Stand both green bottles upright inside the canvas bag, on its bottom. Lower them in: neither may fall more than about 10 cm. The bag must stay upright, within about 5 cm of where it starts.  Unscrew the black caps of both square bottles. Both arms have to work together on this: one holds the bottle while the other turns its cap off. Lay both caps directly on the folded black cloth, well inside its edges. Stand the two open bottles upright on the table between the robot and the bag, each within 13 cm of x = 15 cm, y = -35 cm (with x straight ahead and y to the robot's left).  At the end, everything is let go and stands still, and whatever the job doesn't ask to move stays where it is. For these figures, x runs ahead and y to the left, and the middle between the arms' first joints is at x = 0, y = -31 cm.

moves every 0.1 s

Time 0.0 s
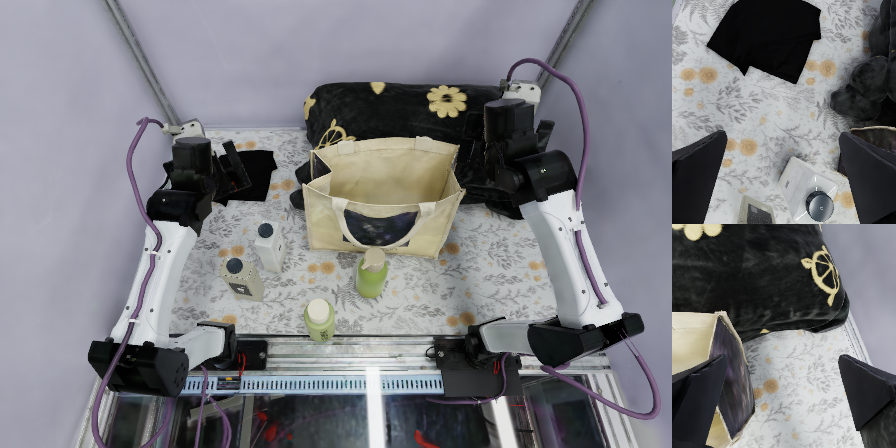C558 R581642382535546581594486467094 L431663384488556582595483525095

R493497487499492500463
R487494474499485501463
R487493472499484501473
R483489463500480501500
R479490460500477500500
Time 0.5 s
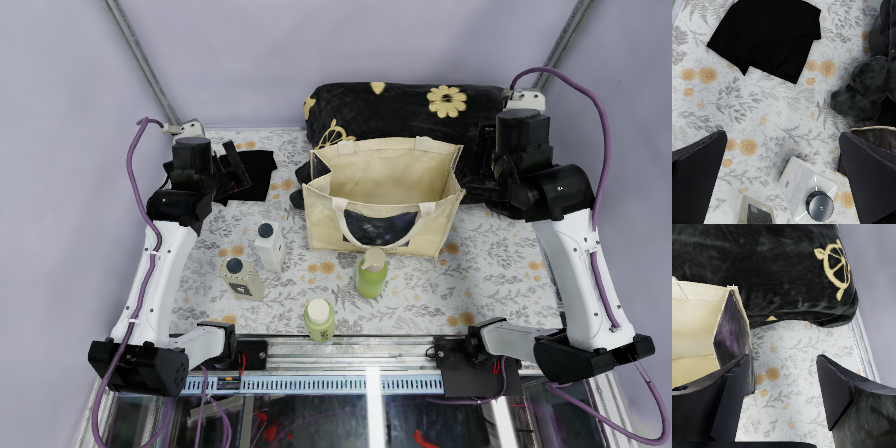C558 R578640374523547585597488481057 L431663384488556582595483525095

R481496469498480499500
R478501467497477499500
R477504466497475500500
R480506474497479499500
R477508470498477500500
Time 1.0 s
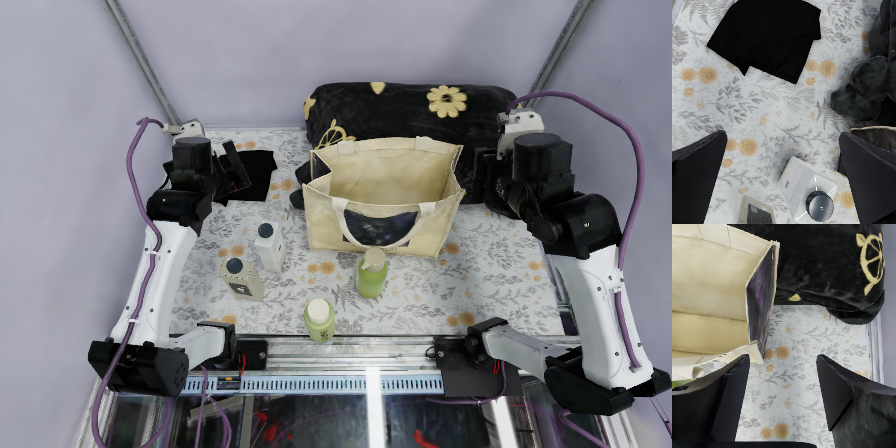C558 R572640363501550587599489505057 L431663384488556582595483525095

R474509470499475500500
R469518467498471500500
R467520466498469500500
R465522468498469501500
R464523471498468501500
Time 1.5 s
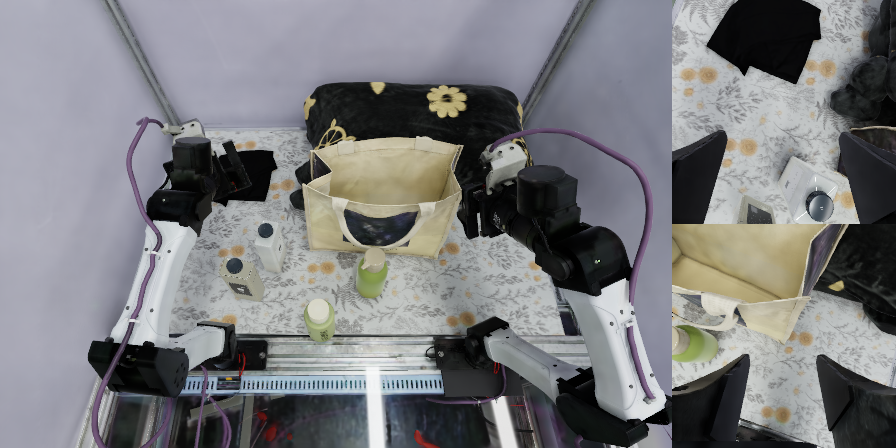C558 R562648350474553581593491536057 L431663384488556582595483525095

R472516482499476501500
R472516484500476501500
R469517484501475502500
R473514488502479502500
R471514490503477503500
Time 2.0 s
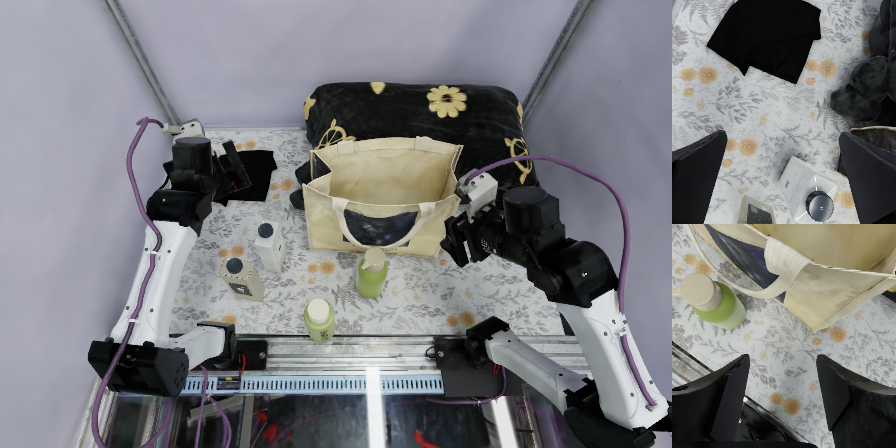C558 R554659343455559567581494559057 L431663384488556582595483525095

R469513492504476504500
R473509494505479504500
R470513495504477504500
R467514496505475505500
R471511497505478505500
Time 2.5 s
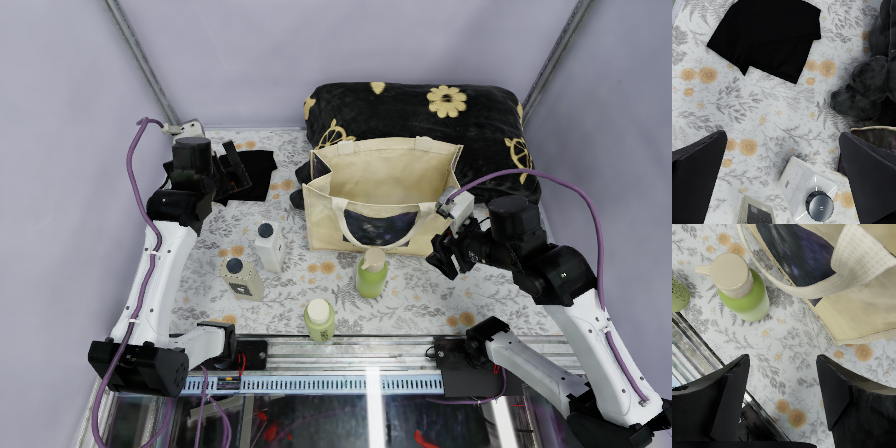C558 R547670339440560553565498576057 L431663384488556582595483525095

R469514498504476505500
R469510501505477506500
R469513502505477505500
R472513504504480505500
R475509505505482505500
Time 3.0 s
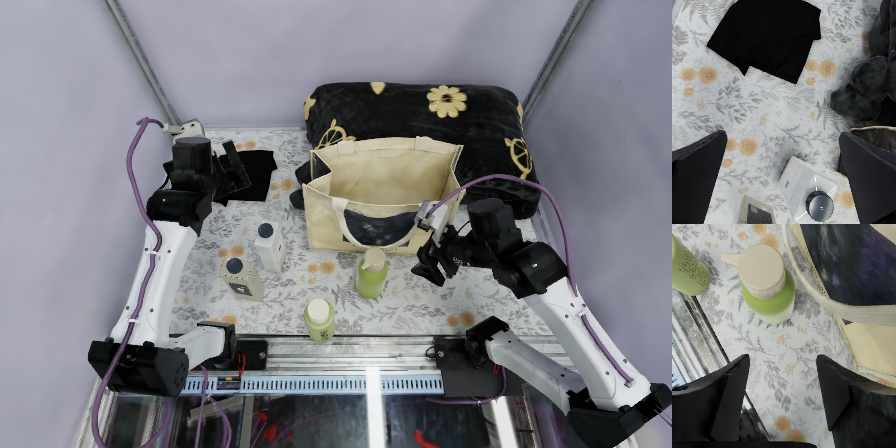C558 R539679339429560538548501588057 L431663384488556582595483525095

R478505505505484505500
R481502504505486505500
R483500504505488505500
R485500503505490505500
R486500503504491504500
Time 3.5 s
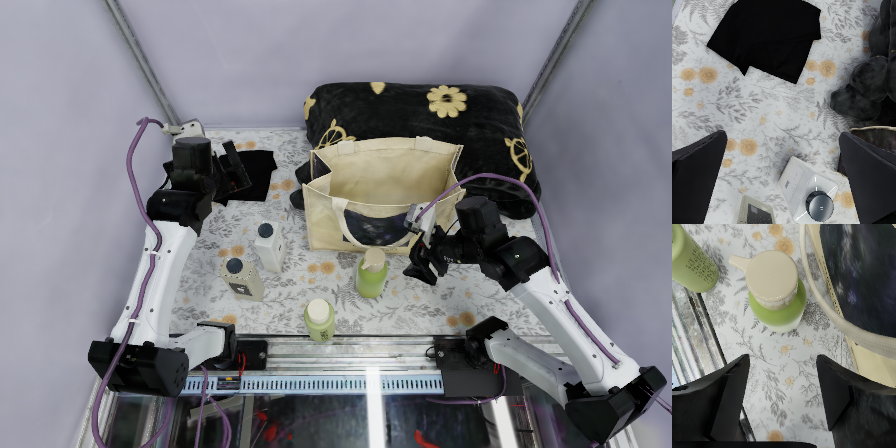C558 R535683340425559530538502592057 L431663384488556582595483525095

R487500503504491504500
R487500503504491504500
R489500502504492504500
R491498501503493503500
R492494501504495503500
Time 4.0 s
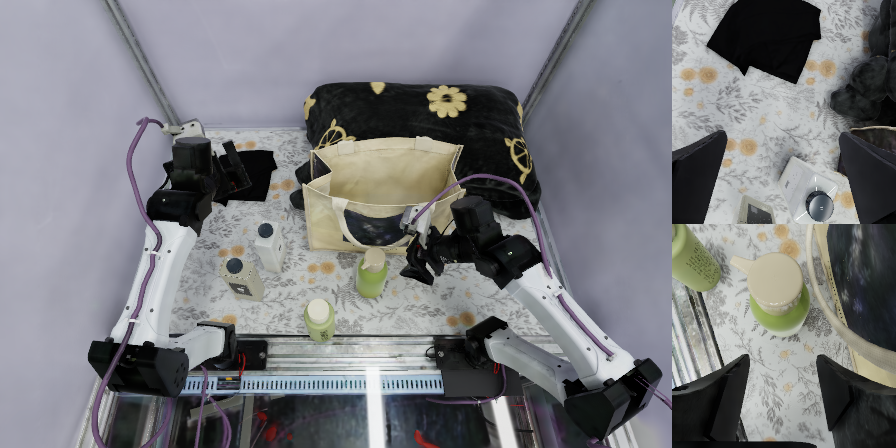C558 R534685341423559526534502594057 L431663384488556582595483525095

R492494501503495503500
R493493501503496504500
R493493500503496503500
R494494500503497503500
R496495500502498502500
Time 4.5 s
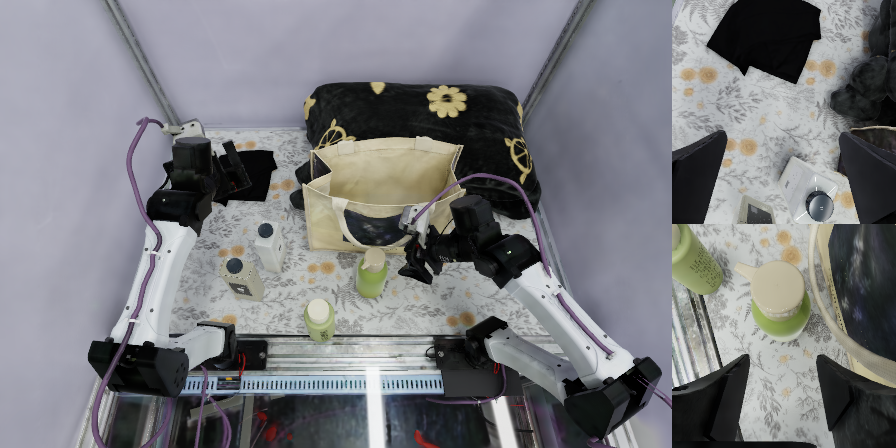C558 R532685341422557525532501595057 L431663384488556582595483525095

R497497500
R499498500
hold
hold
hold
R488508503
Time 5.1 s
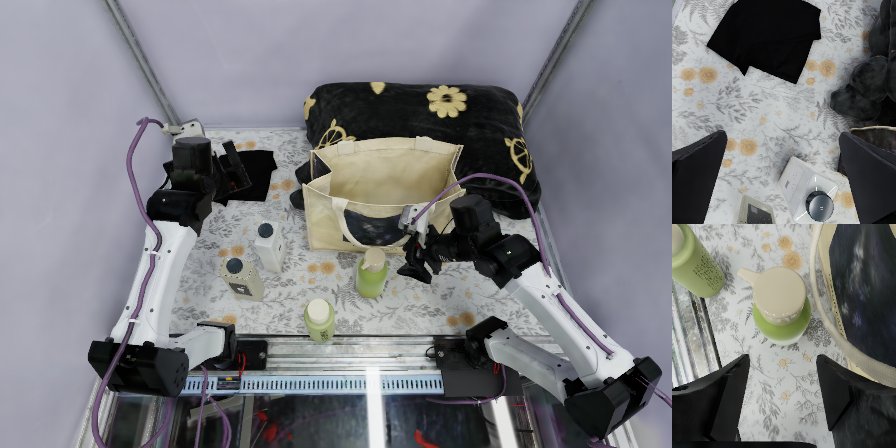C558 R532684341421555525530500595057 L431663384488556582595483525095

R478514505
R473519508
R483516511500504499500
R487512515500507500500
R489509514501507500500
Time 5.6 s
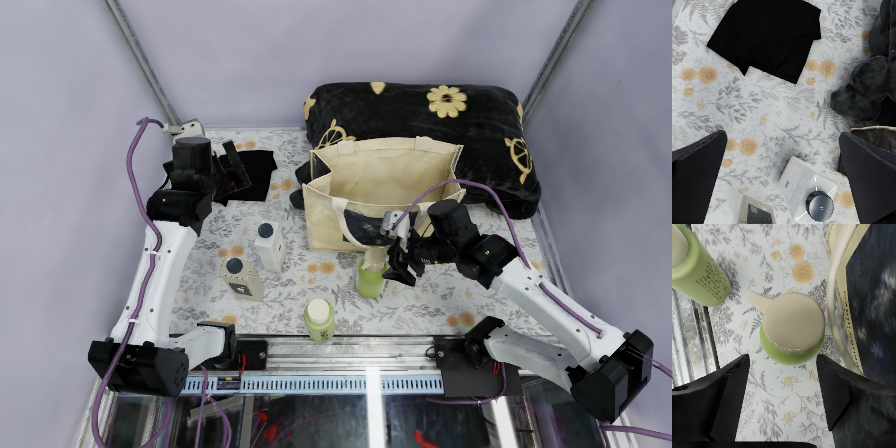C558 R524689341420556520525501597057 L431663384488556582595483525095

R488509512501506500500
R489512510500505499500
R492510510500506499500
R494509509500506499500
R494509508500505499500
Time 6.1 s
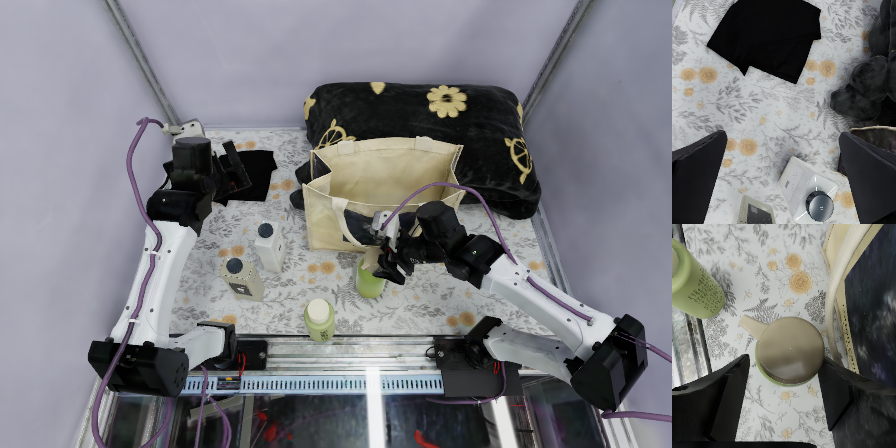C558 R518691343419555522526499597057 L431663384488556582595483525095

R494510507499505499500
R494510506499504499500
R497509506499505499500
R500507505499505499500
R502506504499505499500
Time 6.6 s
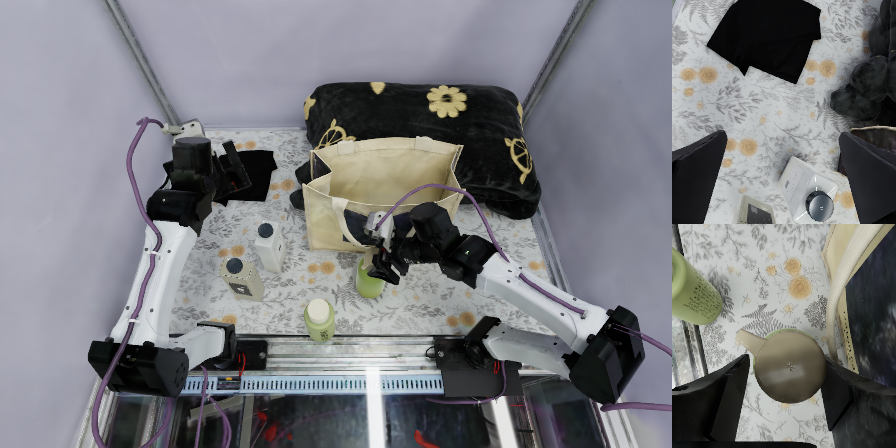C558 R516692344419555522526499596057 L431663384488556582595483525095

R503505504499504499500
R503505504499504499500
R503505504499504499500
R503505503499504499500
R502503503500503499500
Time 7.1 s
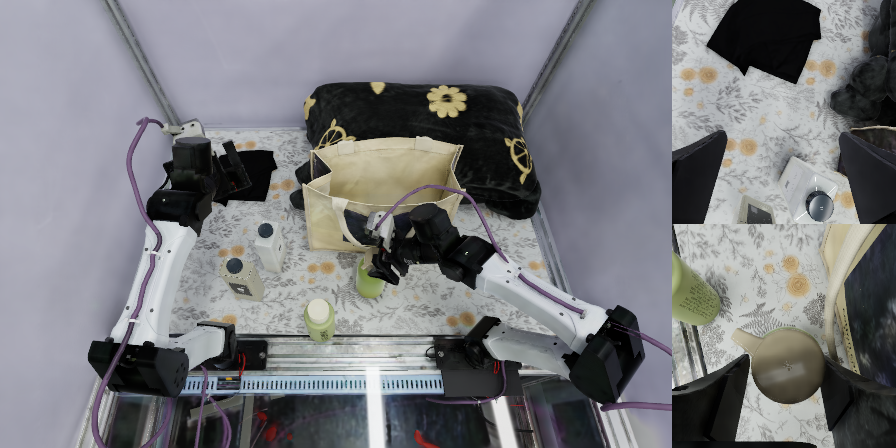C558 R516694344420555524529500596057 L431663384488556582595483525095

R501501502
R500500502
hold
hold
hold
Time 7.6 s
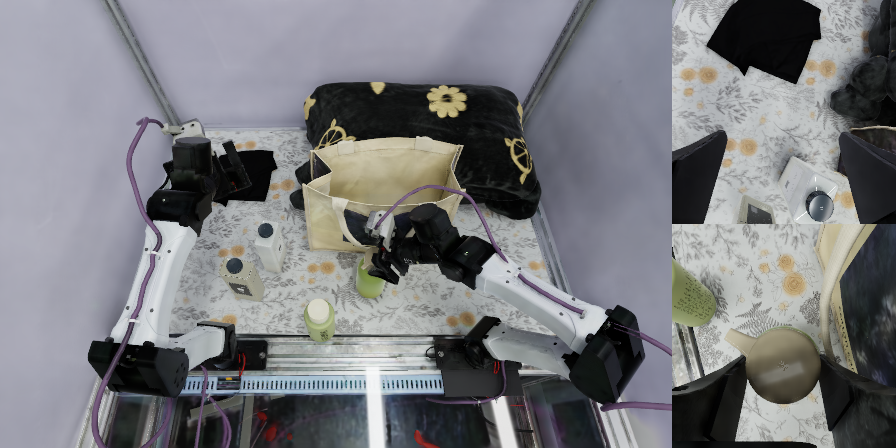C558 R517694345421556526530499595057 L431663384488556582595483525095

hold
R500500499499499500460
R500500499499499500460
R500500499500499500460
R500500499500499500460
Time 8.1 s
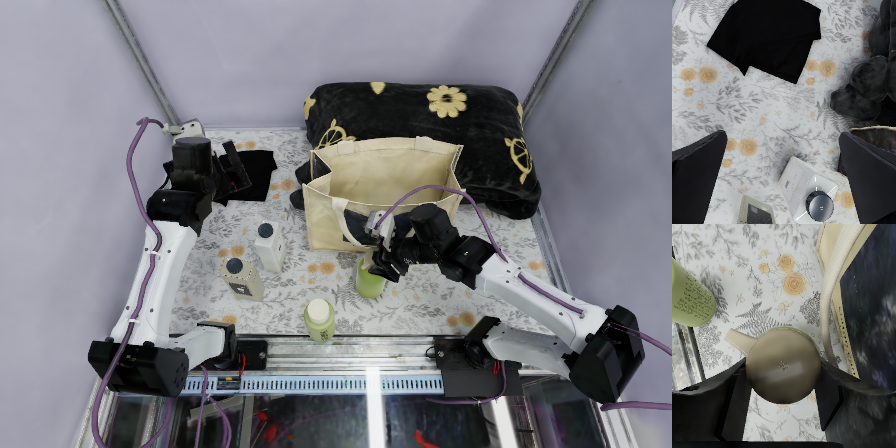C558 R517694345421556526530499595048 L431663384488556582595483525095

R500500499500499500460
R493483504505499506490
R486465509510498511490
R487453502510498511490
R487441496510498511490
R488418488509497513490
R489420491510498514490
R491426498511500515490
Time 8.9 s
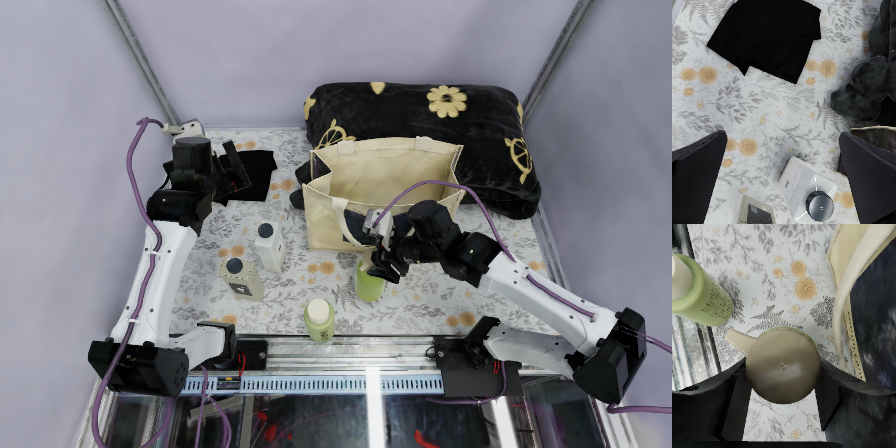C558 R515686341420555523528500596048 L431663384488556582595483525095

R494420494511500516490
R496410490508500515490
R495415491508500515490
R494425496510500515490
R497424494509500516490
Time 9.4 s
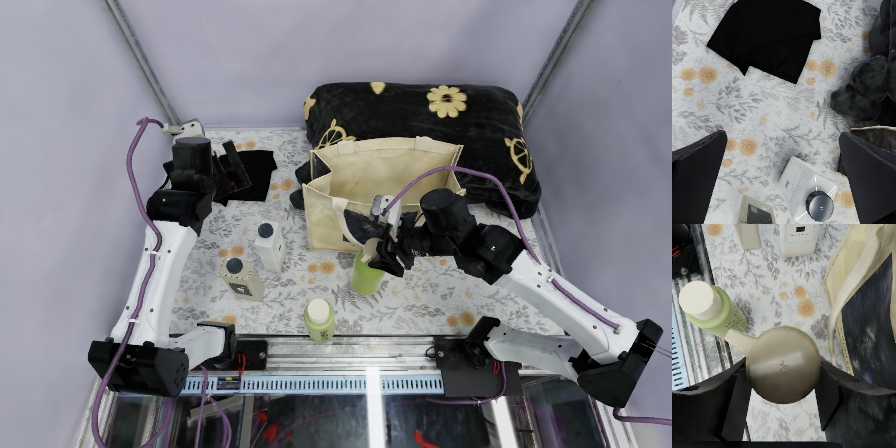C558 R515671339417551524529501596048 L431663384488556582595483525095

R501413491507500515490
R499415493507500515490
R496425497510499516490
R497426495508499516490
R501419493505498515490
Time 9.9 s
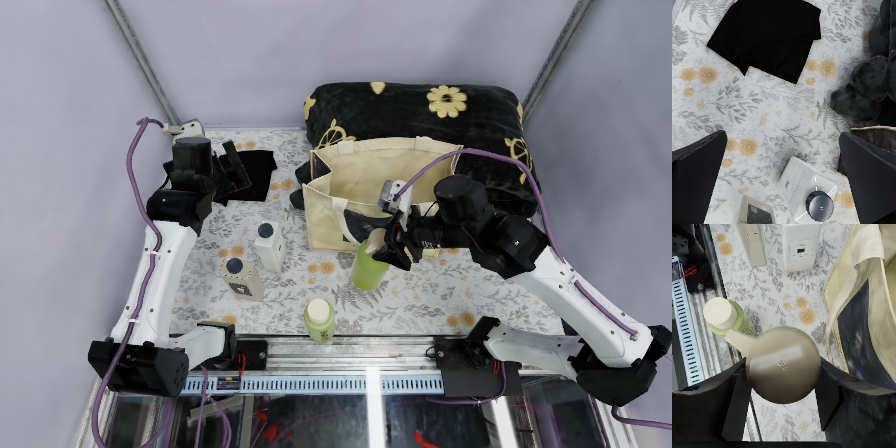C558 R516658337416547526530502595048 L431663384488556582595483525095

R500419494506498516490
R498427495509498517490
R501426494509498517490
R504415495508499517490
R503416496509498517490
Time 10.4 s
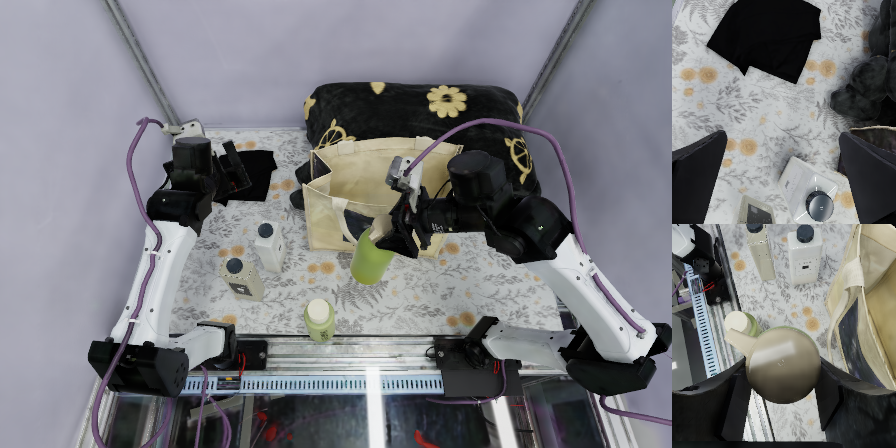C558 R516644336414545524530507595048 L431663384488556582595483525095

R501427496512498518490
R504428494511497517490
R506417498511498517490
R505418499512499518490
R506406502516499521490
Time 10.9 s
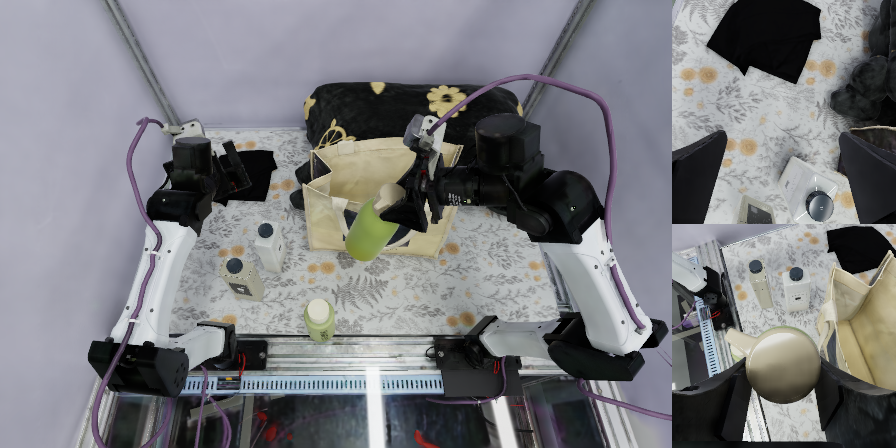C558 R517625340411536528532507595048 L431663384488556582595483525095

R507412507517499519490
R506425505515498516490
R505424514519499516490
R505440518518499513490
R505442525520499512490
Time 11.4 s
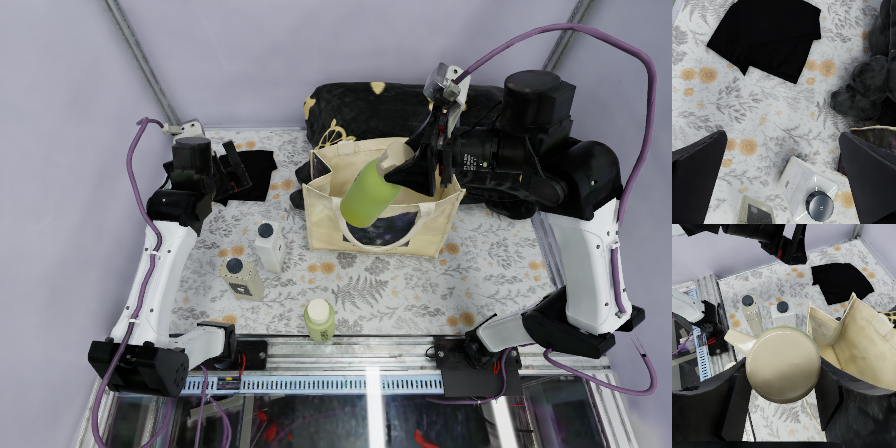C558 R518607349409524533535504594048 L431663384488556582595483525095

R505447529521500510490
R503459529521499507490
R501465529522497505490
R501473528521496504490
R501468518521496505490
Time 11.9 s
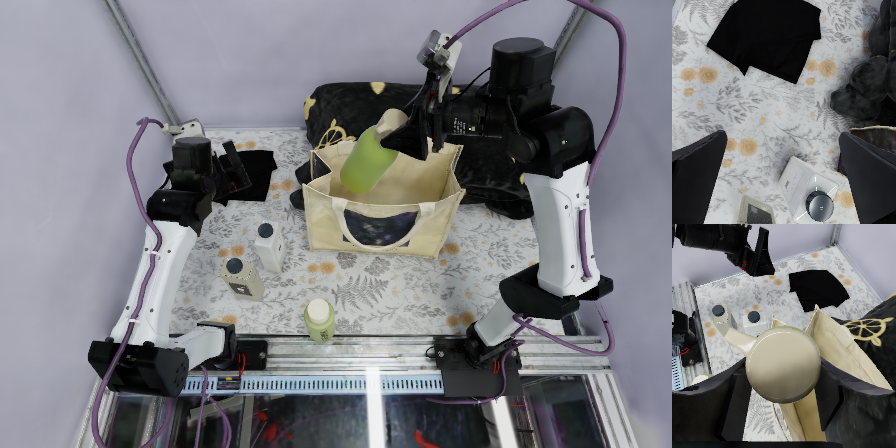C558 R518608365410524536538501593048 L431663384488556582595483525095

R499473516521494504490
R497476514521493503490
R495480516521491502490
R496479513520492503490
R494486514519492502490
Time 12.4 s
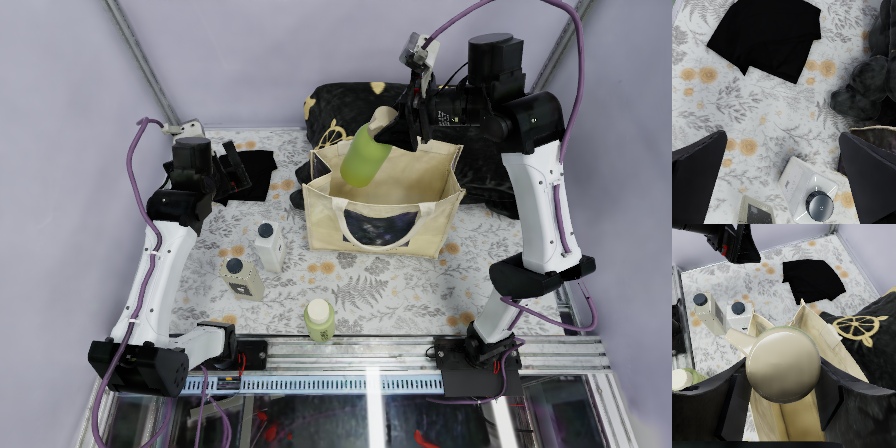C558 R517616375410530533534499594048 L431663384488556582595483525095

R494491511518491502490
R492497510516489501490
R493491507516490503490
R492493506516490503490
R490499504514489503490
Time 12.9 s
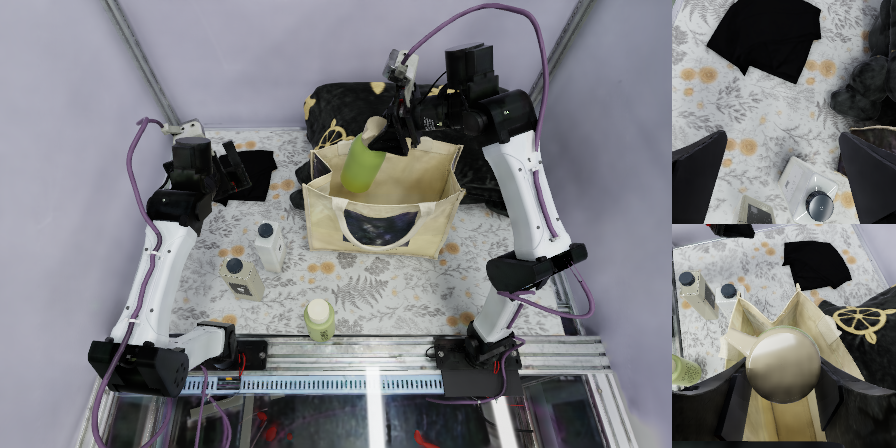C558 R514629381411537526528499596048 L431663384488556582595483525095

R489505505513488502490
R490493501515489504490
R489494501515488505490
R486498501514488505490
R484506500513487504490
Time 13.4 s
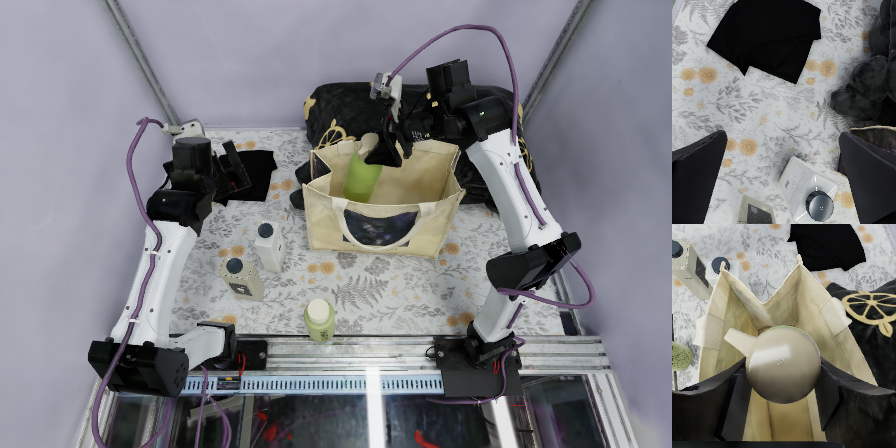C558 R513644384413544520522500598048 L431663384488556582595483525095

R485497498512488505490
R484497497513487506490
R483499497513487506490
R482508497511487506490
R484500496511488506490
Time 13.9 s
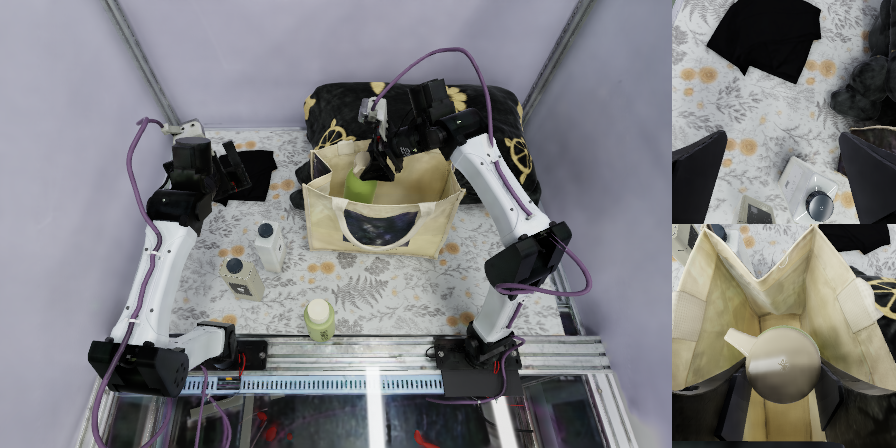C558 R511657385414549513515501599048 L431663384488556582595483525095

R481499496512488507490
R479500498513488507490
R477507499513487507490
R479501498511489507490
R480503501511490507490
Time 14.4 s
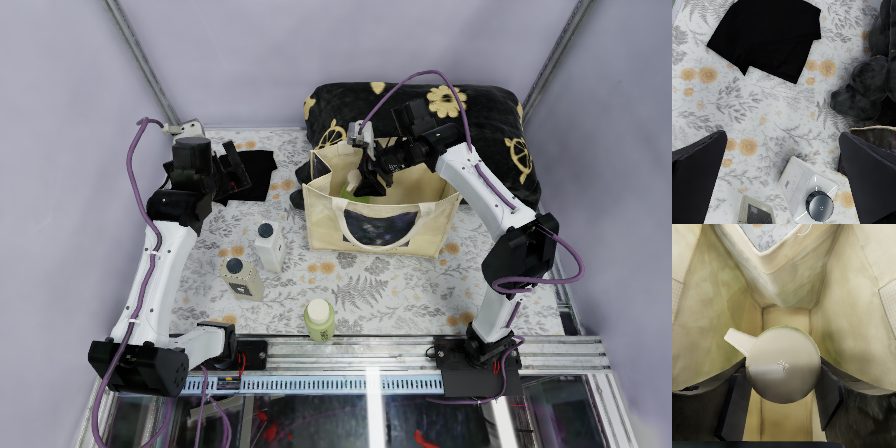C558 R507671383415553506507501600048 L431663384488556582595483525095

R481505504512490507490
R480511505512490507490
R481506505512491507490
R482502505512492507490
R483496505513493508490
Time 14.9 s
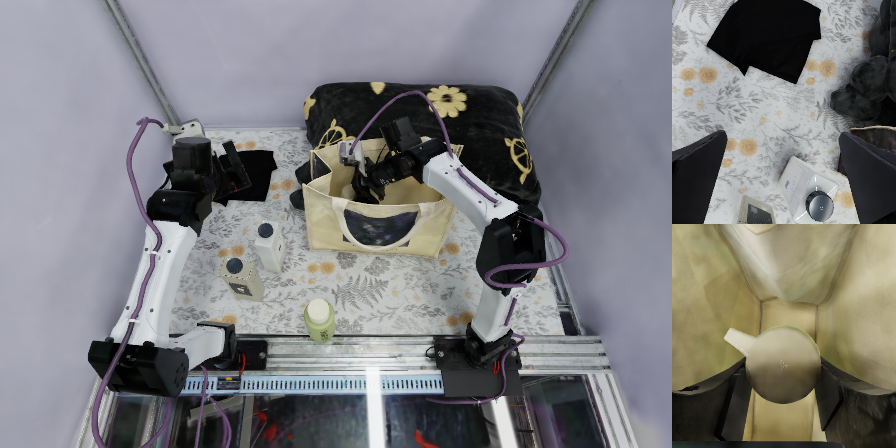C558 R504686383417555500501501600048 L431663384488556582595483525095

R486492506513495509490
R488493506512496509490
R493492504508498507490
R496488504506499505490
R498484504505499504490
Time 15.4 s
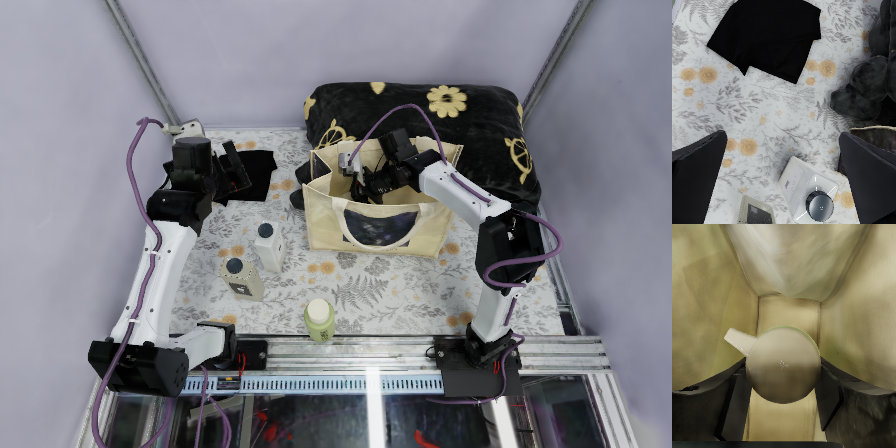C558 R504693383417555500500500600048 L431663384488556582595483525095

R499486503504500503490
R500488502502500503490
R502491502501501502490
R503493501500501501490
R504495500499501500490
R504497499
R504496499
R504496499
R504496500
R504497499
R504497499
R504496499
R504497499
R503497499
R503497499
R503497499
R502497499
R502497499
R501497499
R501497499
R501497499
R501497499
R501498499
R501498499
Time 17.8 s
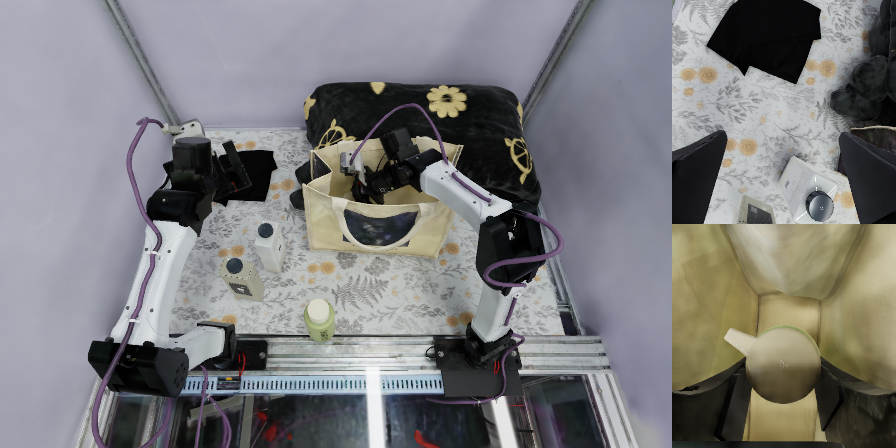C558 R504693383416555500500501600048 L431663384488556582595483525095

R501498499
R500498499
R499498499
R499498500
R498498500
R498498500
R498498500
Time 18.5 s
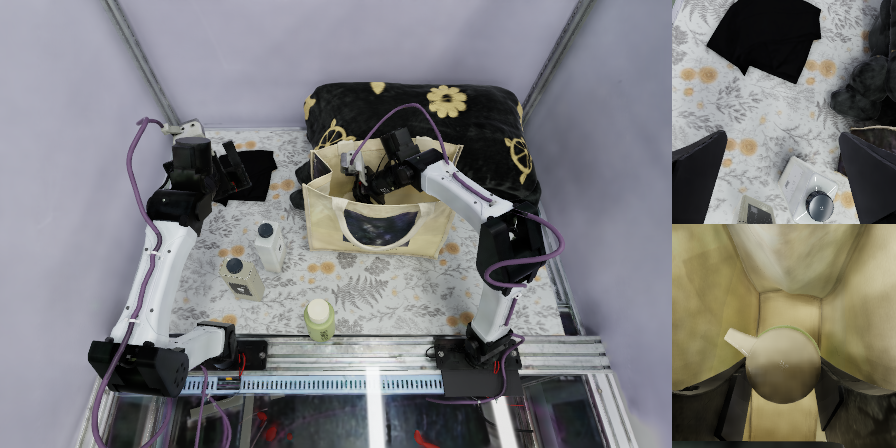C558 R505693383417556500501501600048 L431663384488556582595483525095

R498498500500500500518
R499498500500500500518
R499498500500500500517
R498499503
R497501504
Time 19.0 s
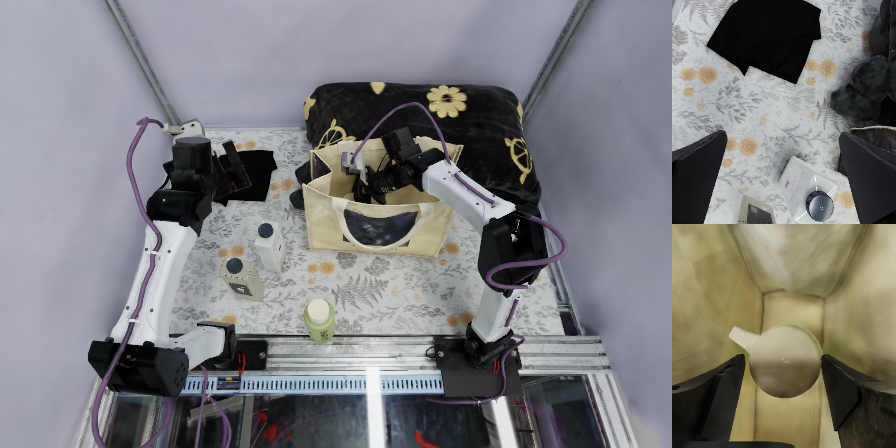C558 R505691382417556500501502600065 L431663384488556582595483525095

R497502504
R498503503
R498493503
R498483502
R503461502501502501500
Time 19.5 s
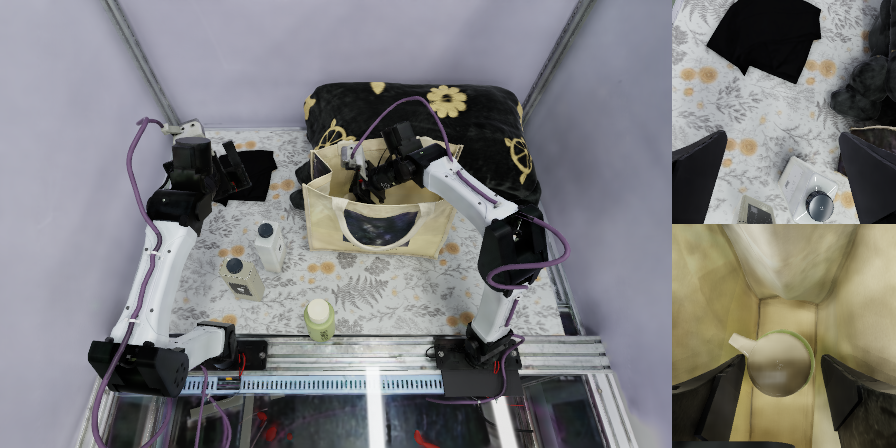C558 R504686383416554502501499600065 L431663384488556582595483525095

R508447500500504501500
R509439498498505501500
R510434496497507501500
R507435491495509500500
R504441488492510499500
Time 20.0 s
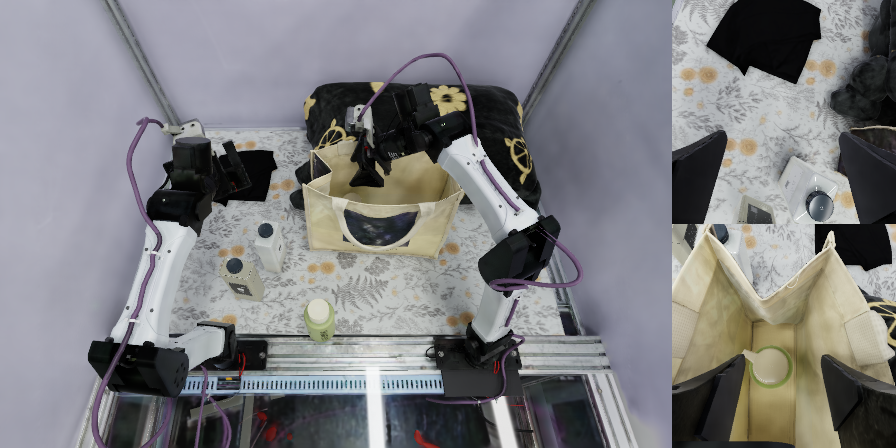C558 R505657385413549510507492599065 L431663384488556582595483525095

R502448480490514497500
R500455476488517496500
R503474462485518494500
R508483453486520493500
R518499454487518493500
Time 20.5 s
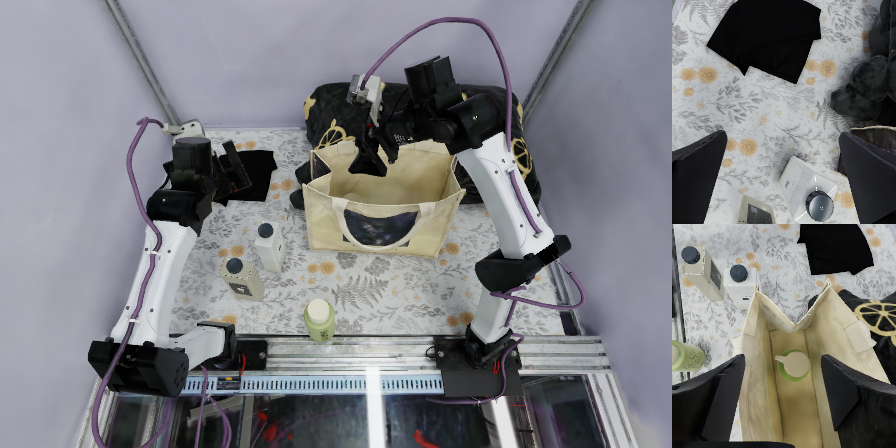C558 R505636375415549521522496598065 L431663384488556582595483525095

R525501454492515494500
R529503457495512496500
R520505474497508497500
R515513477497505497500
R514521478497503496500
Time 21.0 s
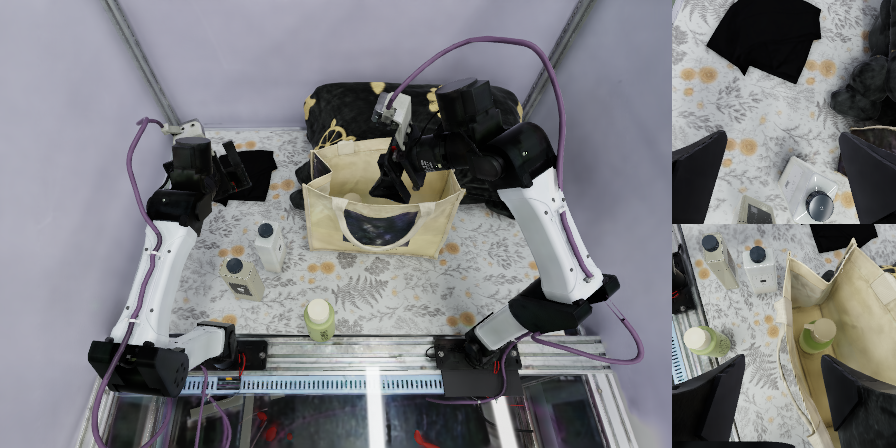C558 R515632357420552529534500594065 L431663384488556582595483525095

R517528472496502495500
R512516480499502497500
R511513478501500498500
R510519477501499497500
R511532473498498495500
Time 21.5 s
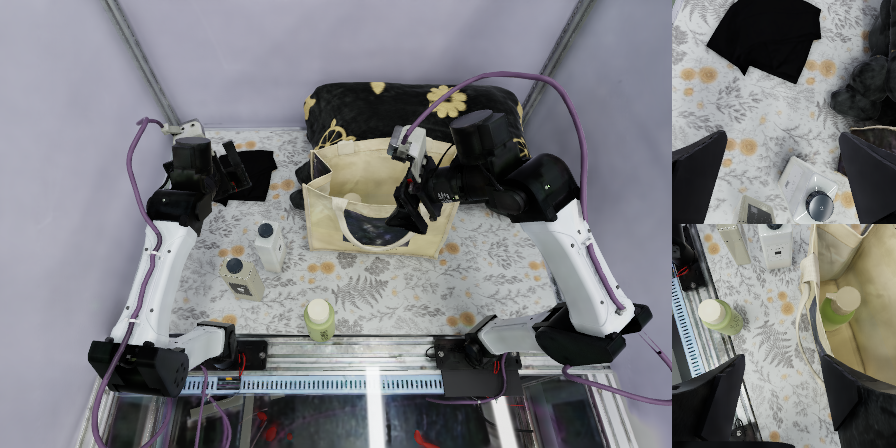C558 R522639344422556527533501594065 L431663384488556582595483525095

R507524482499499496500
R500524483500498496500
R494530483500497495500
R491541479499495493500
R486542482499495493500
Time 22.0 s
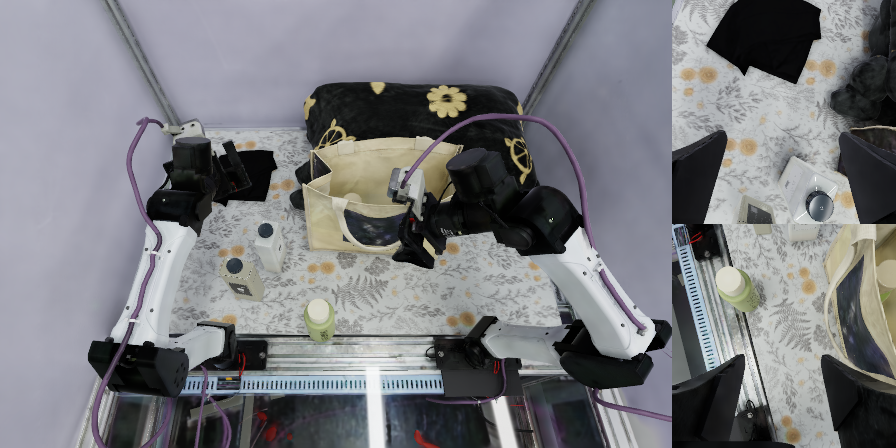C558 R524649332424561520526502597065 L431663384488556582595483525095

R480538486501496494500
R474538489501496494500
R479529497501498496500
R477529500502499496500
R473530500502498497500
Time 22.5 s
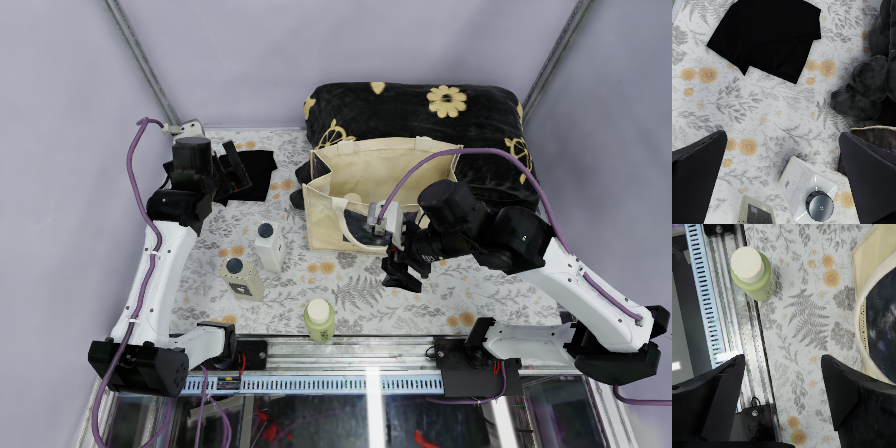C558 R518659325427567513518501598065 L431663384488556582595483525095

R466537494501495495500
R472531497501497496500
R470532499501498496500
R469535499501497496500
R466538495501495495500
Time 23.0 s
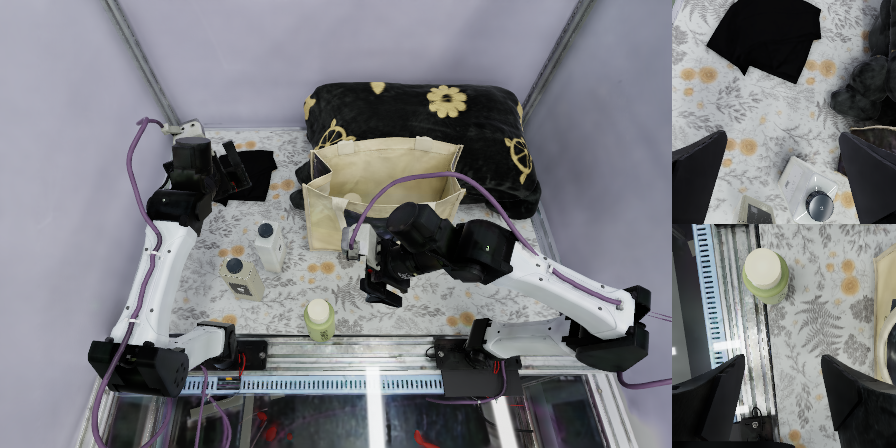C558 R510669320429570506509500600065 L431663384488556582595483525095

R471535497501496495500
R474531498501497496500
R477527498502498498500
R478526498501498498500
R480526498501498497500
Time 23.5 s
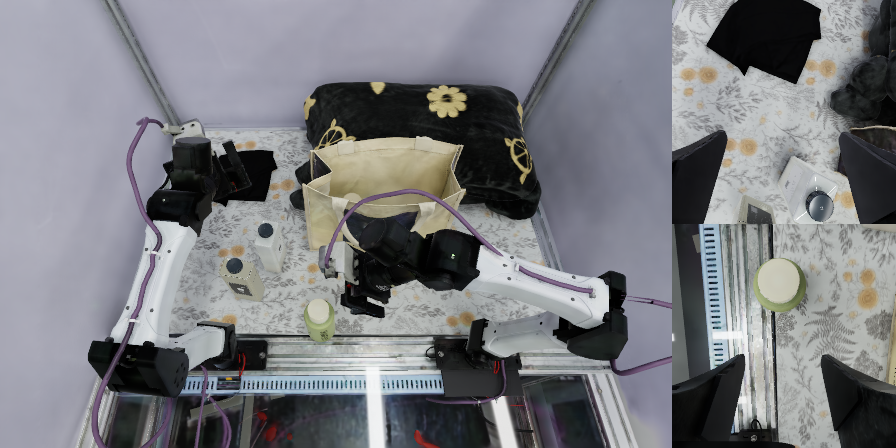C558 R503676317432573502503501600065 L431663384488556582595483525095

R483524499501499497500
R486522499
R488522499501499498500
R488522500
R488522500501499497500
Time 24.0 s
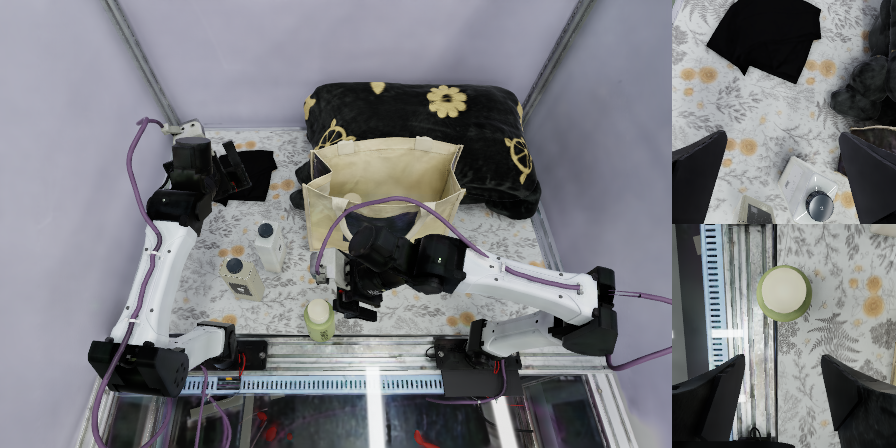C558 R499679316432573500501500600065 L431663384488556582595483525095

R488522499501499497500
R490520499501499497500
R493518501
R495516502
R495516502
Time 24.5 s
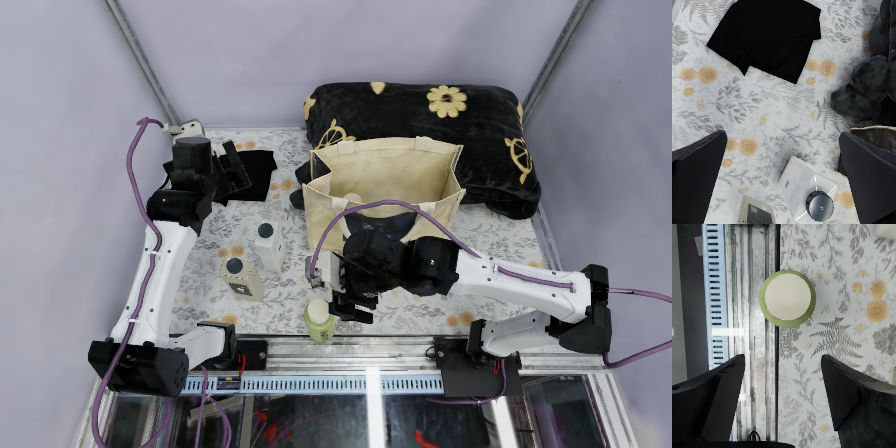C558 R498681315433574499499500600065 L431663384488556582595483525095

R496516502
R496516502
R496514502
R497509501
R498502501
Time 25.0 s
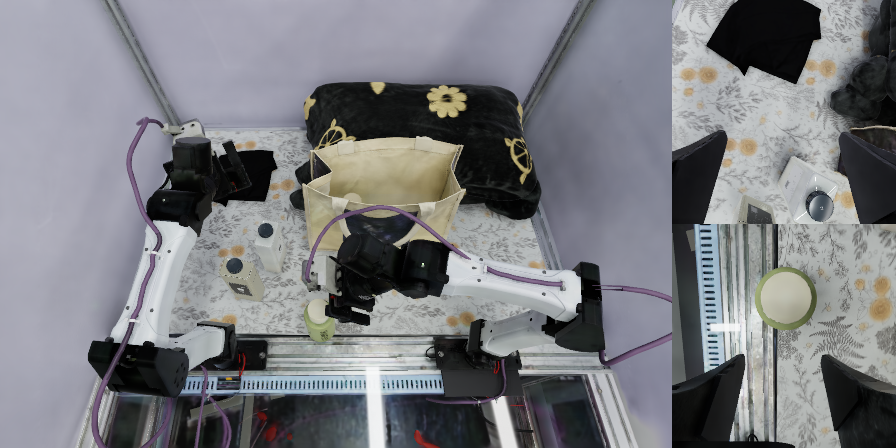C558 R497685316435576500500500600065 L431663384488556582595483525095

hold
hold
hold
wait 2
R491510500
R484519500
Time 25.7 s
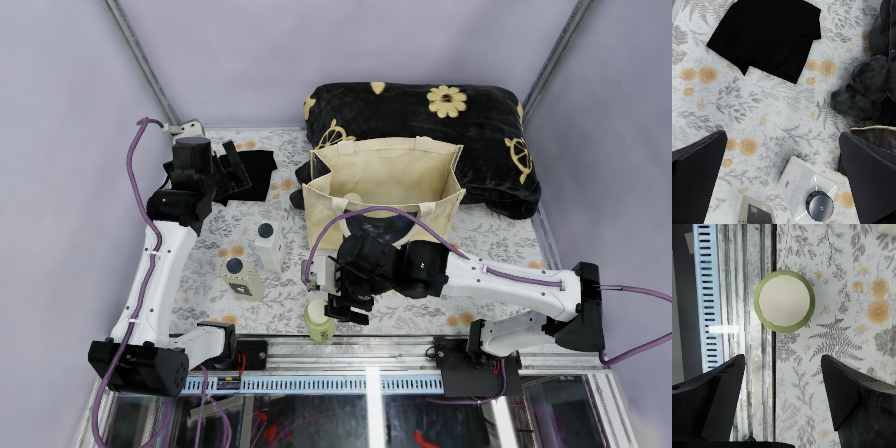C558 R496686316434575500500499600065 L431663384488556582595483525095

R478525501
R482521501
R483515502
R484510502
R484510502
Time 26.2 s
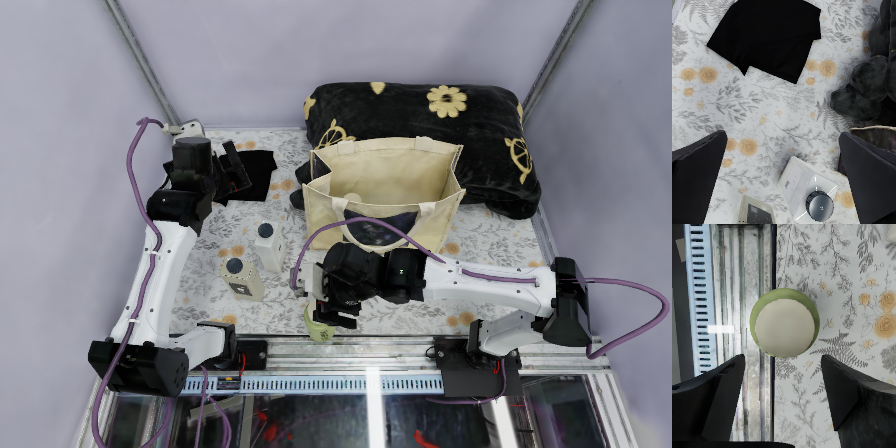C558 R490693316435576500499499600065 L431663384488556582595483525095

R486513502
R489512501
R490509501
R491508500
R491508501
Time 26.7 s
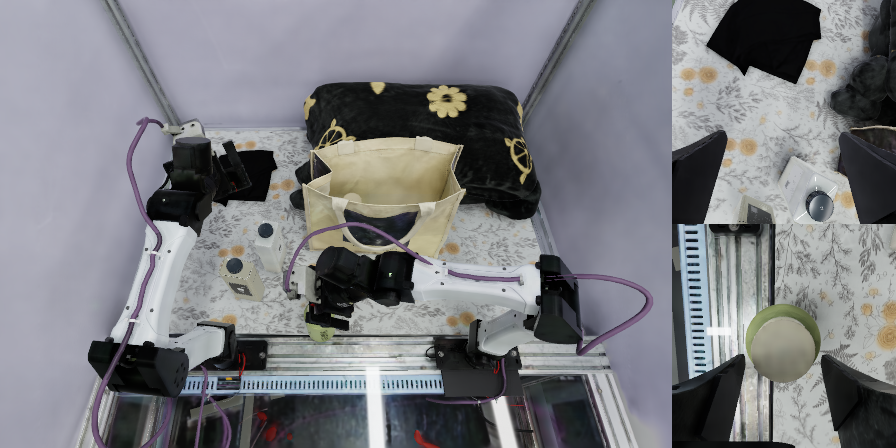C558 R486696316434575500499499600065 L431663384488556582595483525095

R492509501
R494508500
R496506500
R498504500
R498503500
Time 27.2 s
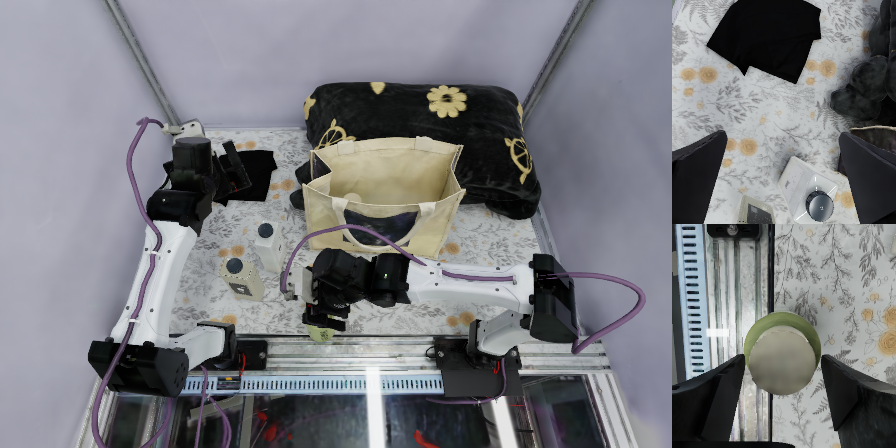C558 R485697316434575500499499600065 L431663384488556582595483525095

R499503500
R499503500
R499503500
R500503500
hold
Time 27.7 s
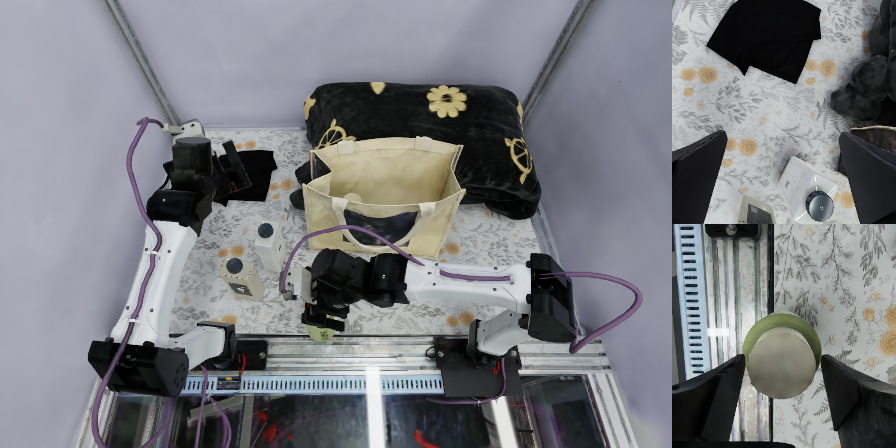C558 R485698316434575500500499600065 L431663384488556582595483525095

hold
hold
hold
R500499500500500500460 L500500500500500500461
R500499500500500500460 L500500500500500500461
R500499500500500500460 L500500500500500500472
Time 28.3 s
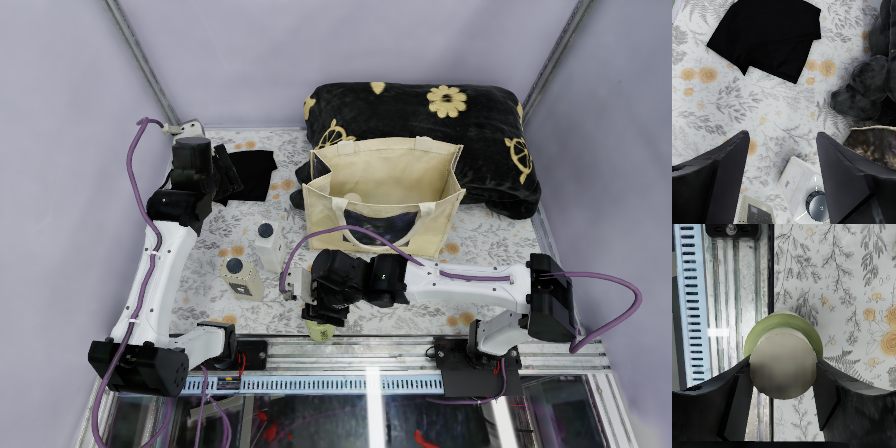C558 R485698316434575500500499600045 L431663384488556582595483525057

R500499500500500500460
R500499500500500500460
R500499500500500500460
hold
R492487501501500505490
R485475503502500511490
R485463503502500511490
R486451502502500510490
R489436504502500512490
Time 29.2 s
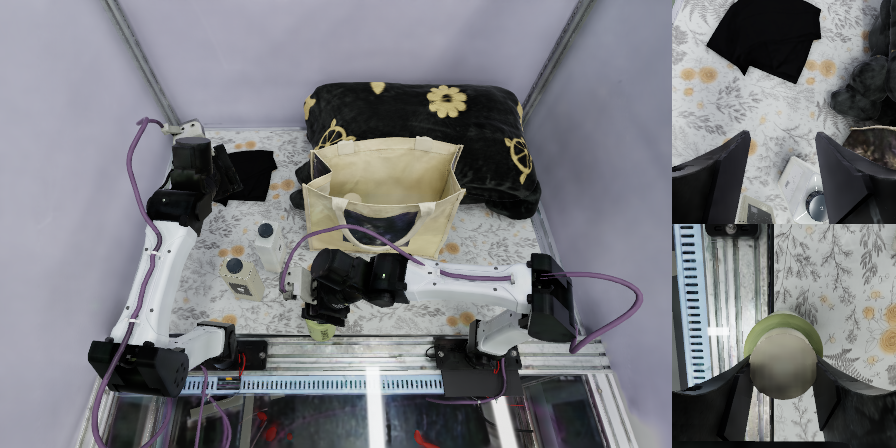C558 R485698316435576500500499600045 L431663384488556582595483525056

R491424507503501513490
R494421508503501514490
R497436506502501513490
R502436508502501513490
R506433510502502514490
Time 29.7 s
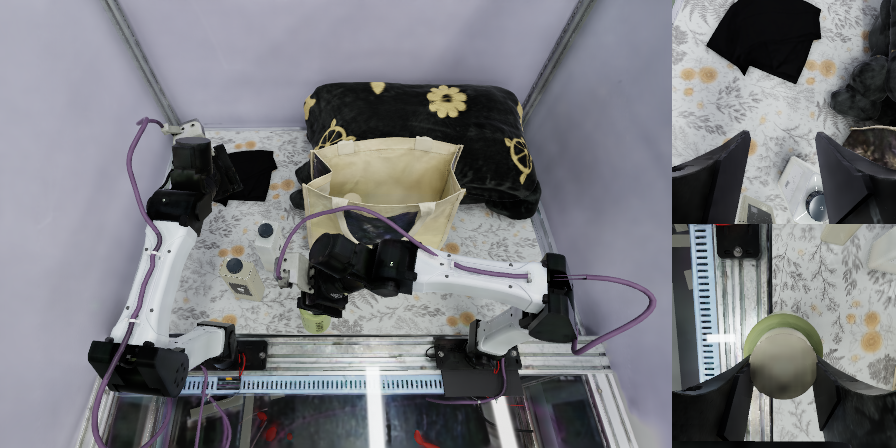C558 R484684318433574502501498600045 L431663384488556582595483525056

R508422511502502515490
R503426508503501517490
R501434504503500516490
R504435503503500516490
R507431506502500515490
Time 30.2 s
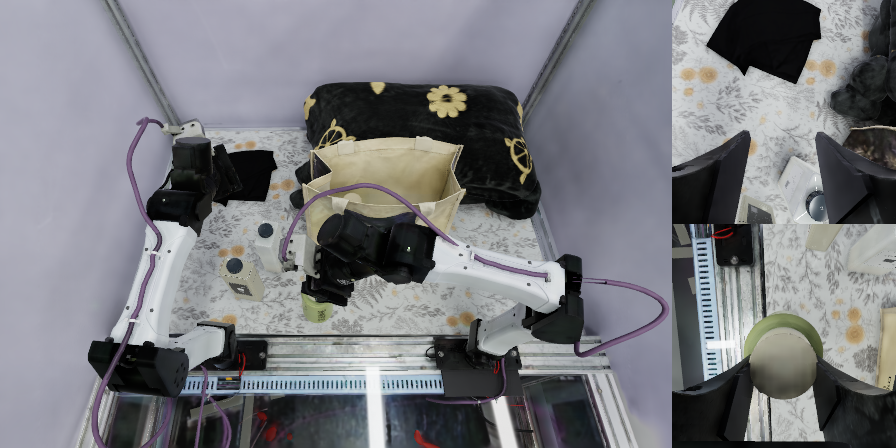C558 R486672320430571505505498600045 L431663384488556582595483525056

R509421509503501518490
R506429508503501518490
R504440505503500516490
R508441503503500515490
R511432505503500516490
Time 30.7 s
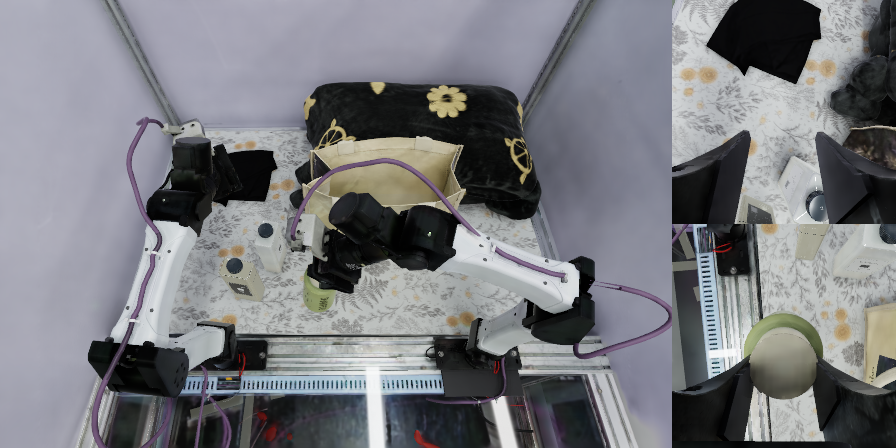C558 R489660323427568507508498600045 L431663384488556582595483525056

R512420510505501519490
R509427509505501519490
R510430508505501519490
R513434507505500517490
R516429509505501518490
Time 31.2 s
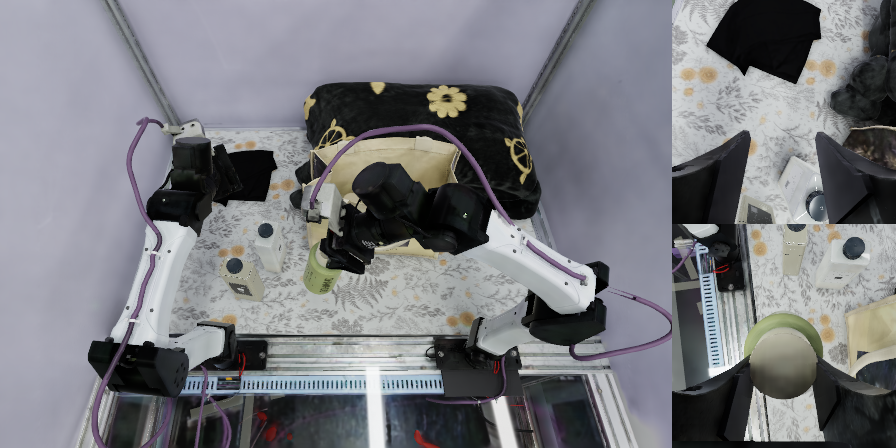C558 R493644328421561512514497599045 L431663384488556582595483525056

R512433508506500518490
R511436510507500518490
R512440510507500517490
R515437513507501517490
R512441511508500517490
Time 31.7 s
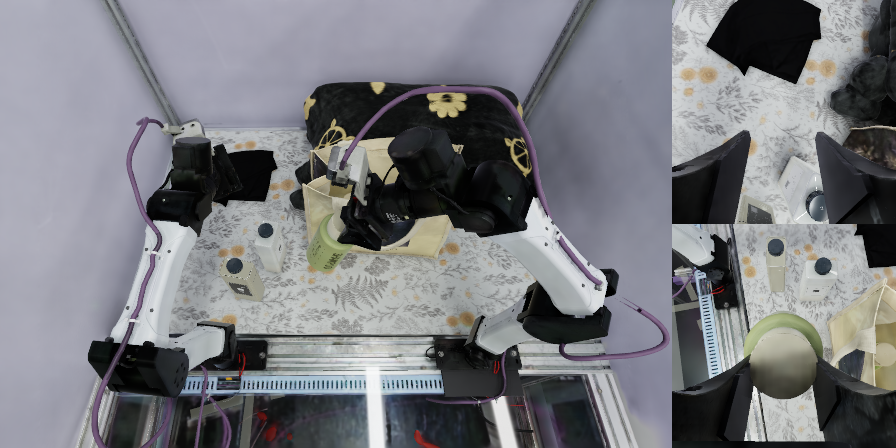C558 R499630333417552519520497598046 L431663384488556582595483525056

R514439511510500517490
R516441512511501517490
R519438516512502517490
R516444513512501516490
R518446516514501516490
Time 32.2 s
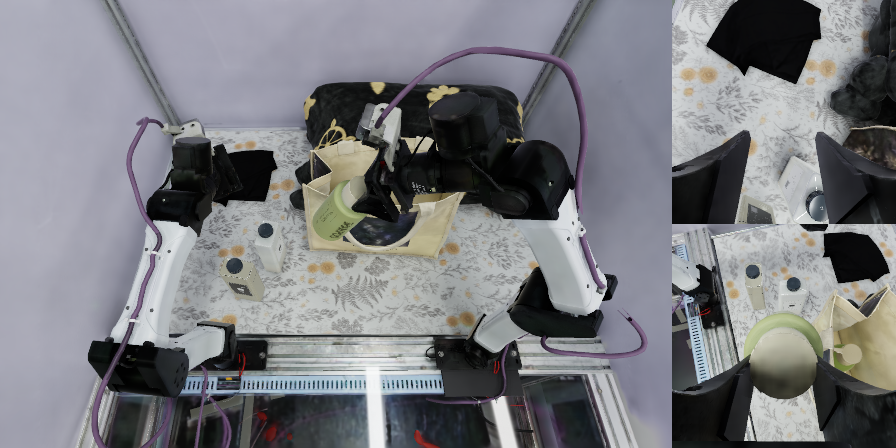C558 R505617340414543528528495596046 L431663384488556582595483525056

R520449518514501515490
R523448523515503515490
R525450530517504513490
R523456531518503510490
R522463530517502508490
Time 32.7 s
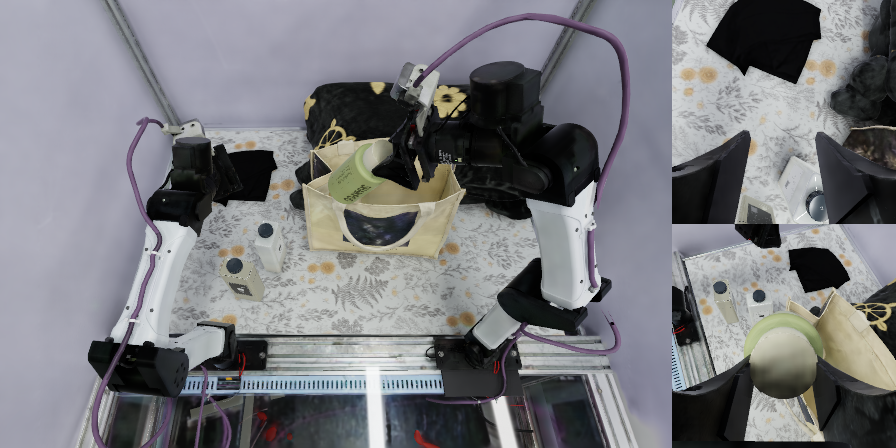C558 R515610353415535540540491591046 L431663384488556582595483525056

R520474531516501504490
R518483530515499502490
R517487530515498500490
R514493528514495499490
R510501527512494497490
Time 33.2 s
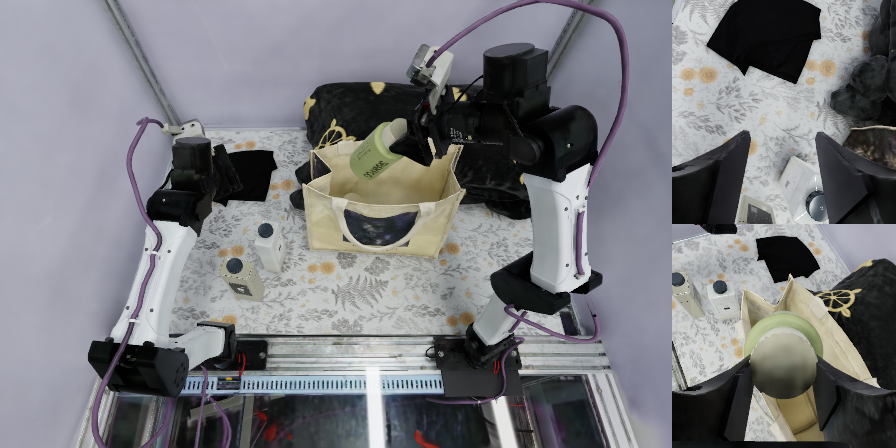C558 R523613366420538547545486588046 L431663384488556582595483525056

R508510527509492495490
R503503521510492497490
R503505518509491497490
R502510515508490496490
R503515514506489495490
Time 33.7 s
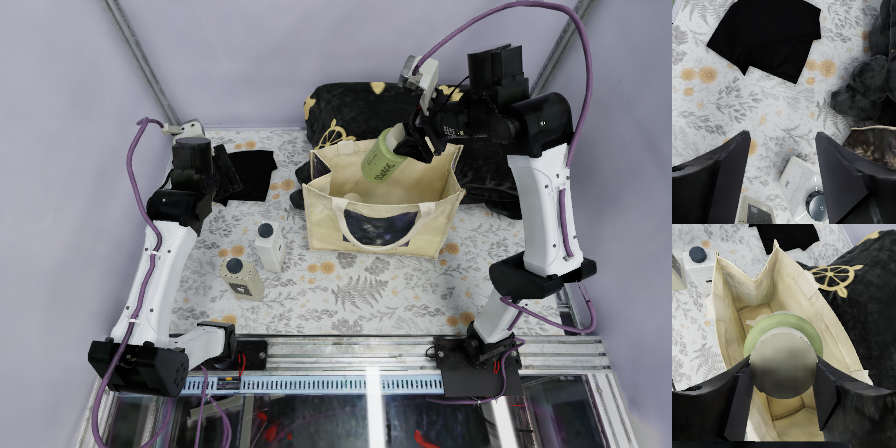C558 R527626376424550542540485590046 L431663384488556582595483525056

R502509512507491497490
R501513511506490497490
R501517509505489497490
R501520509504488496490
R500508508506490499490
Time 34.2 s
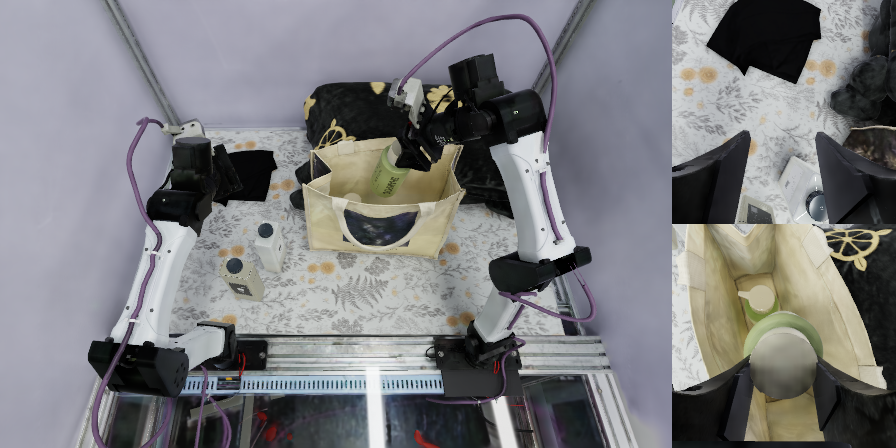C558 R529640379429561534533488593046 L431663384488556582595483525056

R499511507506489499490 L500503496497499498500
R498518506504488499490 L499506493495498497500
R499526506502488498490 L499509489492497495500
R498514507505489500490 L499507490493497495500
R496513508505489501490 L498508487491495494500
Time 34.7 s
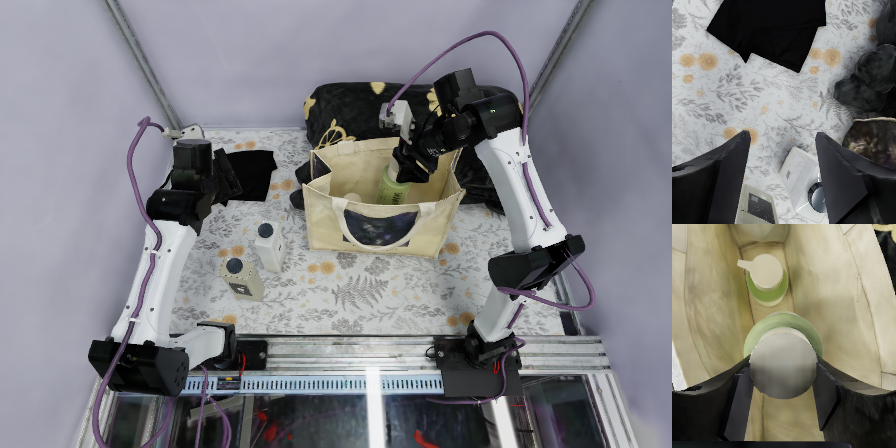C558 R531655380433571522523492597046 L431666381488561578595483527056

R494516509505489502490 L499507485489494492500
R494526508503489501490 L498509481487493491500
R494520507503490502490 L499508484489494492500
R492519508504490502490 L500510480488494492500
R489519509505489503490 L501509477487494492500
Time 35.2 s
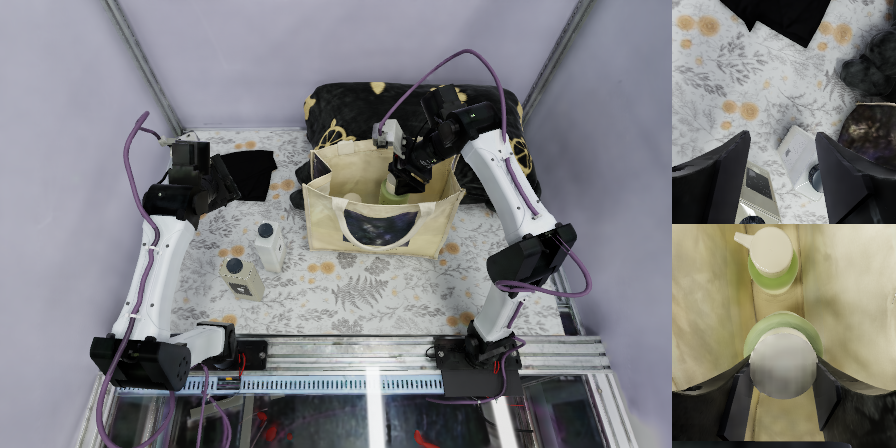C558 R531669381436576513515496599046 L431669376489571569592480535056

R487526509504488502490 L501509474485493491500
R488521507504490503490 L500507477487493492500
R482522506504489504490 L501509474486493492500
R476522504504488505490 L502510471485493492500
R471524503504487506490 L503510468484492491500
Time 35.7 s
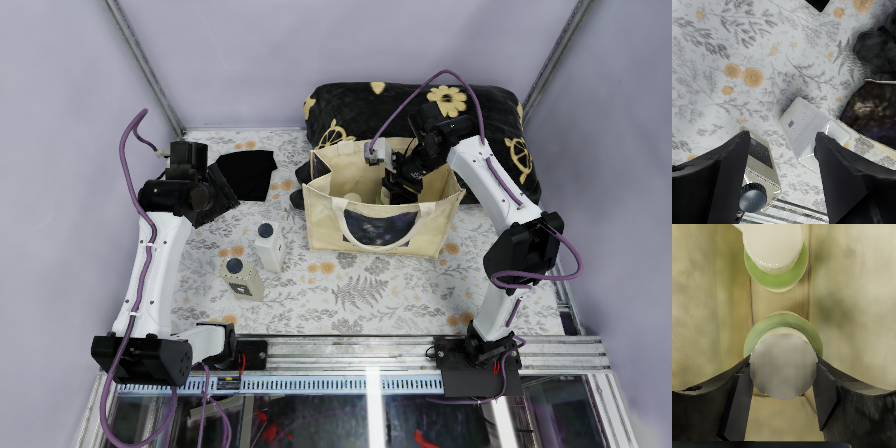C558 R528683382438579505506498600046 L431673369491582557587479544056

R475516503504490506490 L503507474487494492500
R480511504505492507490 L505509468484492491500
R485505504507494508490 L507511460480491490500
R487502504508494508490 L509513455478490489500
R488498503507495508490 L509513455478490489500
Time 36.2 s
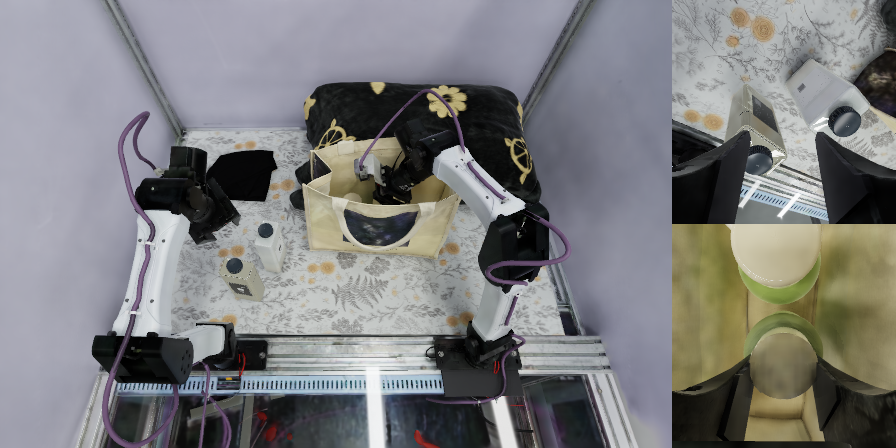C558 R525694383439579501501499600046 L432676359494590543582480553056

R489491502507495508490 L509512459480491490500
R489485502507496508490 L507508469484493493500
R493487500504497507490 L507509472486494494500
R497488497502498505490 L506509475487494495500
R499489496500499504490 L506510476487495495500
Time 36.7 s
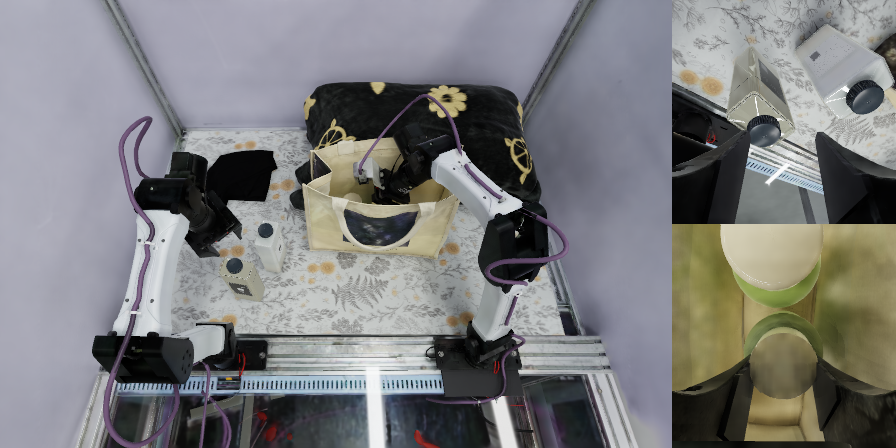C558 R524698383439579502500498600046 L435679350499596528577482562056

R500490495500499504490 L506511476487495495500
R501492495499500503490 L505511477487496496500
R503493494498500503490 L505510478488496496500
R504495493497501502490 L505509479488496496500
R505497492496501501490 L505509479488496497500
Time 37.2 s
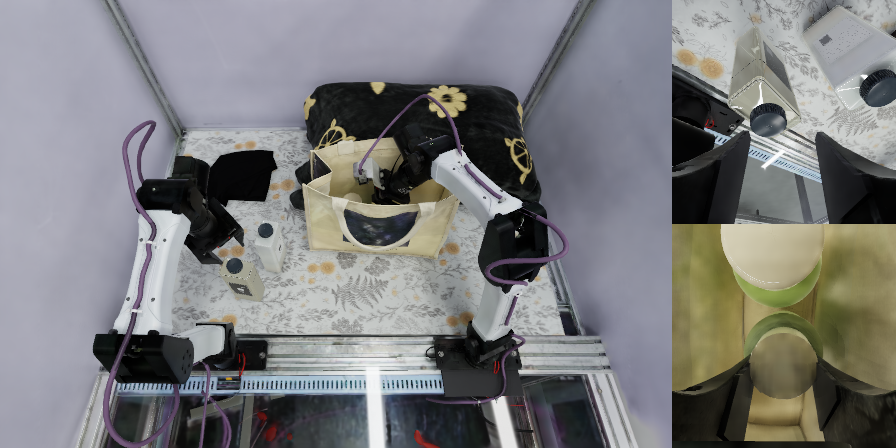C558 R524698383439579502500498600045 L436681347502598522575484565056

R505497492496501501490 L504508481490496497500
R505497492496501501490 L503507483491497498500
R505497492496501501490 L502506486492498498500
R504497492496501501490 L502504487493498499500
R504497492496501501490 L501504487493498499500
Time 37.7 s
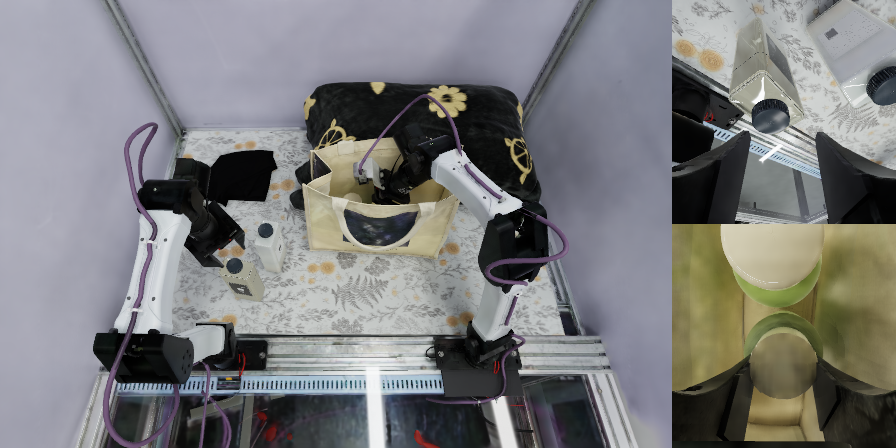C558 R524698383439579502500498600045 L437682345503598519573485567056

R504497492496500501490 L501504487493498499500
R504497492496500501490 L501504489494499499500
R503497492497500501490 L501503492496499499500
R501497493 L500502496
R499497494
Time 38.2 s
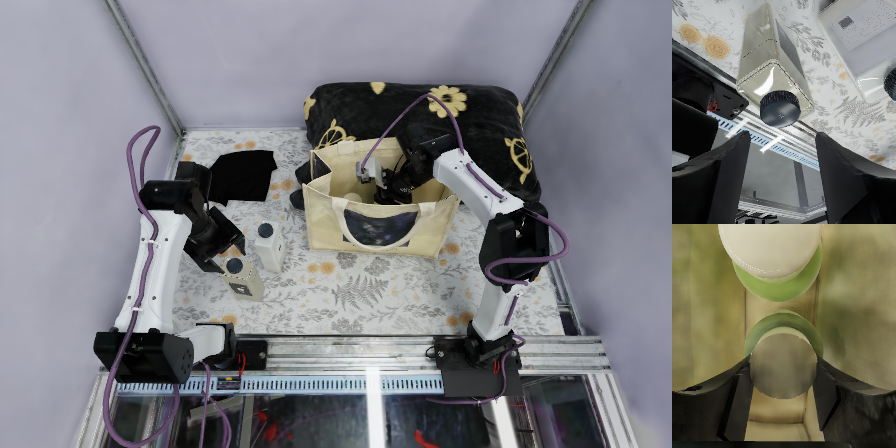C558 R526698383439579501501500600045 L437683342504599513572488568056

R499497495
R499497495
R499497495
R498497497
R497497499
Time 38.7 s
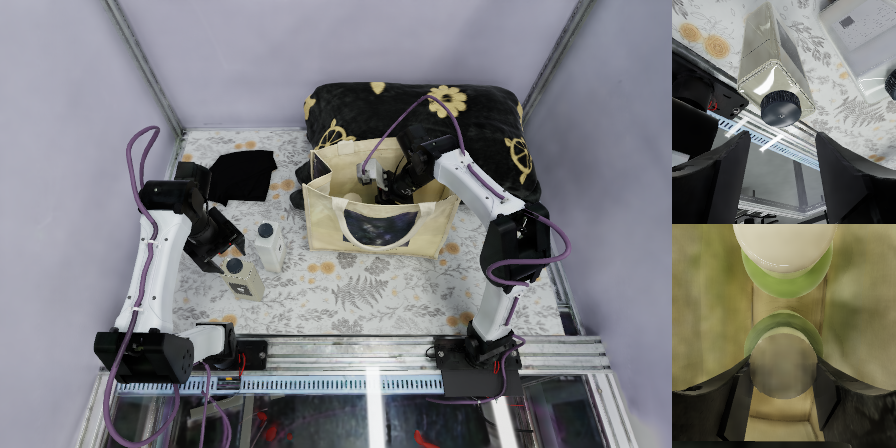C558 R526698381439579499501502600045 L437683342504599513572488568056

R497497501
R498497503
R498498503
R498498503
R497498503
R498498503
R498498503
R498498503
R498498503
R498498503
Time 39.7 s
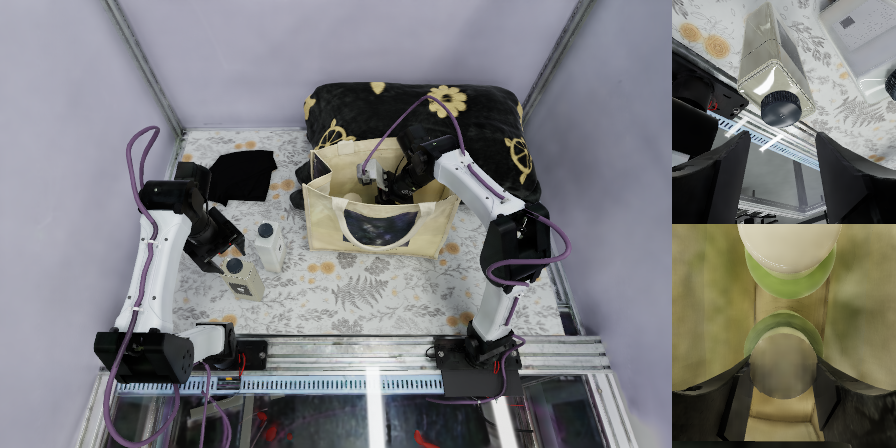C558 R526698381439579498501503600045 L437683342504599513572488569056

R499498504
R499498504
R499498504
R499498503502500501520
R499498503501500501520
R499498503501500501520
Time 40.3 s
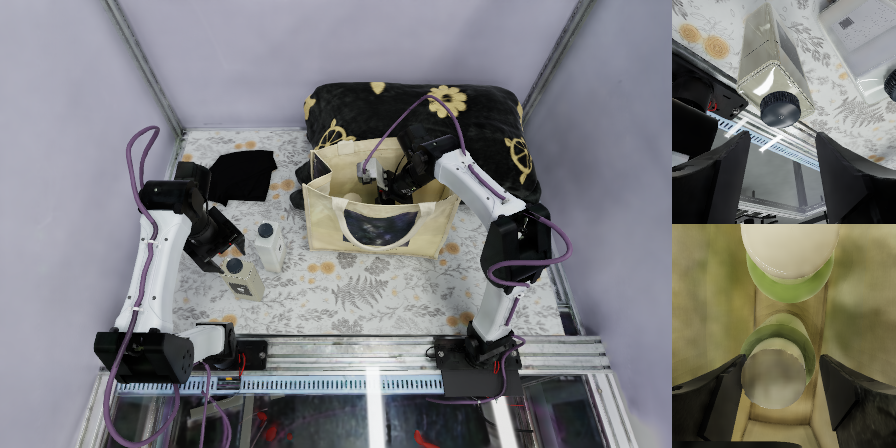C558 R525697381437578499501502600062 L437683342504599513572488568056

R501501503
R502506502
R503507502499501497500
R503506502499501497500
R503495502499501497500 L501508499496503501500
R503484502499501497500 L501516499492505502500
R500471498498502499500 L502520499490507503500
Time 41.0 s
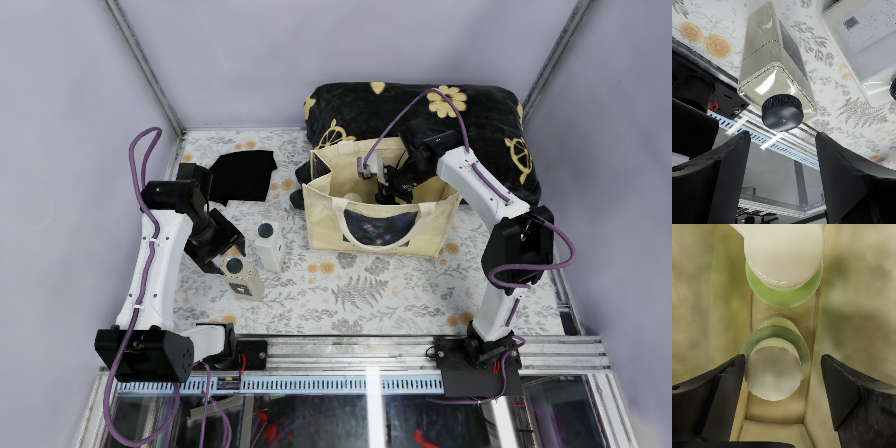C558 R524690382435576502500498600065 L437685342504599510572490569056

R498467492496503501500 L501521500489508503500
R497467486494504502500 L501519500491508504500
R498477484492504501500 L500514500494507504500
R494473486493504504500 L499508499496506503500
R489467489495504507500 L499504500498505503500
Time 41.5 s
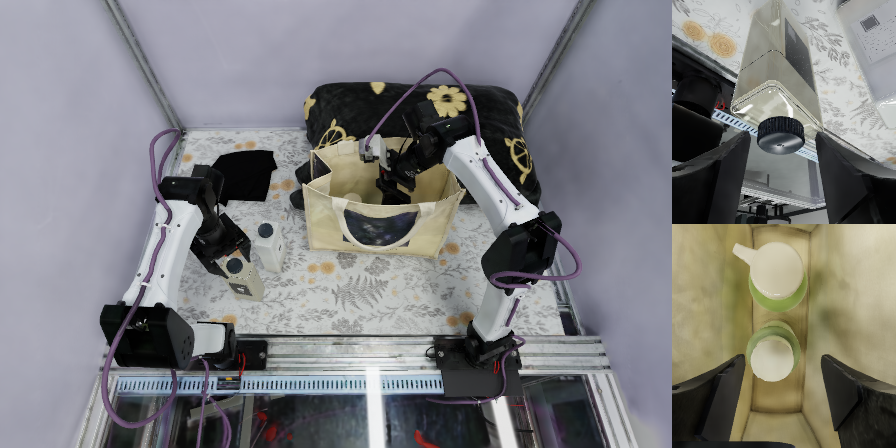C558 R524679383433574505505497600065 L438691342503600501575497566056

R485459492497504509500 L498502499498504503500
R486467493497503508500 L498502499498503503500
R483467492497503508500 L498502499498503502500
R481469492497503509500 L498502499498503502500
R478464493499503510500 L499502499498503502500
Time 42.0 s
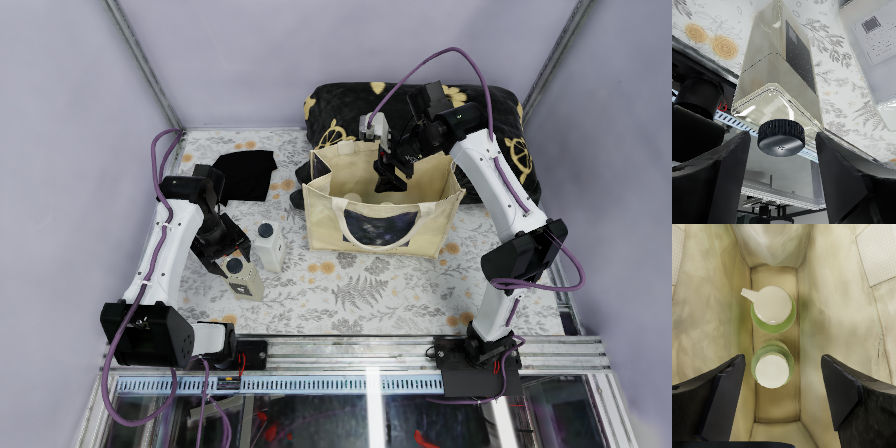C558 R519663383426566512511494599065 L438691342502600500577498564056

R481472494498503509500 L499501498
R479471494500503509500
R475469494501503510500
R470460493504503512500
R476465495504502510500
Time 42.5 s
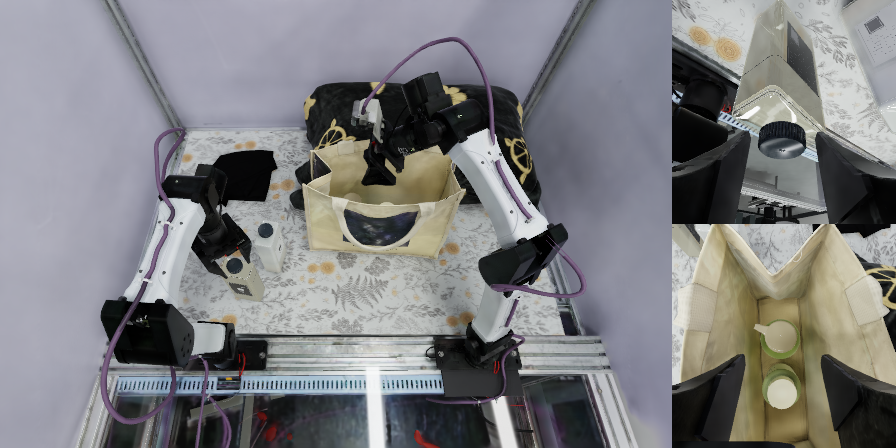C558 R512654382421559514515495599065 L437692342501600500578500563056

R475465492505503511500
R473464488506503511500
R468462484507503512500
R464467479506503511500
R464476480505505510500
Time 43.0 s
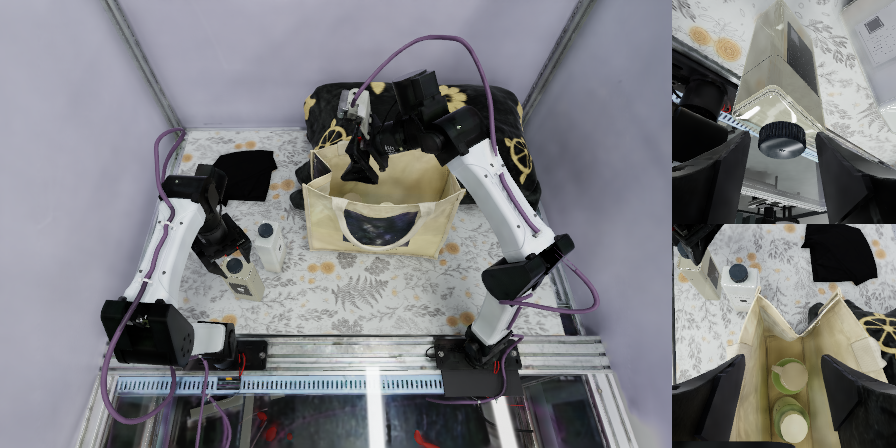C558 R499641374413546517515491598065 L437692342501600500578500563056

R464483482504506509500
R463491482503506509500
R463494482504506509500
R464497481504506510500
R475494490504506508500
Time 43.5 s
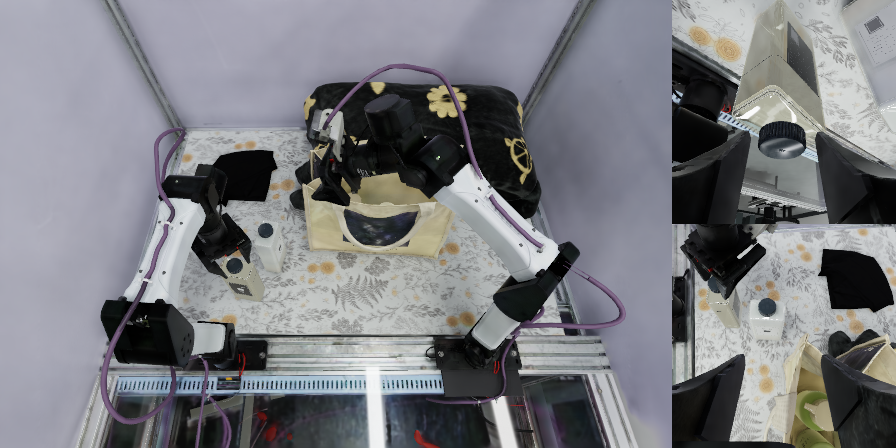C558 R486641364410540517515491598065 L437692342501600500578500563056

R475496491505507509500
R474500490505507509500
R470509483504506509500
R475503486503505508500
R477504491504506508500
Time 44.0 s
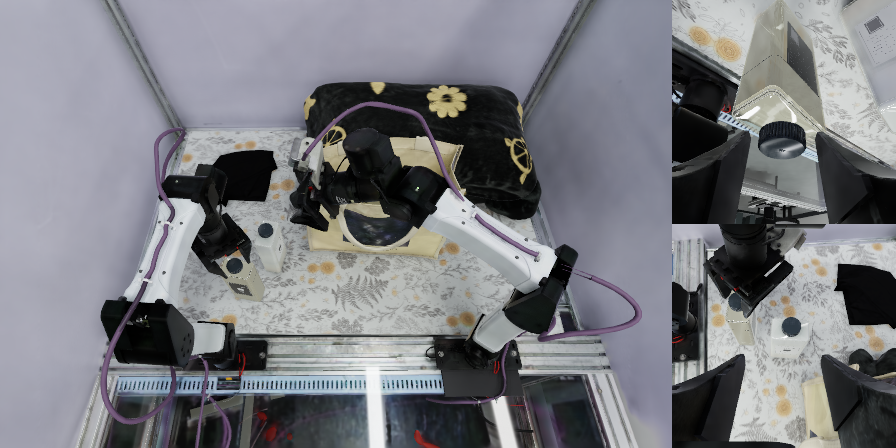C558 R475646354408535518516491598065 L437692342501600500578500563056

R478507493504507509500
R475517488503507509500
R479513489502505508500
R481512493503506508500
R482512496503507509500
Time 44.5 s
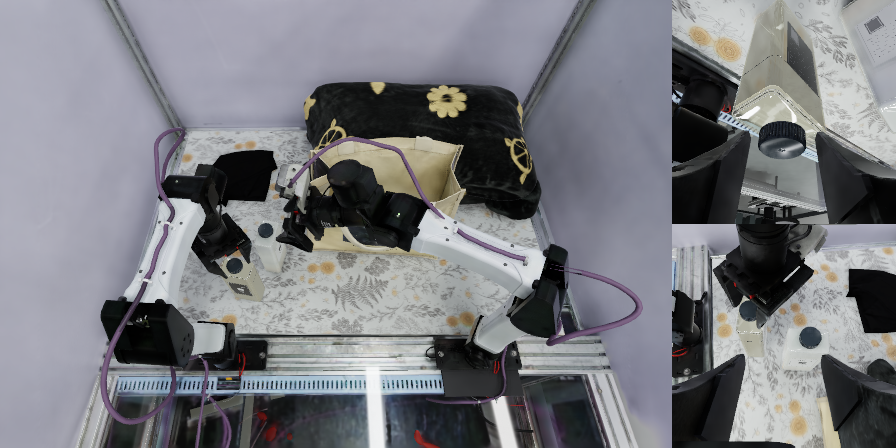C558 R468654348407531519518492598065 L437691342501600500578500563056

R480522493503507509500
R483518492502506508500
R484518495502506508500
R484518498502507509500
R482529496501507508500
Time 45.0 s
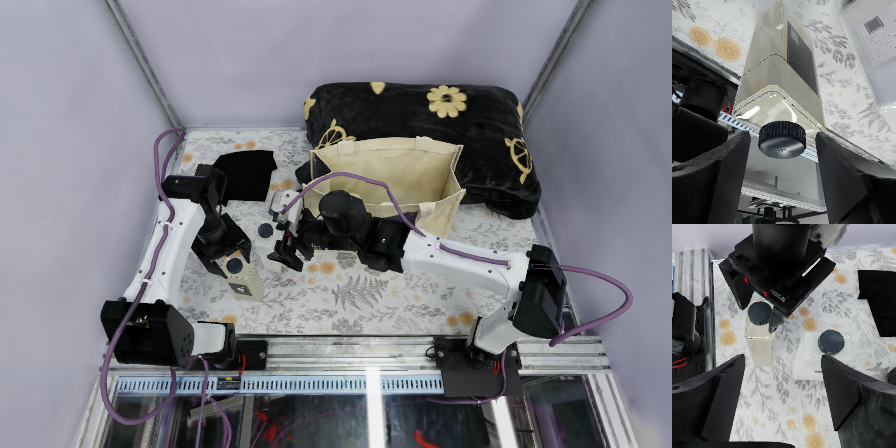C558 R463665343406527521520492598065 L437691342501600500578500563056

R485527497501506506500
R485531498500507506500
R485535500500507506500
R485544498500508505500
R487538499500507504500
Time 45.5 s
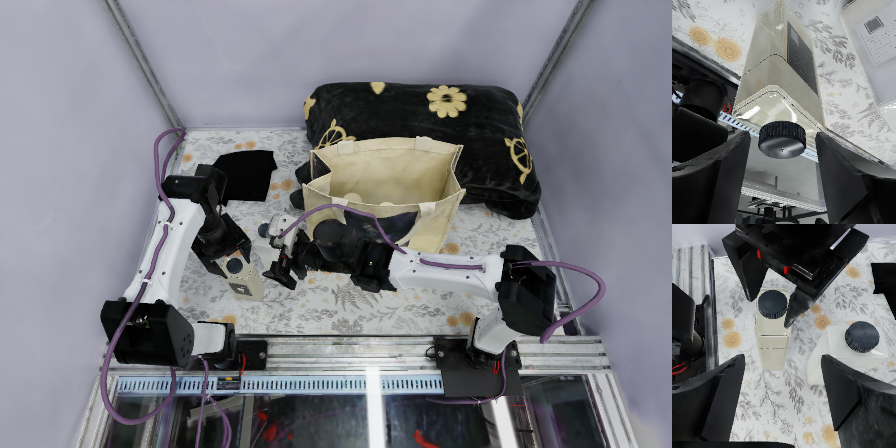C558 R459678339406525523522494597065 L437691342501600500578500563056

R489537499500507505500
R491534500500507506500
R491540499500508507500
R492535499500507505500
R493537499500507505500
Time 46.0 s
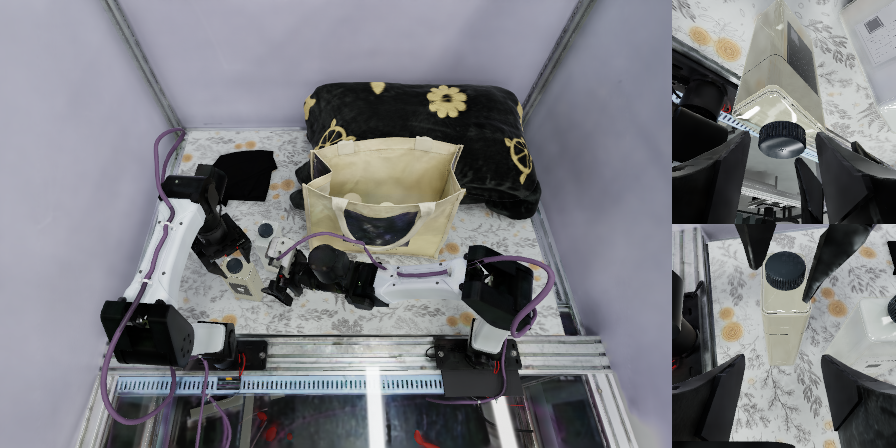C558 R456693336406524525525495597065 L437691342501600500578500563056

R494535501500508507500
R495537500500508507500
R497535500500507506500
R499529500500507506500
R500520502501507507500
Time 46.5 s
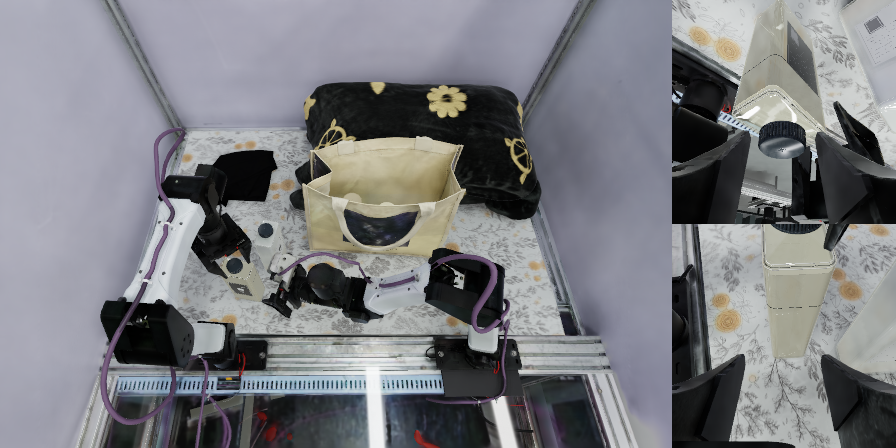C558 R454707335407522528528497596065 L437691342501600500578500563056

R500517502501507507500
R501519501500506505500
R502518501500506504500
R503515501500505503500
R504514501500505503500
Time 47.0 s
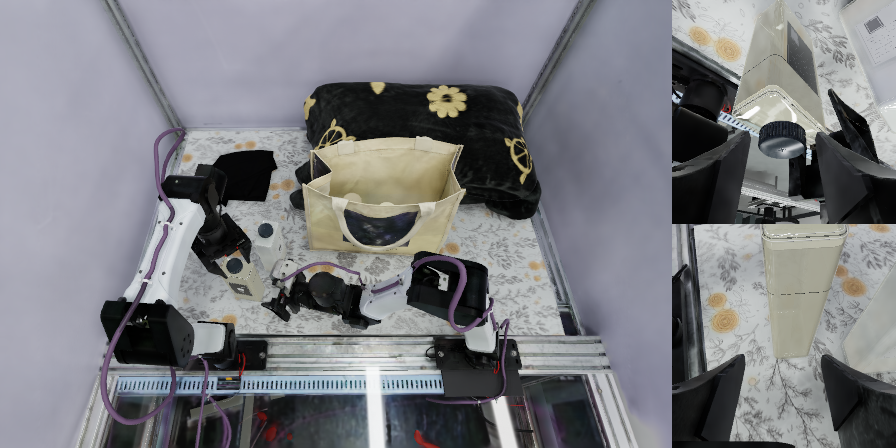C558 R453712334406518530530497595065 L437691342501600500578500563056

R504514501500505503500
R505516501500505502500
R505518500500505502500
R505515500500505501500
R505511501500505501500
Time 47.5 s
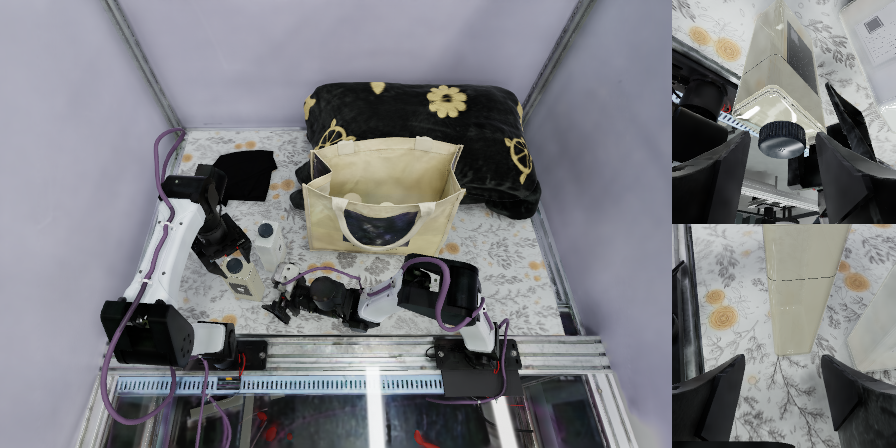C558 R453715334407517531531498595065 L437691342501600500578500563056

R506508501500504501500
R506506502500504501500
R506507502500504501500
R506508502500504500500
R505507501500504500500
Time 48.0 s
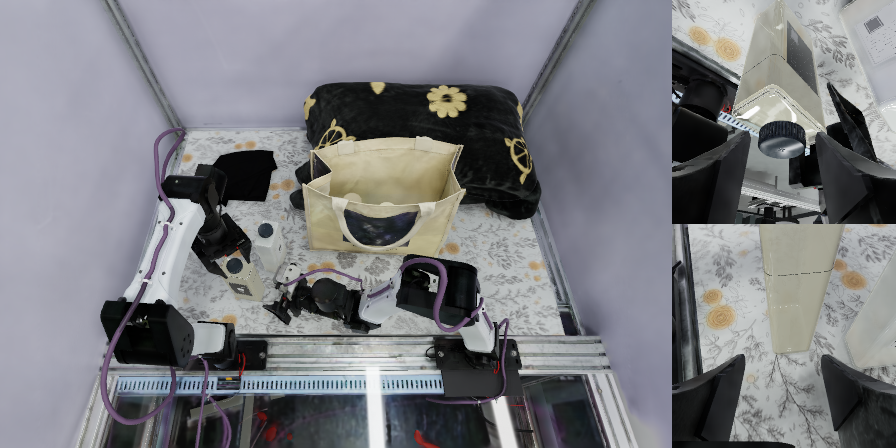C558 R453715334407516533533498594065 L437691342501600500578500563056

R503505501
R501502500
hold
hold
hold
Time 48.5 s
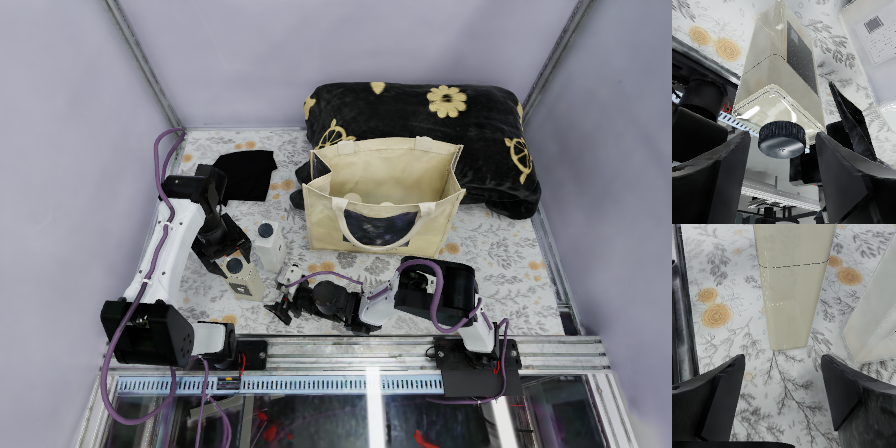C558 R454716334408516536536498593065 L437691342501600500578500563056

hold
hold
R500501499499499500509 L500500500500500500460
R500501500499499500509 L500500500500500500460
R500501499499499500507 L500500500500500500460
L500500500500500500466
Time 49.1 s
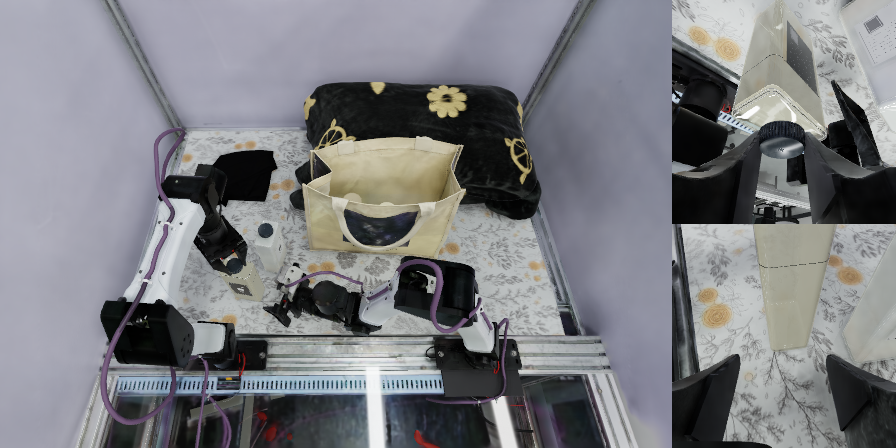C558 R454716334408516536536498593073 L438691342501600500578499563035

L500500500500500500466
L500500500500500500466
L501497500501500499490
L502494499
L502489498
L502484496500500499490
L501481495499506499490
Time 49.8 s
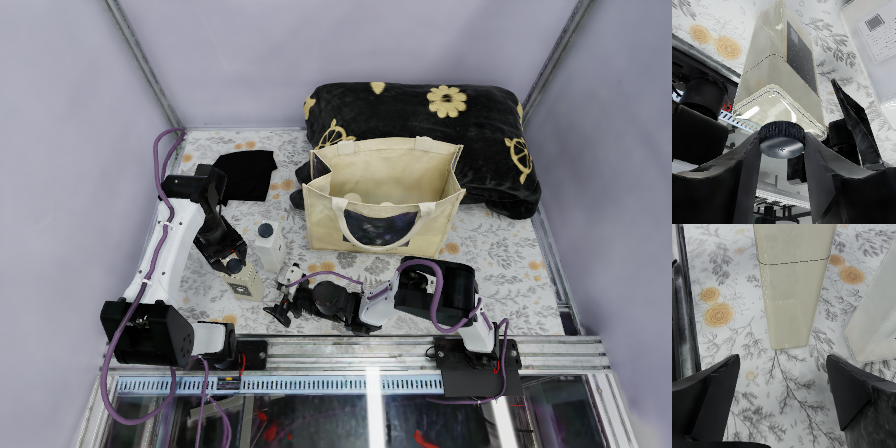C558 R454716334408516535535499594073 L438690342501600499578500563035

L502481495499512499490
R494511504500500499500 L502488495499518499490
R488521506500499498500 L503495495498521499490
R487519505 L502497496498517500490
R478505508 L502501502500512499490
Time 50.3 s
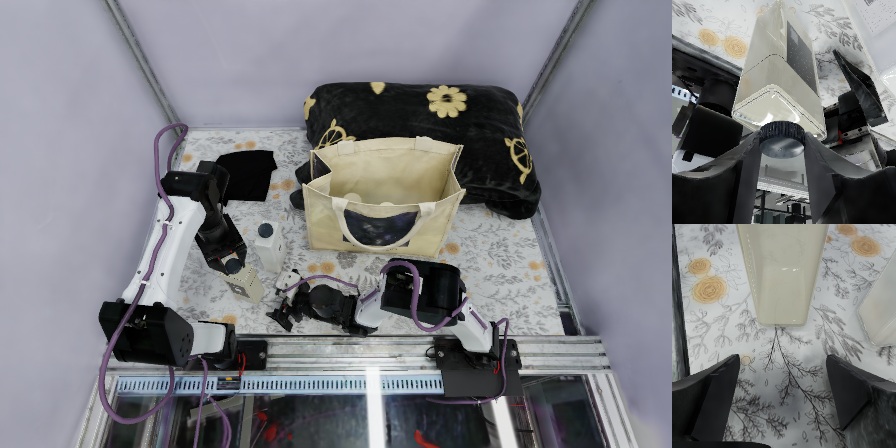C558 R454727334408522533534498594073 L438688340501600499587500550035

R473487511502500505500 L502504506502507499490
R469481513502500507500 L502507509504505499490
R477487512502501504500 L503507509504503499490
R483494511 L501506507503502499490
R485495510 L500503505502501500490
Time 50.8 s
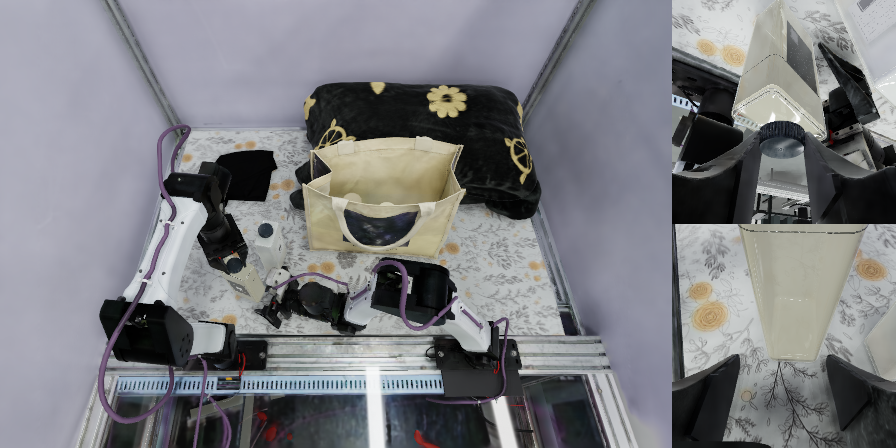C558 R446724336407518533533499594073 L438690342501600501588499547035

R484493510 L500502503
R485494510 L499502502500500500490
R486495510 L499502501499499500490
R486495510 L498502501
R487495510501501501500 L499502501499499500490
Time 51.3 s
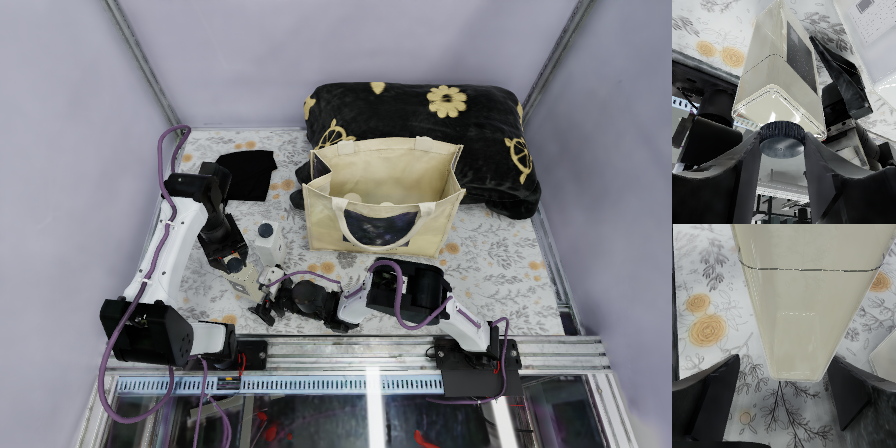C558 R442724337407517533534499594073 L438690342501600501588499547035

R490494509 L499502501
R493494508 L499502501
R494493507 L499502501
R494492506 L499502501
R493492506 L499502501
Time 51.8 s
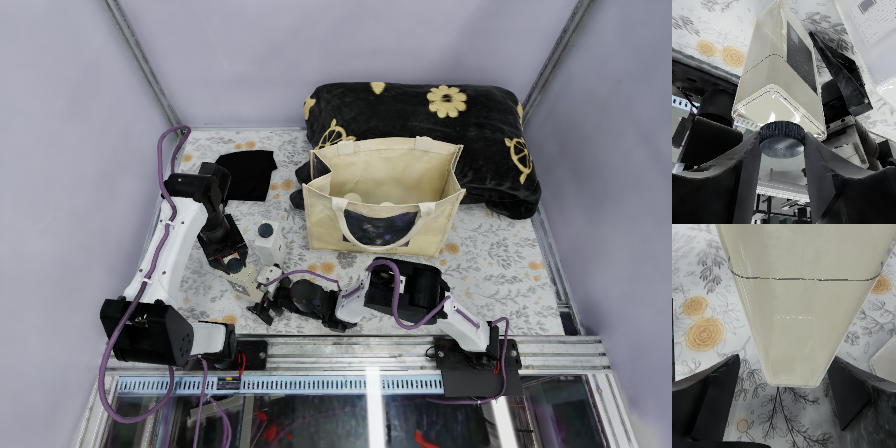C558 R441724338407517534534499594073 L438690342501600500588499548035

R494493505 L500502501
R497497504 L500501501
R500501502
R501503501
hold
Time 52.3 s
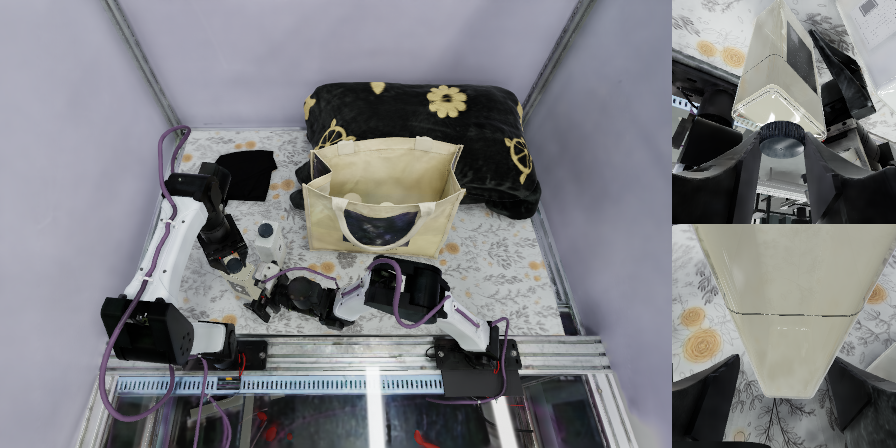C558 R440723339407516534534499594073 L438691342501600500588499548035

hold
hold
hold
hold
R500499500501500500460
R500499500500500500460
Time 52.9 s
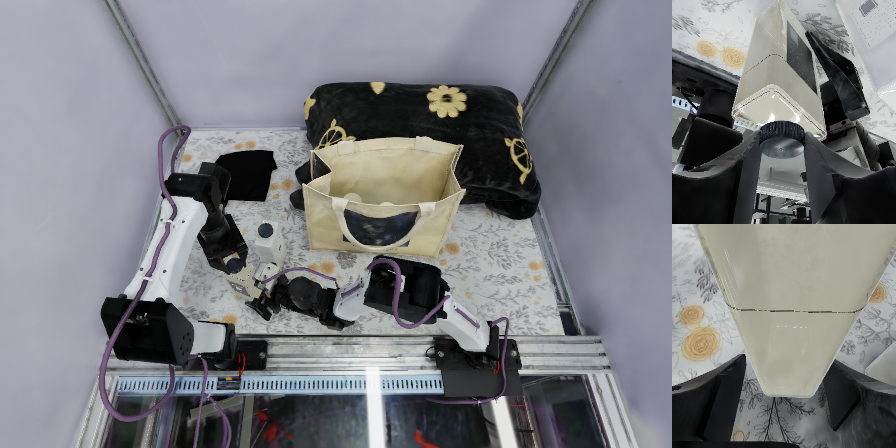C558 R440724339407516534534498594055 L438691342501600500588499548035

R500499500500500500460
R499498498500499501460
R499498498500499500460
R499498498500500500460
R499498498
R500498499
R500499499 L500500501500488500490
L500500501500476500490
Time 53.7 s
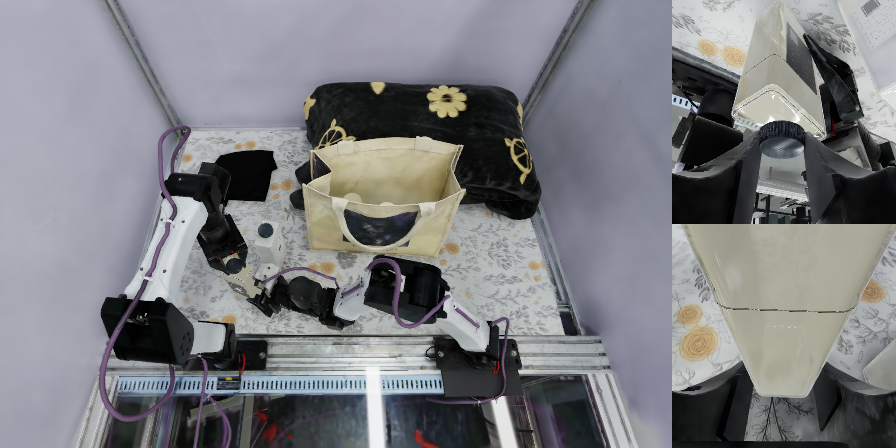C558 R440724339408516534535498594046 L438691342501600499586500550035

L500500501500455500490
L501500500500438500490
L501499500501426501490
R499498499 L502498499501420501490
R500498499 L502498500501420501490
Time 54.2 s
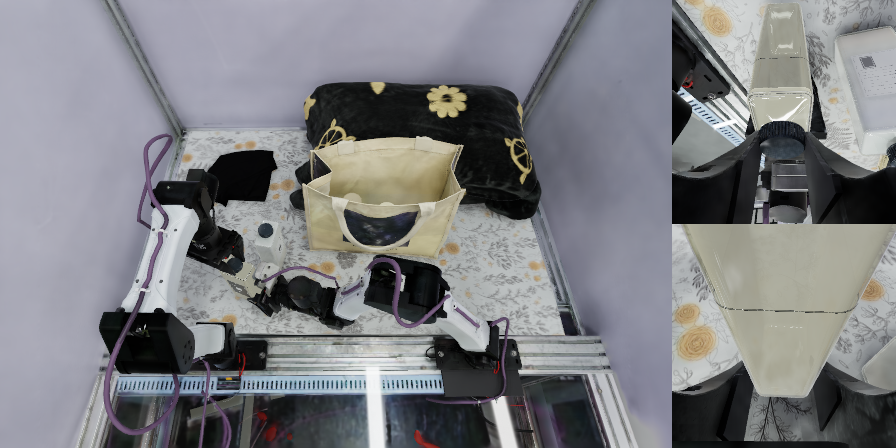C558 R440724340408517535535498594046 L437691342501600500542500591035

R499497499 L501499500500421500490
R499497499 L501497500500439500490
R499498499 L500495501500456500490
R499497499 L500493501502473499490
R499497499 L501491501503484499490
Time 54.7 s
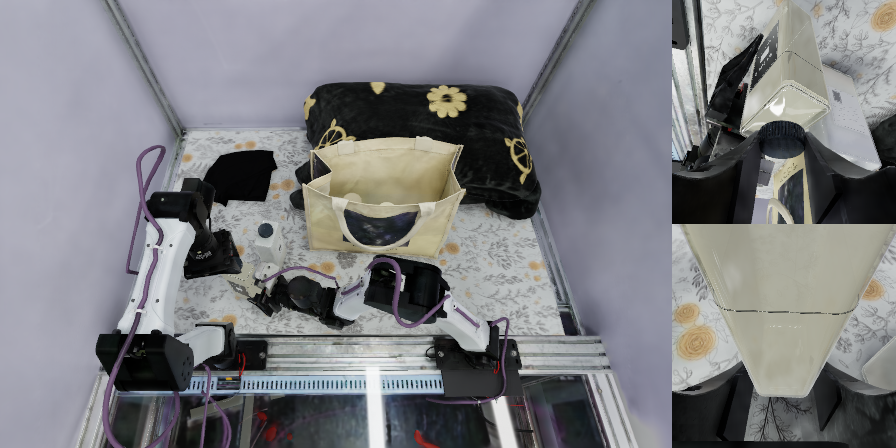C558 R440724340408517535535498594046 L436690341500600500475500597035

R499497499 L501489502504490499490
R499497499 L501488502505494499490
R499497499 L501490502504496499490
R499497499 L501493501503497499490
R500497499 L500496500502497499490
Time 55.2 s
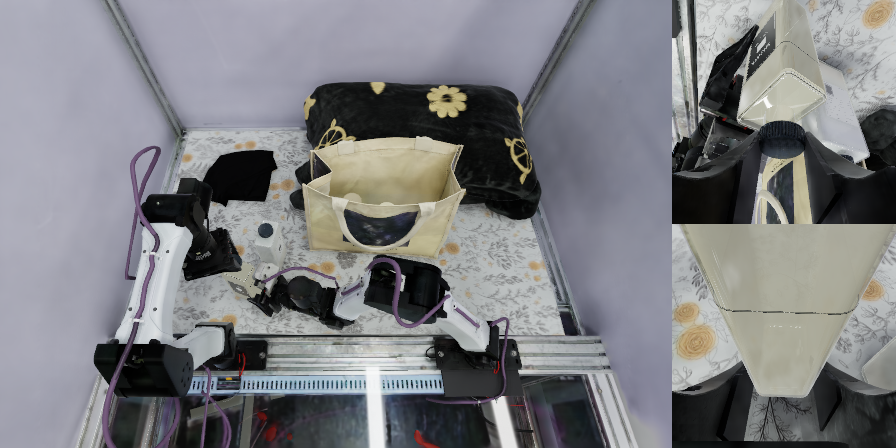C558 R440724340408517535535498594046 L437688341501600504470496595035

R500498500 L500497500
R499498500 L500497500
R500498500 L500497500
R500498500 L500498501
R500498499 L500498500
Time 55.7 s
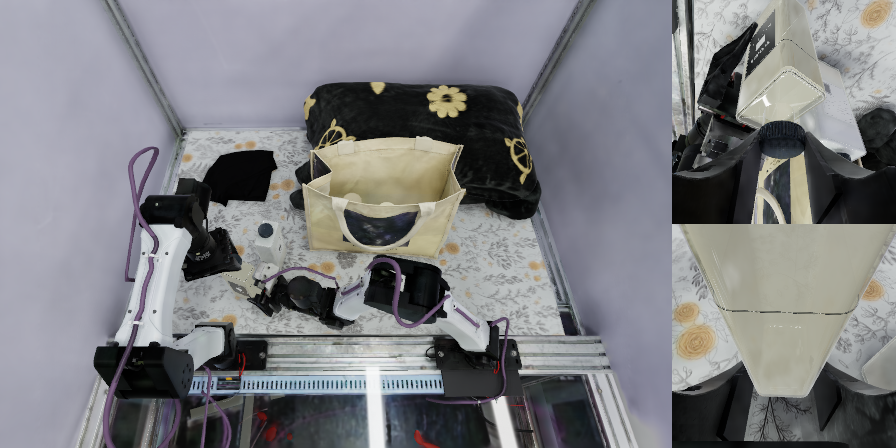C558 R440724340408517535535498594046 L437687341501600505468496595035

R500498500
R500498500
R500498500
R500498500
R500498500
R500498500
hold
R500498500
R500498500
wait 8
L500496515500504501490
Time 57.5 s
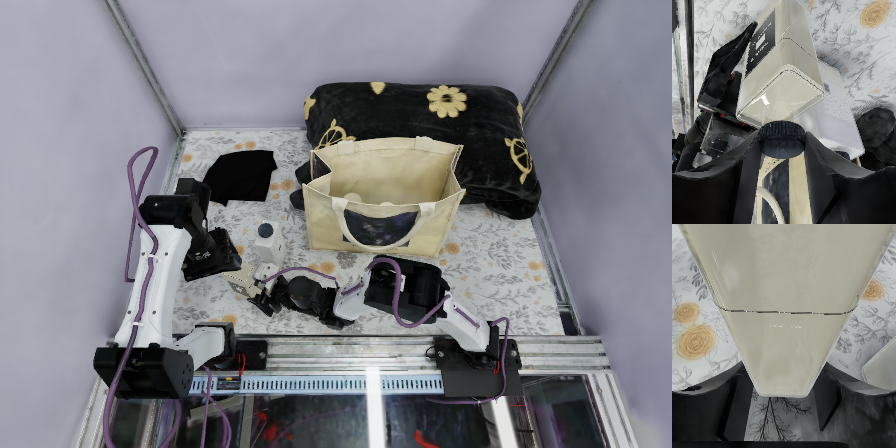C558 R440724340408517535535498594046 L437687341501600506467495594035

L499491529500508501490
L499488542500511501490
L499494535499511501490
R496484501501500506490 L497499535500511502490
R493469501502500511490 L496498537502512502490
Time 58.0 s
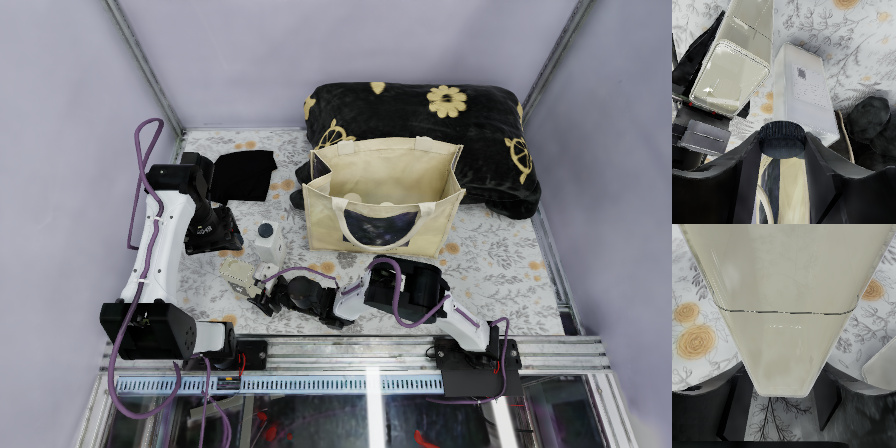C558 R440724340408517535535498594046 L437684353501600503476497597035

R490454502504500516490 L496494545504513502490
R489451502504500517490 L495499541502511502490
R489442503505499518490 L494504540502512502490
R489433503505499519490 L493505542502512502490
R489425503506499519490 L492505548504514503490
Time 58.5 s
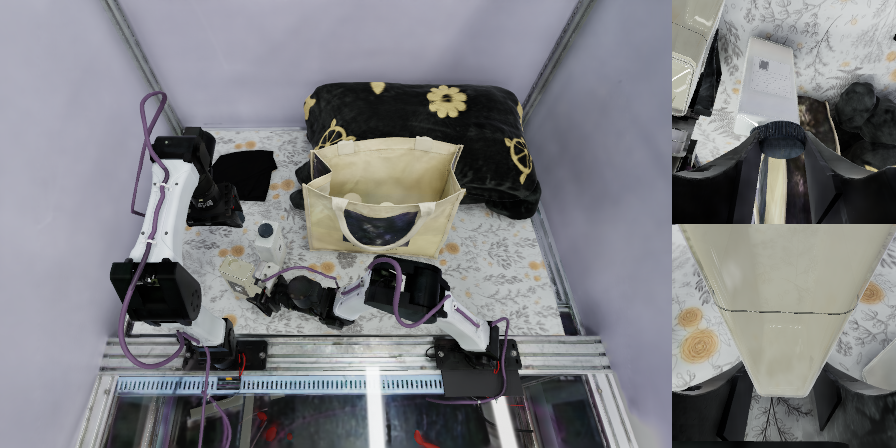C558 R440723340407516534535499594046 L437682367501600505488495599035

R489427503506500519490 L493506537503511502490
R490433504506500518490 L493506525502508502490
R504443506504506515490 L492506527503508503490
R518450507503510513490 L491507538504510503490
R531451509502515513490 L490512548503513503490
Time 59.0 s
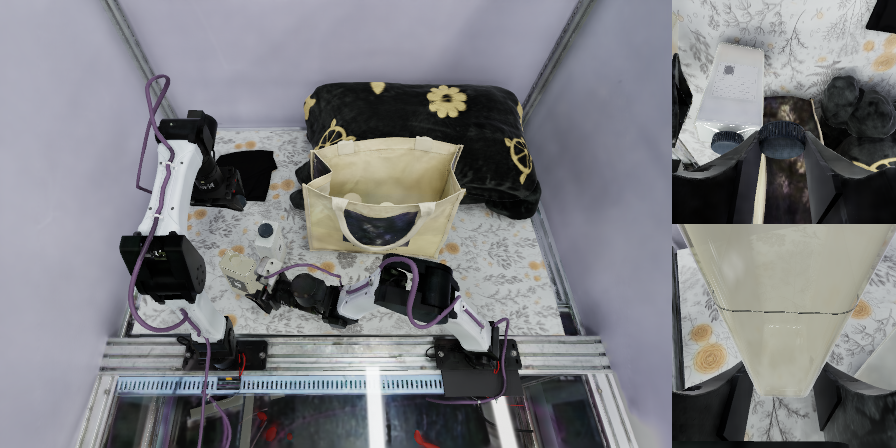C558 R443715339408512537537500593046 L436683381501600507500493600035

R526450510502515514490 L490515539502511503490
R528449509502517515490 L489516539503511504490
R531451507502518515490 L489515540505512504490
R541455504502520514490 L488514547506513504490
R532456505502517514490 L488515540504511504490
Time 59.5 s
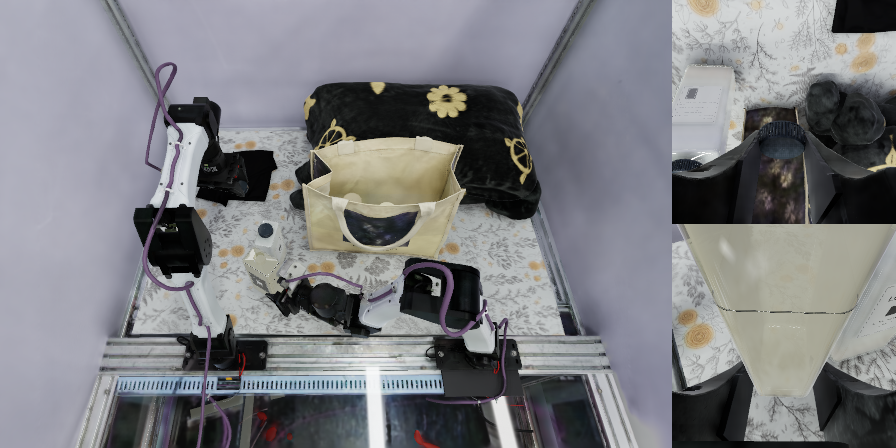C558 R457712338415513551551500586046 L435687395501600509513490599035

R532457505502518514490 L486519539504511504490
R534460504501520513490 L486520539505511504490
R542465502500522512490 L486521545507512504490
R534468502500519511490 L487519539506510504490
R536473503500519510490 L487522539506511504490
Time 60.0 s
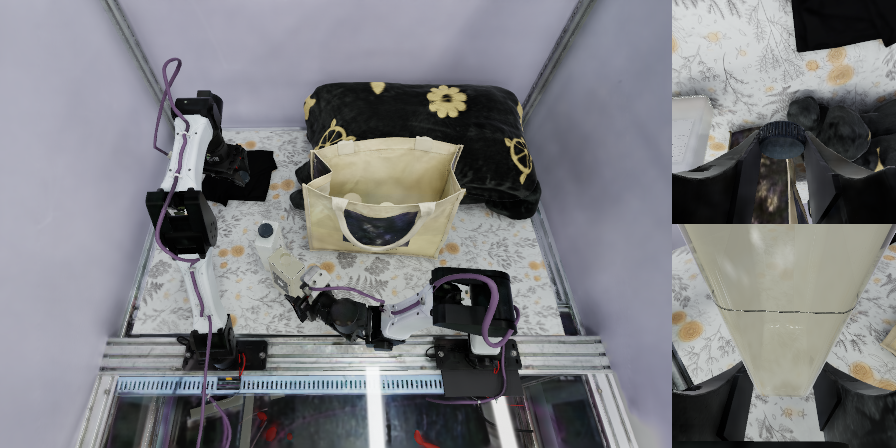C558 R469706335423510563564502577046 L433693407501599512523488597035

R539480504499520508490 L486523539507511504490
R548487502498522505490 L485525544508512504490
R539488502498519505490 L486522537507510504490
R539492503499520503490 L487524536507509504490
R542499504498521502490 L488523534507510504490
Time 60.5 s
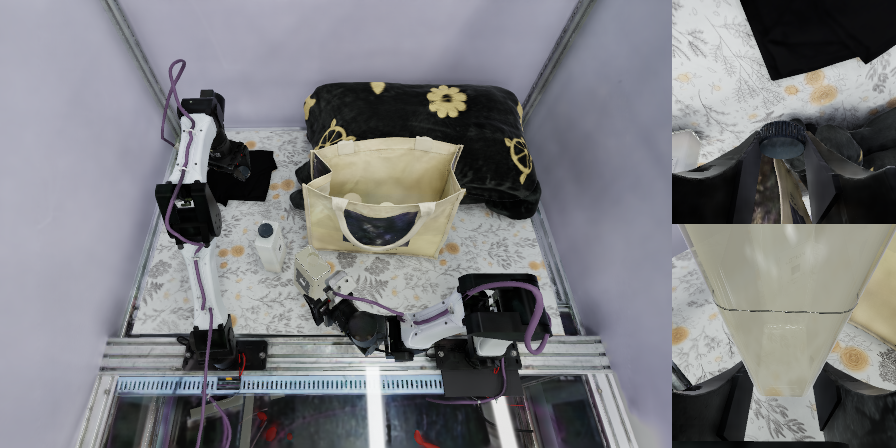C558 R482702332434508575575506566046 L431701418501599516534484593035

R550508502498523498490 L487524539509510504490
R544508503498520498490 L487522535508509504490
R545510505500521498490 L487525532507508504490
R547514507501521497490 L487525531507508504490
R553520507501522496490 L487526533508508504490
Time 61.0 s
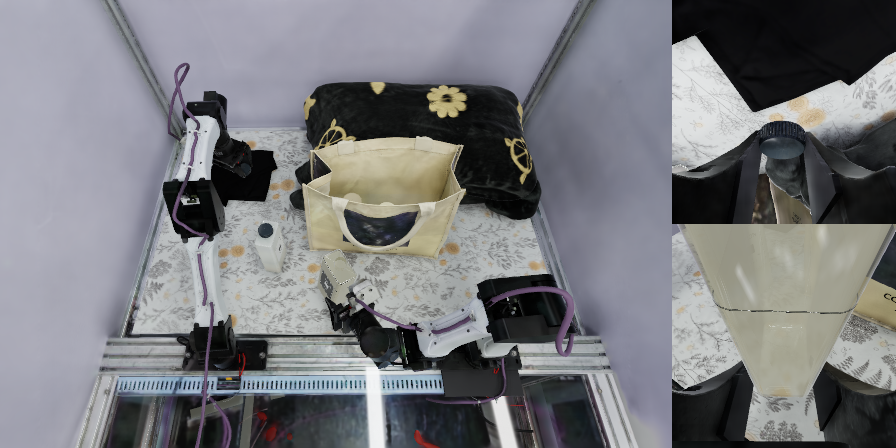C558 R497705330449511585586508551046 L429710428501598522543480588035

R547517507502520495490 L488522529508507503490
R546518509503519496490 L489523526507506503490
R546522510504518495490 L489522525507506503490
R548527511505517493490 L490523524507506503490
R546525511506516493490 L491523523507505502490
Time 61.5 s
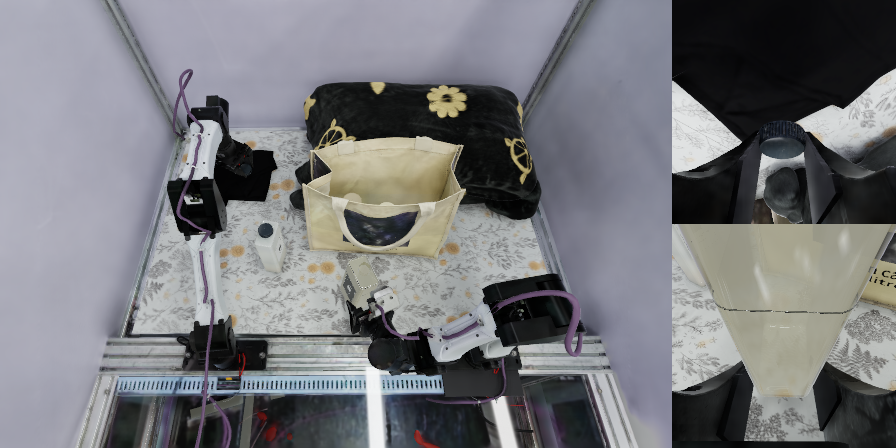C558 R509713330459513590591508540046 L428717434501597525549477584035

R532520510506514496490 L492524518506504502490
R521518509505512499490 L492525514505503501490
R514516508505510500490 L493528509503502501490
R512511507505509500490 L494521509503501501490
R514508508505508497490 L494512510504501501490
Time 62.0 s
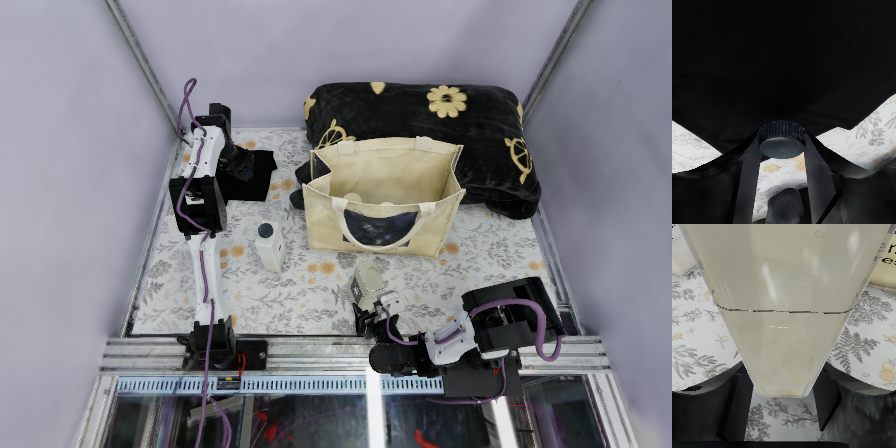C558 R512719330462513592592510537046 L427724436501596527551477583035

R515506508505507494490 L494507510504501501490
R517509509505506490490 L494507508503501501490
R518512509505505487490 L494507507503501501490
R519515509505505485490 L495507506503501501490
R518516509505504484490 L495507506503501501490
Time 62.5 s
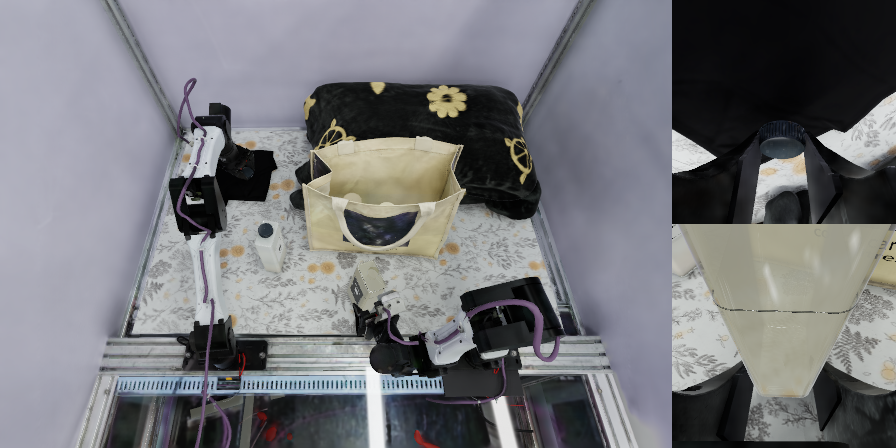C558 R513719330462513592592510537046 L427724437501596528551475582035

R518516508505504484490 L495506505
R517515508505504485490 L496503504
R517512508505505486490 L497501503
R517511509505505487490
R517511509505505487490
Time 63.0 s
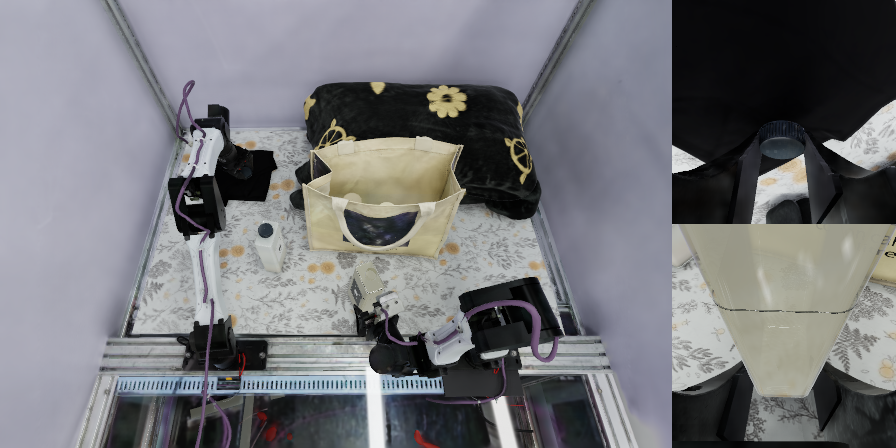C558 R513721330461515591592507538046 L425726438500595531552474581035

R516509509505505489490 L501500498
R516508508505505490490
R513505507504505492490
R510501506504504496490
R506497504503504499490
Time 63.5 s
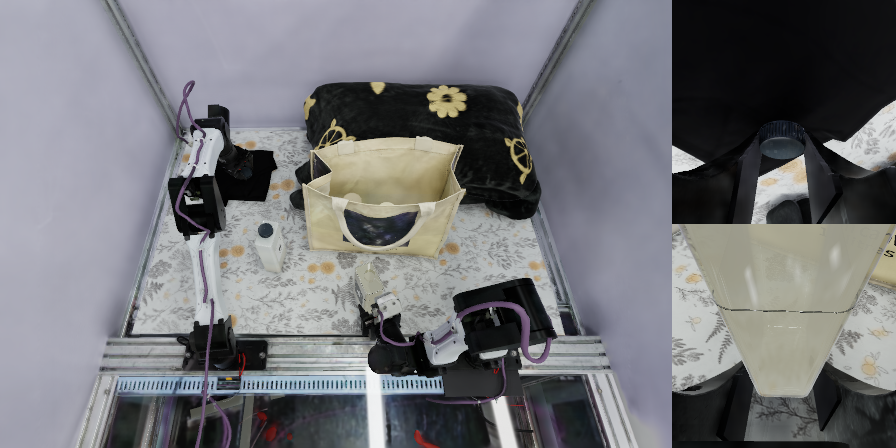C558 R516724332465516592593496536046 L425726438500595530552474581035

R503496503502503501490
R501496502501502502490
R500497501
R499498500
R498498499
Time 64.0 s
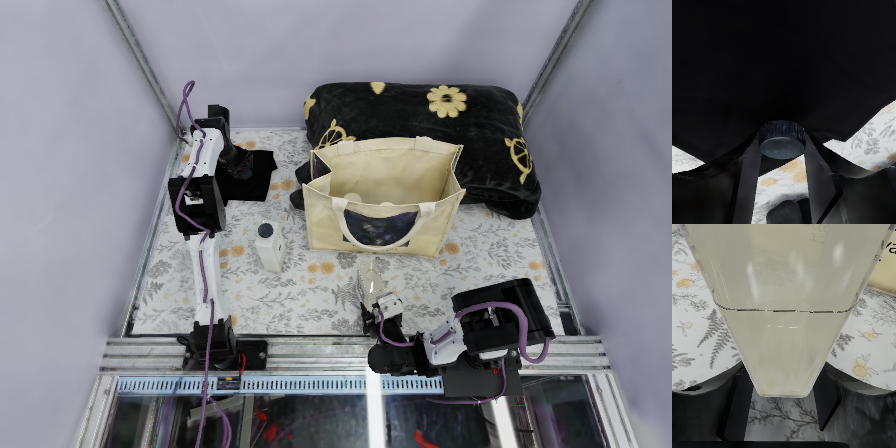C558 R517723332467514593594495534046 L425726438500595530552474581035

R498498499
R498499499
R498499499
R498499499
R498499499
R498499499
R498499499
R498499499
R498499499
R498499499
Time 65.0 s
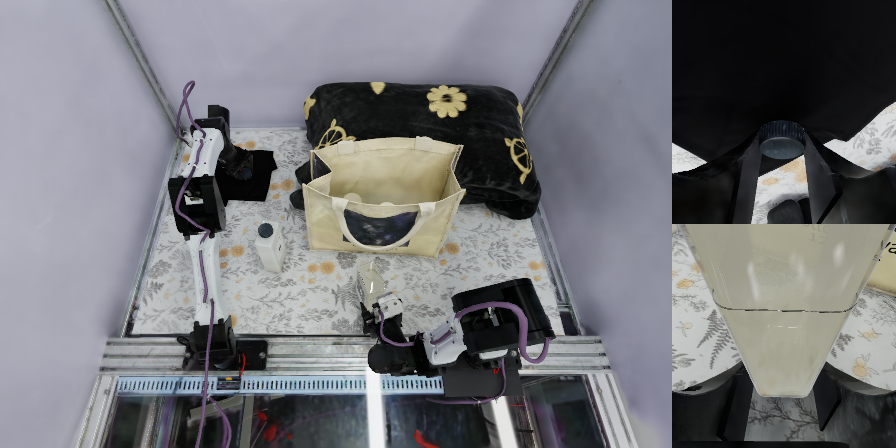C558 R517723332467514593594495534046 L425726438500595530552474582035

R498499500500500501529 L500499501500500500521
R499499500500500501529 L500499501500500500522
R499499500500500501528 L500499501500500500521
R498503498499498498500
R498507498498497496500 L500499502
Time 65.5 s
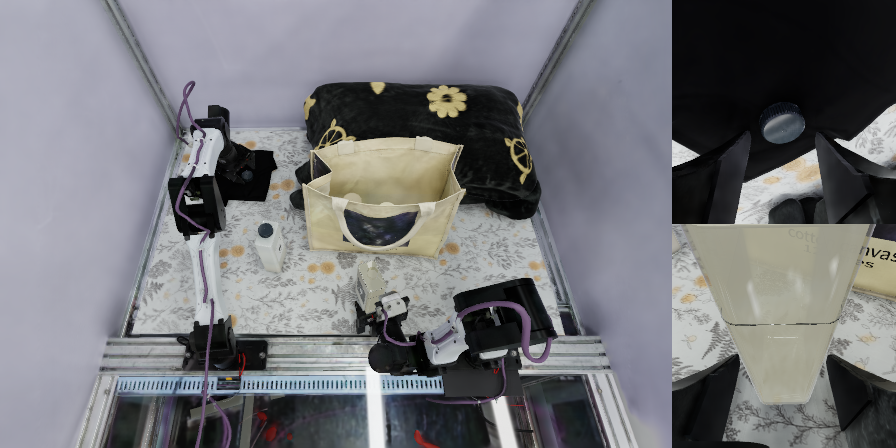C558 R517721333469511594595500531074 L425726437500596529552475582056

R499508498498497495500 L500499503
R499508498498497495500 L500499503
R503501484502493497500 L500488500
R507494471505489500500 L500479496502500500500
R512487461508487502500 L500471492
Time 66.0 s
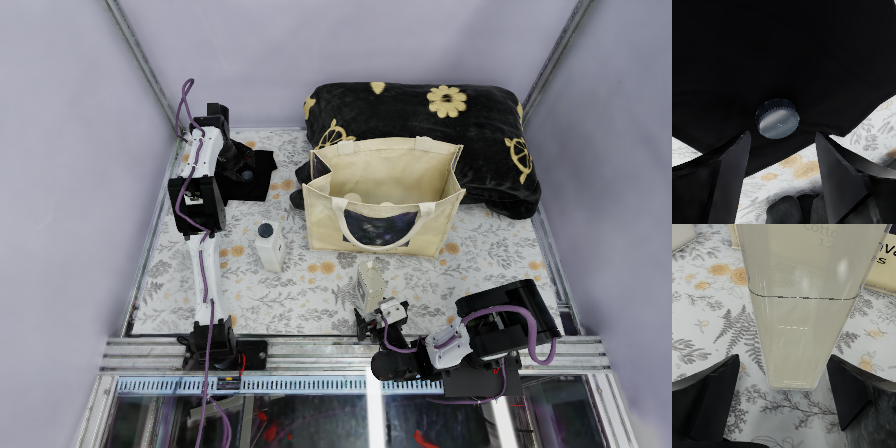C558 R516721327461511591592498540074 L425724438500596530552474582056

R516487472508492502500 L500473492
R515491482507495501500 L504460487502504501500
R515498488506495498500 L507449483504508502500
R515503491506495496500 L508448484504509502500
R499502489503496496500 L510447479504514503500
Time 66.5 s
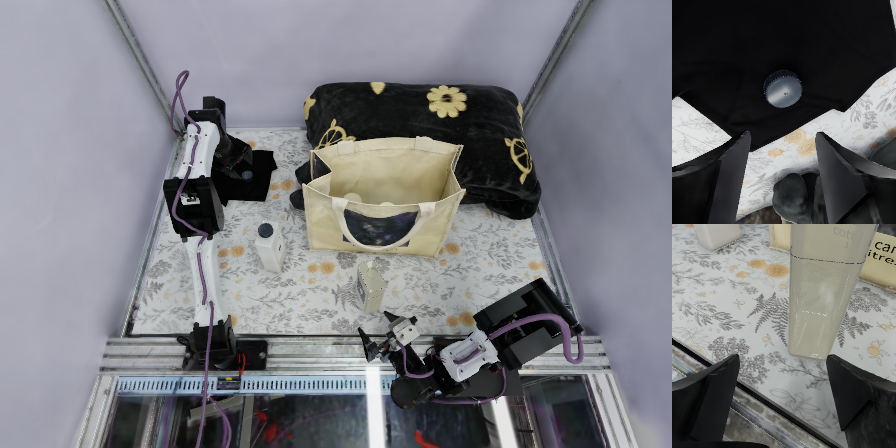C558 R517718317449506586586499552074 L425714434500595530555475580056

R483499490 L515454472501518504500
R477498491500501498500 L517465472499518504500
R469500495499502497500 L519469468498519504500
R467505503499504495500 L518472465498519503500
R462508508498505494500 L517473462497520504500
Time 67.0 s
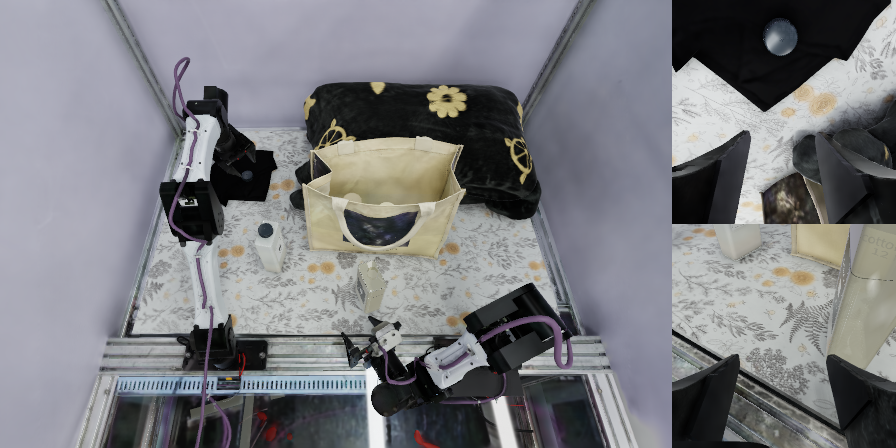C558 R506715314451506587587503549074 L431703426501595530570478568056

R470509506499503494500 L514477470498516503500
R472509510499502493500 L515477471499517502500
R472511516499503492500 L516479468498518502500
R466512523499505492500 L517480462497519503500
R471511518499503493500 L516480468498516502500
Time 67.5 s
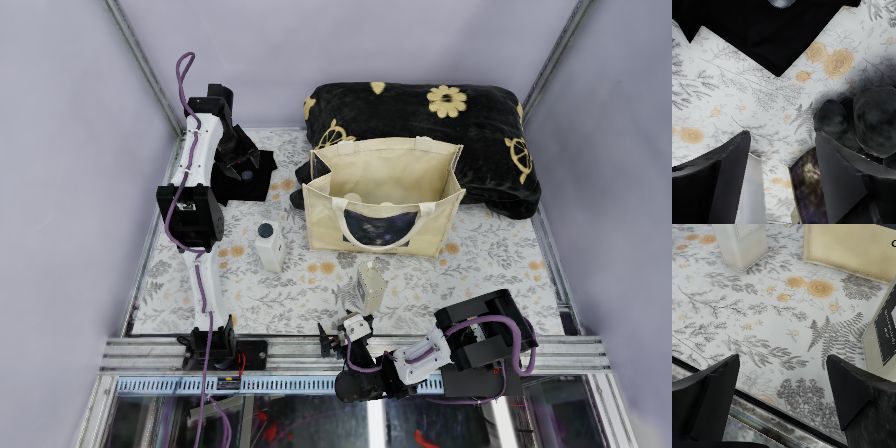C558 R492716320458510590591503541074 L435696417502596527582482555056

R473511519499503493500 L517479467498517502500
R474512522499503493500 L516481465498518502500
R469512529499505493500 L516483460496519502500
R477513525500503493500 L514486465497516501500
R478514525500503492500 L515484465498517501500
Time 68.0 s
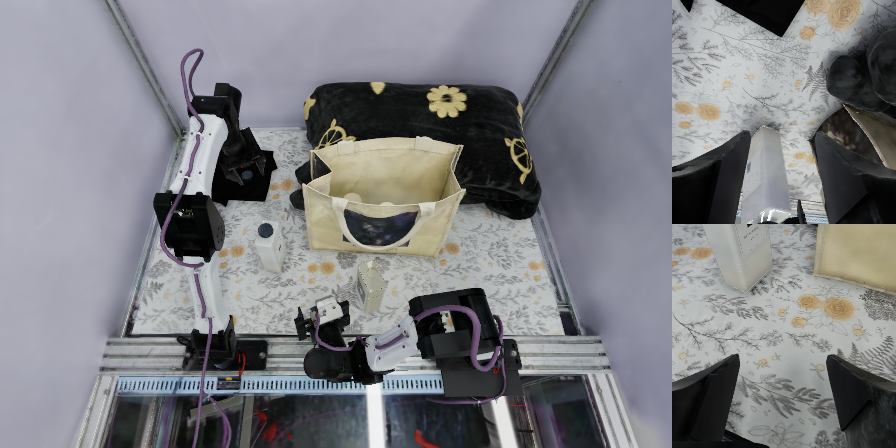C558 R482717330466512593594502534074 L441690407504597525591486540056

R477514526500502493500 L515486462497517501500
R470512531500504495500 L517487457496519502500
R477512527500503495500 L515489464497516501500
R478513527500502495500 L514489463497517501500
R478513527500502494500 L512491461497517501500
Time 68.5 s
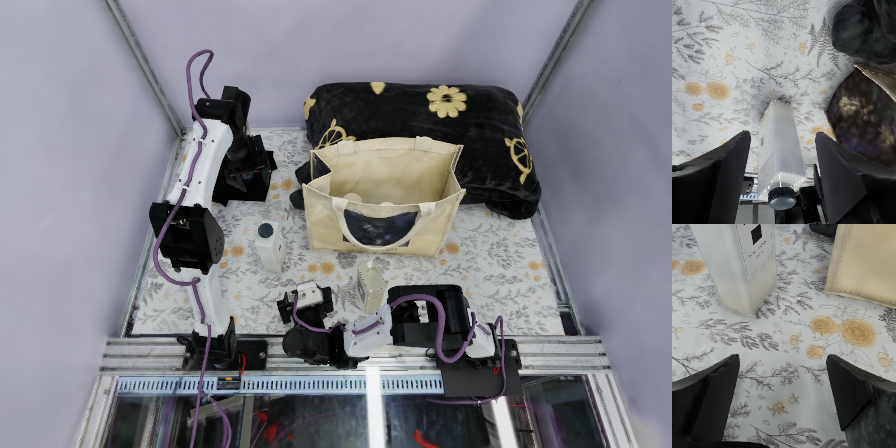C558 R472719340472513595596501528074 L446685396505597522597490524056

R472513533500503495500 L513493456496519502500
R479512528500502495500 L512494462497516501500
R489513517500500494500 L512494460497517502500
R498513505500498494500 L511496458496518502500
R499511500499498494500 L511499455495518502500
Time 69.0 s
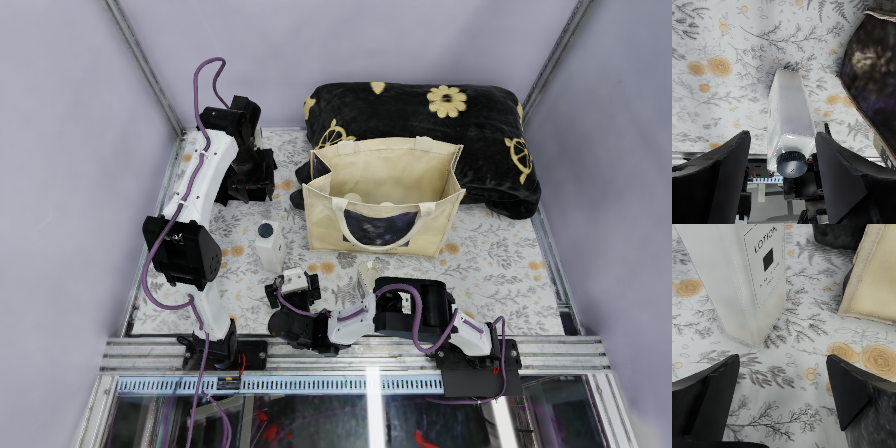C558 R466719348476513596597500524074 L450683383506598518600493505056

R498511499499498495500 L508499464496515502500
R498511498499498496500 L505500469497513502500
R498510498499498497500 L503503473497511501500
R499509499500498497500 L503505472496511502500
R499507500 L503504474496510502500
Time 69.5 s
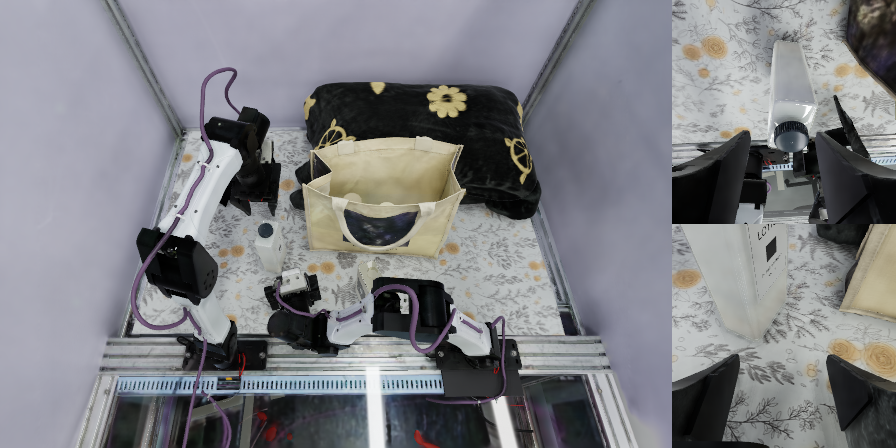C558 R466722348475514596597497525074 L453682374506599515600495492056

R499503500 L502503478497509501500
L501503480497508501500
R499497500 L500504481497507501500
R499497500 L501503481497507501500
R500497500 L501504481497507501500
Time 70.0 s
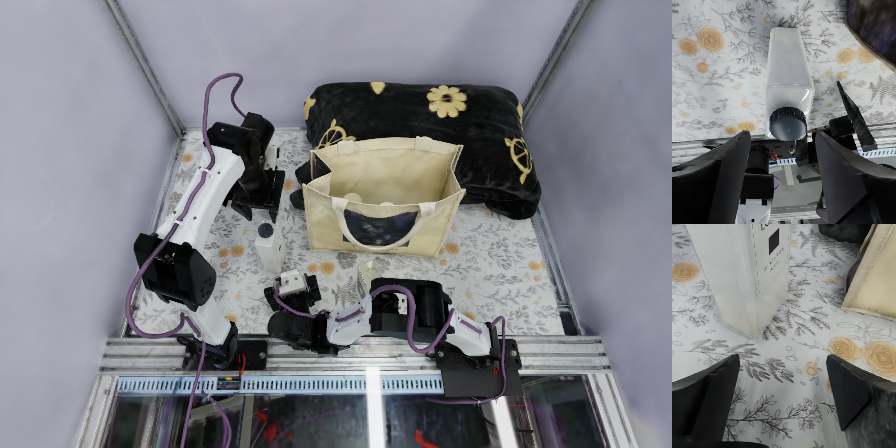C558 R466723348475514596596495526074 L454682370506599514599496485056

R500498500 L501503483498506501500
L500503486498504501500
L499503489498503501500
L498504490498503500500
L498504491498502500500
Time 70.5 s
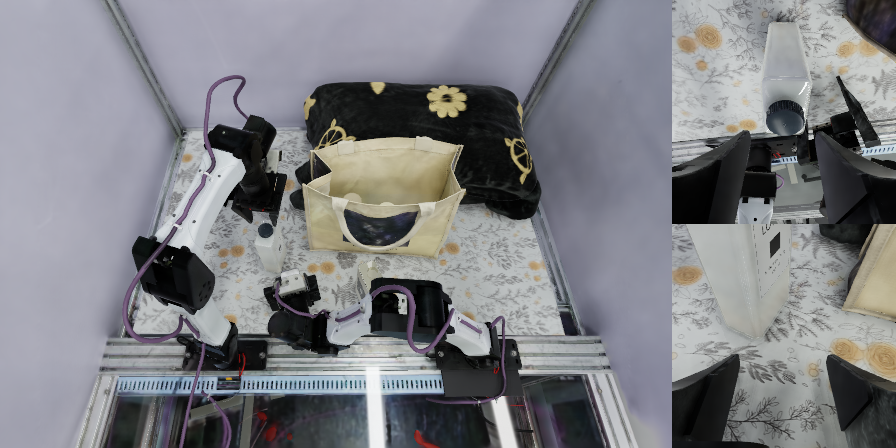C558 R466722348475514596596496526074 L454682368506599513598496483056

L499504491498502500500
L500502493
L501501496
L501500497
hold
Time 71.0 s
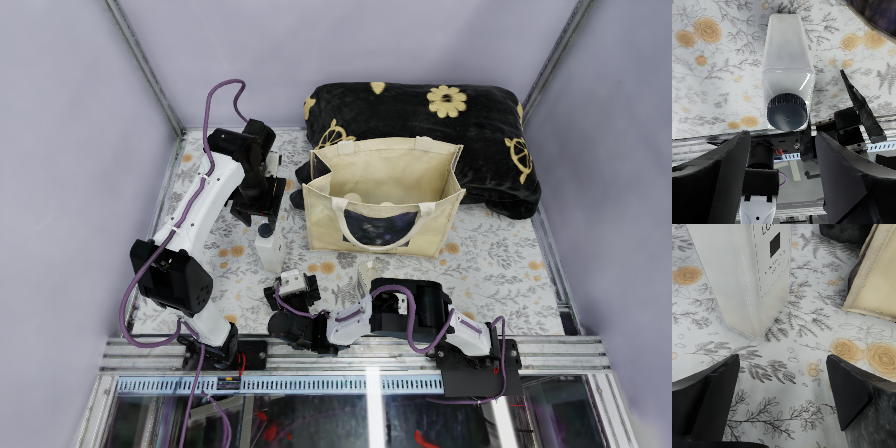C558 R466722348475514596596496526074 L454683366505599512598497481056

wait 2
L502507499496500501500
L502512499494500502500
L501515498492500503500
L501518499491500503500
L501519499491499503500
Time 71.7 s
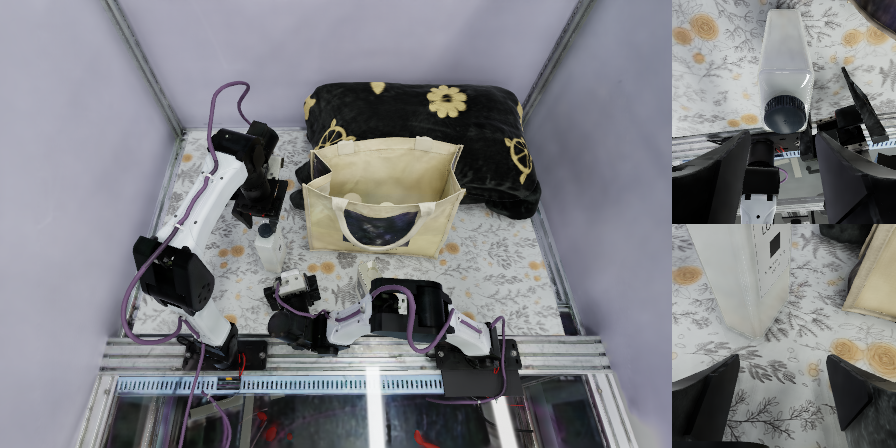C558 R466722348475514596596496526074 L454685365504600508598497480056

L501519499491499503500
L501517499492499503500
L501516500492499503500
L501515500493499503500
L501512501494499502500
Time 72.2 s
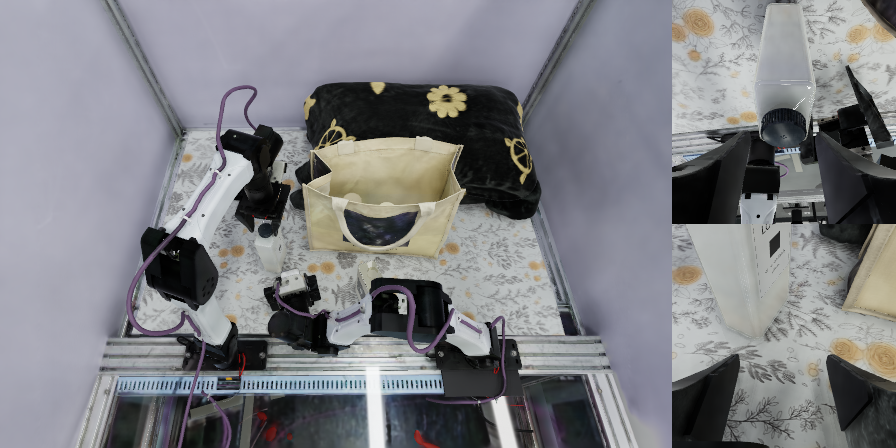C558 R466722348475514596596496526074 L454689365502600503598498480056

L501510501495499502500
L500508501496499501500
L500507501496499501500
L500507501496499501500
L500507501496499501500
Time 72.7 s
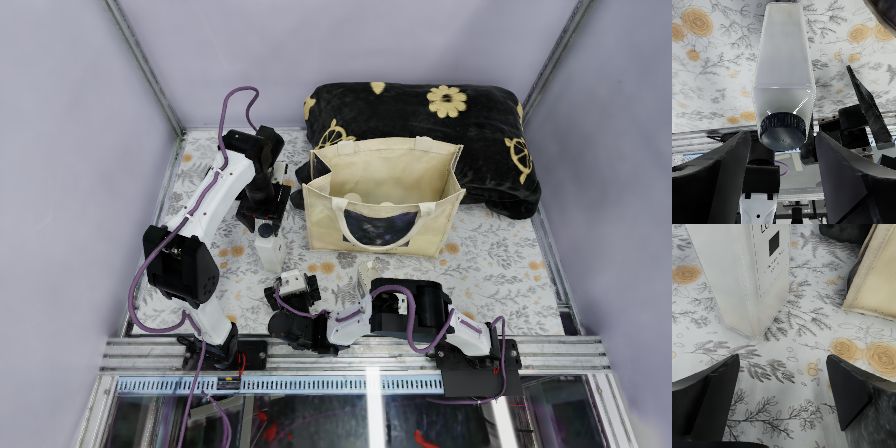C558 R466723348475514596596496526074 L455690365502600501598499480056

L500506501497499501500
L500503501
hold
hold
hold
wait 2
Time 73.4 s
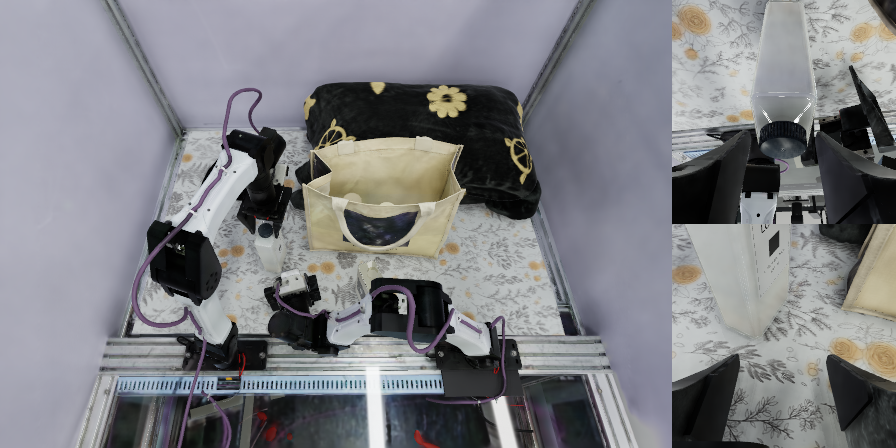C558 R466723348475514596596496526074 L455691365501600499598499480056

L500499501501499500460
L500499501501499500460
L500499501501499500460
L500499500501499500466
L501499500500499500466
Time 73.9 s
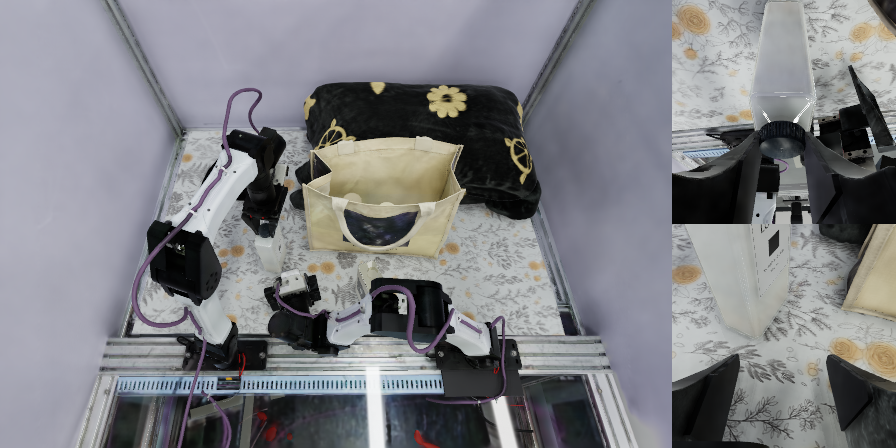C558 R466723348475514596596496526074 L455691365501600499598499480035

L500499500500499500466
L500495499501500499490
L500491497
L500486497
L500481497
L503478497501492499490
L508480497500483499490
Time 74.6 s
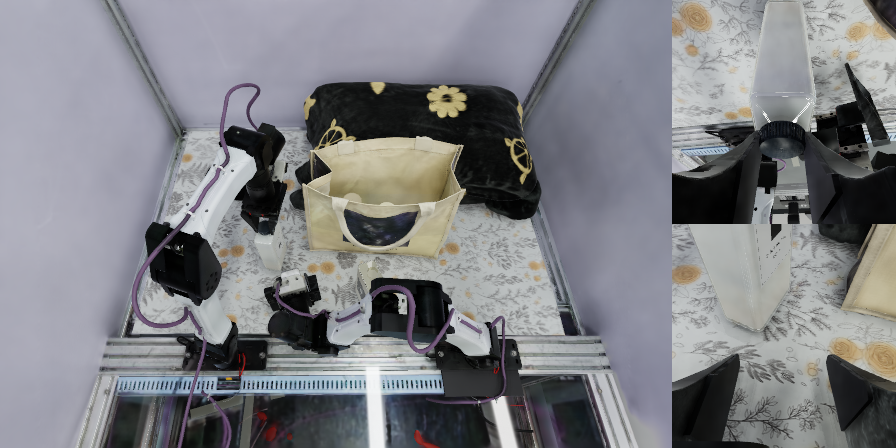C558 R466723348475514596597496526074 L455688365502600500599499484035

L514486496499476500490
L518490496498472500490
R498497507 L520495497498471500490
R496495514 L520498498499470500490
R493497521 L515501501501478499490
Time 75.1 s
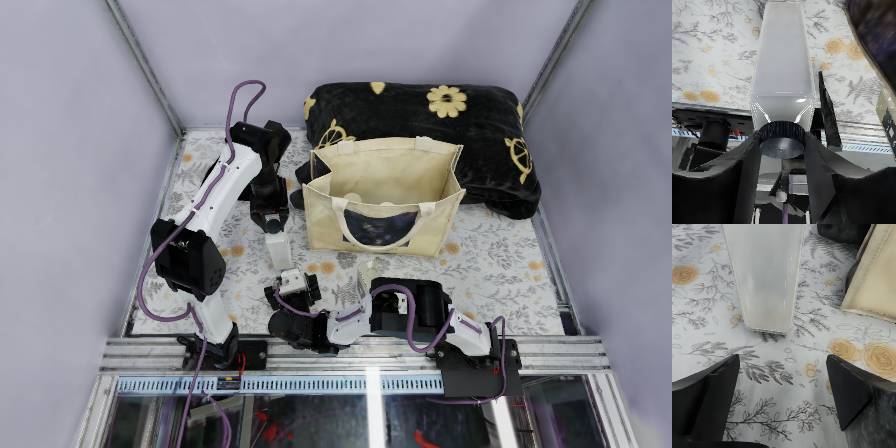C558 R466723349476514596597495525074 L460687365501600499599500516035

R491497526 L511503503503486498490
R486498526 L507505505504493497490
R483498518500497503500 L506505504504497498490
R481501513500497503500 L503503502503499498490
R482504511499496502500 L501500501502500499490
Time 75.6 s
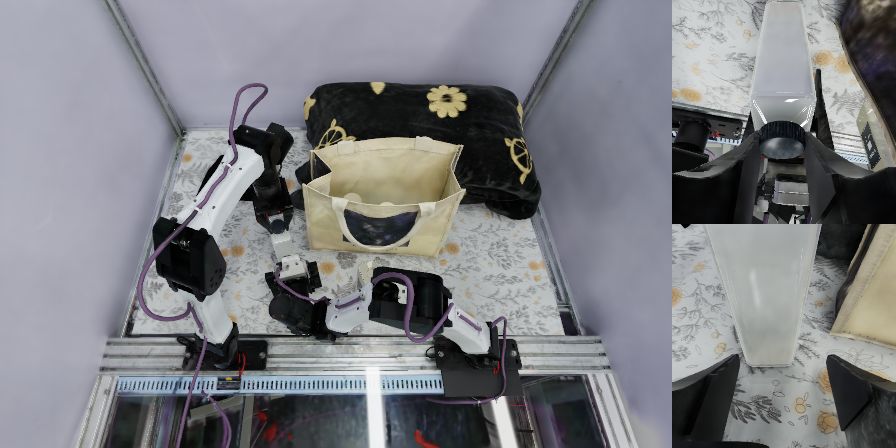C558 R467721357479514597597494522074 L462690367501600500597499525035

R483506511499496502500 L500500500
R485505513499497502500 L499501499
R485505513499497502500 L498502499500501500490
R484505512499497502500 L498502499
R484505510499496502500 L498501499500502500490
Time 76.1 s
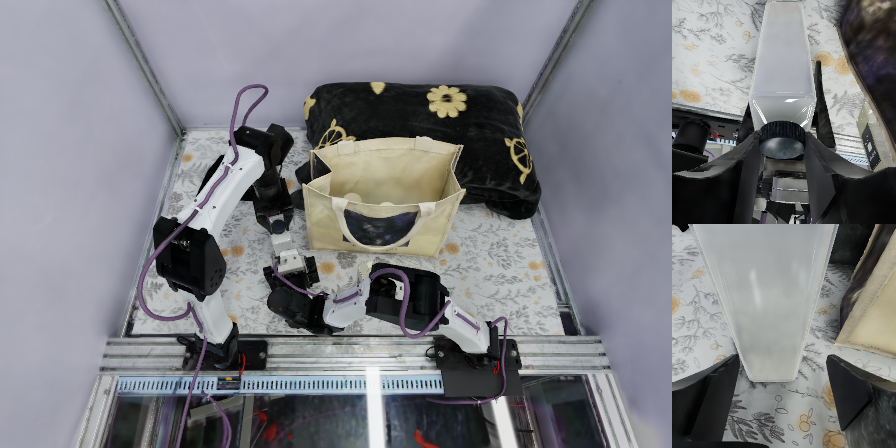C558 R465721361479514597597495522074 L462690367501600500597499525035

R486505508500496501500 L498501499
R487505505500496501500 L499501498
R487505504500497501500 L499501498
R487504503500497502500 L499501498
R487504503499497502500 L499501498
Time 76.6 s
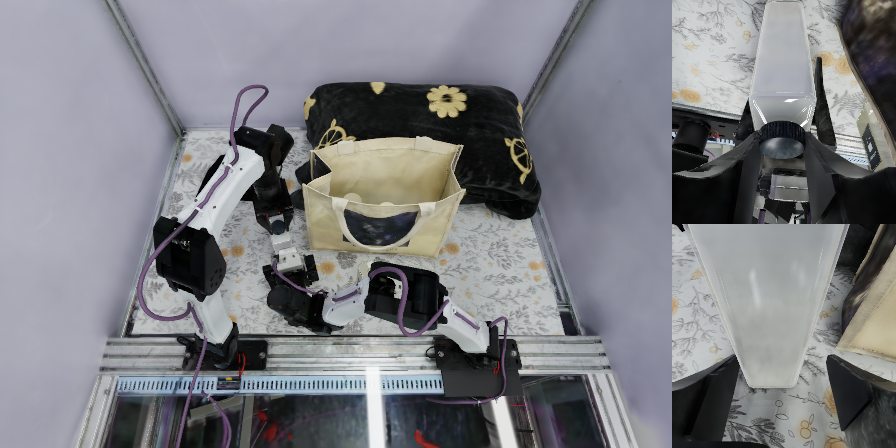C558 R465722362479514597597494522074 L462691367501600499597499525035

R488504503499497502500
R490504503500497502500
R494502502
R496500501 L500498500
R498498500 L500498500
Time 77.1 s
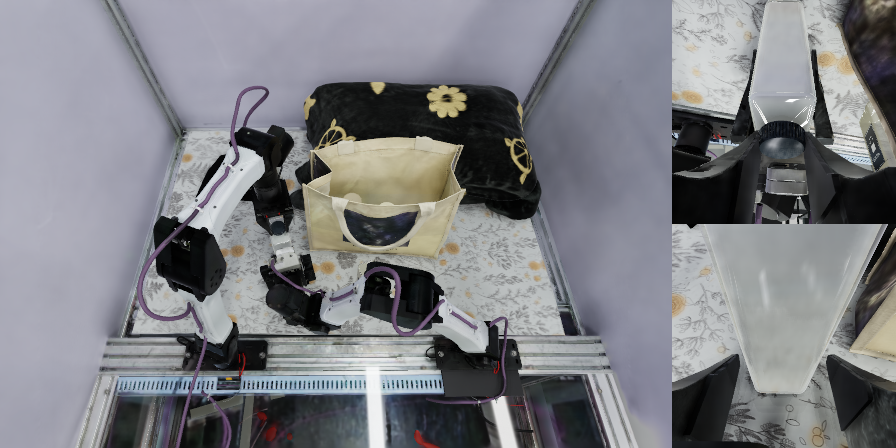C558 R462723362476514596597496525074 L462691367501600499597500524035

R498497500 L500498500
L500498499
L500498499
L500498499
L500498500
L500498500
L500498500
L500498500
L500498500
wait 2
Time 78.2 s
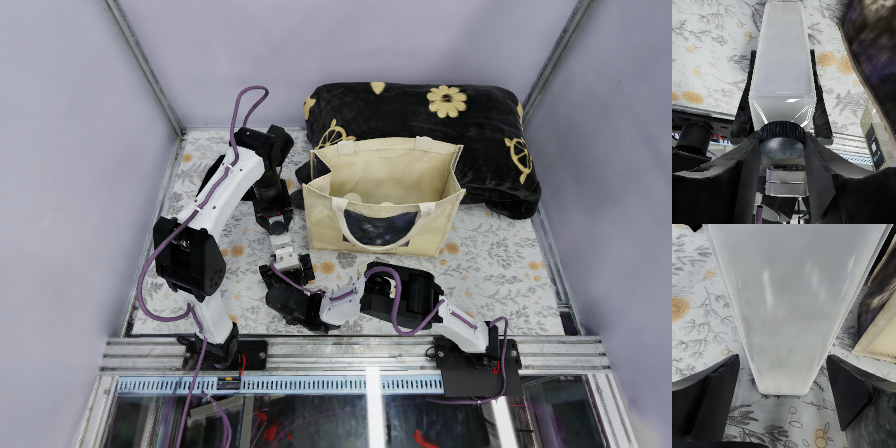C558 R462723362475514596597496525074 L462691366501600499597499523035

hold
hold
hold
R501500500500500500460
R501500500500500500460
R501500500500500500460
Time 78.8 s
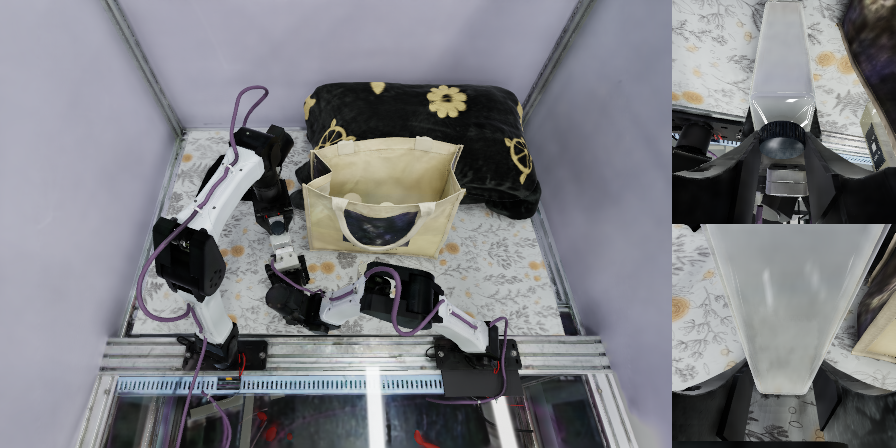C558 R462723362476514596597496525046 L461691366501600500597499523035

R501500500500500500460
R501500500500500500460
R501500500500500500460
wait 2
L500500500500487500490
L500500500500475500490
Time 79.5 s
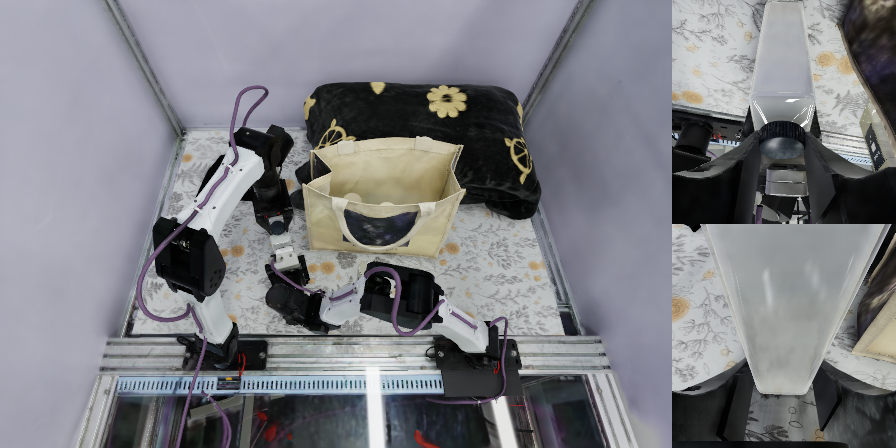C558 R462723362476514596597496525046 L461691366501600500597499526035

L500500500500454500490
L499500500499437500490
L500501500499426500490
L500501501499420500490
R501502499 L500502501499420500490
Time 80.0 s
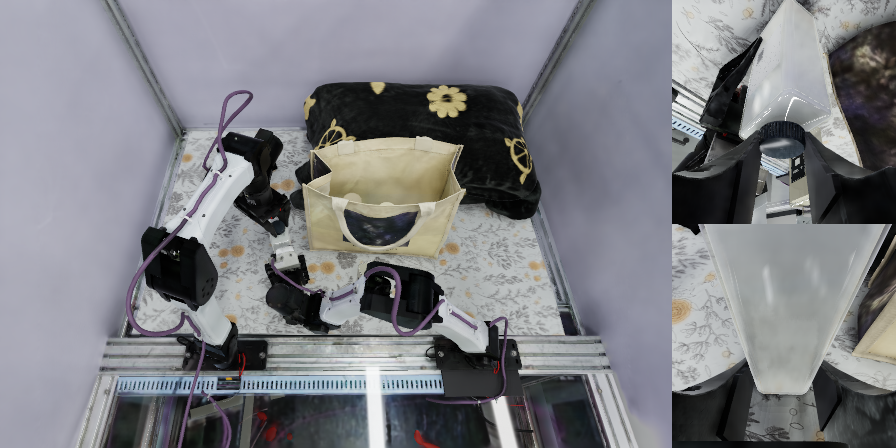C558 R462722363475513596597497525046 L460690366500600501557499582035

R501502499 L500502501499421500490
R502502499 L500500502498439500490
R501502499 L500499502498456500490
R501502499 L500496502498473500490
L500496502498484500490
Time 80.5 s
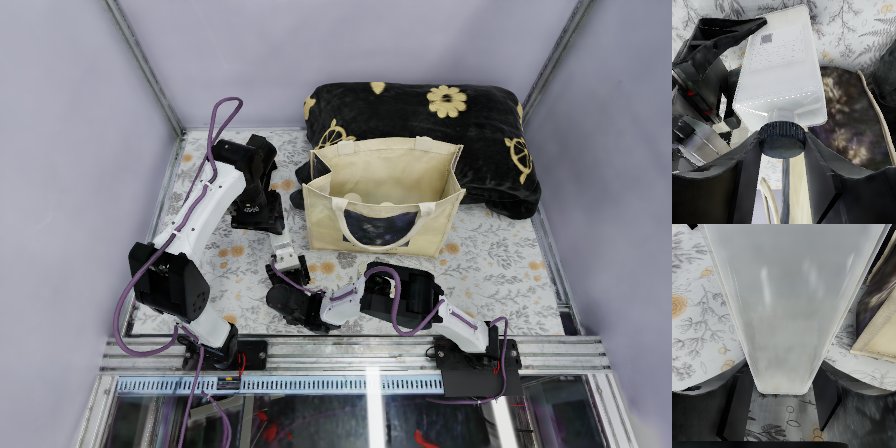C558 R462723362476514596597496525046 L460688365501600503501497600035

R499498500 L500497502497490501490
R499498500 L500498501497493501490
R499498500 L499501500496495501490
R499498500 L499505500496497502490
R499498500 L499506500496498502490
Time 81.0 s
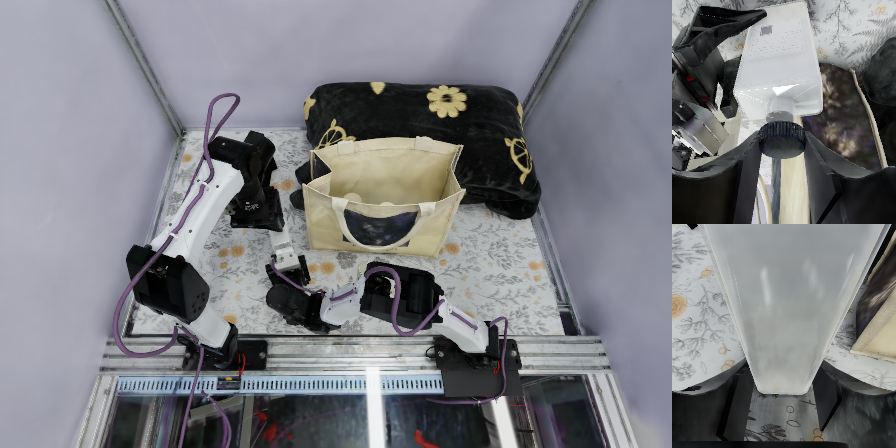C558 R462723362476514596597496525046 L460685366501600503495497600035

R499498500 L500506500496498502490
R499498500 L499507501496498502490
R499498500 L499507501496498502490
R499498500 L499508501496499502490
L499508501497499502490
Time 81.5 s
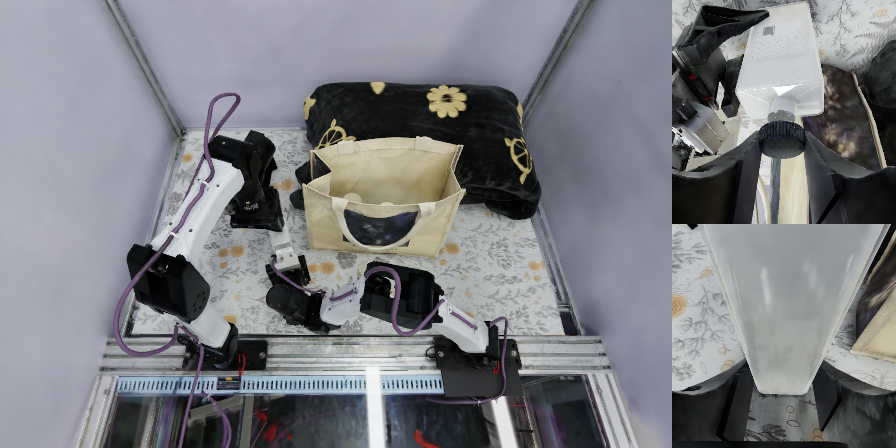C558 R462723362476514596597496525046 L460685365501600502493498600035

L500507502
L499504501
L499502501
hold
hold
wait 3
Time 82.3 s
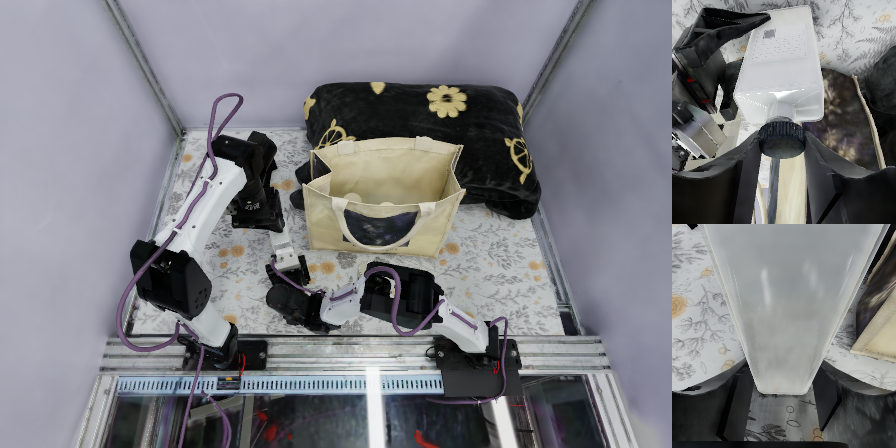C558 R462723362476514596597496525046 L460686366500600500493500600035

hold
L493496513502504500490
L487492526504508500490
L482487537505511500490
L482488531505511500490
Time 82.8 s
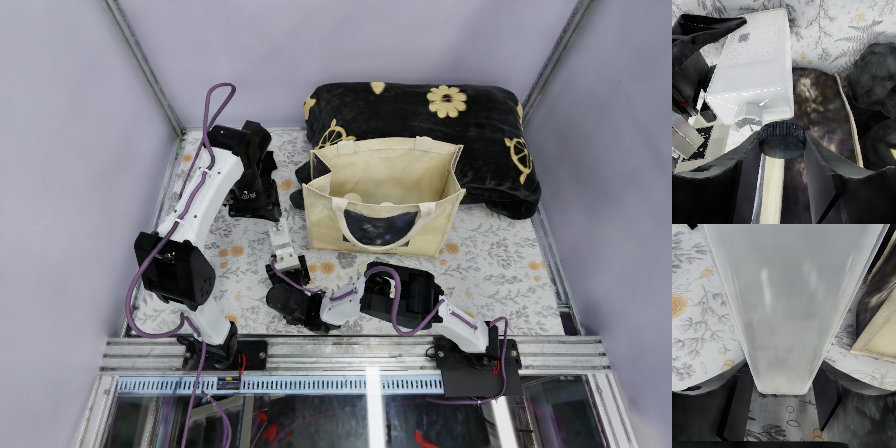C558 R462723362476514596597496525046 L457684374500600504496496600035

L481492528504513501490
L480495527503515502490
L477496535504516502490
L480498529504514502490
R497488501501501505490 L479501527503515502490
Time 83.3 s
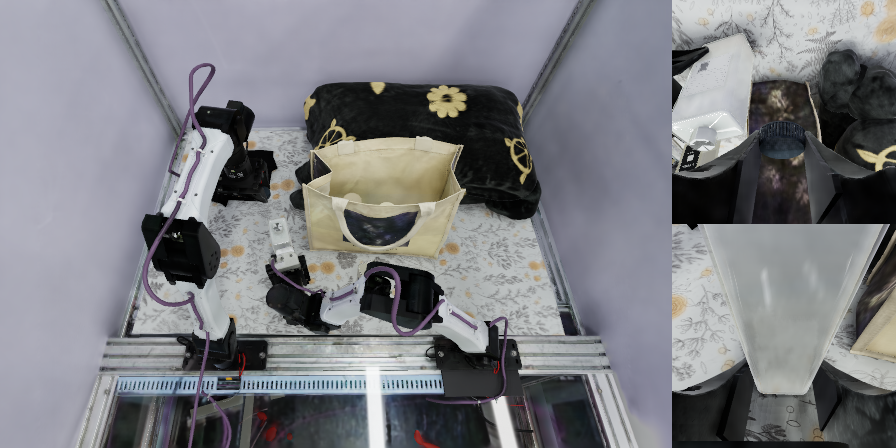C558 R462723362476514596597496525046 L450684387499600507508493599035

R495477503502502509490 L478502528504516502490
R492466504503503513490 L475502537506516502490
R492464504503503514490 L477504530504513502490
R492460503503503514490 L477506530505514502490
R493455503503503513490 L478507531505515502490
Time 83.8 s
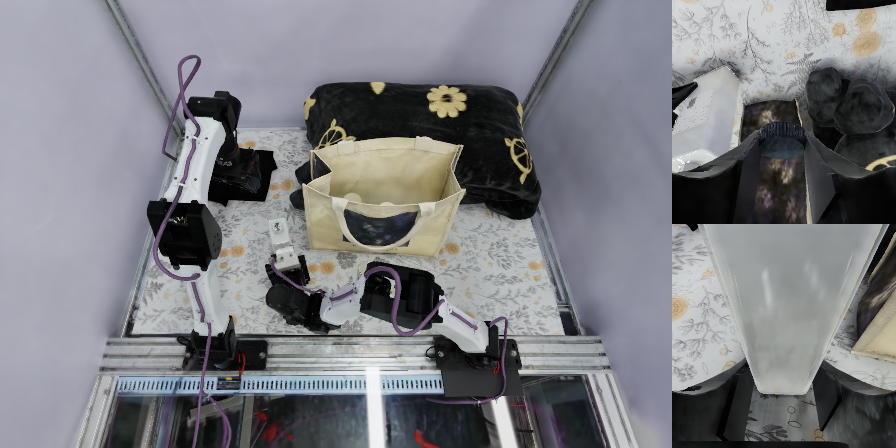C558 R462723362476514596597496525046 L442686397499600509521492597035

R493451503503503513490 L474508537507517502490
R494451503503503513490 L477507532506514502490
R502450494503504512490 L476511531506514503490
R511450484503505512490 L477511532507515503490
R520453477502506511490 L474513538508516503490
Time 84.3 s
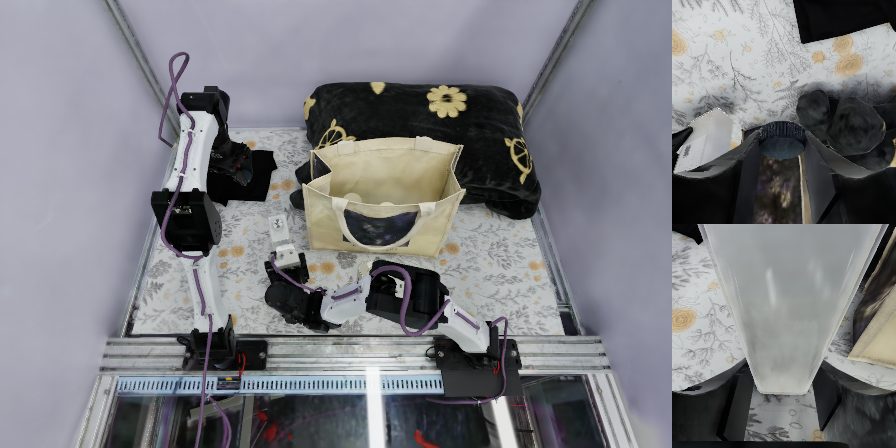C558 R462718362476513596597498524046 L435691406498599511533490594035

R521461477502506509490 L476511533508513503490
R526470474502506507490 L475514531507512503490
R531479473502507505490 L475515530508513503490
R540485469501507503490 L473515536509514503490
R534483474502507504490 L476513533509512503490
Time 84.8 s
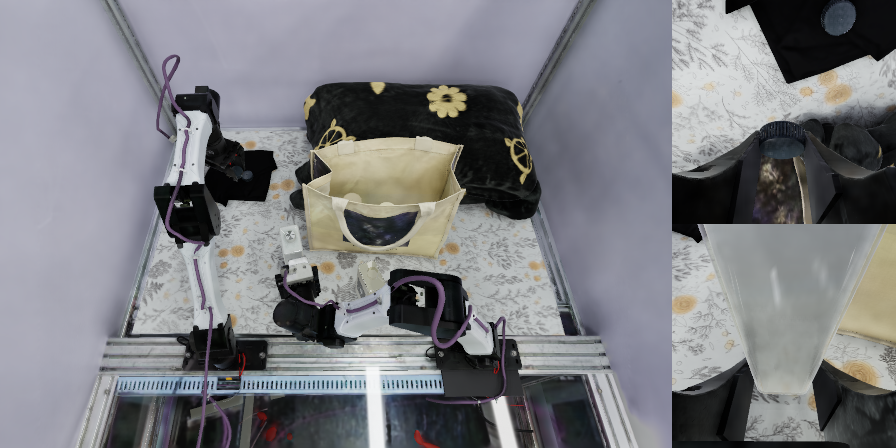C558 R471713350477513596597500523046 L426699418498599515545487588035

R534482474502506505490 L476516532509512503490
R536484475503506506490 L477517529508512503490
R544490473503506504490 L475517532510513503490
R539490478504506503490 L478514530509511503490
R538494478504505503490 L477518529509511503490
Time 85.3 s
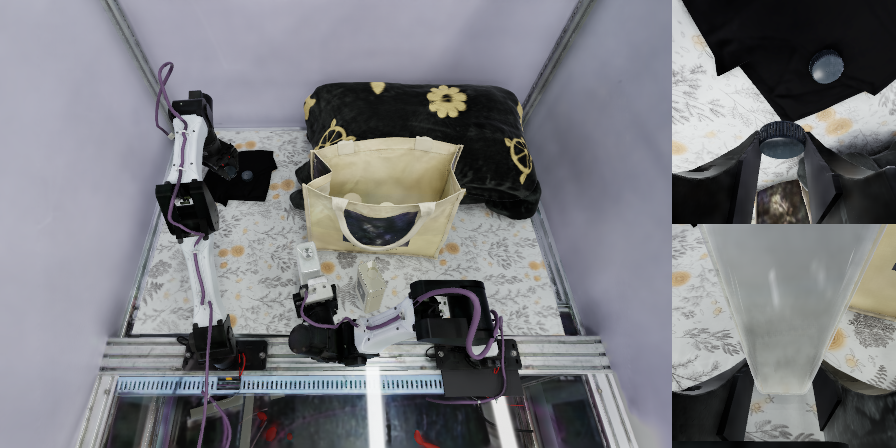C558 R480713339475513596597501525046 L419709425497598519554486583035

R539497479505505503490 L477519530510512503490
R542501479505504503490 L477519531510512503490
R533503487505505503490 L478521530510511502490
R522502496505506505490 L481521527509509502490
R513501504505508506490 L486517523509508501490
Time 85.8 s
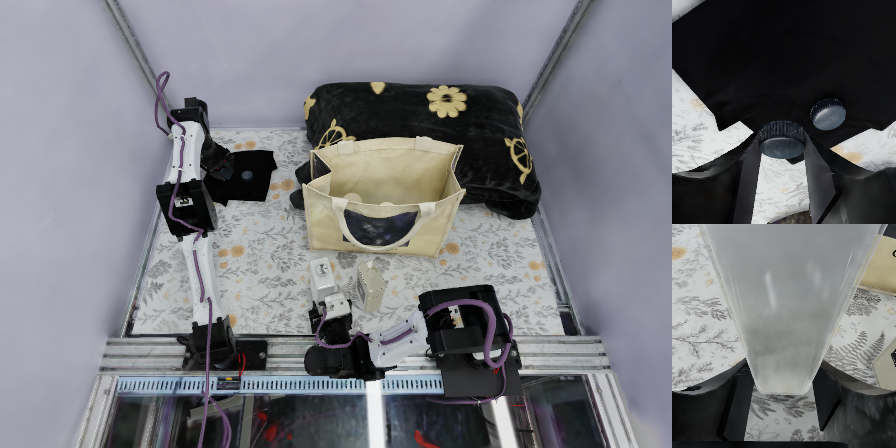C558 R488717331472514595596502528046 L412718431496597522561485578035

R512501505506508506490 L489512520508508501490
R513506506505507502490 L493513516507506500490
R515509506504506498490 L495513513506505500490
R516509505504505495490 L496512510505504499490
R517509505504504493490 L496507510505503499490
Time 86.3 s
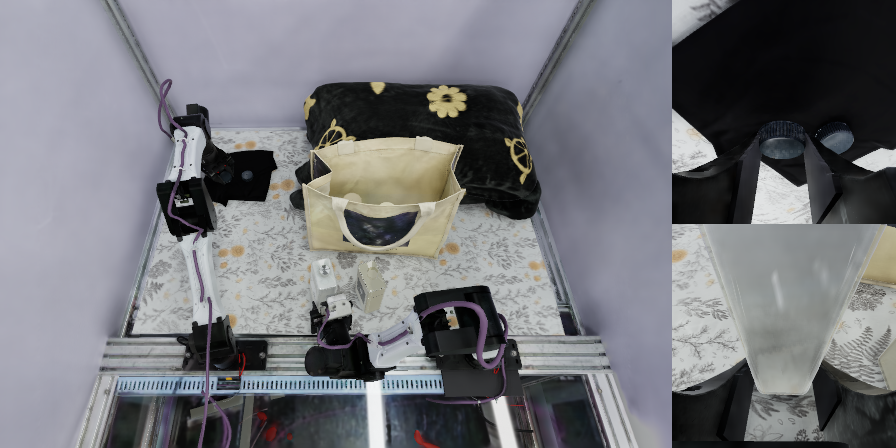C558 R487719331472513595596506527046 L411724433496597524564484575035

R517512505503503491490 L497502512507503499490
R517514506503502490490 L497503511506503499490
R517515505502502490490 L497504508505503499490
R515513504502502491490 L497498509506503499490
R513509504503502493490 L497496509506503499490
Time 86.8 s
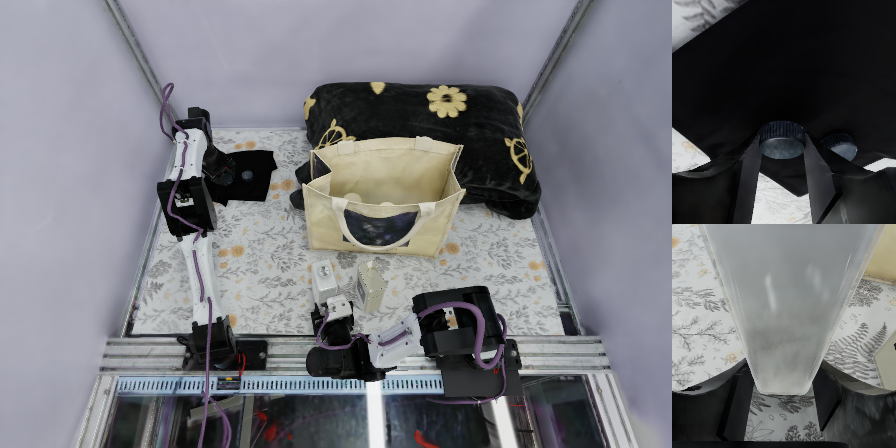C558 R489721331472515595596502528046 L410728434496597524565484575035

R513507504503503494490 L497494508506503499490
R512506504503503495490 L497492509506503499490
R512506505503503495490 L497492508506503499490
R511505504503503496490 L497491508506502499490
R510503504503503497490 L497491508505501500490
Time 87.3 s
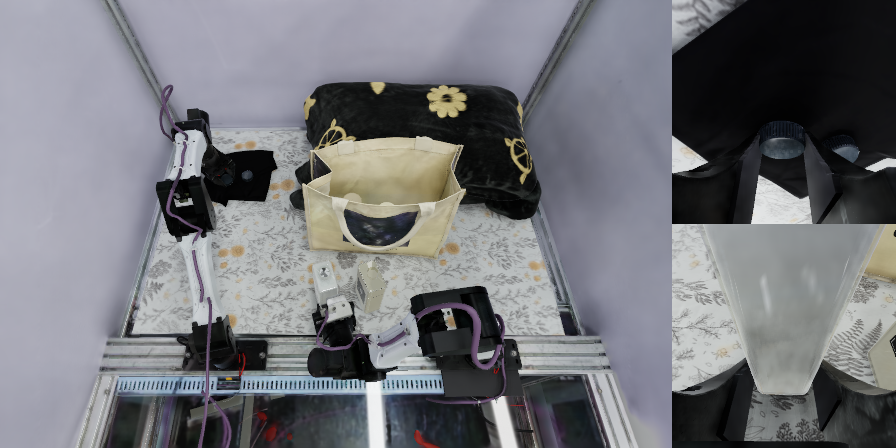C558 R490723331472516595596498528046 L410728434498597526566482573035

R507500504503503498490 L497490508505501501490
R506499503502502498490 L498491507504500501490
R505499503502502499490 L498492506503500501490
R504499502 L499493503
R502499502 L500494500
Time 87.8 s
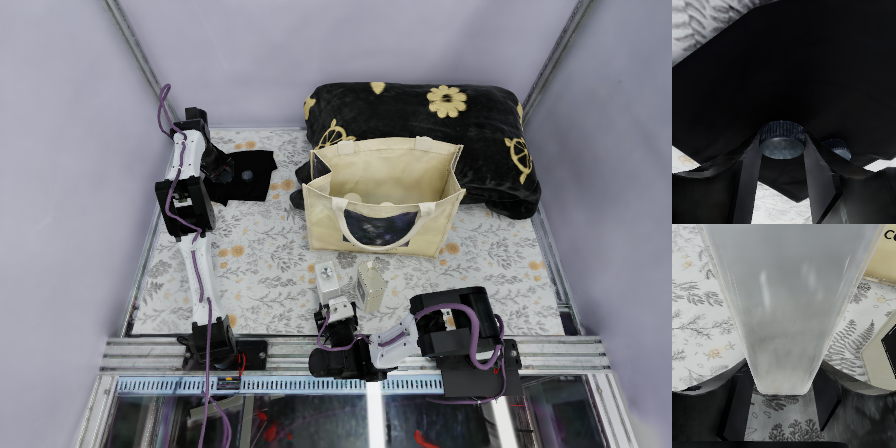C558 R492723332474515595596497527046 L410728436498596529566480572035

R501499501 L501494498
L501494498
L501496497
L501497496
L501498496
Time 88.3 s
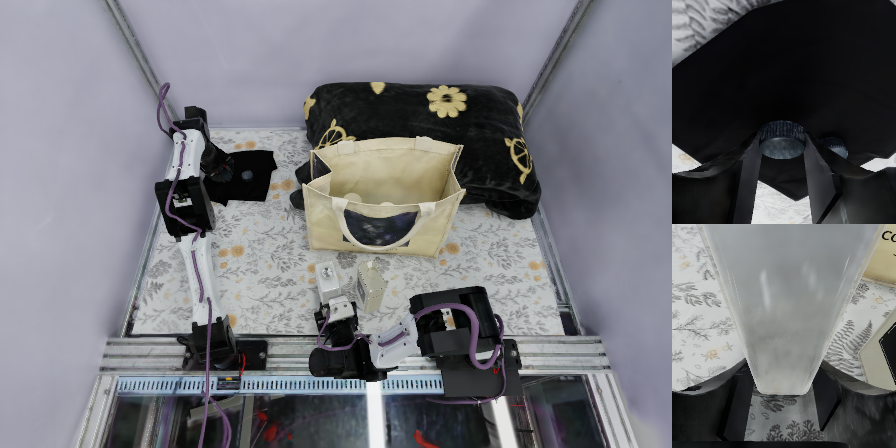C558 R492723332475514596596496526046 L410727436497595530566479572035

L501498497
L501499499
hold
hold
hold
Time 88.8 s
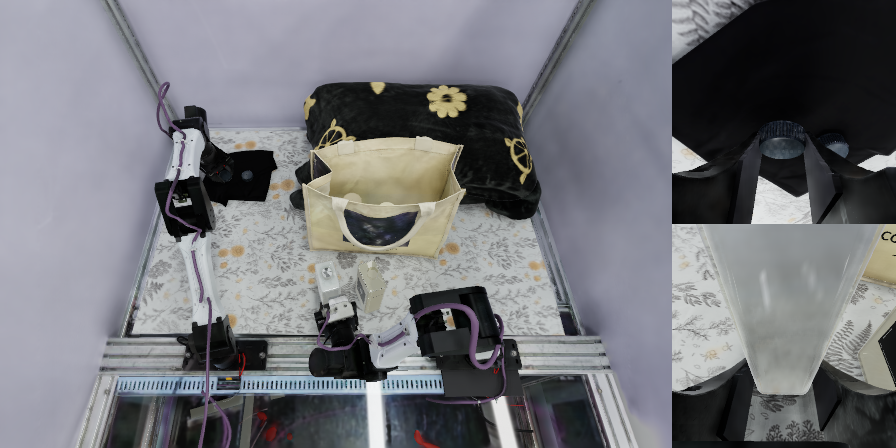C558 R492723332475514596596496526046 L410726436498596529566480572035

hold
R499499500500500500529 L500501500501500500522
R499499500500500500529 L500501500501500500522
R499499500500500500528 L500501500500500500521
R496504498498498499500 L501503501
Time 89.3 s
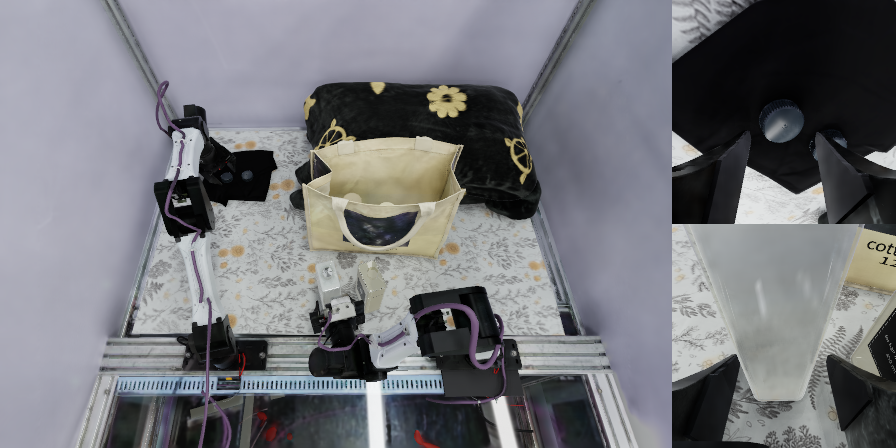C558 R493721333478510597597497523074 L410725436497595530566479572056

R495506497496496498500 L500505501
R495506497496496498500 L500505501
R495506497496496498500 L500505501
R499500484499494499500 L500494498500500500500
R503493471501491500500 L501484496501500500500
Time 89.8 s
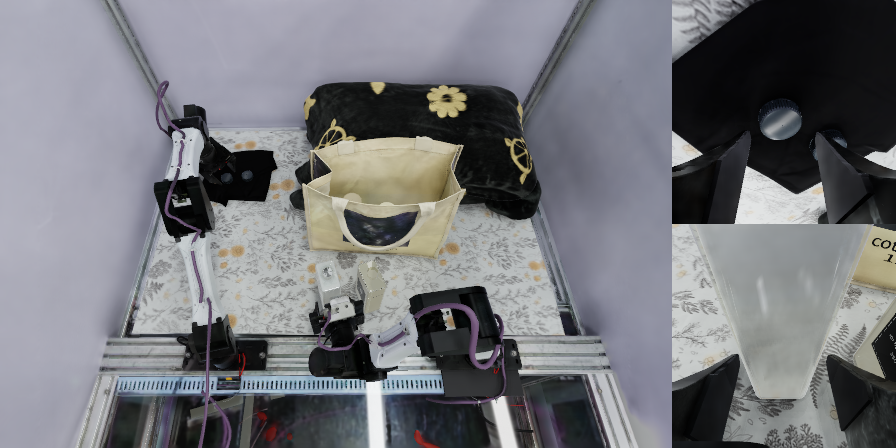C558 R492722332476512596597497525074 L410725436497595530566479572056

R507487461503490501500 L501474494
R510485464504491501500 L501472493
R510488480504496501500 L502466489
R512493495504501501500 L502465486
R511498501503502500500 L503467484
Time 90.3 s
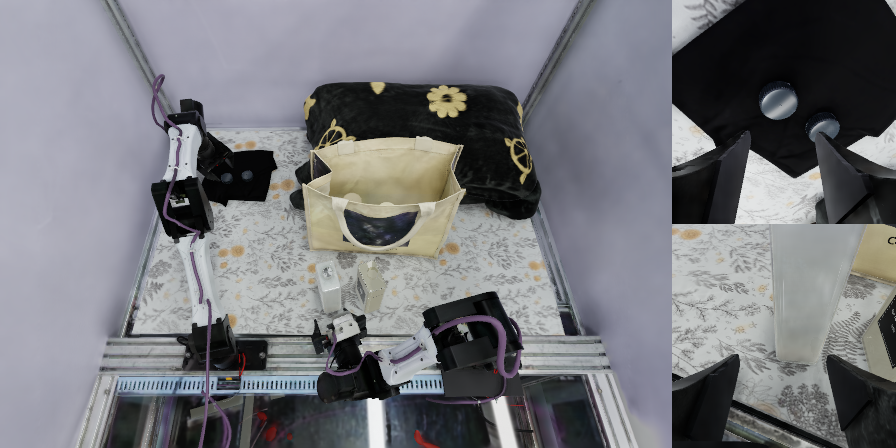C558 R492718322465510593594498535074 L410719435497595531566479572056

R510498502503502500500 L503472483
R510498502502502500500 L503482483
R510498502502502500500 L503491483496500499500
R507497501 L502496483495500499500
R505497501 L502496483495500499500
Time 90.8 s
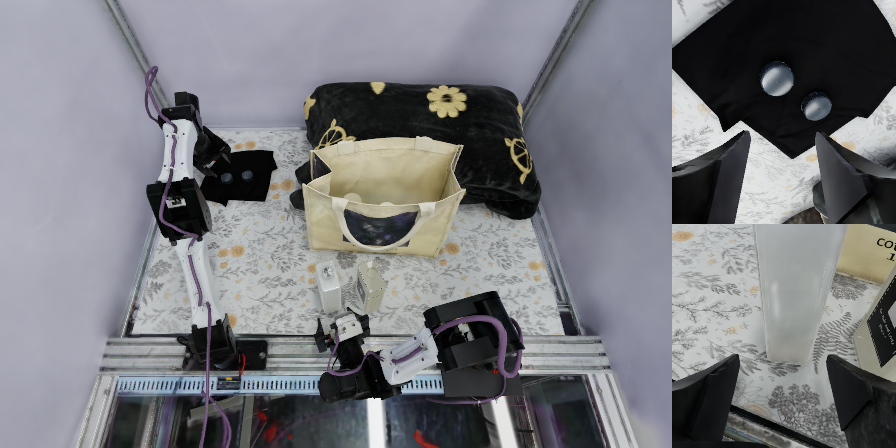C558 R494718322467509594594496533074 L410710432496594533566477571056

R503498500 L502492485496500499500
L502489485497500499500
L502491487497500499500
L501492489
L501495490
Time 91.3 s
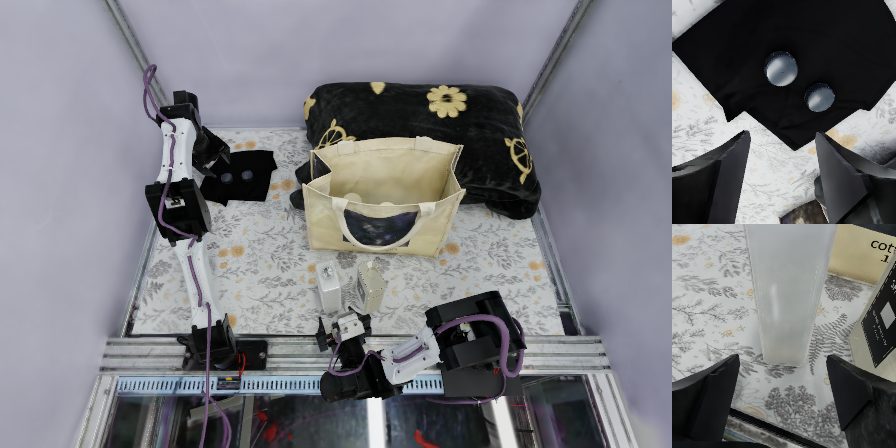C558 R495718323468508594594497533074 L411708430497595532566478572056

L501497491
L501496492
L501496493
L501497493
L500498495
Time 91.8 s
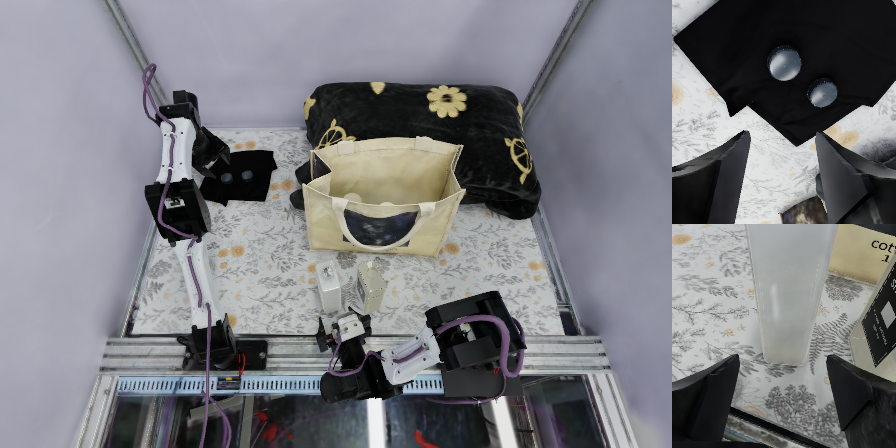C558 R495718322468508594594497533074 L411708429497595531566479572056

L500499497
L500502498
L500503499
L500503500
L500502500
L500502500
L500502501
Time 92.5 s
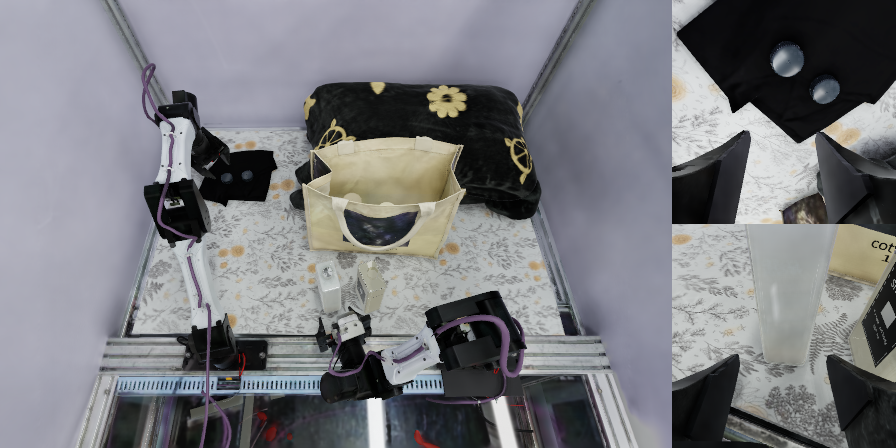C558 R495718322467508594594497533074 L411707428497595530566479572056

hold
hold
hold
hold
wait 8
L500502500
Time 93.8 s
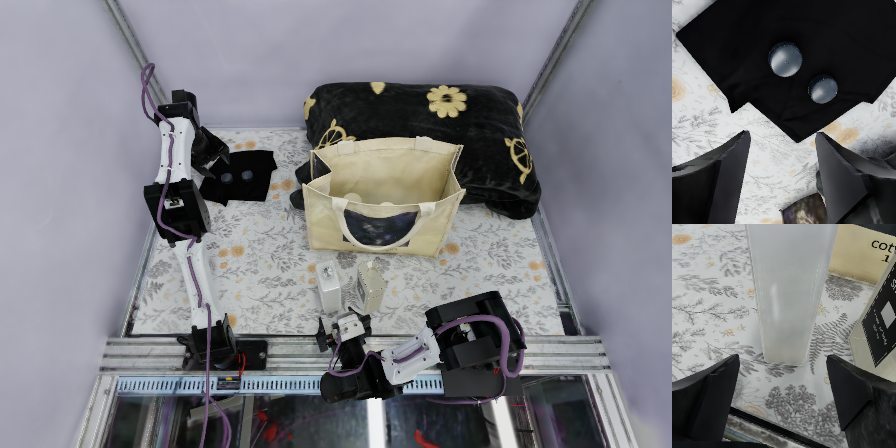C558 R495718322467508594594497533074 L411706428497595531566479572056

done
